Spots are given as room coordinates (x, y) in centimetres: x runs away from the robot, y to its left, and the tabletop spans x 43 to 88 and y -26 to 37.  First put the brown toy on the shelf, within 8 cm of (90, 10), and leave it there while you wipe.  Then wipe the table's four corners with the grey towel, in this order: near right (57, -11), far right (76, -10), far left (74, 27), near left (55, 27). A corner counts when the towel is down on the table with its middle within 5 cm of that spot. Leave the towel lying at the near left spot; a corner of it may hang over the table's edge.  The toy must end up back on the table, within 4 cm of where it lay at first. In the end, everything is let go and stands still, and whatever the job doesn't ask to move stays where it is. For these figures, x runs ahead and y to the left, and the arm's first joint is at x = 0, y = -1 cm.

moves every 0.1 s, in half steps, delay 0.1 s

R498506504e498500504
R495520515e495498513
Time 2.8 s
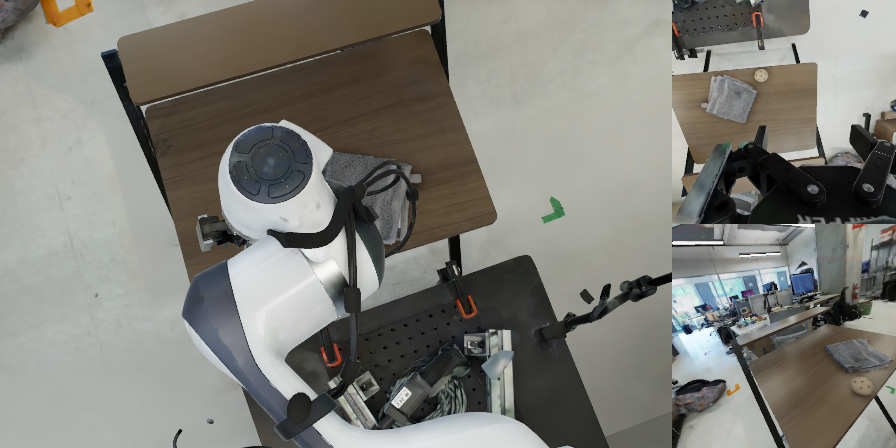C576 R475729303488599506403489477087e554659202

R489544532501498501500e489496529
R483574552503496503500e483494549
R481608567503492503500e475492570
R481636579504490504500e469494590
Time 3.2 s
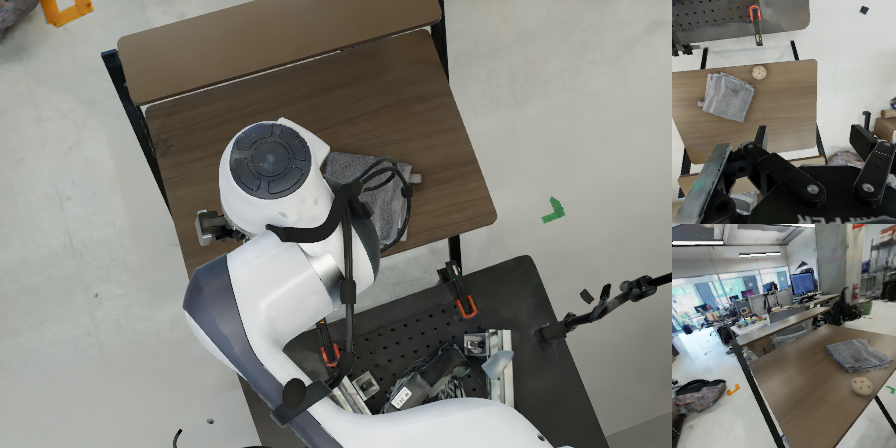C576 R473736308486599507404488476088e552659207

R482662583506488503500e463498604
R486682582507486502500e454504615
R491698572507486499500e447512622
R498710562509484497500e443520626
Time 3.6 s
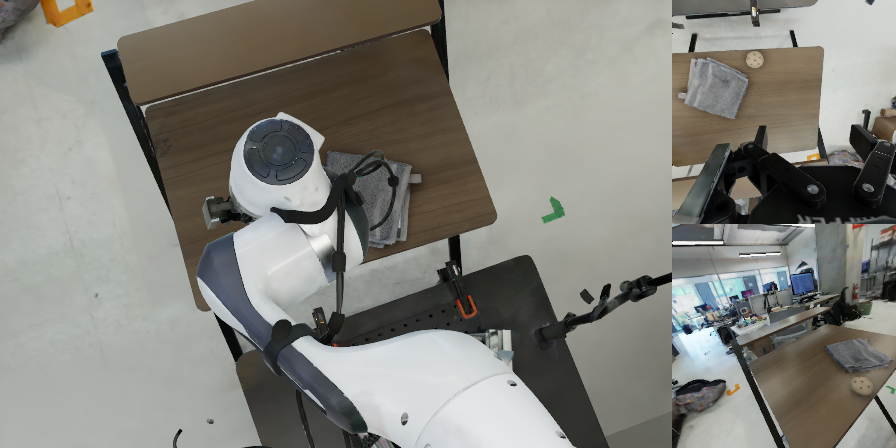C576 R471762319484598508405487472087e546659221

R507718548510482499500e438530627
R516720534511482497500e434540625
R528718518511480495500e433548621
R537708501513480493500e432556614
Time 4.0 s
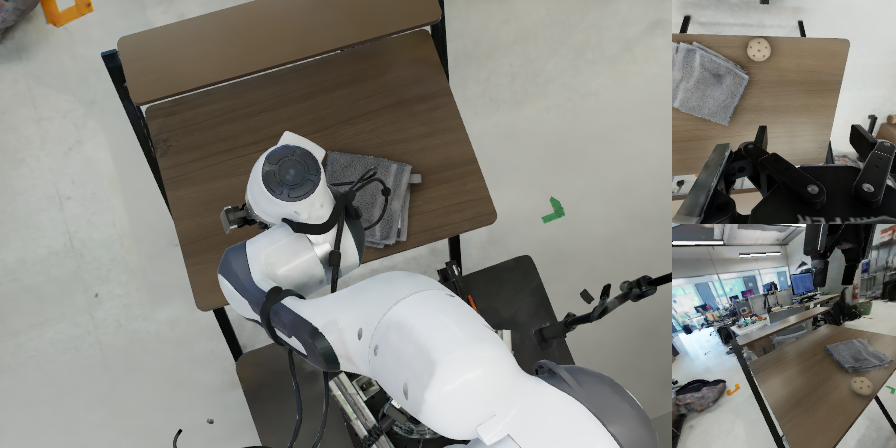C576 R473795324484598512407489465088e538663239

R544694489513478493500e433562607
R550676477513478493500e436566596
R553656472513478493500e440566585
R552634468513480493500e446566573
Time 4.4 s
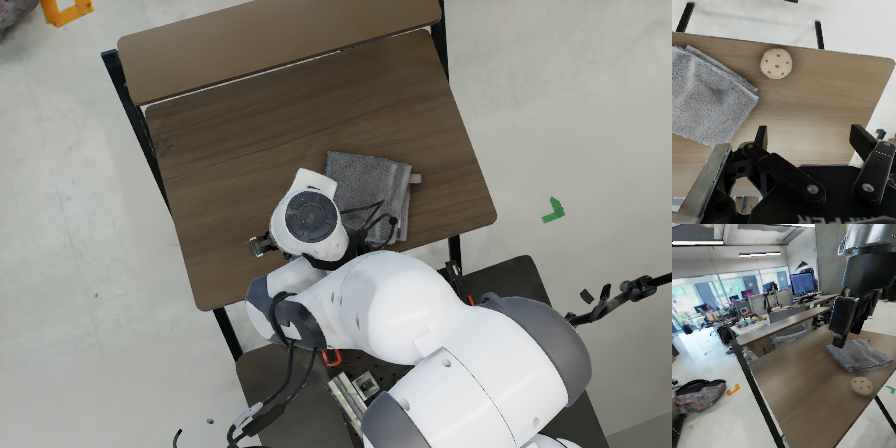C576 R480823320485598515410493456087e529672254

R550612466513482493500e452560559
R545588469511484495500e459554547
R536564477509486495500e469542535
R526540487507488496500e480528522
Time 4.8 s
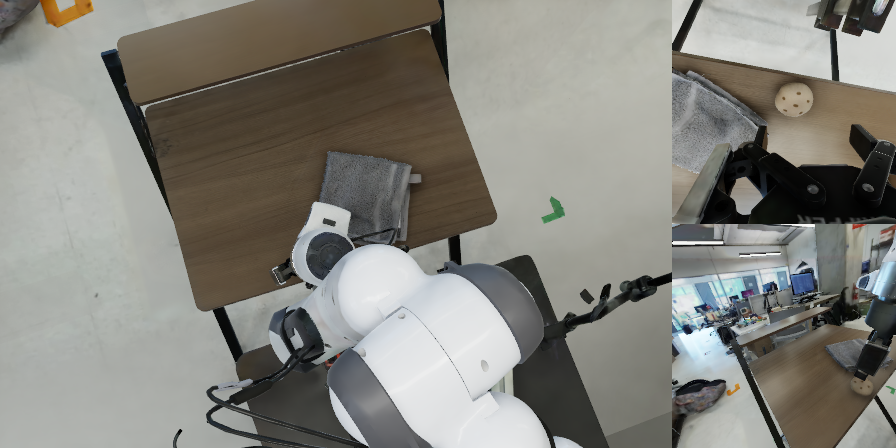C576 R487839314487597518413498450087e522680262

R514518498506492497500e488514511
R507504504504494499500
R504496507504496499500
R504494507
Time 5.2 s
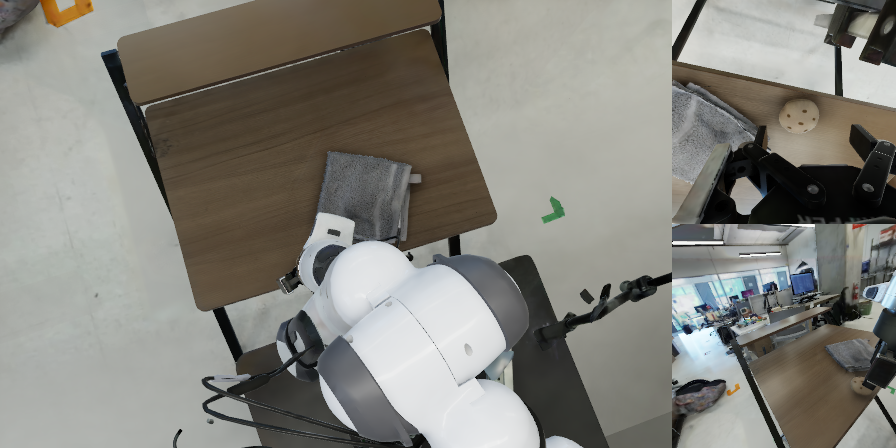C576 R489842313487597519414499448088e521683264

R504494507
R504496507
R504496504
R503496503
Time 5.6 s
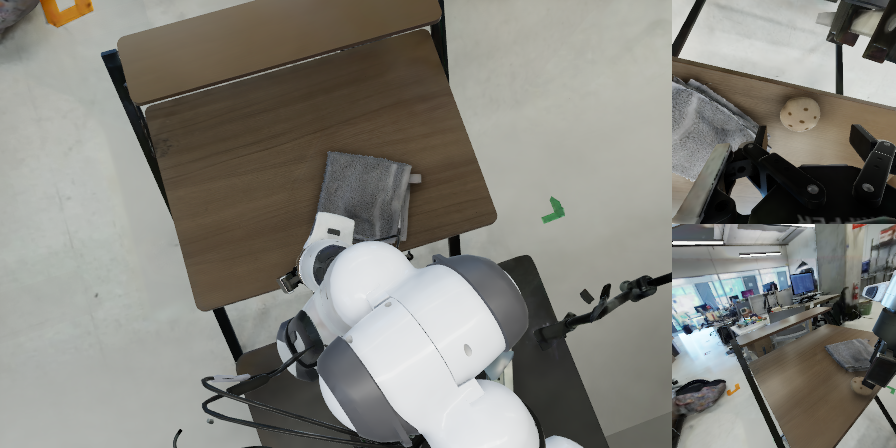C576 R489842314487597520415500447087e520683264

hold
hold
hold
hold
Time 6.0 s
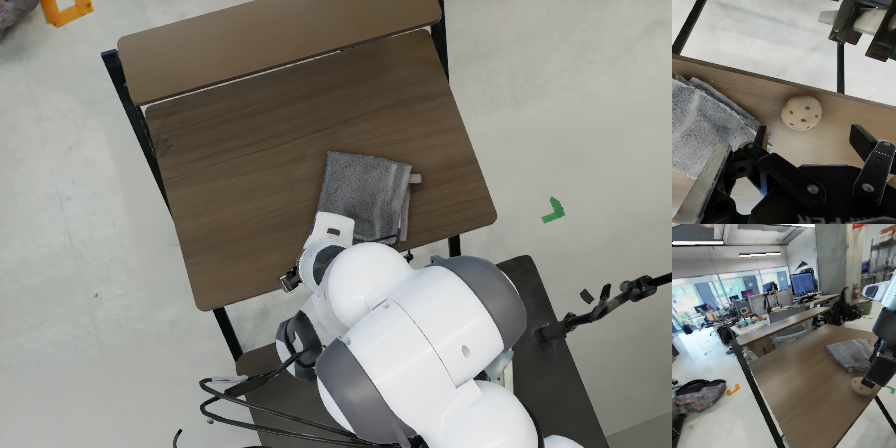C576 R489842314488597521415500447087e520683264

hold
R498520504500500500492
R494540508500500500492
R493542510500500500494
R491554514
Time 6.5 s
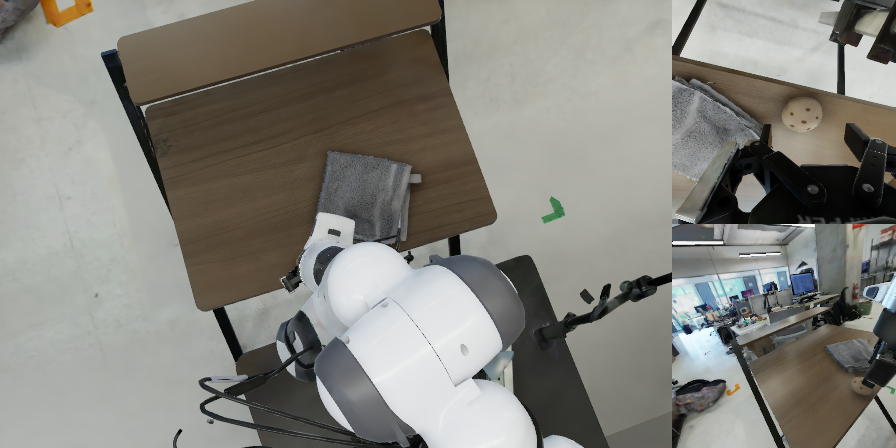C576 R489843313488597521415501447079e519684265

R487556518
R485556519
R487546518
R487542518
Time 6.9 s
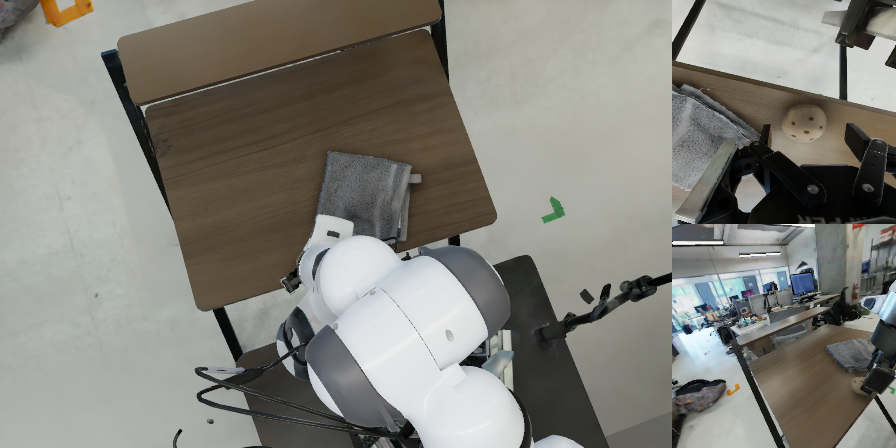C576 R489849314488597521415501447080e517688268

R488538517
R488536517
R488534514
R488532514
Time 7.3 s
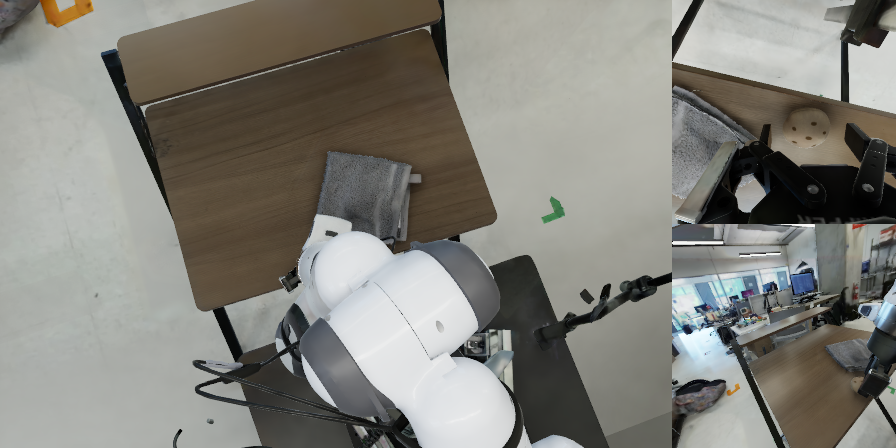C576 R488852315488597521415501447080e516692270

R490532512
R490526512
R491522511
R491518511
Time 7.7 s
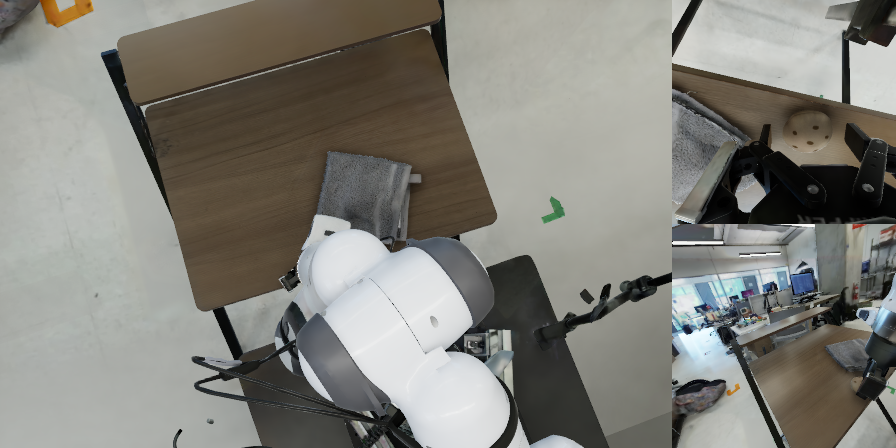C576 R488854316489597521415501447080e515694271

R493516510
R491514508
R493512507
R496510504500500503460
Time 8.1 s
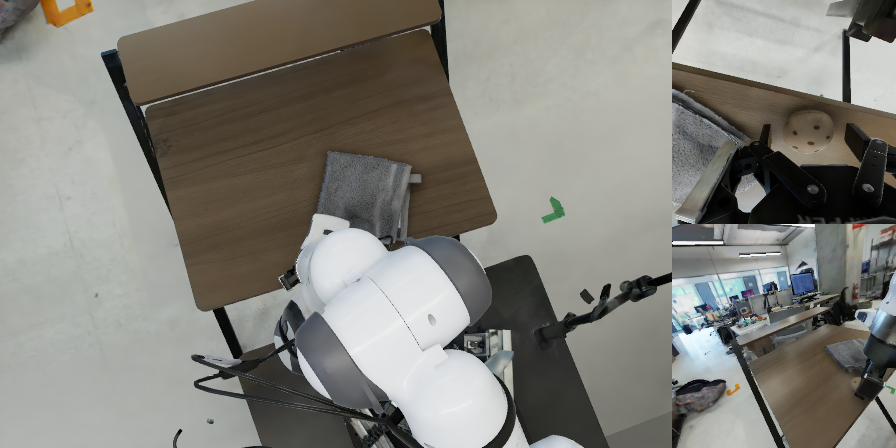C576 R488855317488597521415501447080e514695272

R497506503500500503460
R497502500499500501460
R497498497499498501460
R497496497499498501463
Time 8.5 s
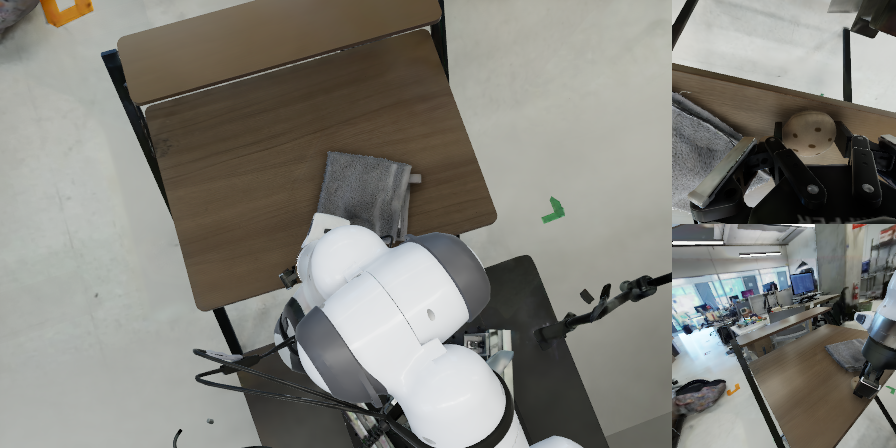C576 R487856317488597521415501448052e515696273

R497496497499498501472
R500496497500498500474
R501496499500500500474
R500496497500500500474
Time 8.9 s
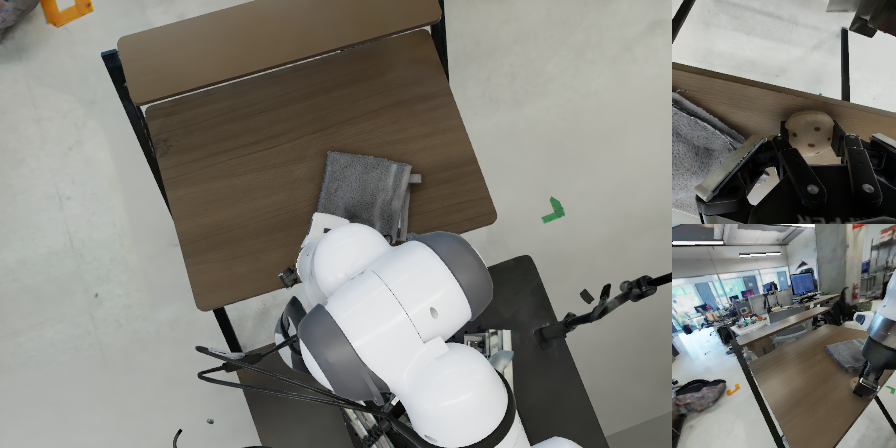C576 R487856317487597521415500447046e515696274

R501496499
R501496499
R501496499
R501496499
R501496499
R501496499
R501496499
R501496499
R503498497
R503498497
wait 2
R498476507
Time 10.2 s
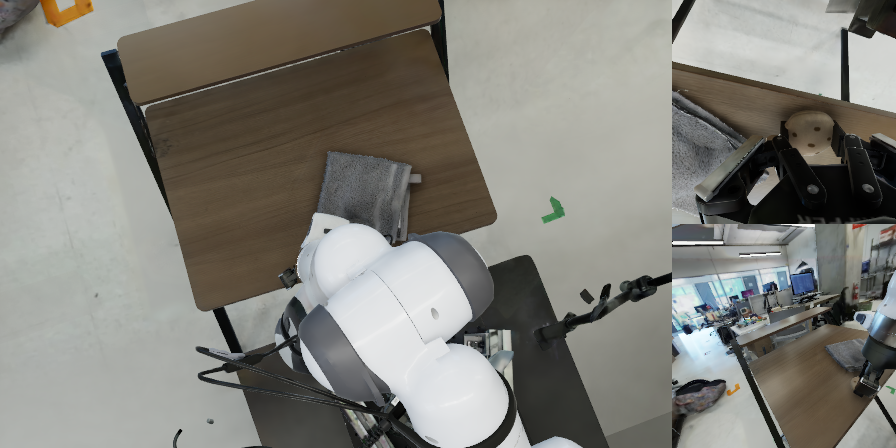C576 R487856317487597521415500447046e516695273

R497454517
R492424546
R488404572
R484398600499504499490
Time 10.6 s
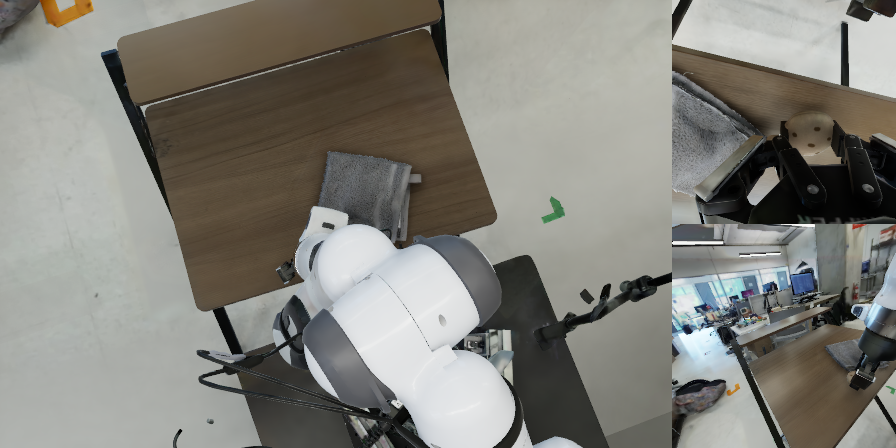C576 R485848322486597522415500447046e518691270

R481402620500506500490
R480424615501506499490
R480446604500504500490
R479462594500502500490
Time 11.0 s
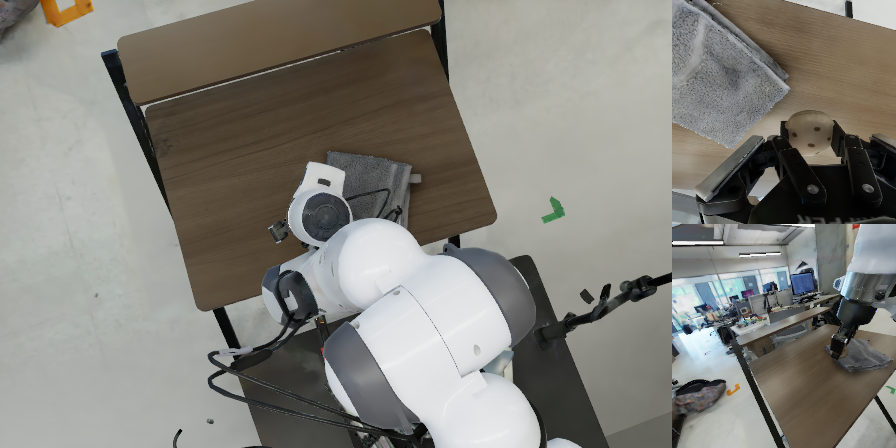C576 R483834337486596525413500450046e522684267

R481482567
R480486569499502499490
R480486574
R475482587500502500490
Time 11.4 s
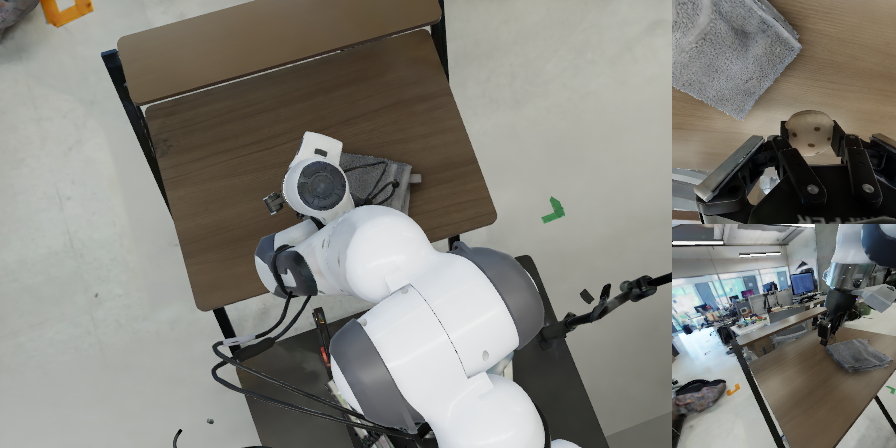C576 R481828349486595527412500453046e524683267

R478490573
R477496577500502500490
R476500583499502499490
R472498593499504499490
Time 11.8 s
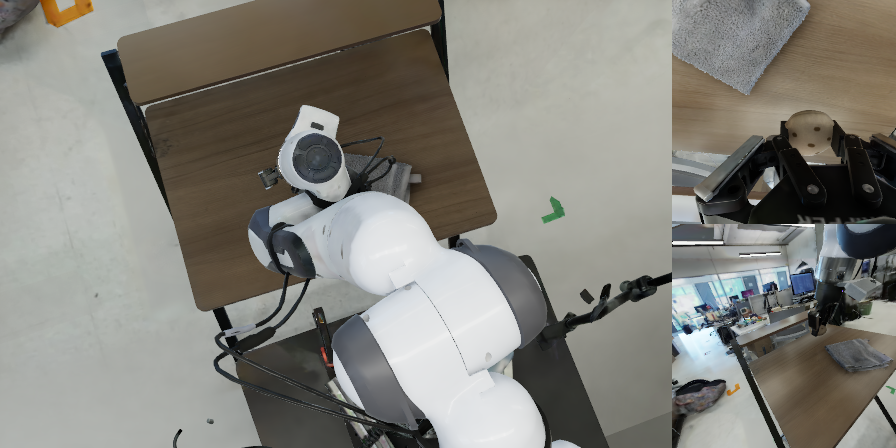C576 R480822359485595529411500454046e524684268

R474504577
R472504581500504500490
R471504585
R469502598500504500490
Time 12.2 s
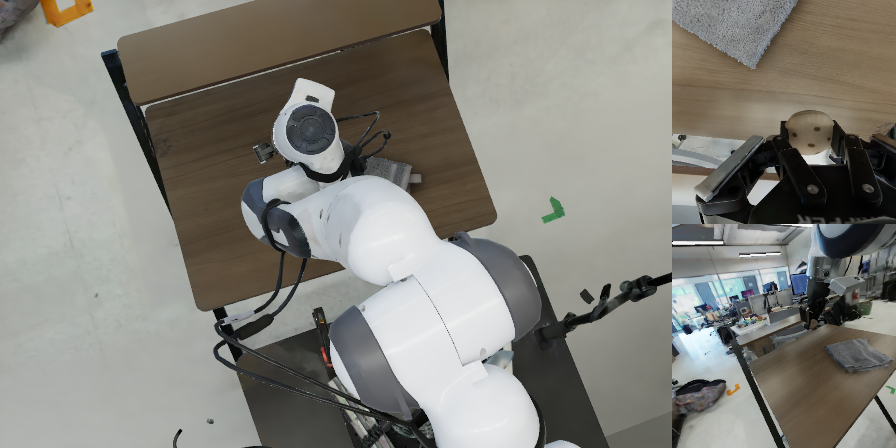C576 R478819368485594530411500455046e524686270

R472508581
R471510585500504500490
R468512588500506500490
R465510599500506500490
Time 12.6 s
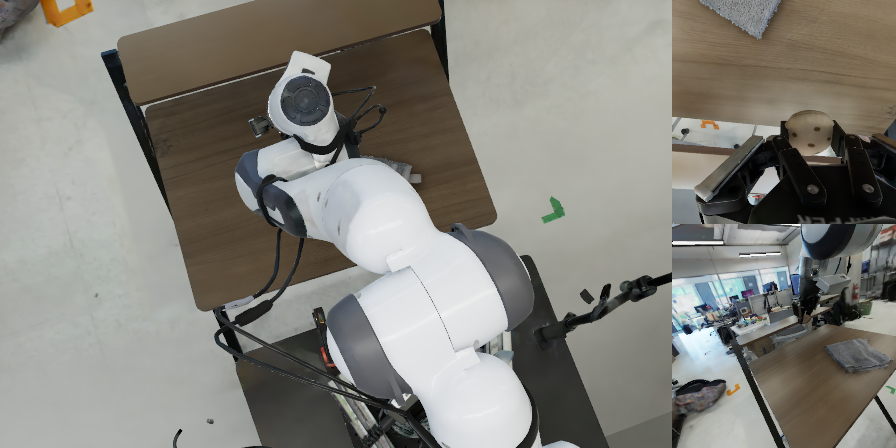C576 R476816381486594532410501457046e523691274

R468514580499506501490
R466516584499506501490
R466518590500506503490
R462518602500508503490
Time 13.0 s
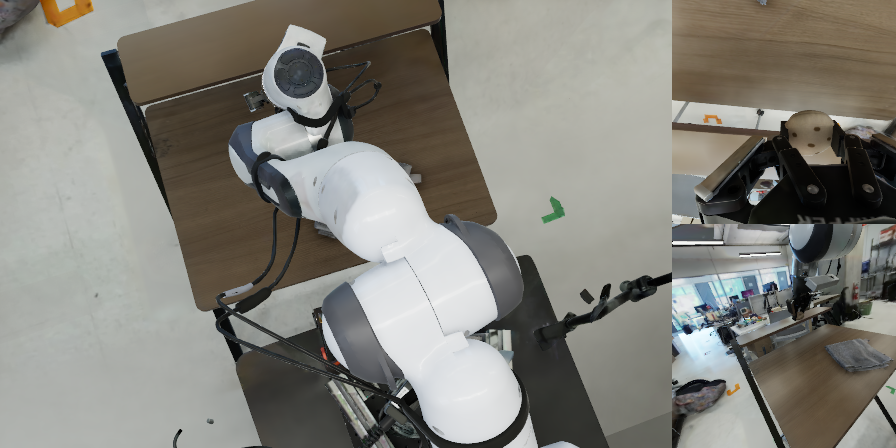C576 R474814392486593534409501458046e522697278

R465520582500506503490
R464526587
R462532588
R461532584
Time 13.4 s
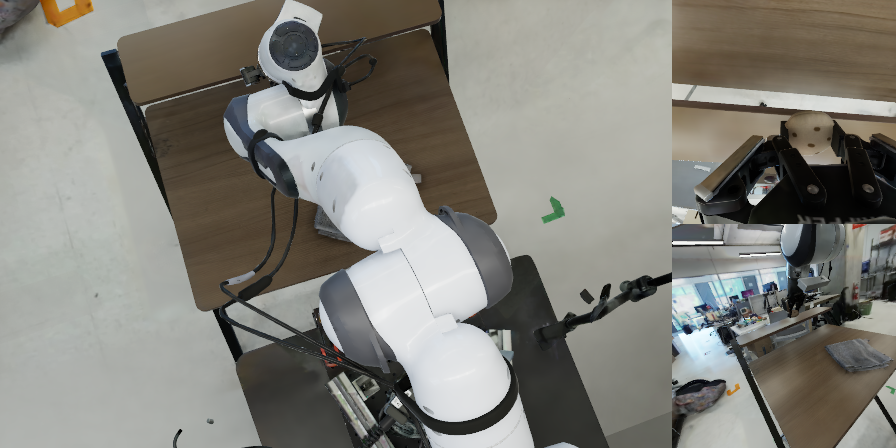C576 R472813403486593535408501460046e521705282

R461538581
R461544572
R464546564
R465548553
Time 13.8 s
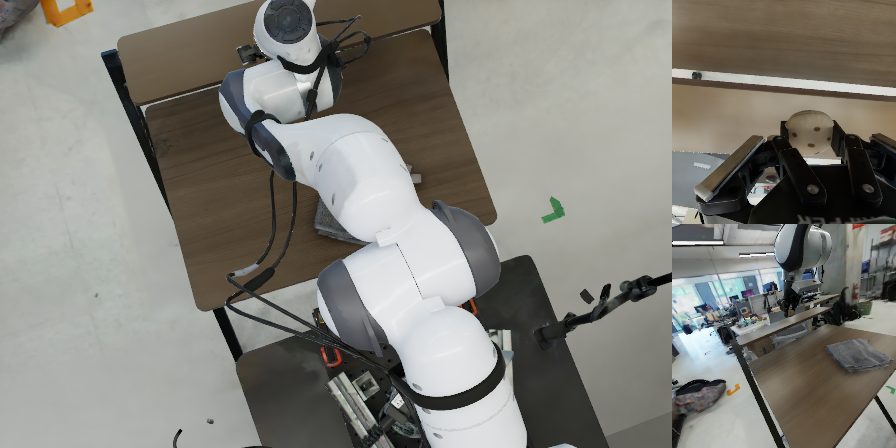C576 R470815413486593535408501461046e520716286

R468548542
R469546532
R470540523
R471540516
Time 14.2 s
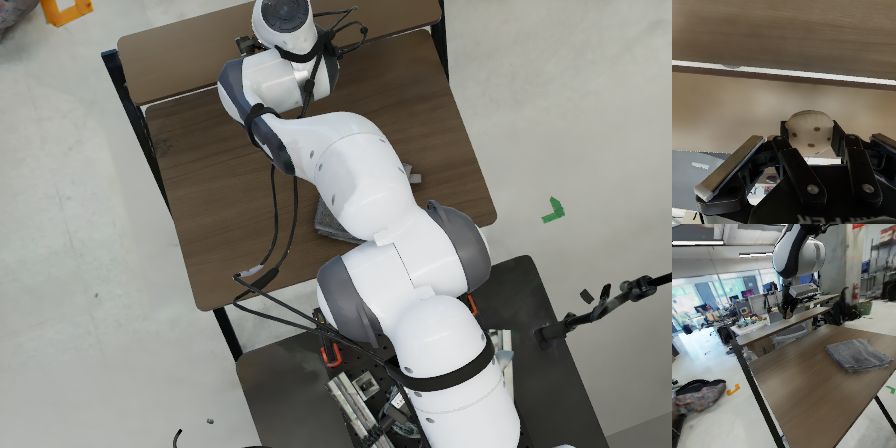C576 R469818418486593535408501461046e520726289

R474538511
R476536506
R477534502
R477532499
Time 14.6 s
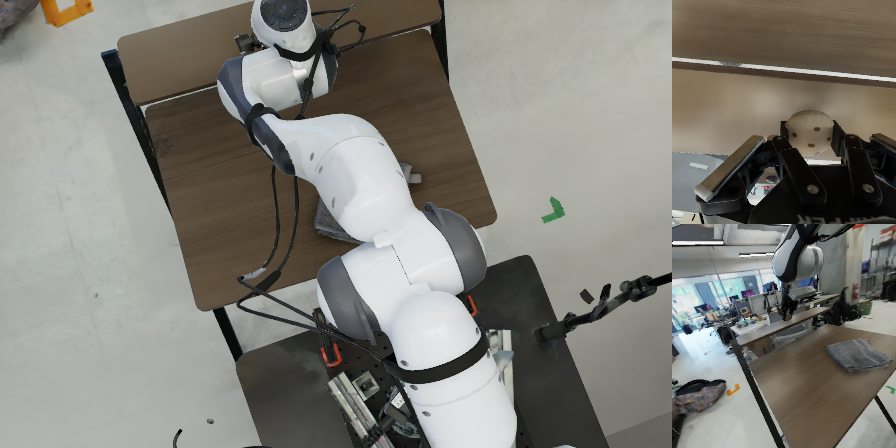C576 R469820419486593535408501460046e520731290

R479528498
R477526497
R479524495
R479522495
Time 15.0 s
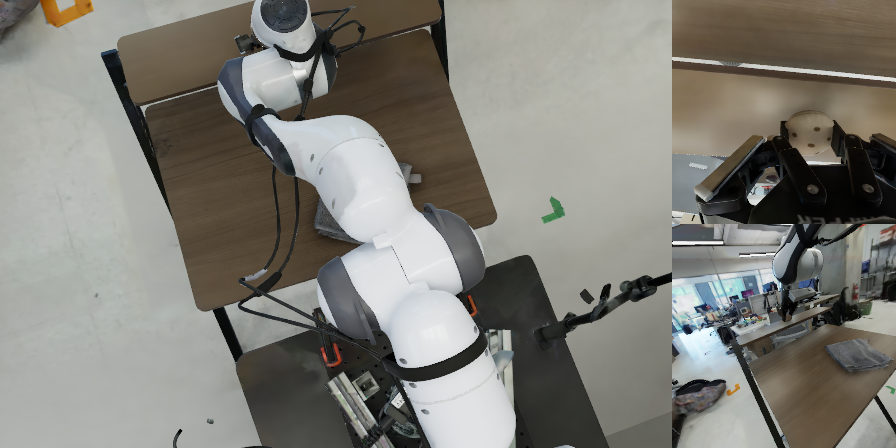C576 R469821420486592536408501460046e520733290

R479522495
R480522494
R479516498500502503532
R480504502500502503532
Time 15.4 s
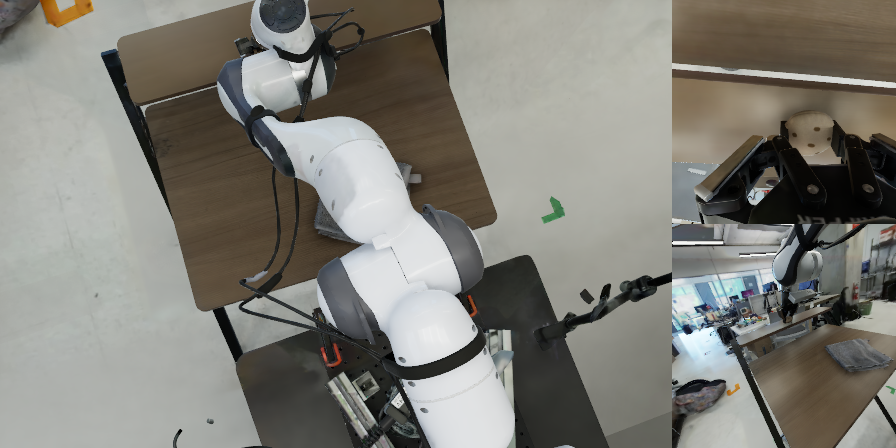C576 R468825419487593534408501461046e520735290

R484496504501502501532
R487494504501500501524
R494492505501500501514
R500490503501500501505
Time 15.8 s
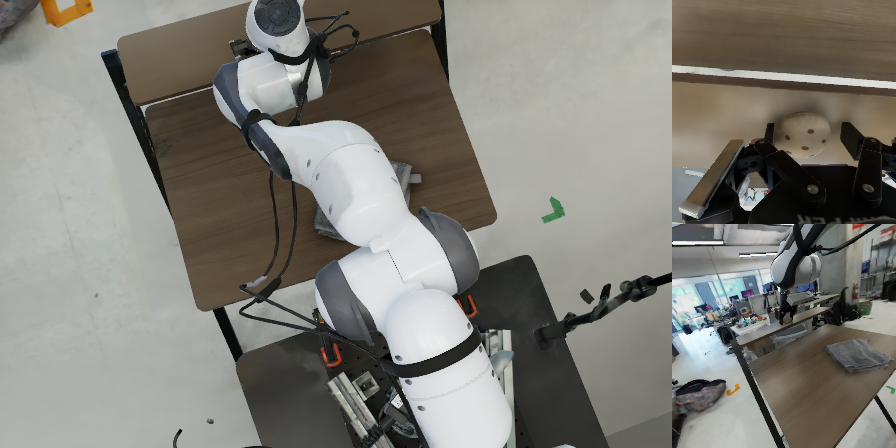C576 R466825419486593534408500461078e519738290

R504492502
R504496499
R504496499
R504496499
R504496499
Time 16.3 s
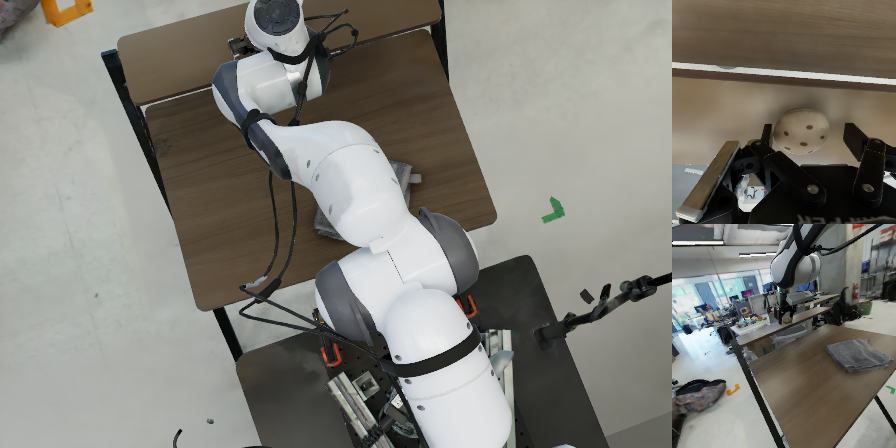C576 R465824419486593534408500462078e519738290

R504496499
R503498497
hold
hold
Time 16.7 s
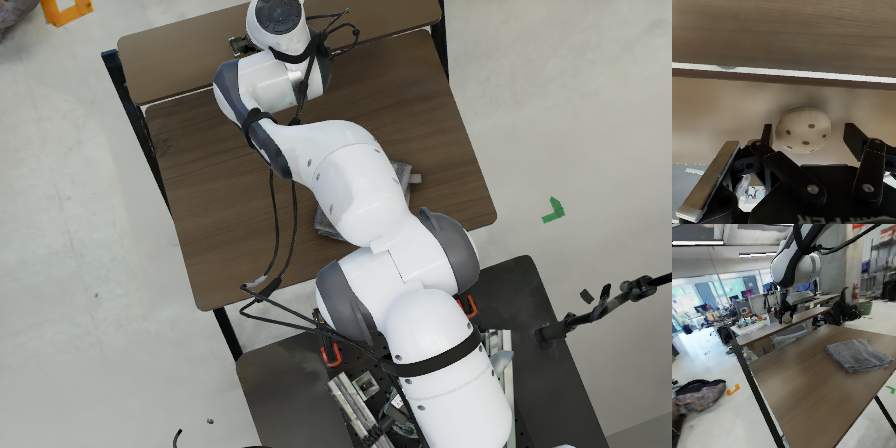C576 R466824419485593534408500462078e520738290

hold
hold
hold
hold
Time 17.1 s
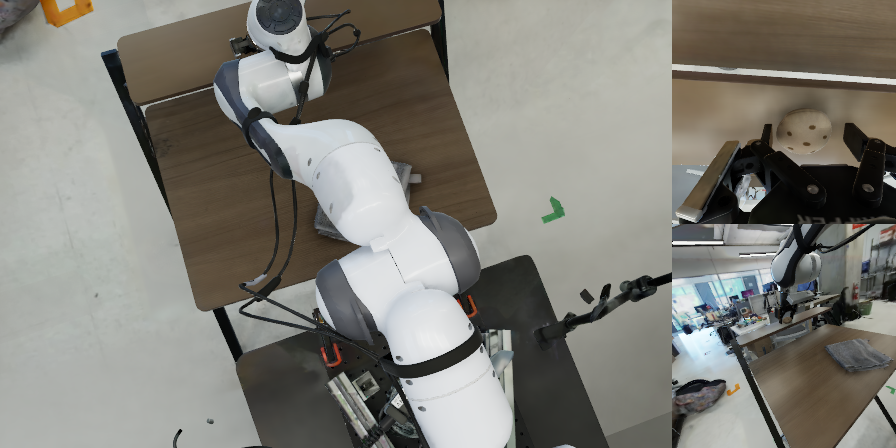C576 R466824419486593534407500462078e520736290

hold
hold
hold
hold
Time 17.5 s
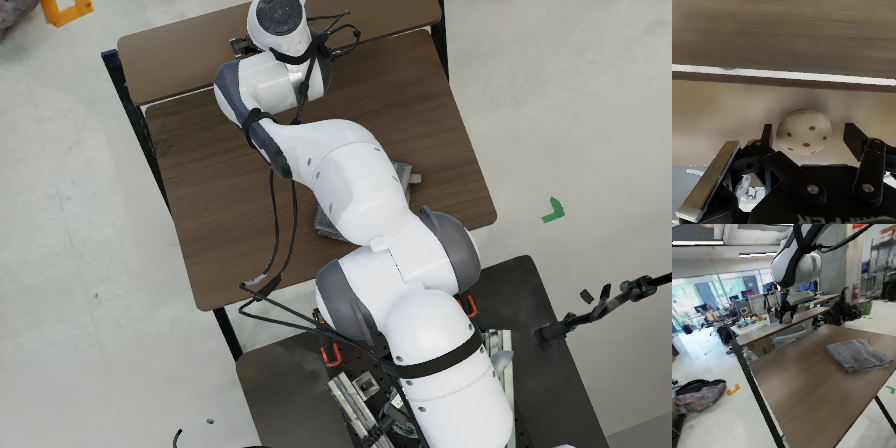C576 R466824419486593534408500462078e519736290

hold
hold
hold
R510478485
R521456467
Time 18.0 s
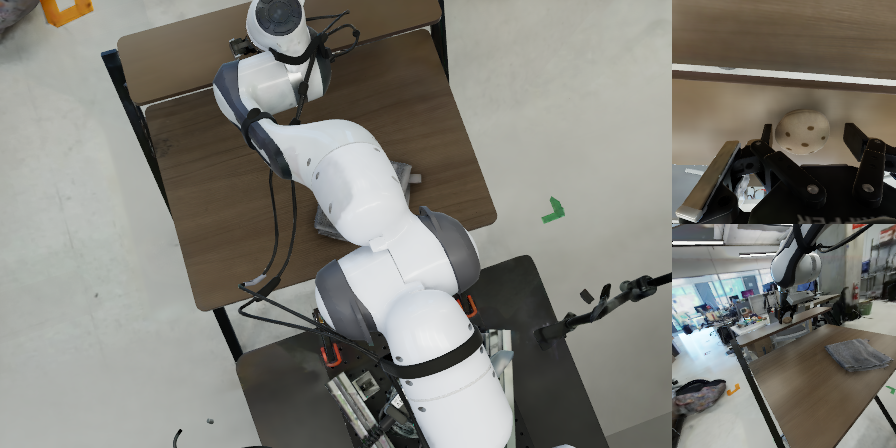C576 R466824419485593535408500461078e520733289

R536452442497498497500
R549452418494496497500
R557458400492496497500
R546474412492496497500
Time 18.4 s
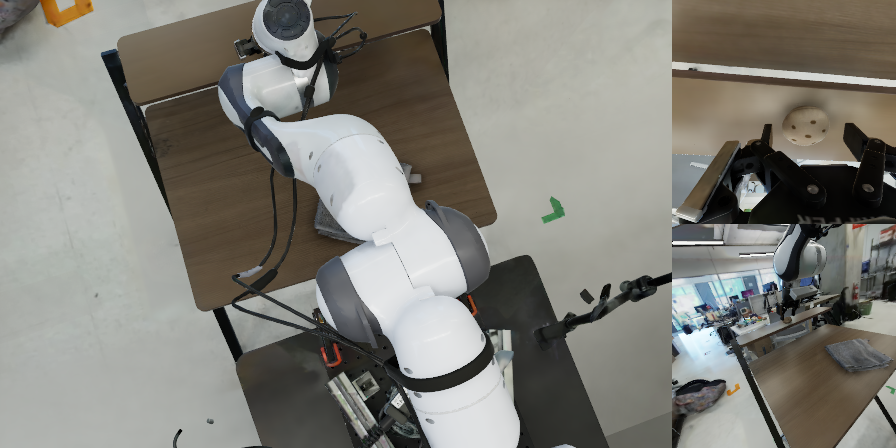C576 R470818415485592536408501461078e520722288

R548484408492494497500
R551492405492494497500
R554498400492492497500
R540496421493494498500
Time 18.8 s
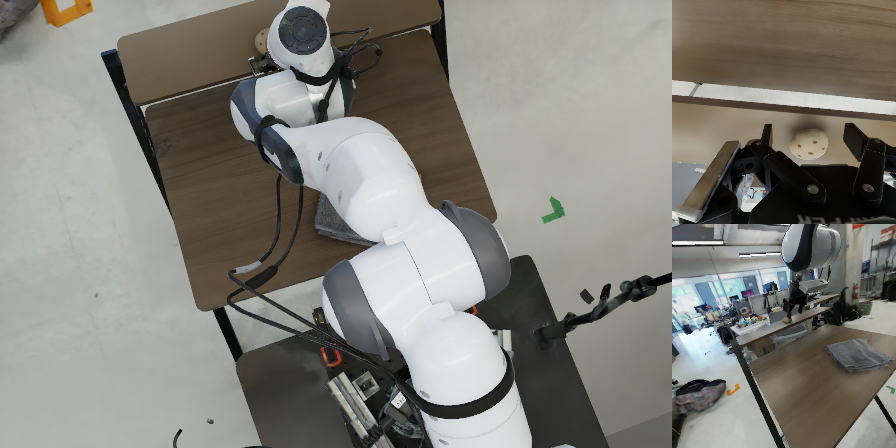C576 R478816403487594533409502459078e523706283

R539496419492492500488
R538498418493490501488
R544502409493490501490
R532500429494492500500
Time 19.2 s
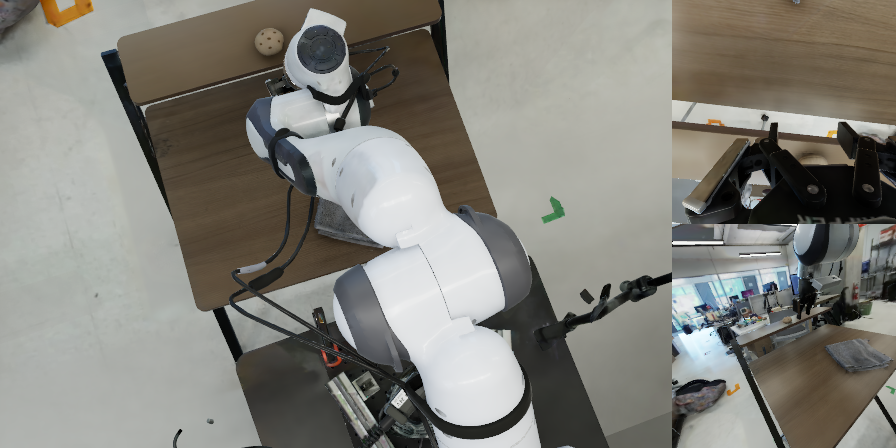C576 R486817393487595529410502456065e526697280

R533500427494492500491
R533502425494490500491
R538506418494490500492
R529504437496492501500
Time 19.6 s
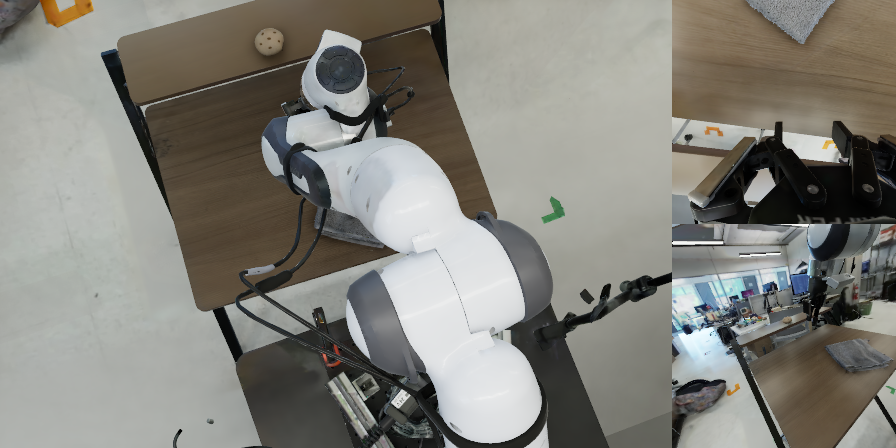C576 R492819383488596526412502453056e530691277

R530504436496492501490
R532506432496490501490
R538512423496490501490
R527506441496492501500
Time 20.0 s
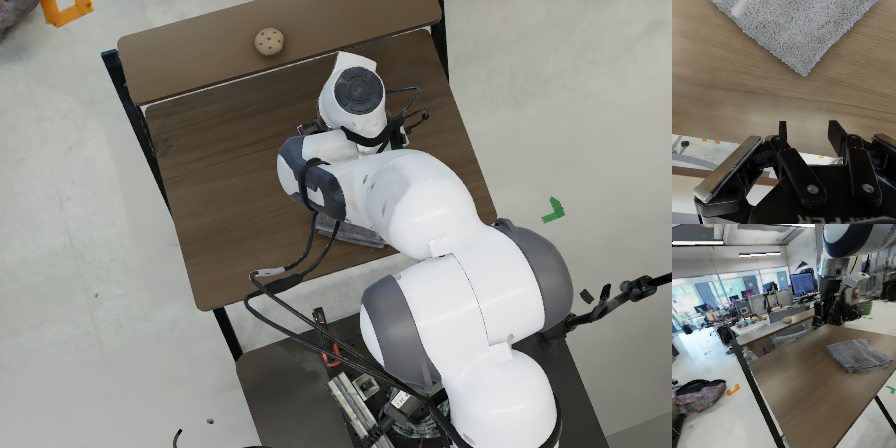C576 R499822373488597523414501450046e533687274

R527510441496492501500
R529512440496492501500
R533518430496490501500
R523512448497492500500
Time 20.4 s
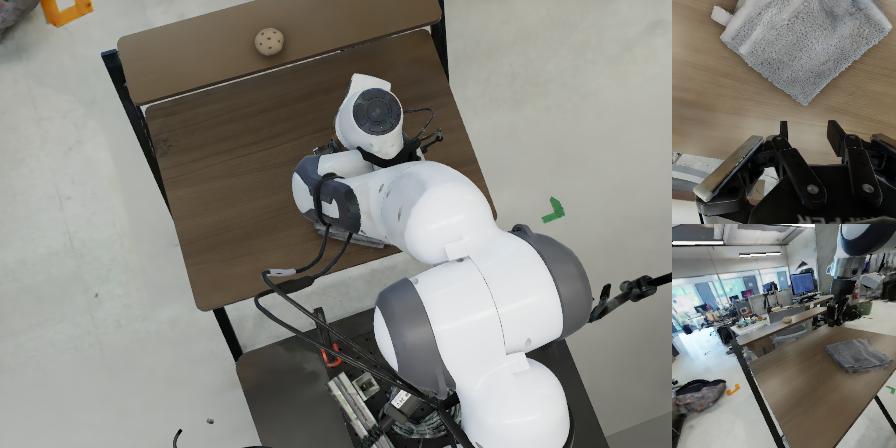C576 R506826364489597520415501447046e536684273

R524516450497492500500
R521516452499492501500
R520520454499492501500
R518518458499494501500
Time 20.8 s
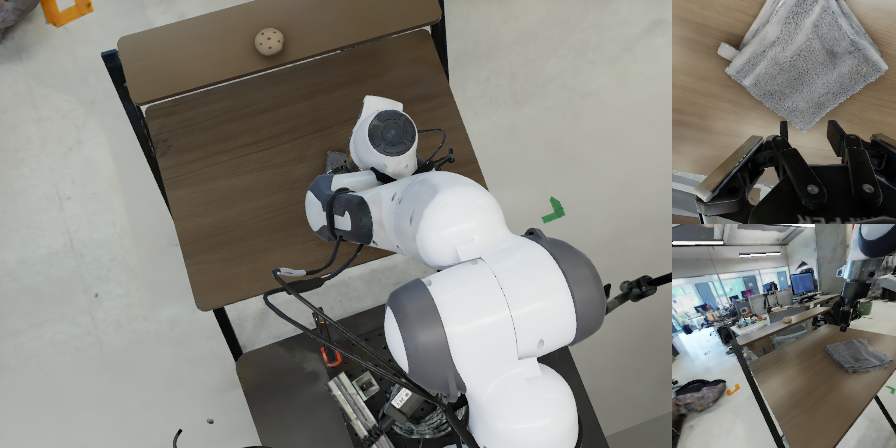C576 R511830356489598517417501445046e539683272

R511510471
R502510482
R496510490
R493510496
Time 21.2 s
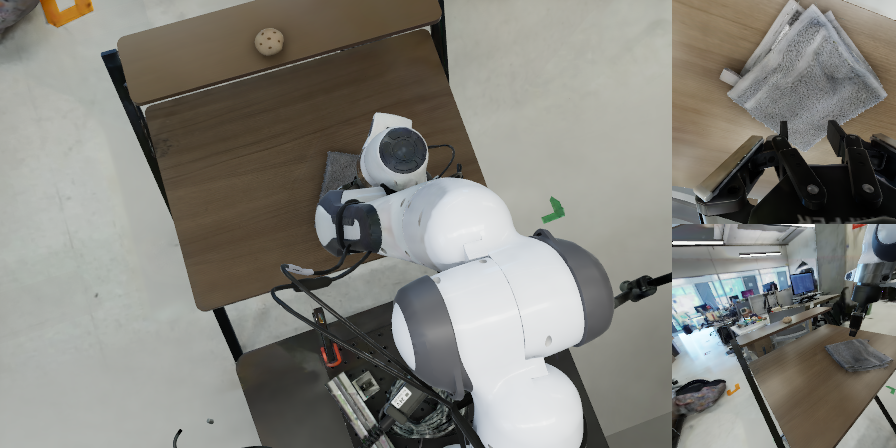C576 R515833351490598516417501444046e540682272

R492512500
R490514501
R489516503
R490520504
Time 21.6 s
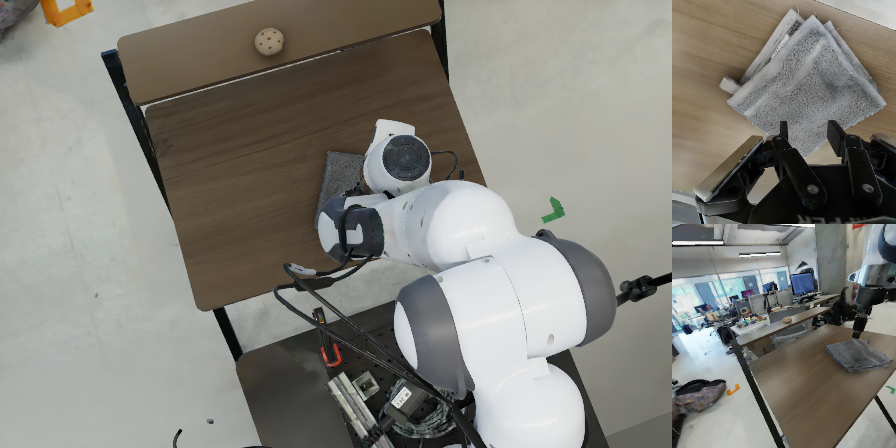C576 R516835348490598516417501444046e541683273

R489520505
R487516510
R484512512
R483508514
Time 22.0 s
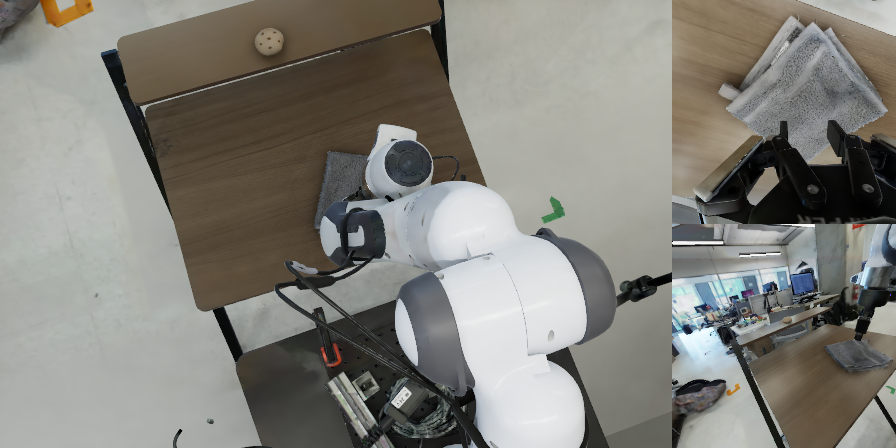C576 R517836347490598516417501444046e541683273

R483506514
R483506514
R485506514
R491506514
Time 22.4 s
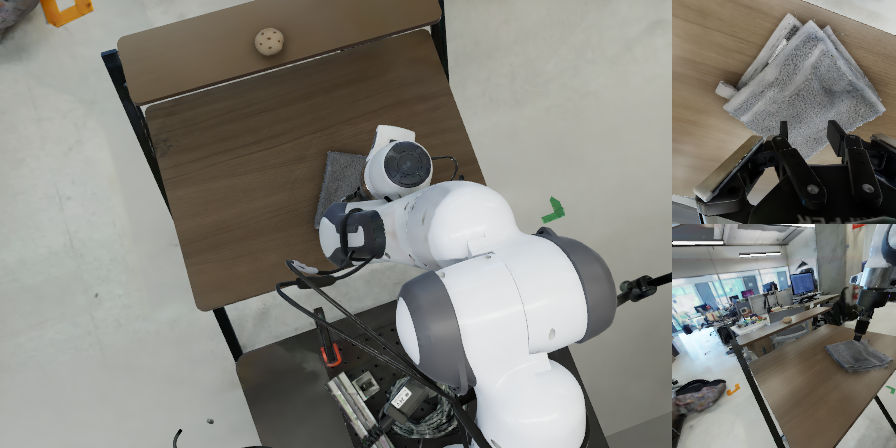C576 R515836348489598517418500443046e541684274

R495504513
R497504508
R498502504
hold
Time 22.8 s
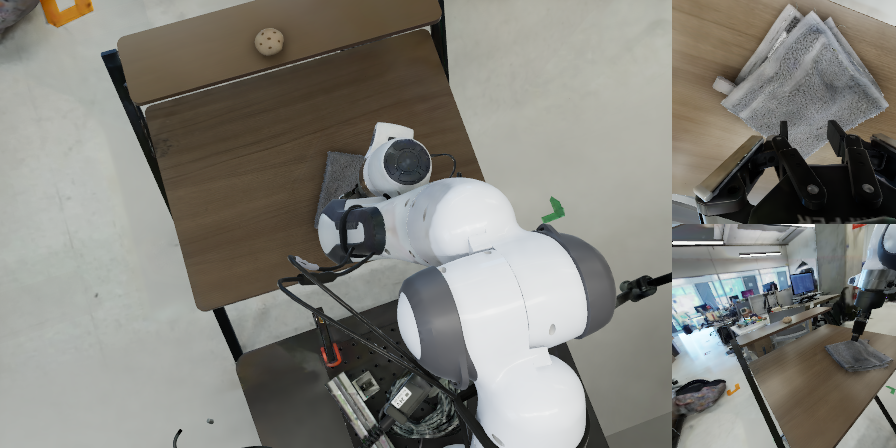C576 R515837349488598517418500443046e542685275

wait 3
R497520503
R496540507
R496542507
R494548511
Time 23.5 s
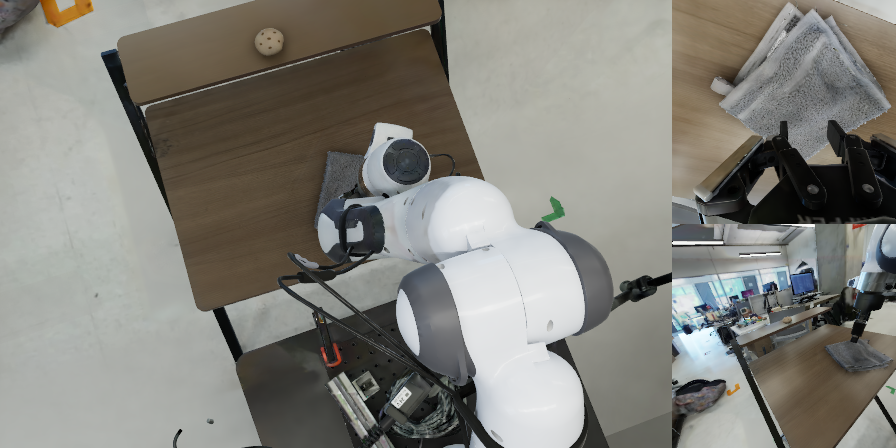C576 R514840349488598516418499443046e541687277

R494548511
R493544513
R494534511
R494528511
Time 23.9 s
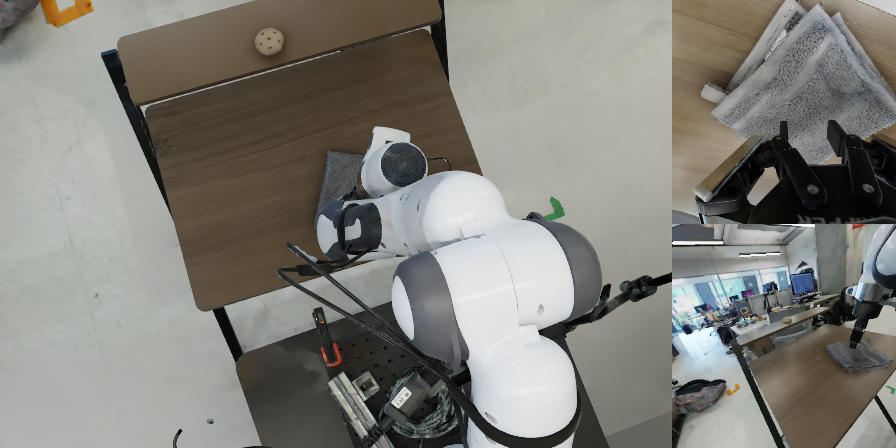C576 R514846350488598516418499443046e541692280

R493522510
R494520508
R494520508
R496520507
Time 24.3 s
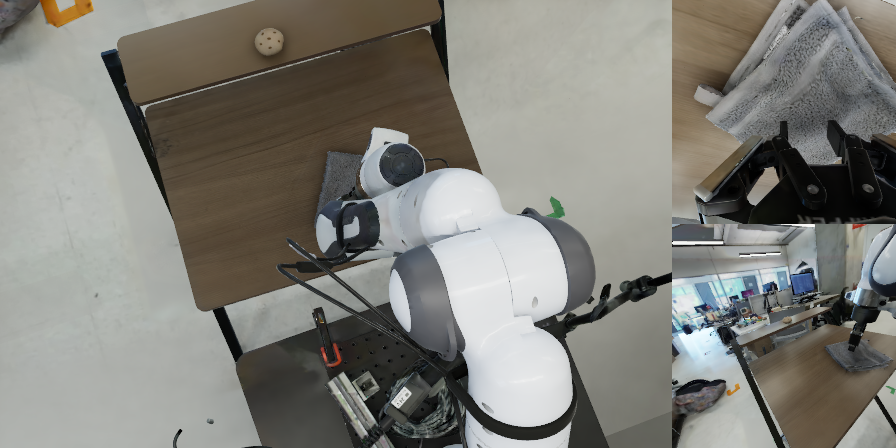C576 R513849351488598516417499444046e540694282

R496520507
R496514507
R497510506
R497506503
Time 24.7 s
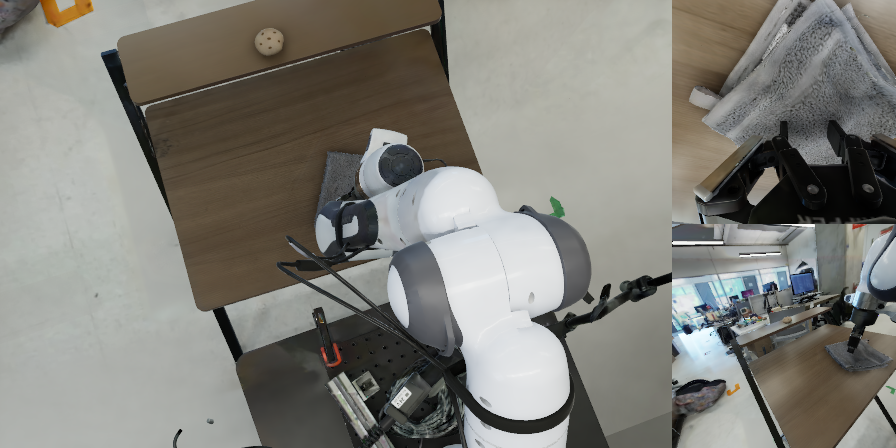C576 R513851352488598516417499444046e540696283

R497506503
R499506501501496499460
R499506501501496499460
R499506501501498499460
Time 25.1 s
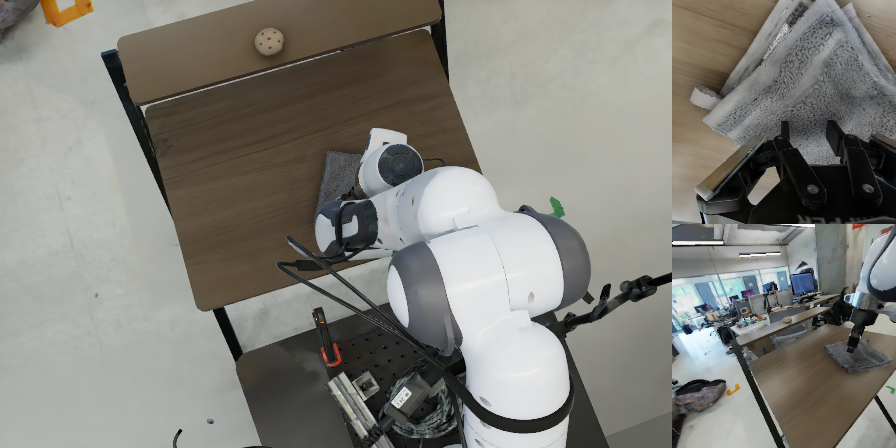C576 R513851352487598517418499443034e540696283

R499508496499498499466
R500508494499498499476
R503508497499500499486
R506504500499502499490
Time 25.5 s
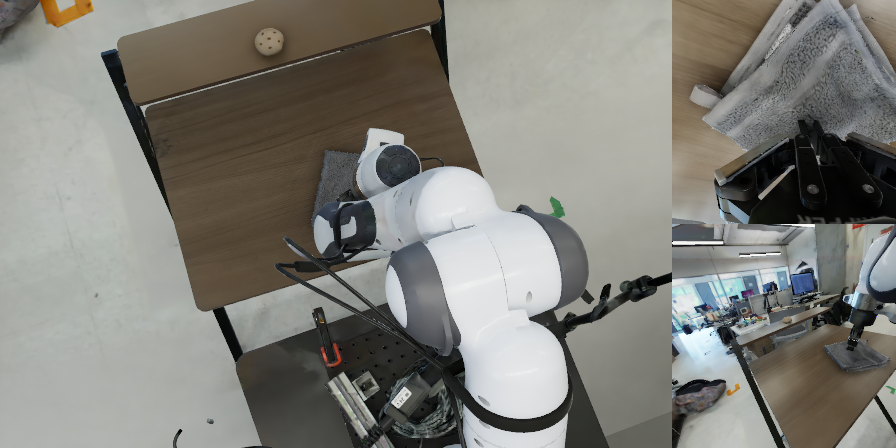C576 R512851352487598517419500442009e540696283

R507502499499502499490
R506502500499502499490
R506502500
R504502499
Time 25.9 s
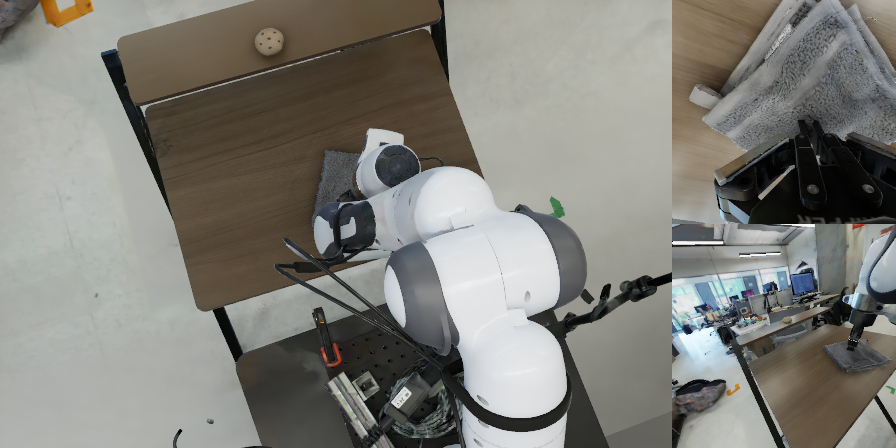C576 R512852352488598517419500442009e539697283

R504502499
hold
hold
R528500506
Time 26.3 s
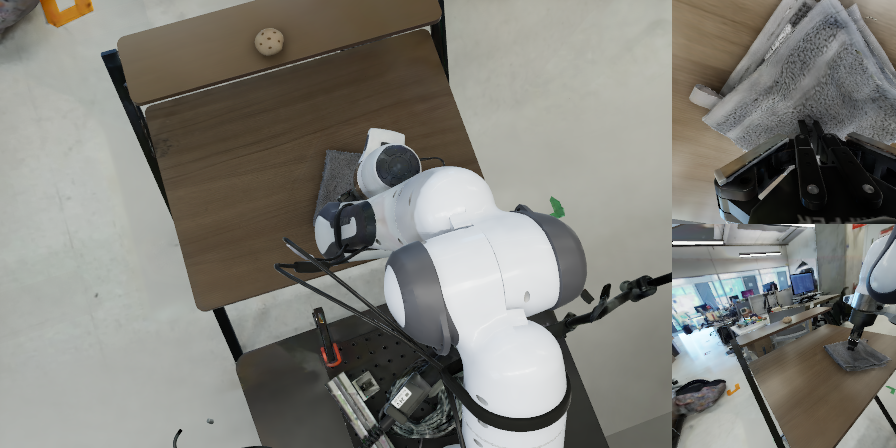C576 R513852352488598517418500442009e540697284

R556500519
R581500528
R597500532
R578498528
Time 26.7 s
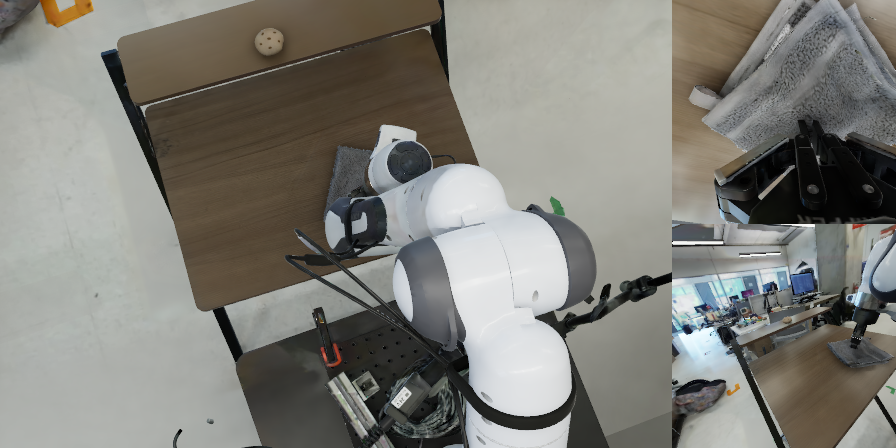C576 R520852355489598517417501444009e543697284

R567498536500494503490
R555496547500494503490
R534494539500494506490
R515494557500494506490
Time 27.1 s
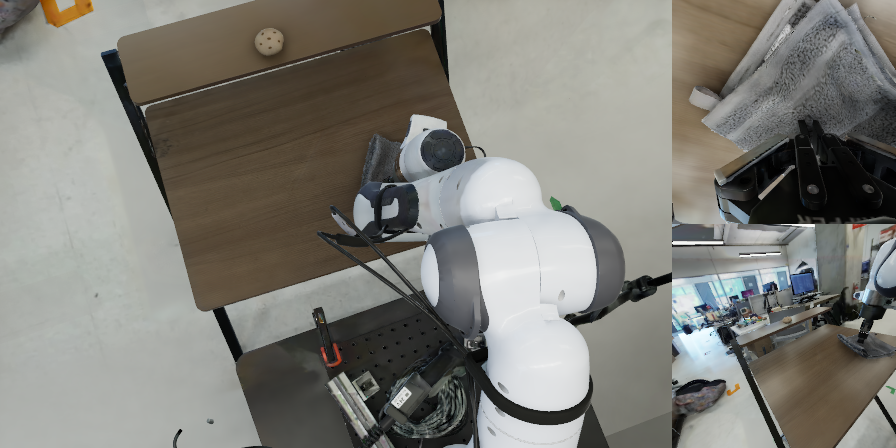C576 R534852360491598517417502445009e551699286

R498494574500492506490
R478494593501492504490
R463496604501492504490
R457496603503494503490
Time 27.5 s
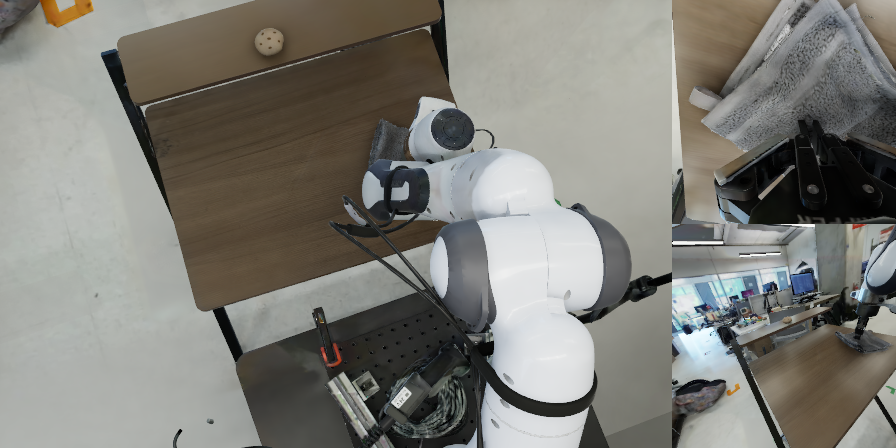C576 R535852370490598516417500444009e552703288

R450496605503494503490
R452496606
R453496602
R455496606
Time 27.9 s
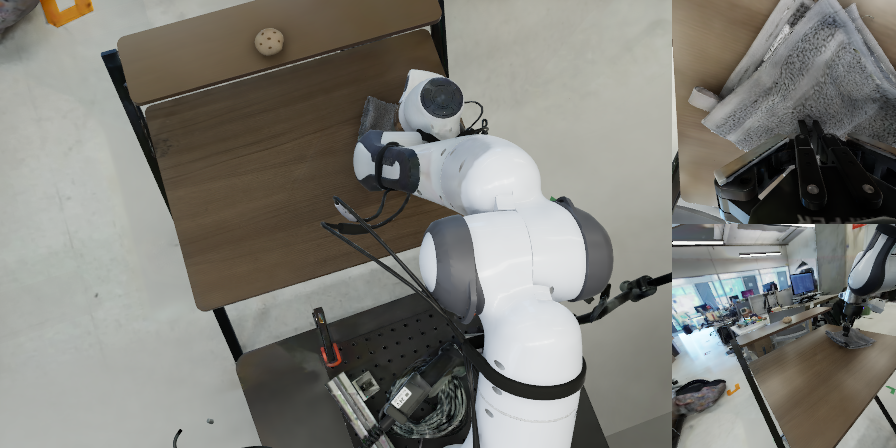C576 R530852383489598516418500443009e550709291

R454496609
R455496606
R446498603
R438498603
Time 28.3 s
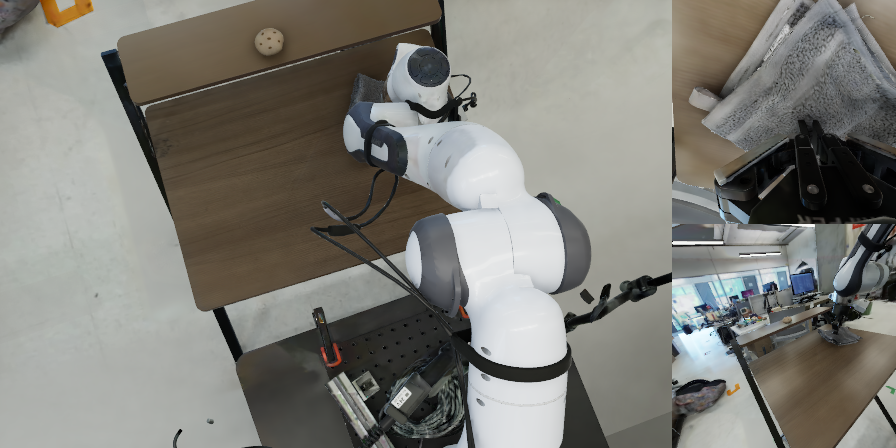C576 R525852395489598516418500442009e547718294

R447498581
R430496557
R417496537
R402496513
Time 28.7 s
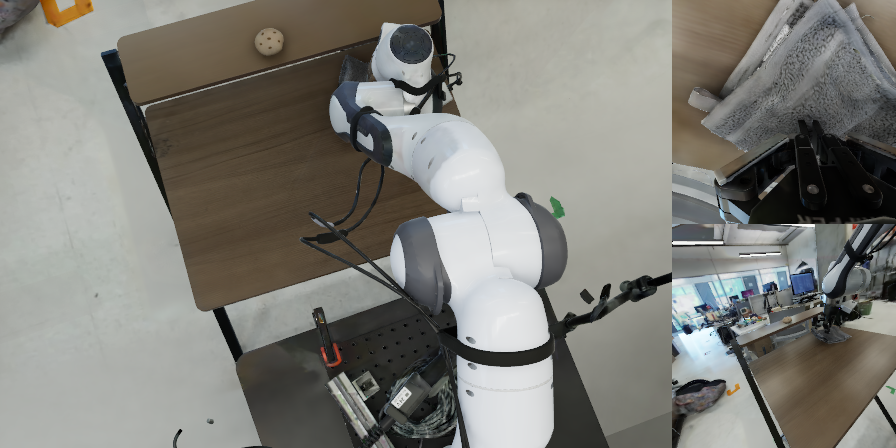C576 R519853403489598516418501442009e543725295

R391496496
R390496483
R392494476
R395494473
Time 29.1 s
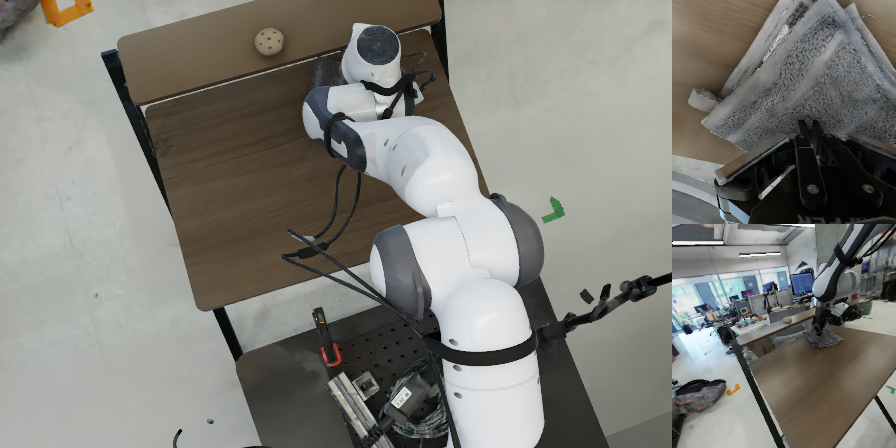C576 R505853402489598517418501442009e537728294

R399494472
R400494470
R399494469
R402494469
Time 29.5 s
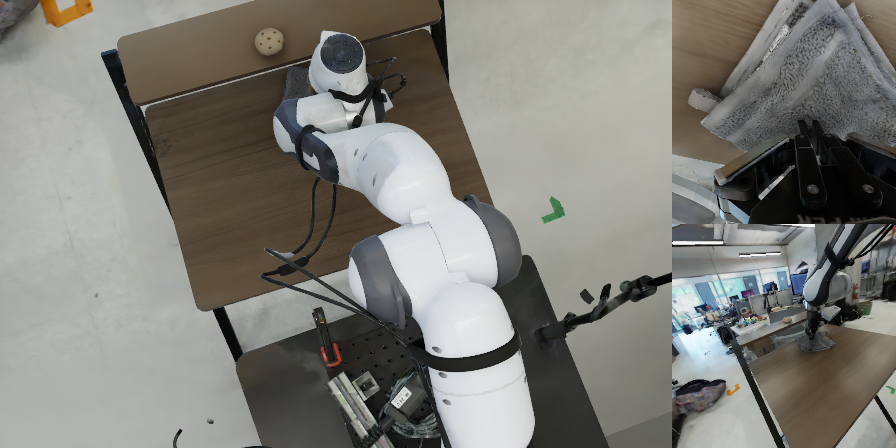C576 R489853398489598516419501442009e529728292

R400494467
R399494469
R399494469
R399494469
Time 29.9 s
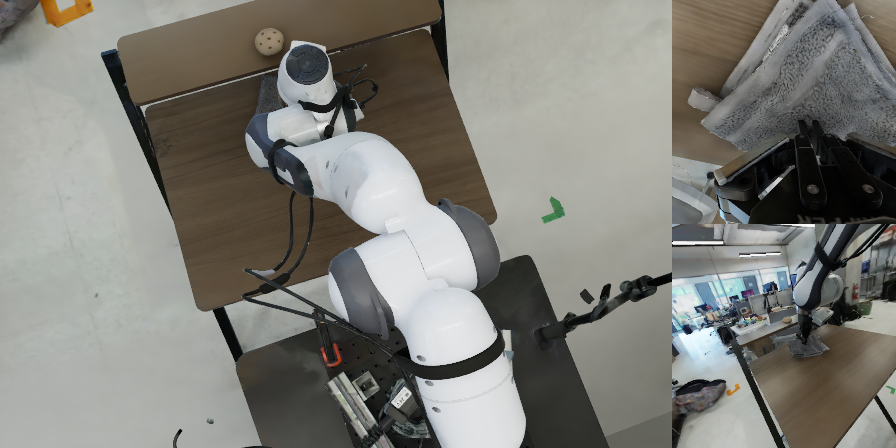C576 R476853392490598516419501442009e522728290

R398494470
R399494474
R397494476
R397494476
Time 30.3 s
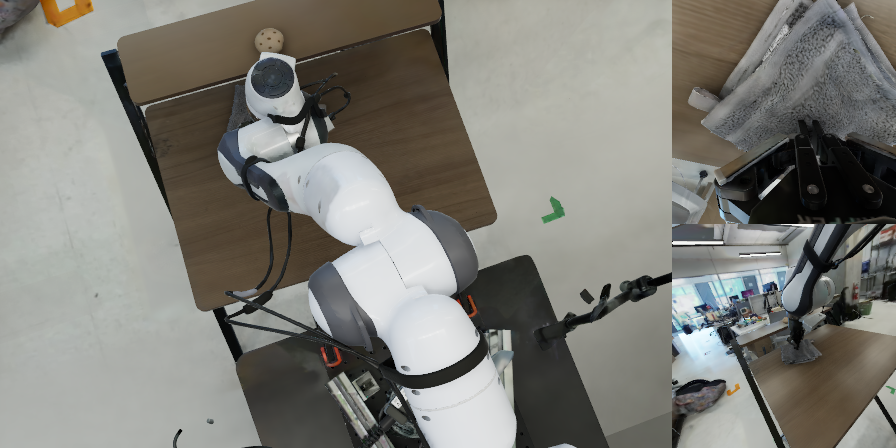C576 R462853387490598517419501442009e516728287

R397494476
R396494474
R396494474
R397494473
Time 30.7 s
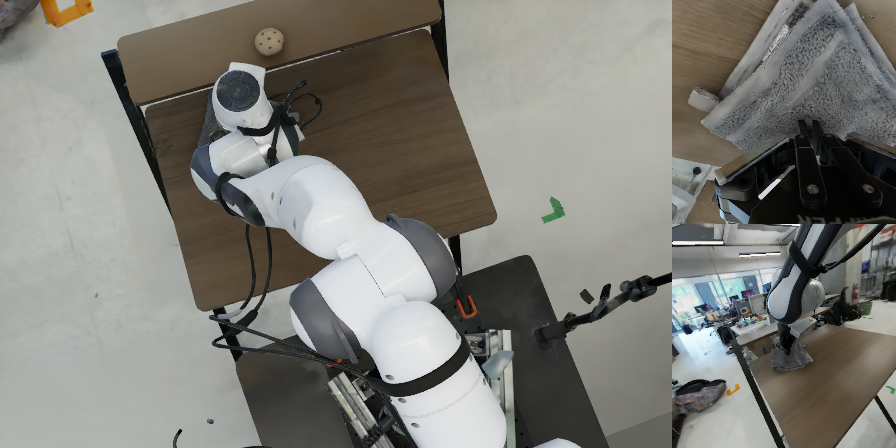C576 R449853382489598517419501442009e510731284

R402494466
R405494458
R430494467
R456494451
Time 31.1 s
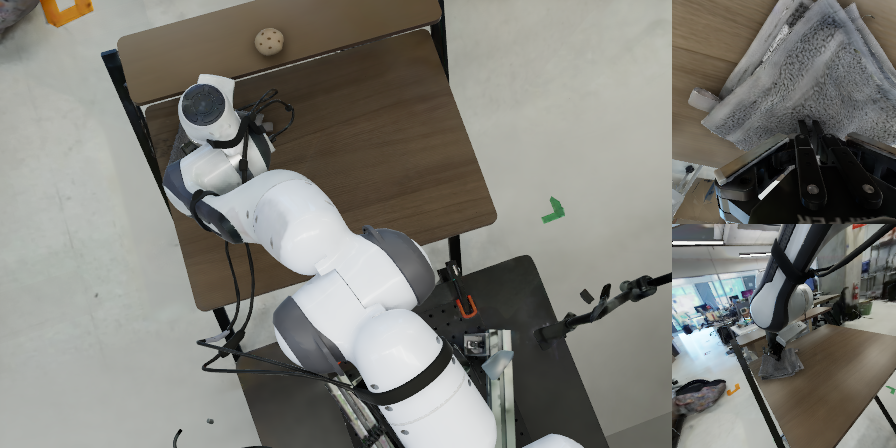C576 R437853377489598518419502442009e505734281

R476494434
R500494415
R516492394
R526492388494502503490
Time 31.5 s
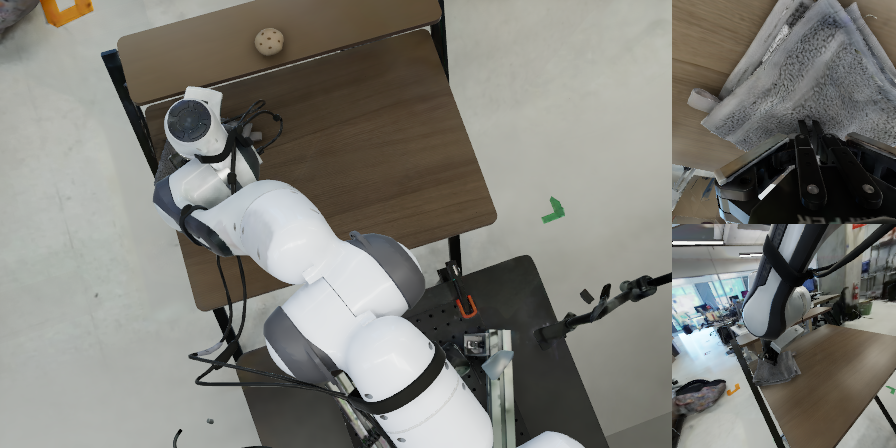C576 R433853371488597520419502442009e502730278

R537492377493502501490
R545492370492502500490
R546492374493500498490
R548492370493500498490
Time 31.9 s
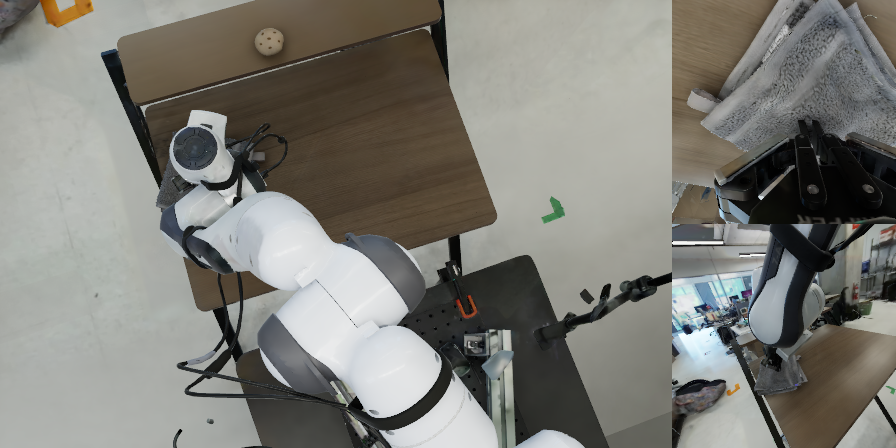C576 R436853359488597519418501442009e501720275

R548492370
R546492374
R540492399
R535492409
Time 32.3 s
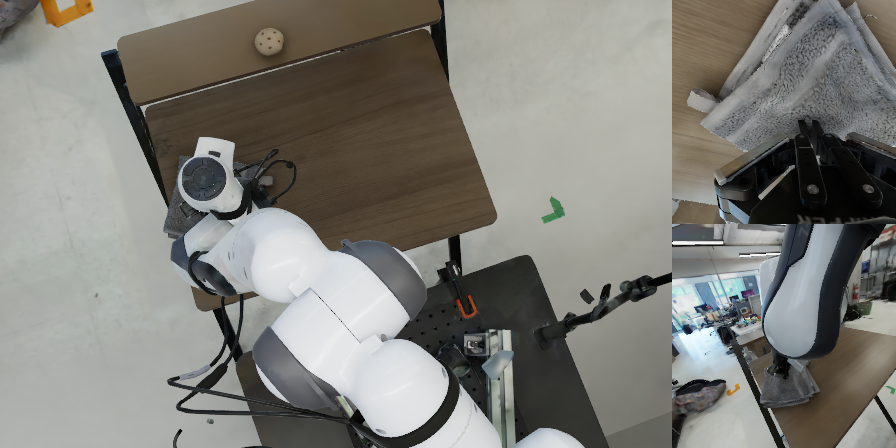C576 R440853347488598519419501442009e501712272

R532492417
R529492423
R526490429
R520490437
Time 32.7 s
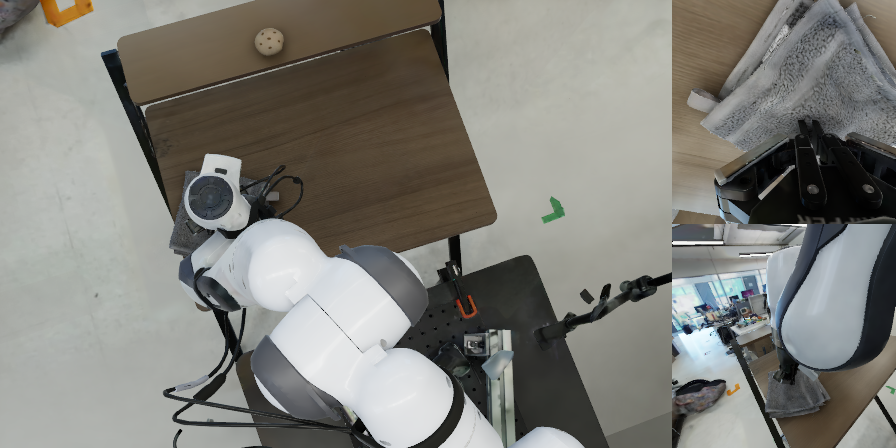C576 R443853340489598518419501442009e500708269

R519490444
R516490447
R516490450
R514490454
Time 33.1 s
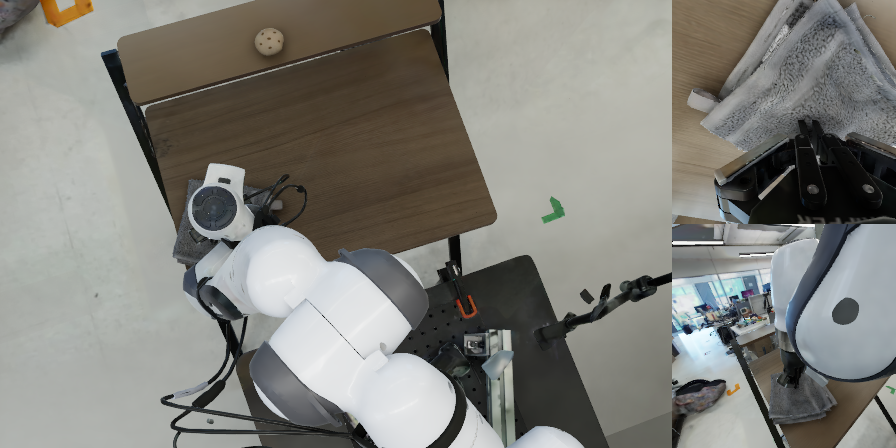C576 R444853336489598518419501442009e500706268

R511490459
R508490465
R507490469
R506490472
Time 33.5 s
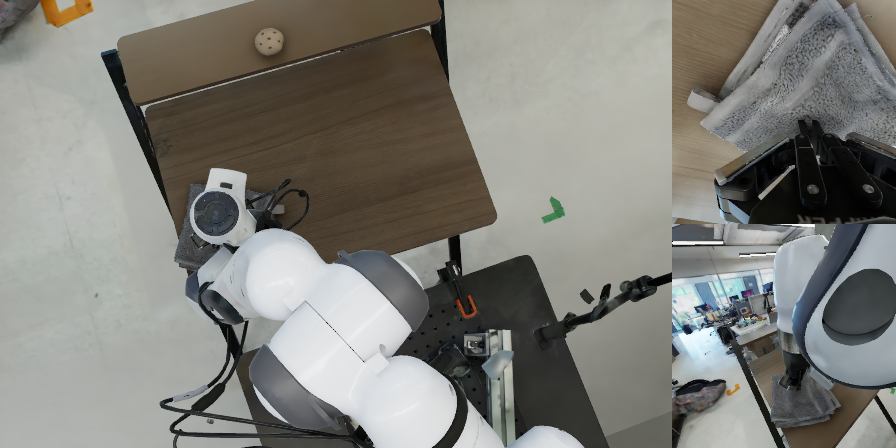C576 R445853334489598518419501442009e500705267

R504488475497502503520
R502488482499502501520
R496484490500502503520
R496484498500500503511
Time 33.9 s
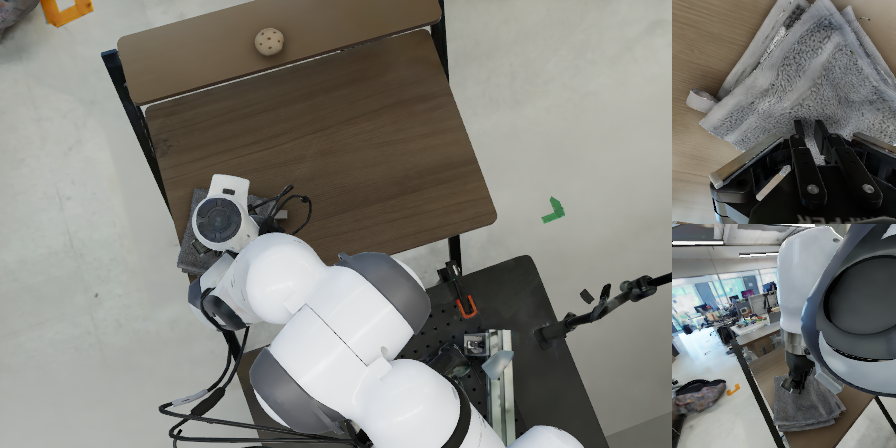C576 R446852331489598517418501442027e501703266

R496488504
R493490510
R490488512
R488488514
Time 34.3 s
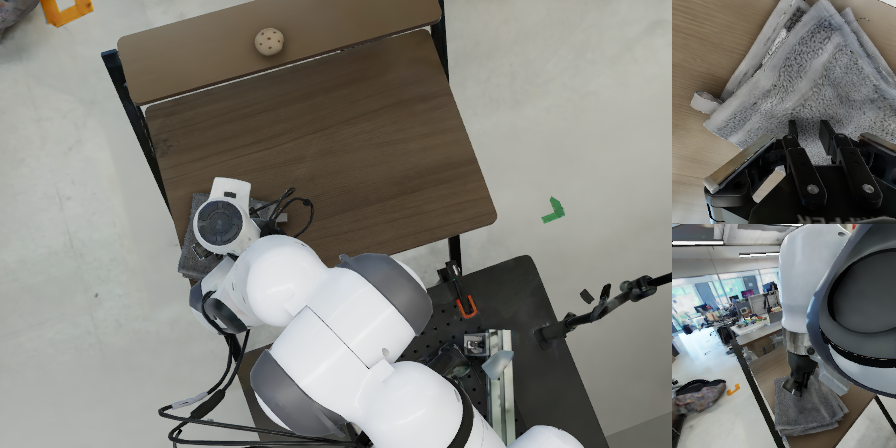C576 R447852330490598516418501442029e501702266

R488488514
R488490514
R490492512
R493494510
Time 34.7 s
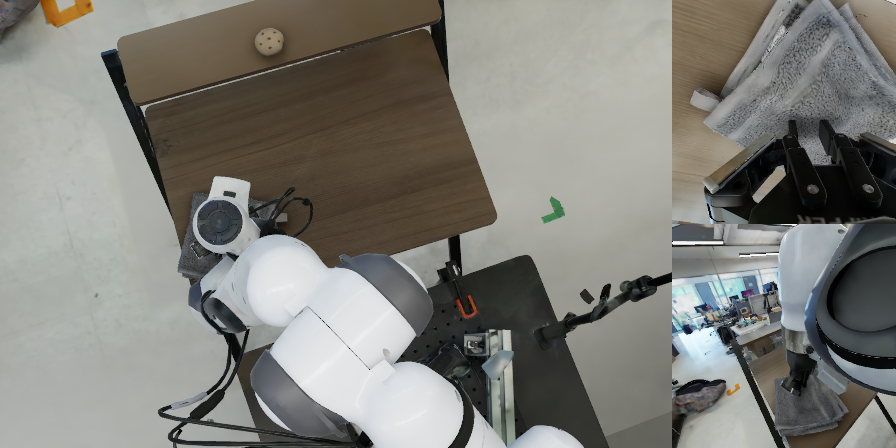C576 R446851330489598517418500443029e501701266

R495498510
R498502507
R498504504
R499504501
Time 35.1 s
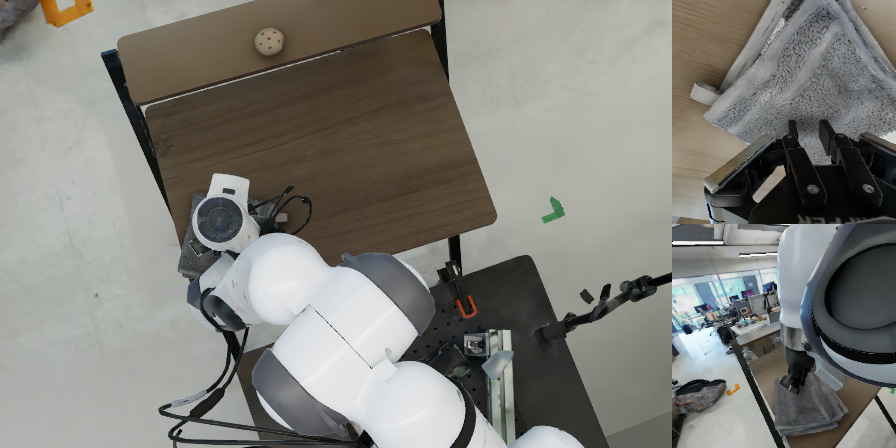C576 R446850331488598517418500442029e502701266

R499504499
R499504499
R500504500
R500504500
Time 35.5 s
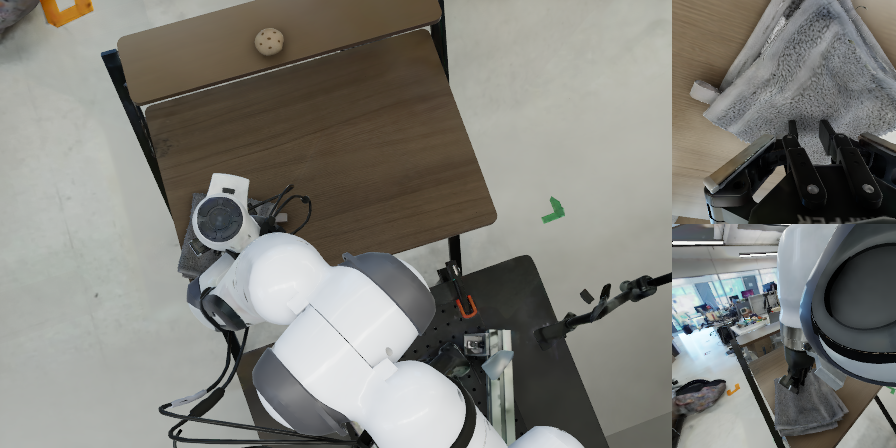C576 R446850331488598517418500442029e502701266

R500504500
R500504500
R500504500
R500504500
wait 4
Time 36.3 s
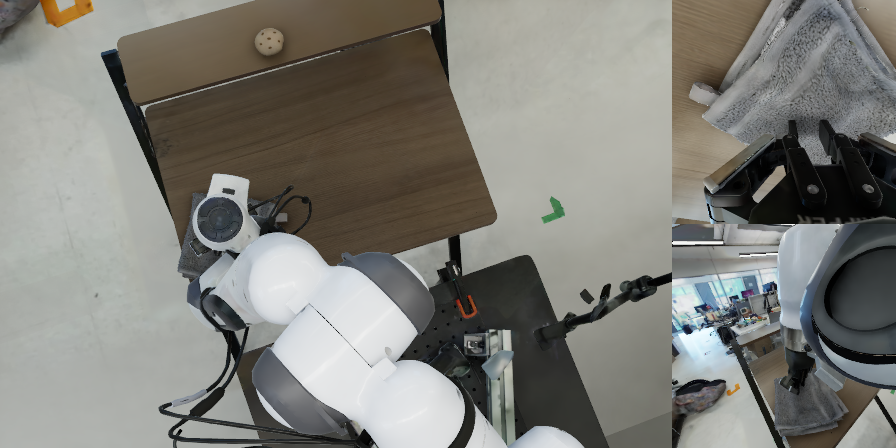C576 R446851331488598517419500442029e502702266

hold
hold
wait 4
R505472506
R512444510
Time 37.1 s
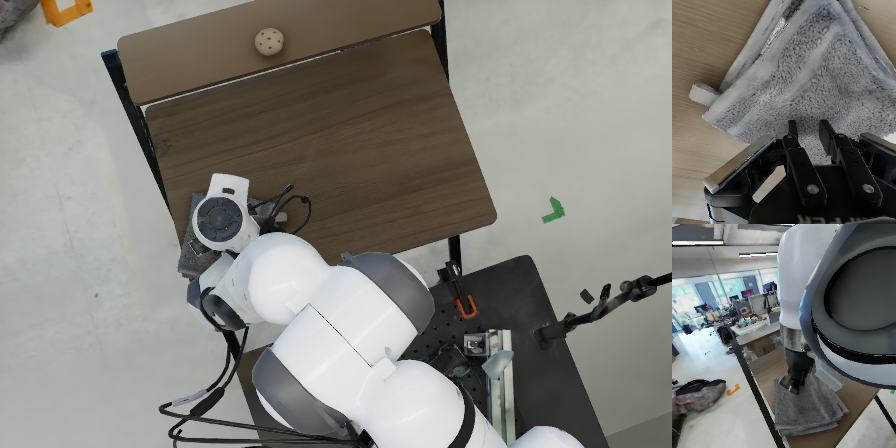C576 R445850331488598517419500442029e502701266

R524412537501504499500
R538386560503506500500
R550380582504508502515
R555384594504510502515
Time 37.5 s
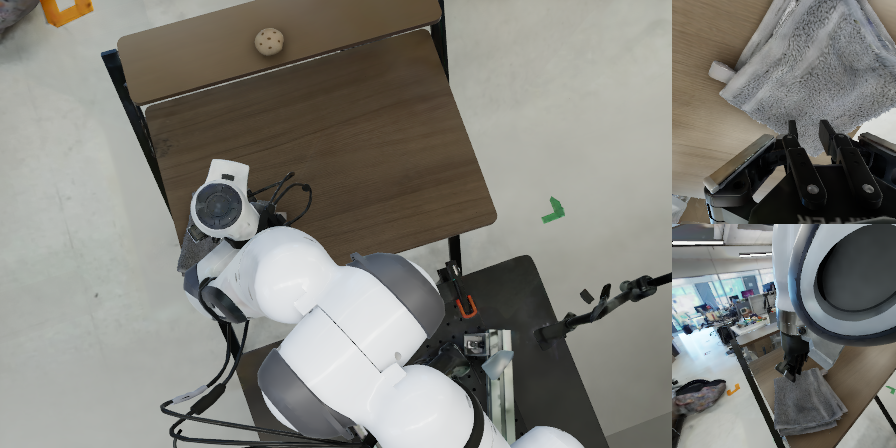C576 R446841338487597519417500444030e504697266

R554406589503510503524
R546426583501508501514
R537442575501506501511
R532450572501506501516
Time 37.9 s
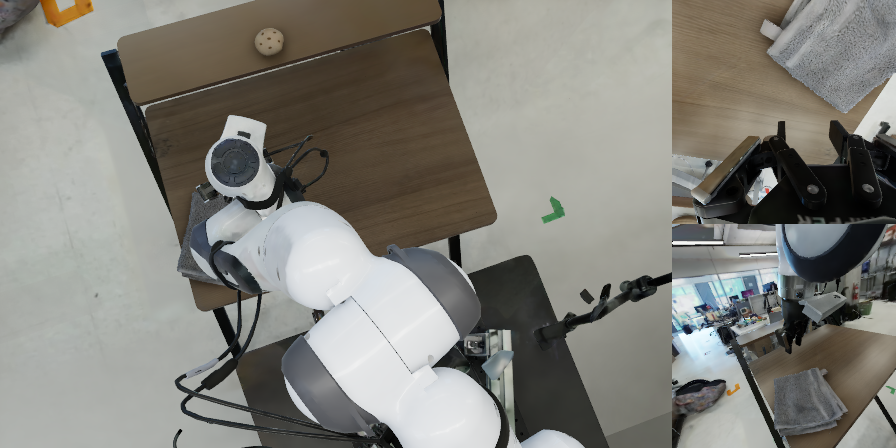C576 R454826355487596523414501449055e512691267

R528452573503506503512
R528452576503506503509
R529454580503508503510
R529458583503508503510
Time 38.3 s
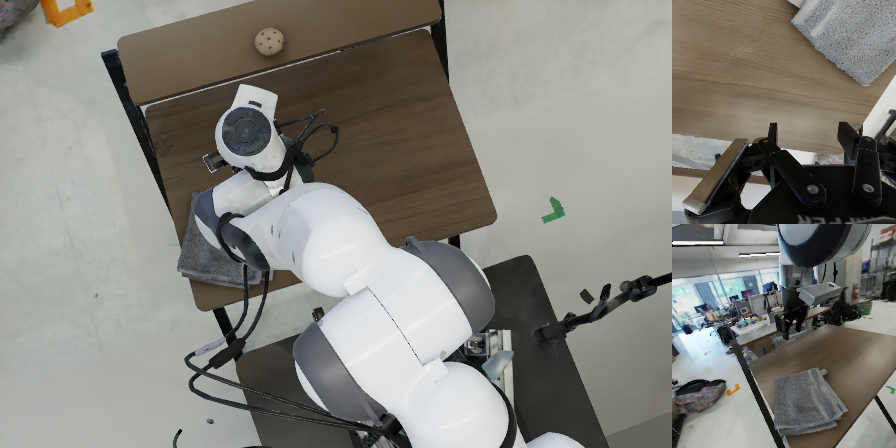C576 R458820366486595526412501452067e515691269

R527462584504506502510
R526468588504506502500
R527474593504506502500
R526478594504508502500
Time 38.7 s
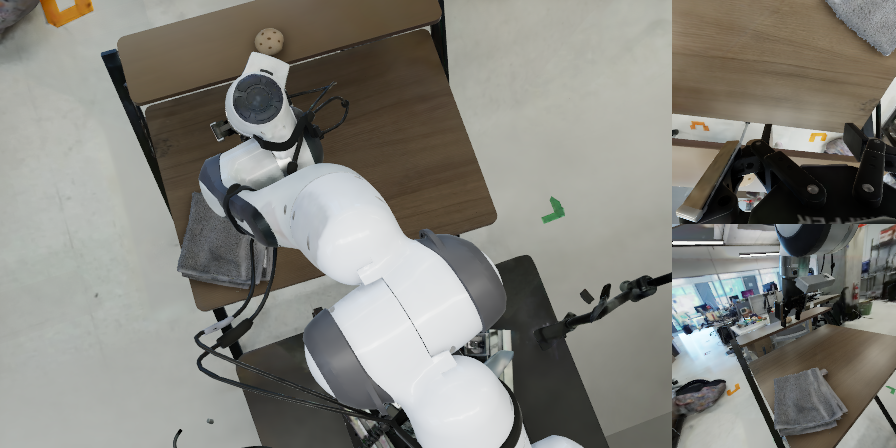C576 R462813378486594529411500455077e517693272

R527480598504508502500
R525482600504508502500
R524484601504506502500
R523488603504506502500
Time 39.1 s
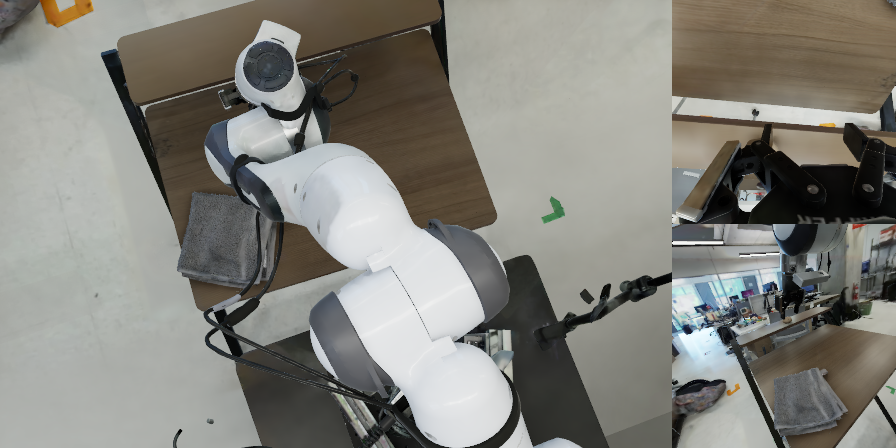C576 R465809391486594532409500459077e519697276

R521492598
R519498590501504501500
R515500580
R510502560501502501500
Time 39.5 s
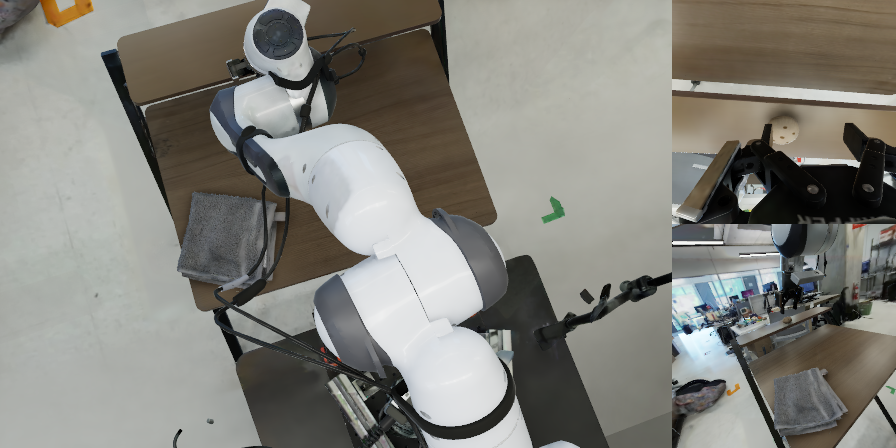C576 R468807403486593534408500462077e520703280

R506508550
R504512543
R503512538
R505512537
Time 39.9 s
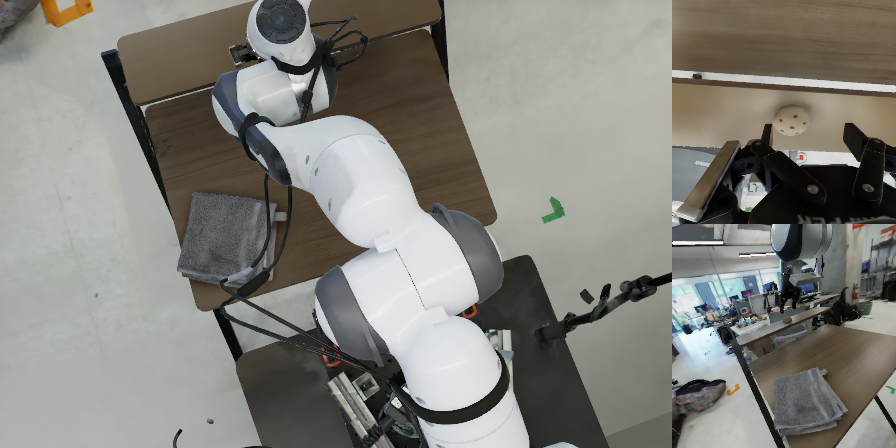C576 R469808408486593534408500462077e520709283

R506510533
R506510533
R508510531
R506508527
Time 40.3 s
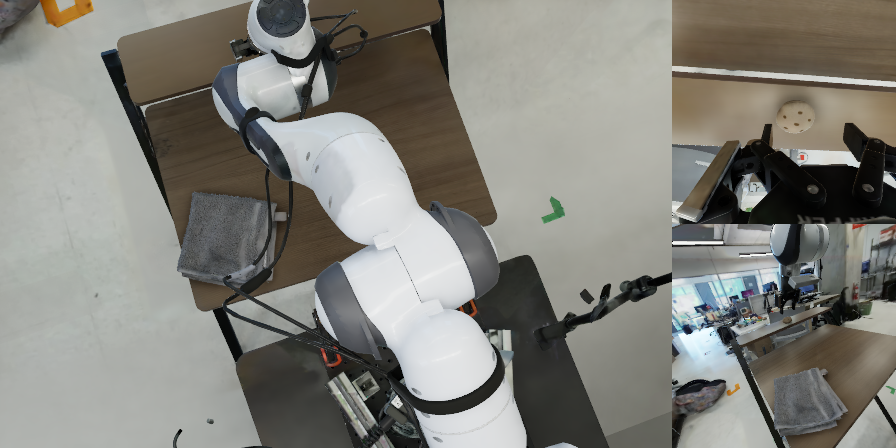C576 R469810411486593534408500462077e520712285

R505506523
R505504517
R505502514
R507500510
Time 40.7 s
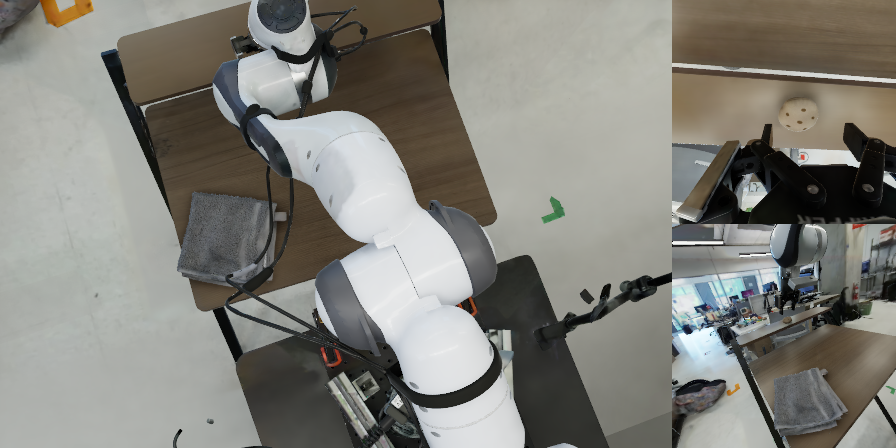C576 R469811413486593535408501462077e520715286

R507500510
R507500507
R505500506
hold
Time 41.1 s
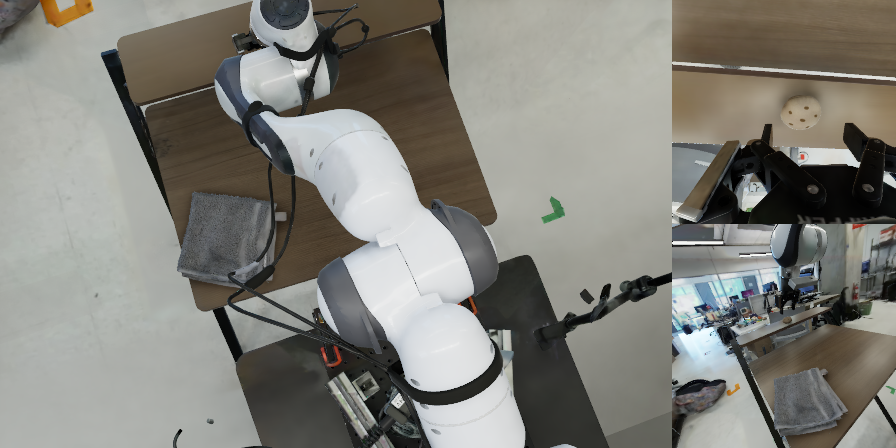C576 R470810414486593534408500462077e521716287

hold
hold
hold
hold
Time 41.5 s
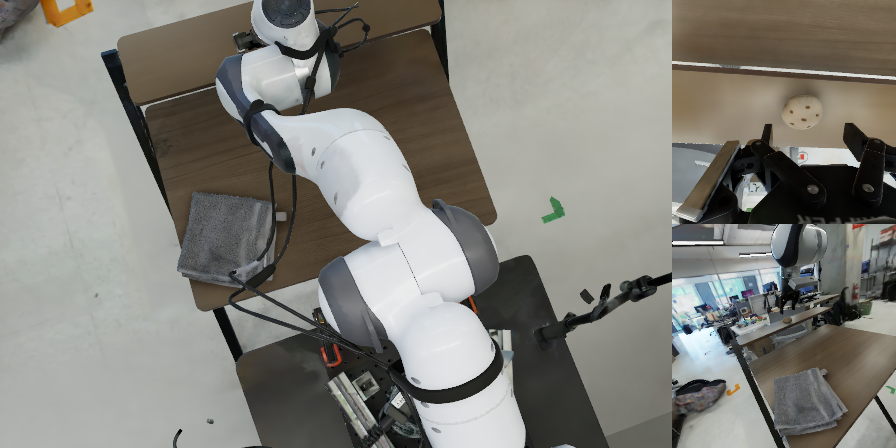C576 R469811414485593534408499462077e521717287

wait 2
R498518504
R495536513
R495534513
R494540517
R494538520
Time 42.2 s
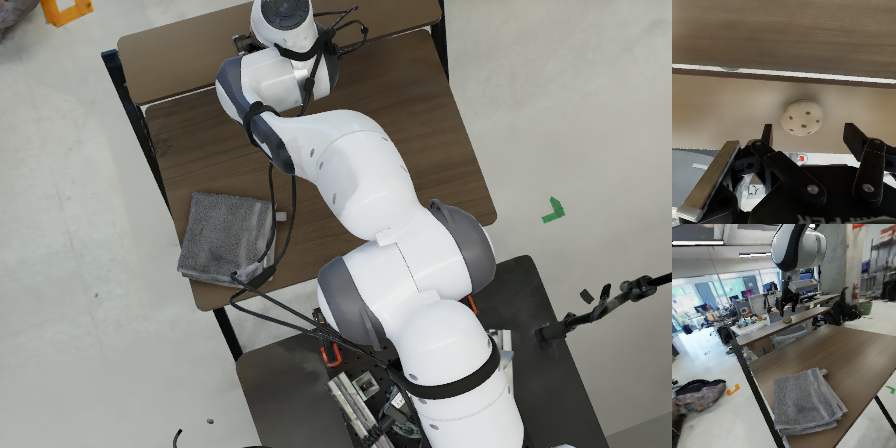C576 R469814415486593534408500462077e520720288

R495534521
R497526520
R498522518
R497518517
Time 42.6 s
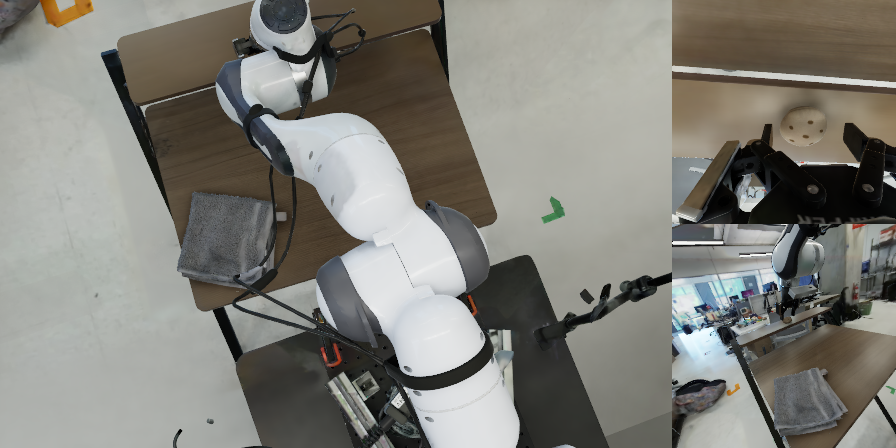C576 R468819416486593534408500461077e520726289

R497516517
R497516514
R497516514
R498516513
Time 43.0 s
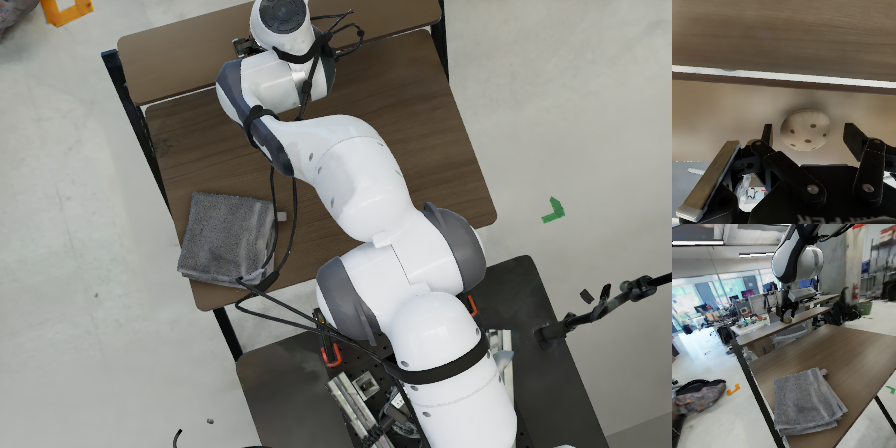C576 R468822418486593534408500461077e520731289

R500510511
R500504511
R500502508
R500500506
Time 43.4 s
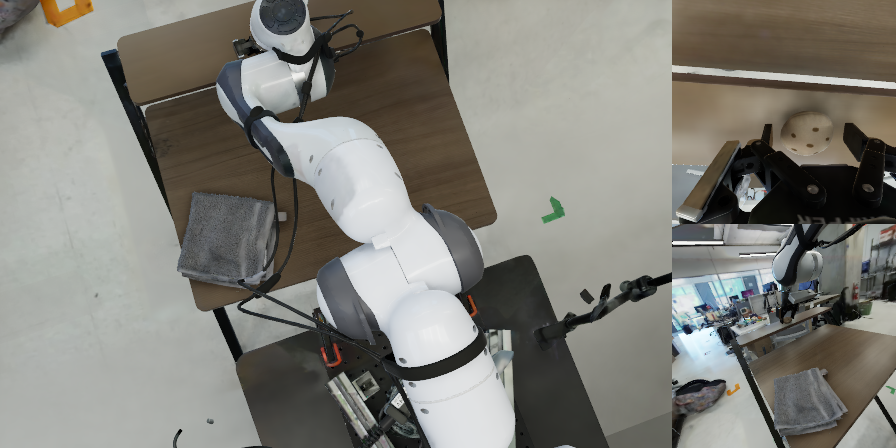C576 R468824418486593534408500461077e520733290

R500500506
R501500504
R501500504500502500460
R501500501500502500460
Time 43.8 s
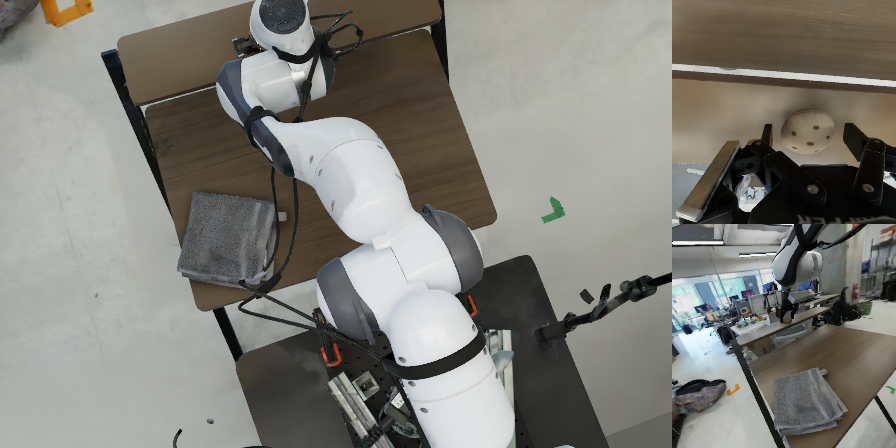C576 R468823419486593534408500461074e520734290

R501500501500502500460
R500500500500502500460
R500500500500502500465
R500500500500502500474
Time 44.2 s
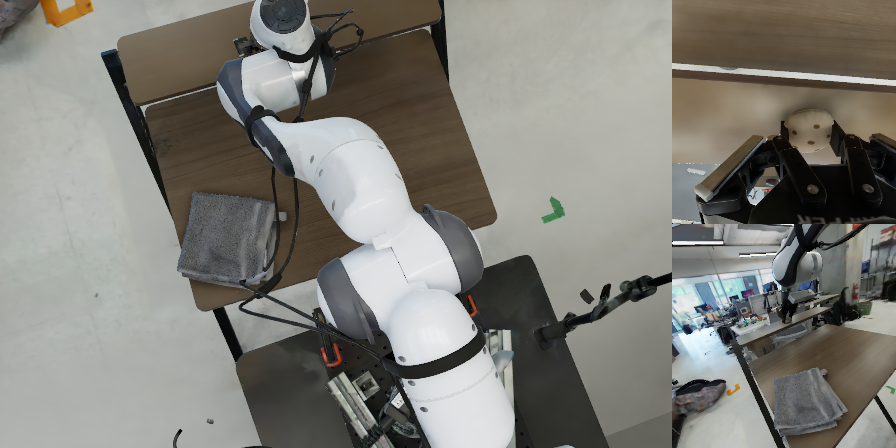C576 R468823419486593534408500461045e520735290

R500500500500502500474
R500500500500502500474
hold
hold
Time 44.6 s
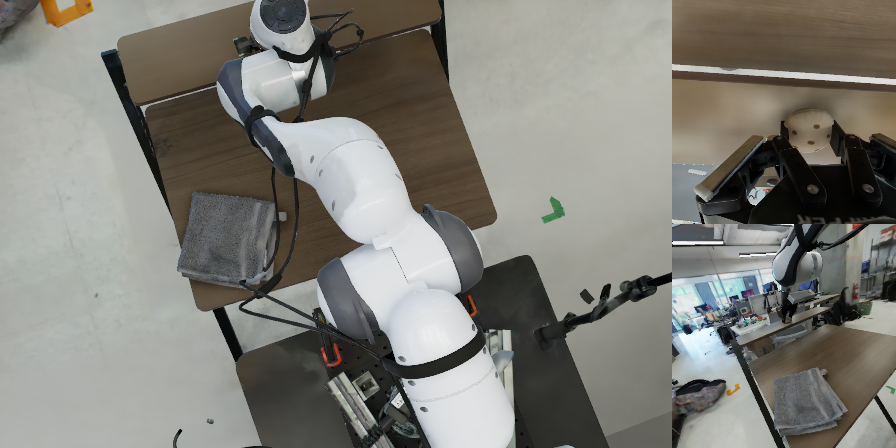C576 R468823419486593534407499462045e520735290

R502480487
R505458476
R510452447
R516450418500498497490
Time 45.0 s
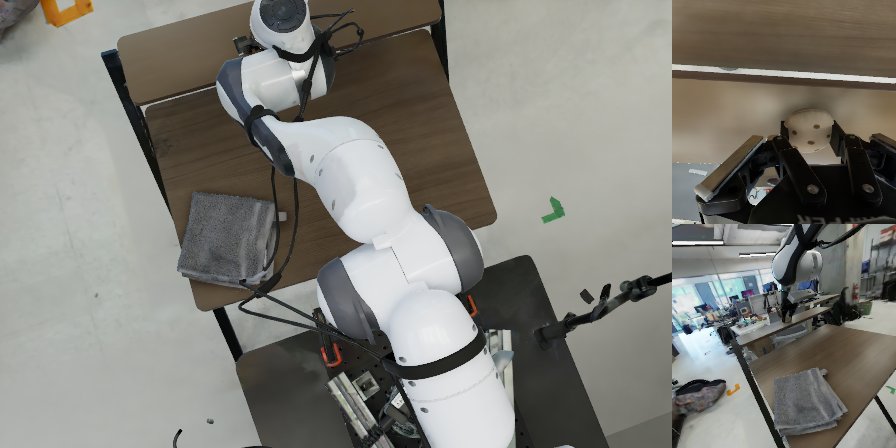C576 R468821419485593535407499463045e520730289

R521456392
R529470373497496497490
R535482362496496496490
R542490358494494497490
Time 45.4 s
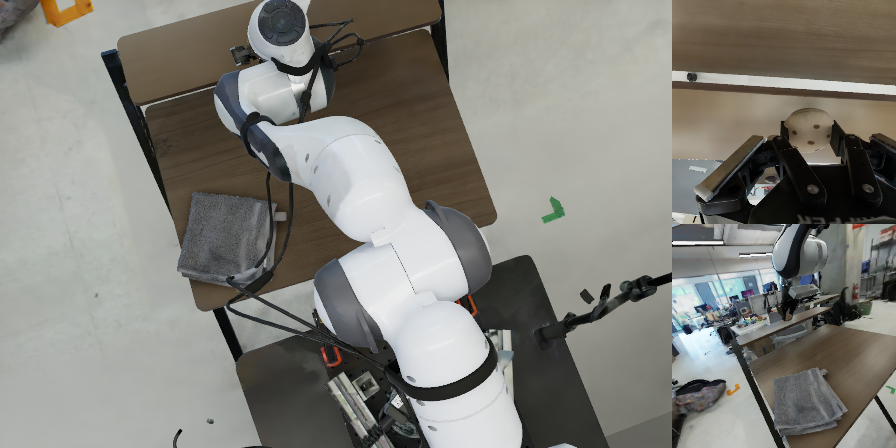C576 R468818409485593534408499462045e520716286

R537490385496496496490
R537492385496494496490
R534494385497492497490
R535498376497492497490
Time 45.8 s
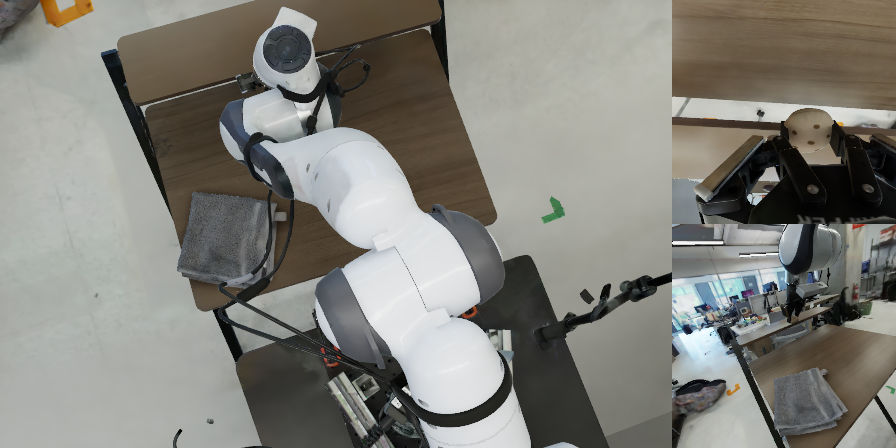C576 R471819396486594531408499461045e520704281

R531496399500492497490
R531496396500492497490
R533498392500490497490
R534502382500490497490
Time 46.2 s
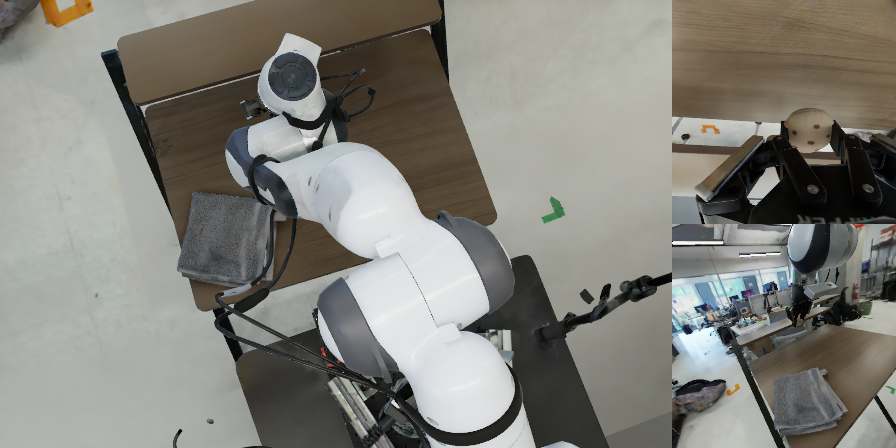C576 R473822384486595529409499459045e521698278

R530498403500490497490
R533500400500490497490
R533502398500490497490
R534506388500490497490
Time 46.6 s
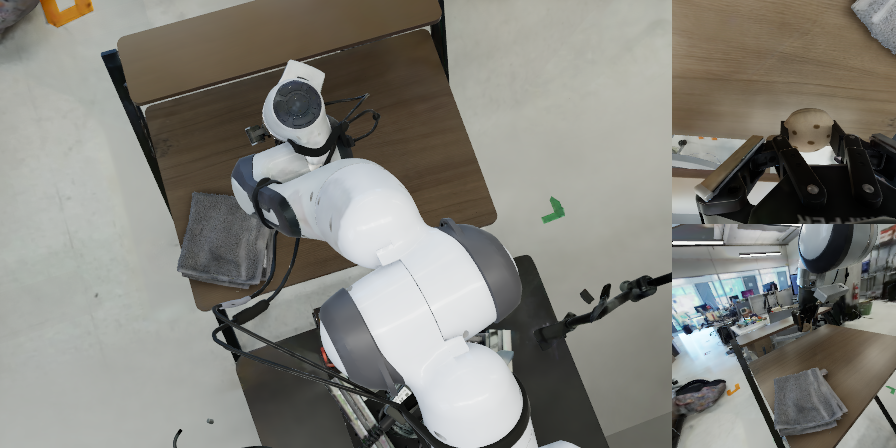C576 R475825373487595527410500457045e521693274

R530500406501490499490
R530502403501490499490
R533504400501490499490
R536510389500490497490
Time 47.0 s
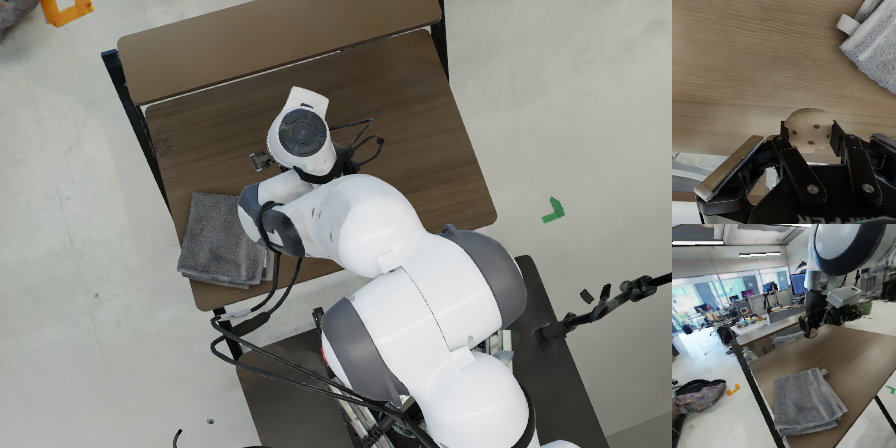C576 R477829363487596525410499455045e522690272

R531502410501490499490
R531504408501490499490
R532506406501490499490
R536514395500490497490
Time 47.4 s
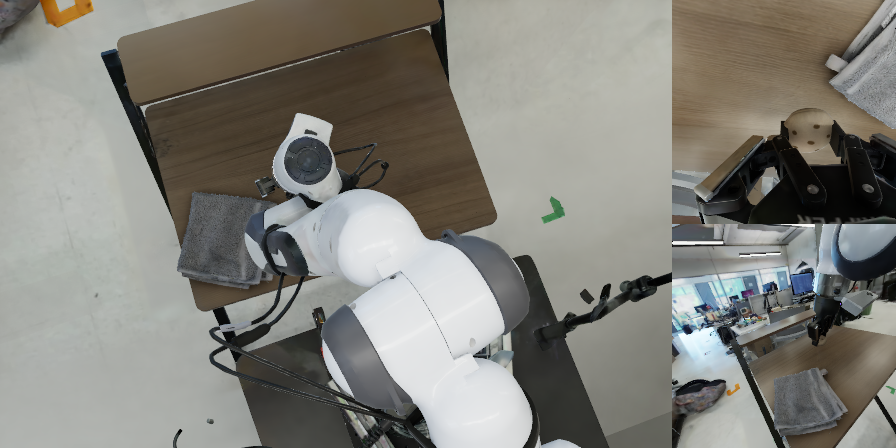C576 R479833352487596523411499454045e522688271

R531506413501490499490
R531510413501490499490
R531512410501490499490
R535520401500490497490
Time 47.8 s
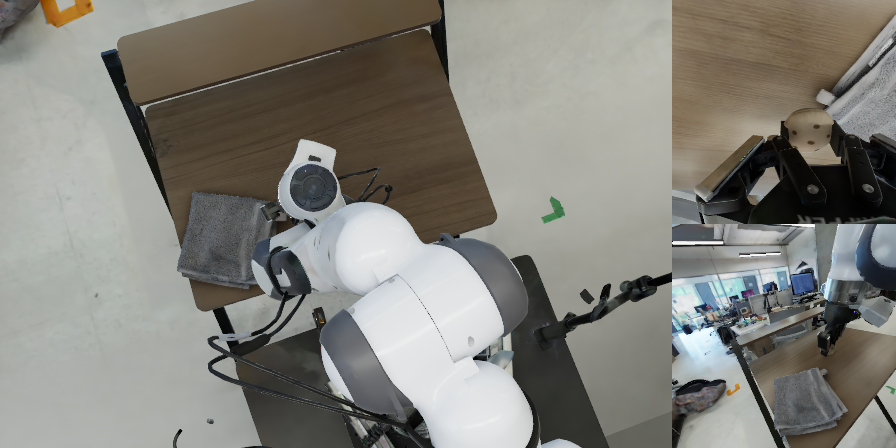C576 R481838341487597521412499452045e521687270

R531510419501490499490
R529516420503492497490
R529524423504492499490
R530526427504492499490
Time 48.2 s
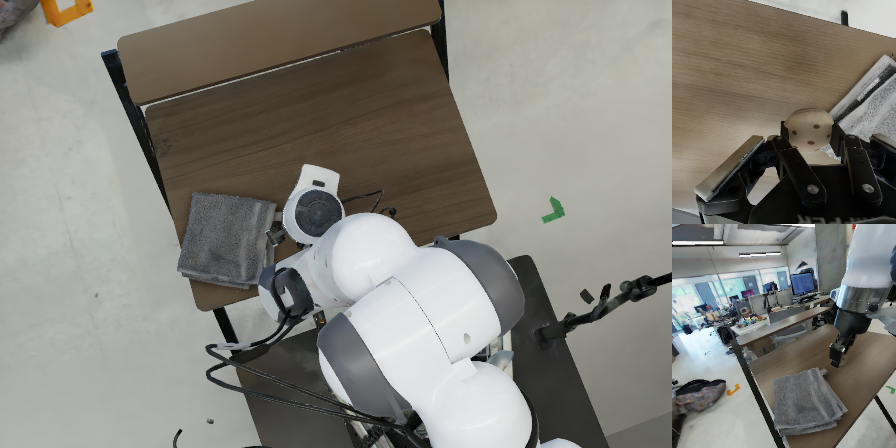C576 R482843331487597519414499450045e520688270

R530532433504494499490
R527532441
R524528450
R519516462
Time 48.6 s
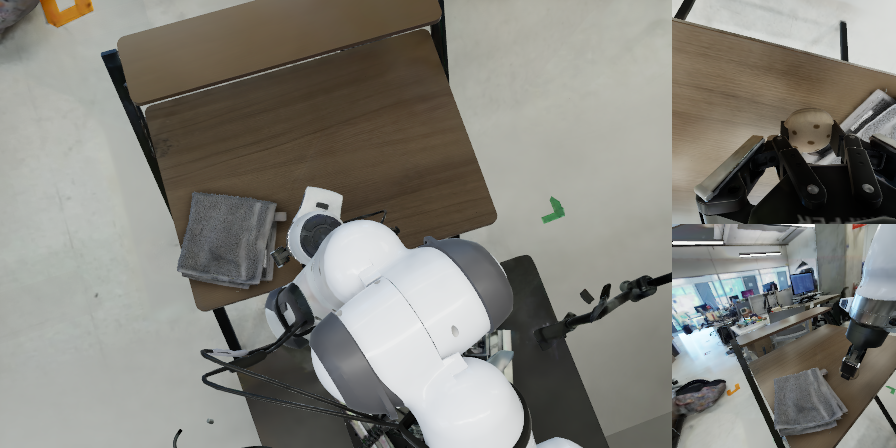C576 R484849324488597519415499448045e518690271

R518512469
R518510475
R518508475
R516508476
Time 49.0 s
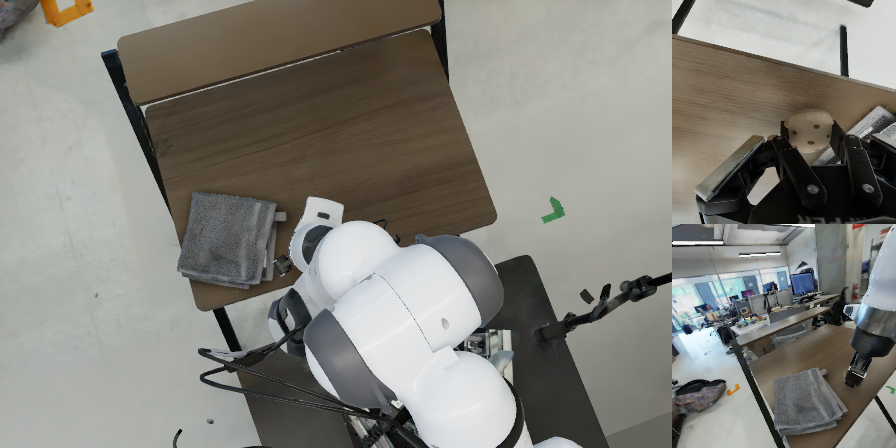C576 R485852322488597519415499448045e517693272

R516508479
R515508481
R515504483
R515502486
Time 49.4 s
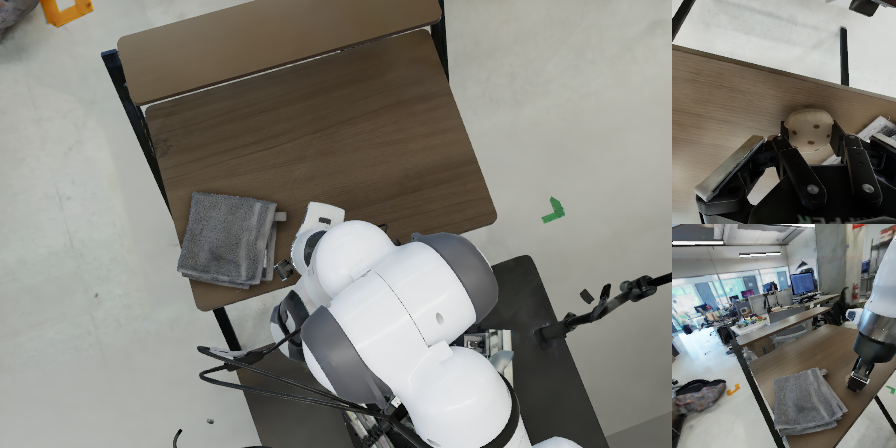C576 R485855320488597519415499447045e516695273

R512500489
R510496490
R512494492
R512492492
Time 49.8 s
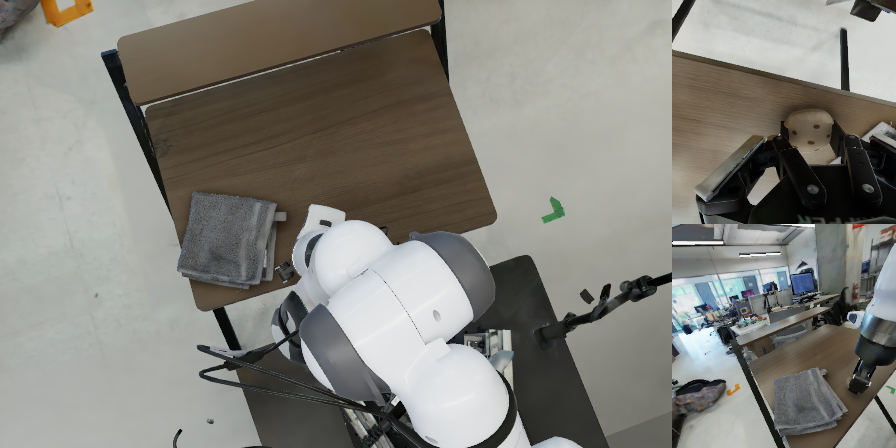C576 R486856320488597519415499447045e516696273

R512490492
R512492489
R512494489
R509494492501500499532
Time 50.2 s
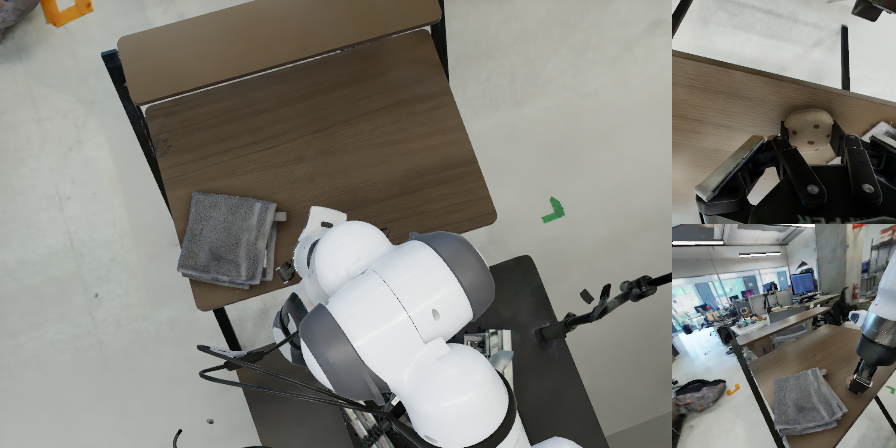C576 R486856319487597521415500447045e515696273

R507494496500500500532
R504492499500500500532
R504492502500500500524
R503492503500500500515
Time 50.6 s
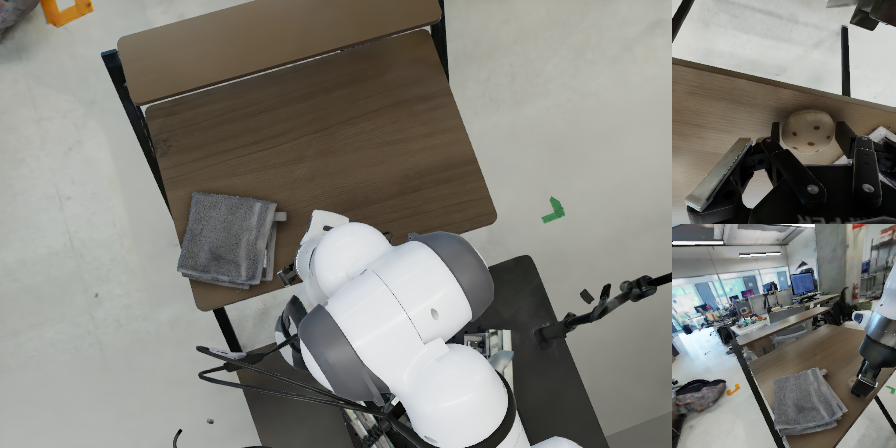C576 R487856318487597521415500448072e515696273

R501494501500498500505
R501496501
hold
hold
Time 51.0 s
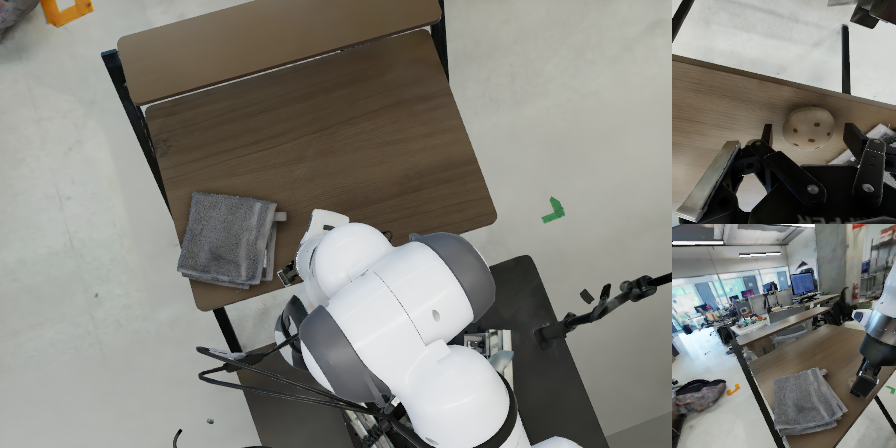C576 R487855319487597521415500447077e516695273

hold
hold
R506454489
R510408479
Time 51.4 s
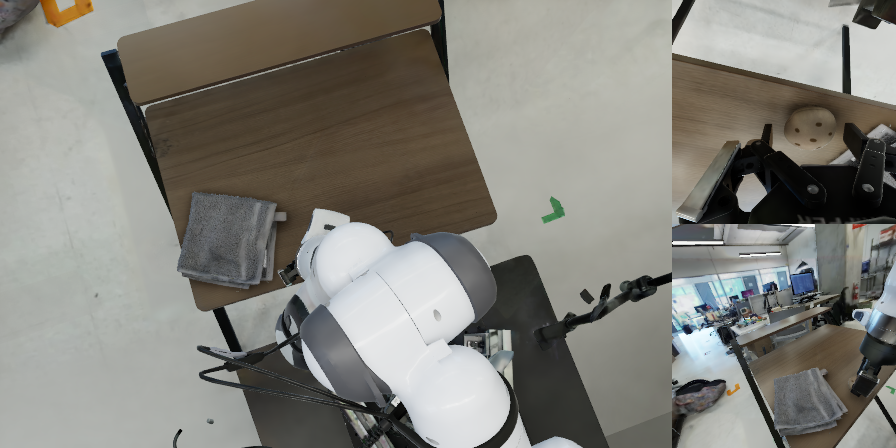C576 R487854319487597521415500447077e517692271

R516366468
R521340458
R519374462
R515418469
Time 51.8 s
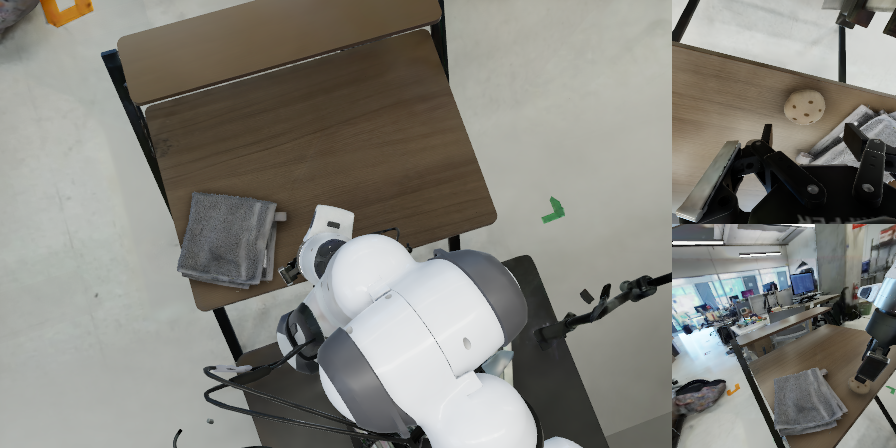C576 R489836317486597522415500447077e522682264

R511462476
R506492483
R502504490
R499506496
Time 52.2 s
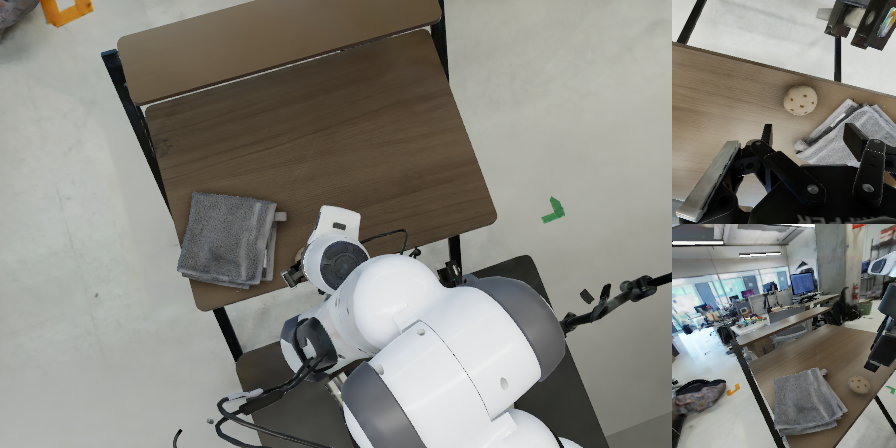C576 R490831314486597521415499447077e526675257

R497504500
R497504503
R497502506
R497502506
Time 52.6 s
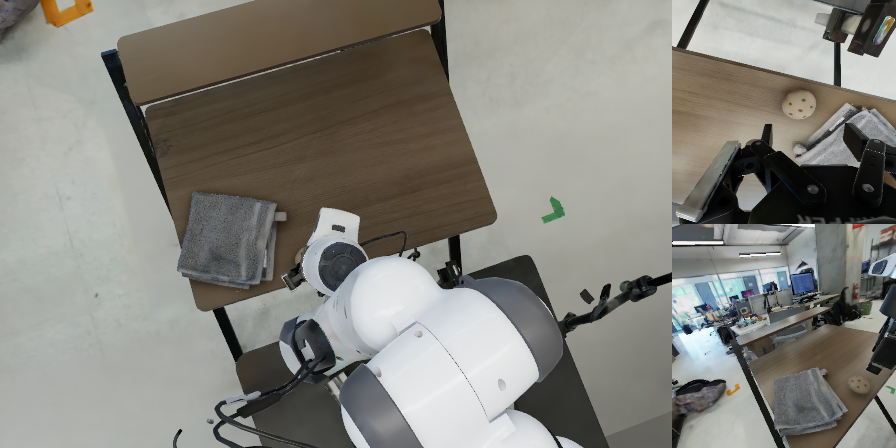C576 R490832313487597521415500447077e526675257

R497502506
R497502506
R498502504
hold
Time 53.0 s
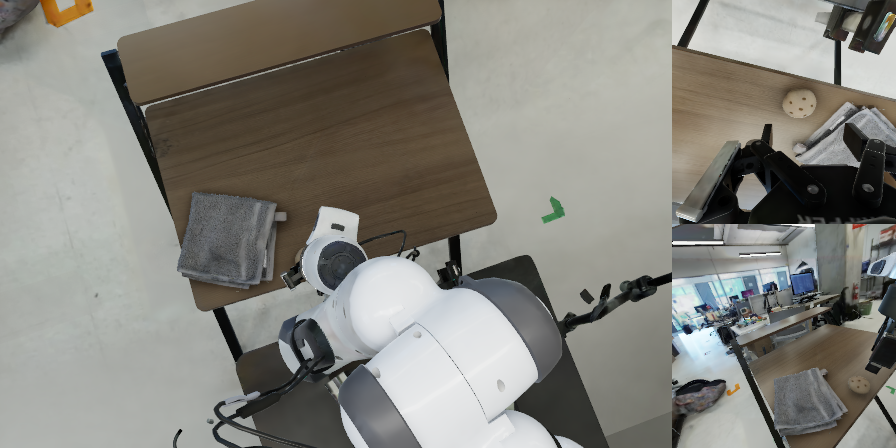C576 R490831314487597521415500447077e526675257

hold
hold
hold
hold
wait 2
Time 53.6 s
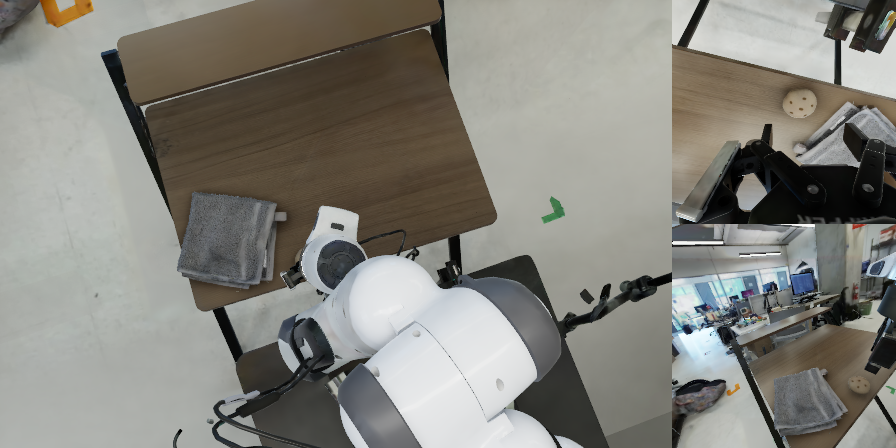C576 R490832314487597521415500447077e525675257

hold
hold
hold
hold
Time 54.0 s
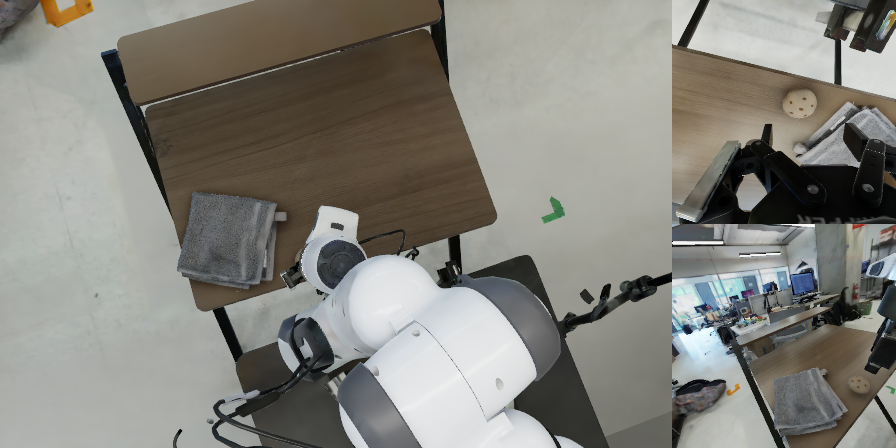C576 R490832314487597521415500447077e525675257

hold
hold
hold
hold
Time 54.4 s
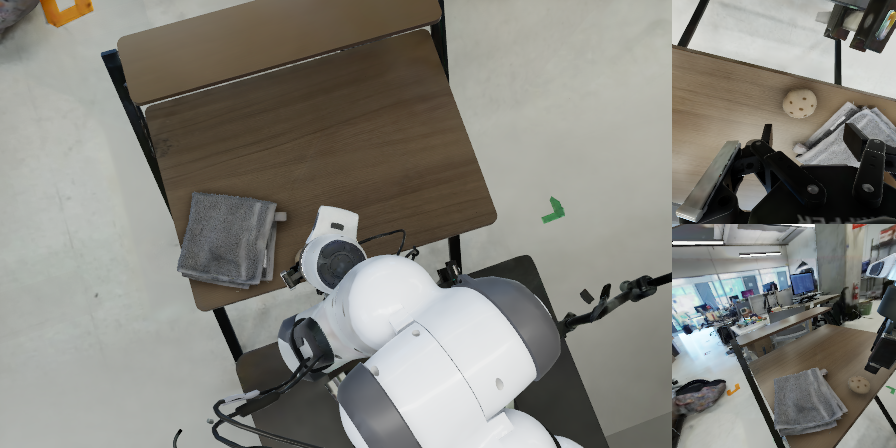C576 R490832314487597521415500447077e525675257

hold
hold
hold
hold
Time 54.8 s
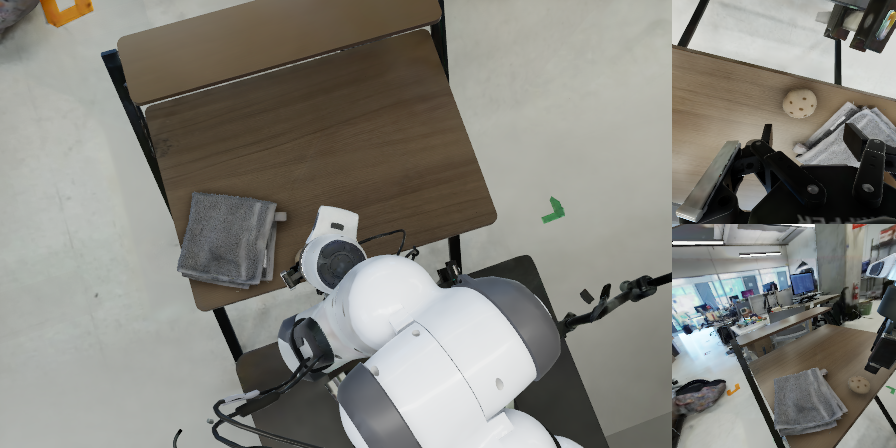C576 R490832314487597521415500447077e525675257

done
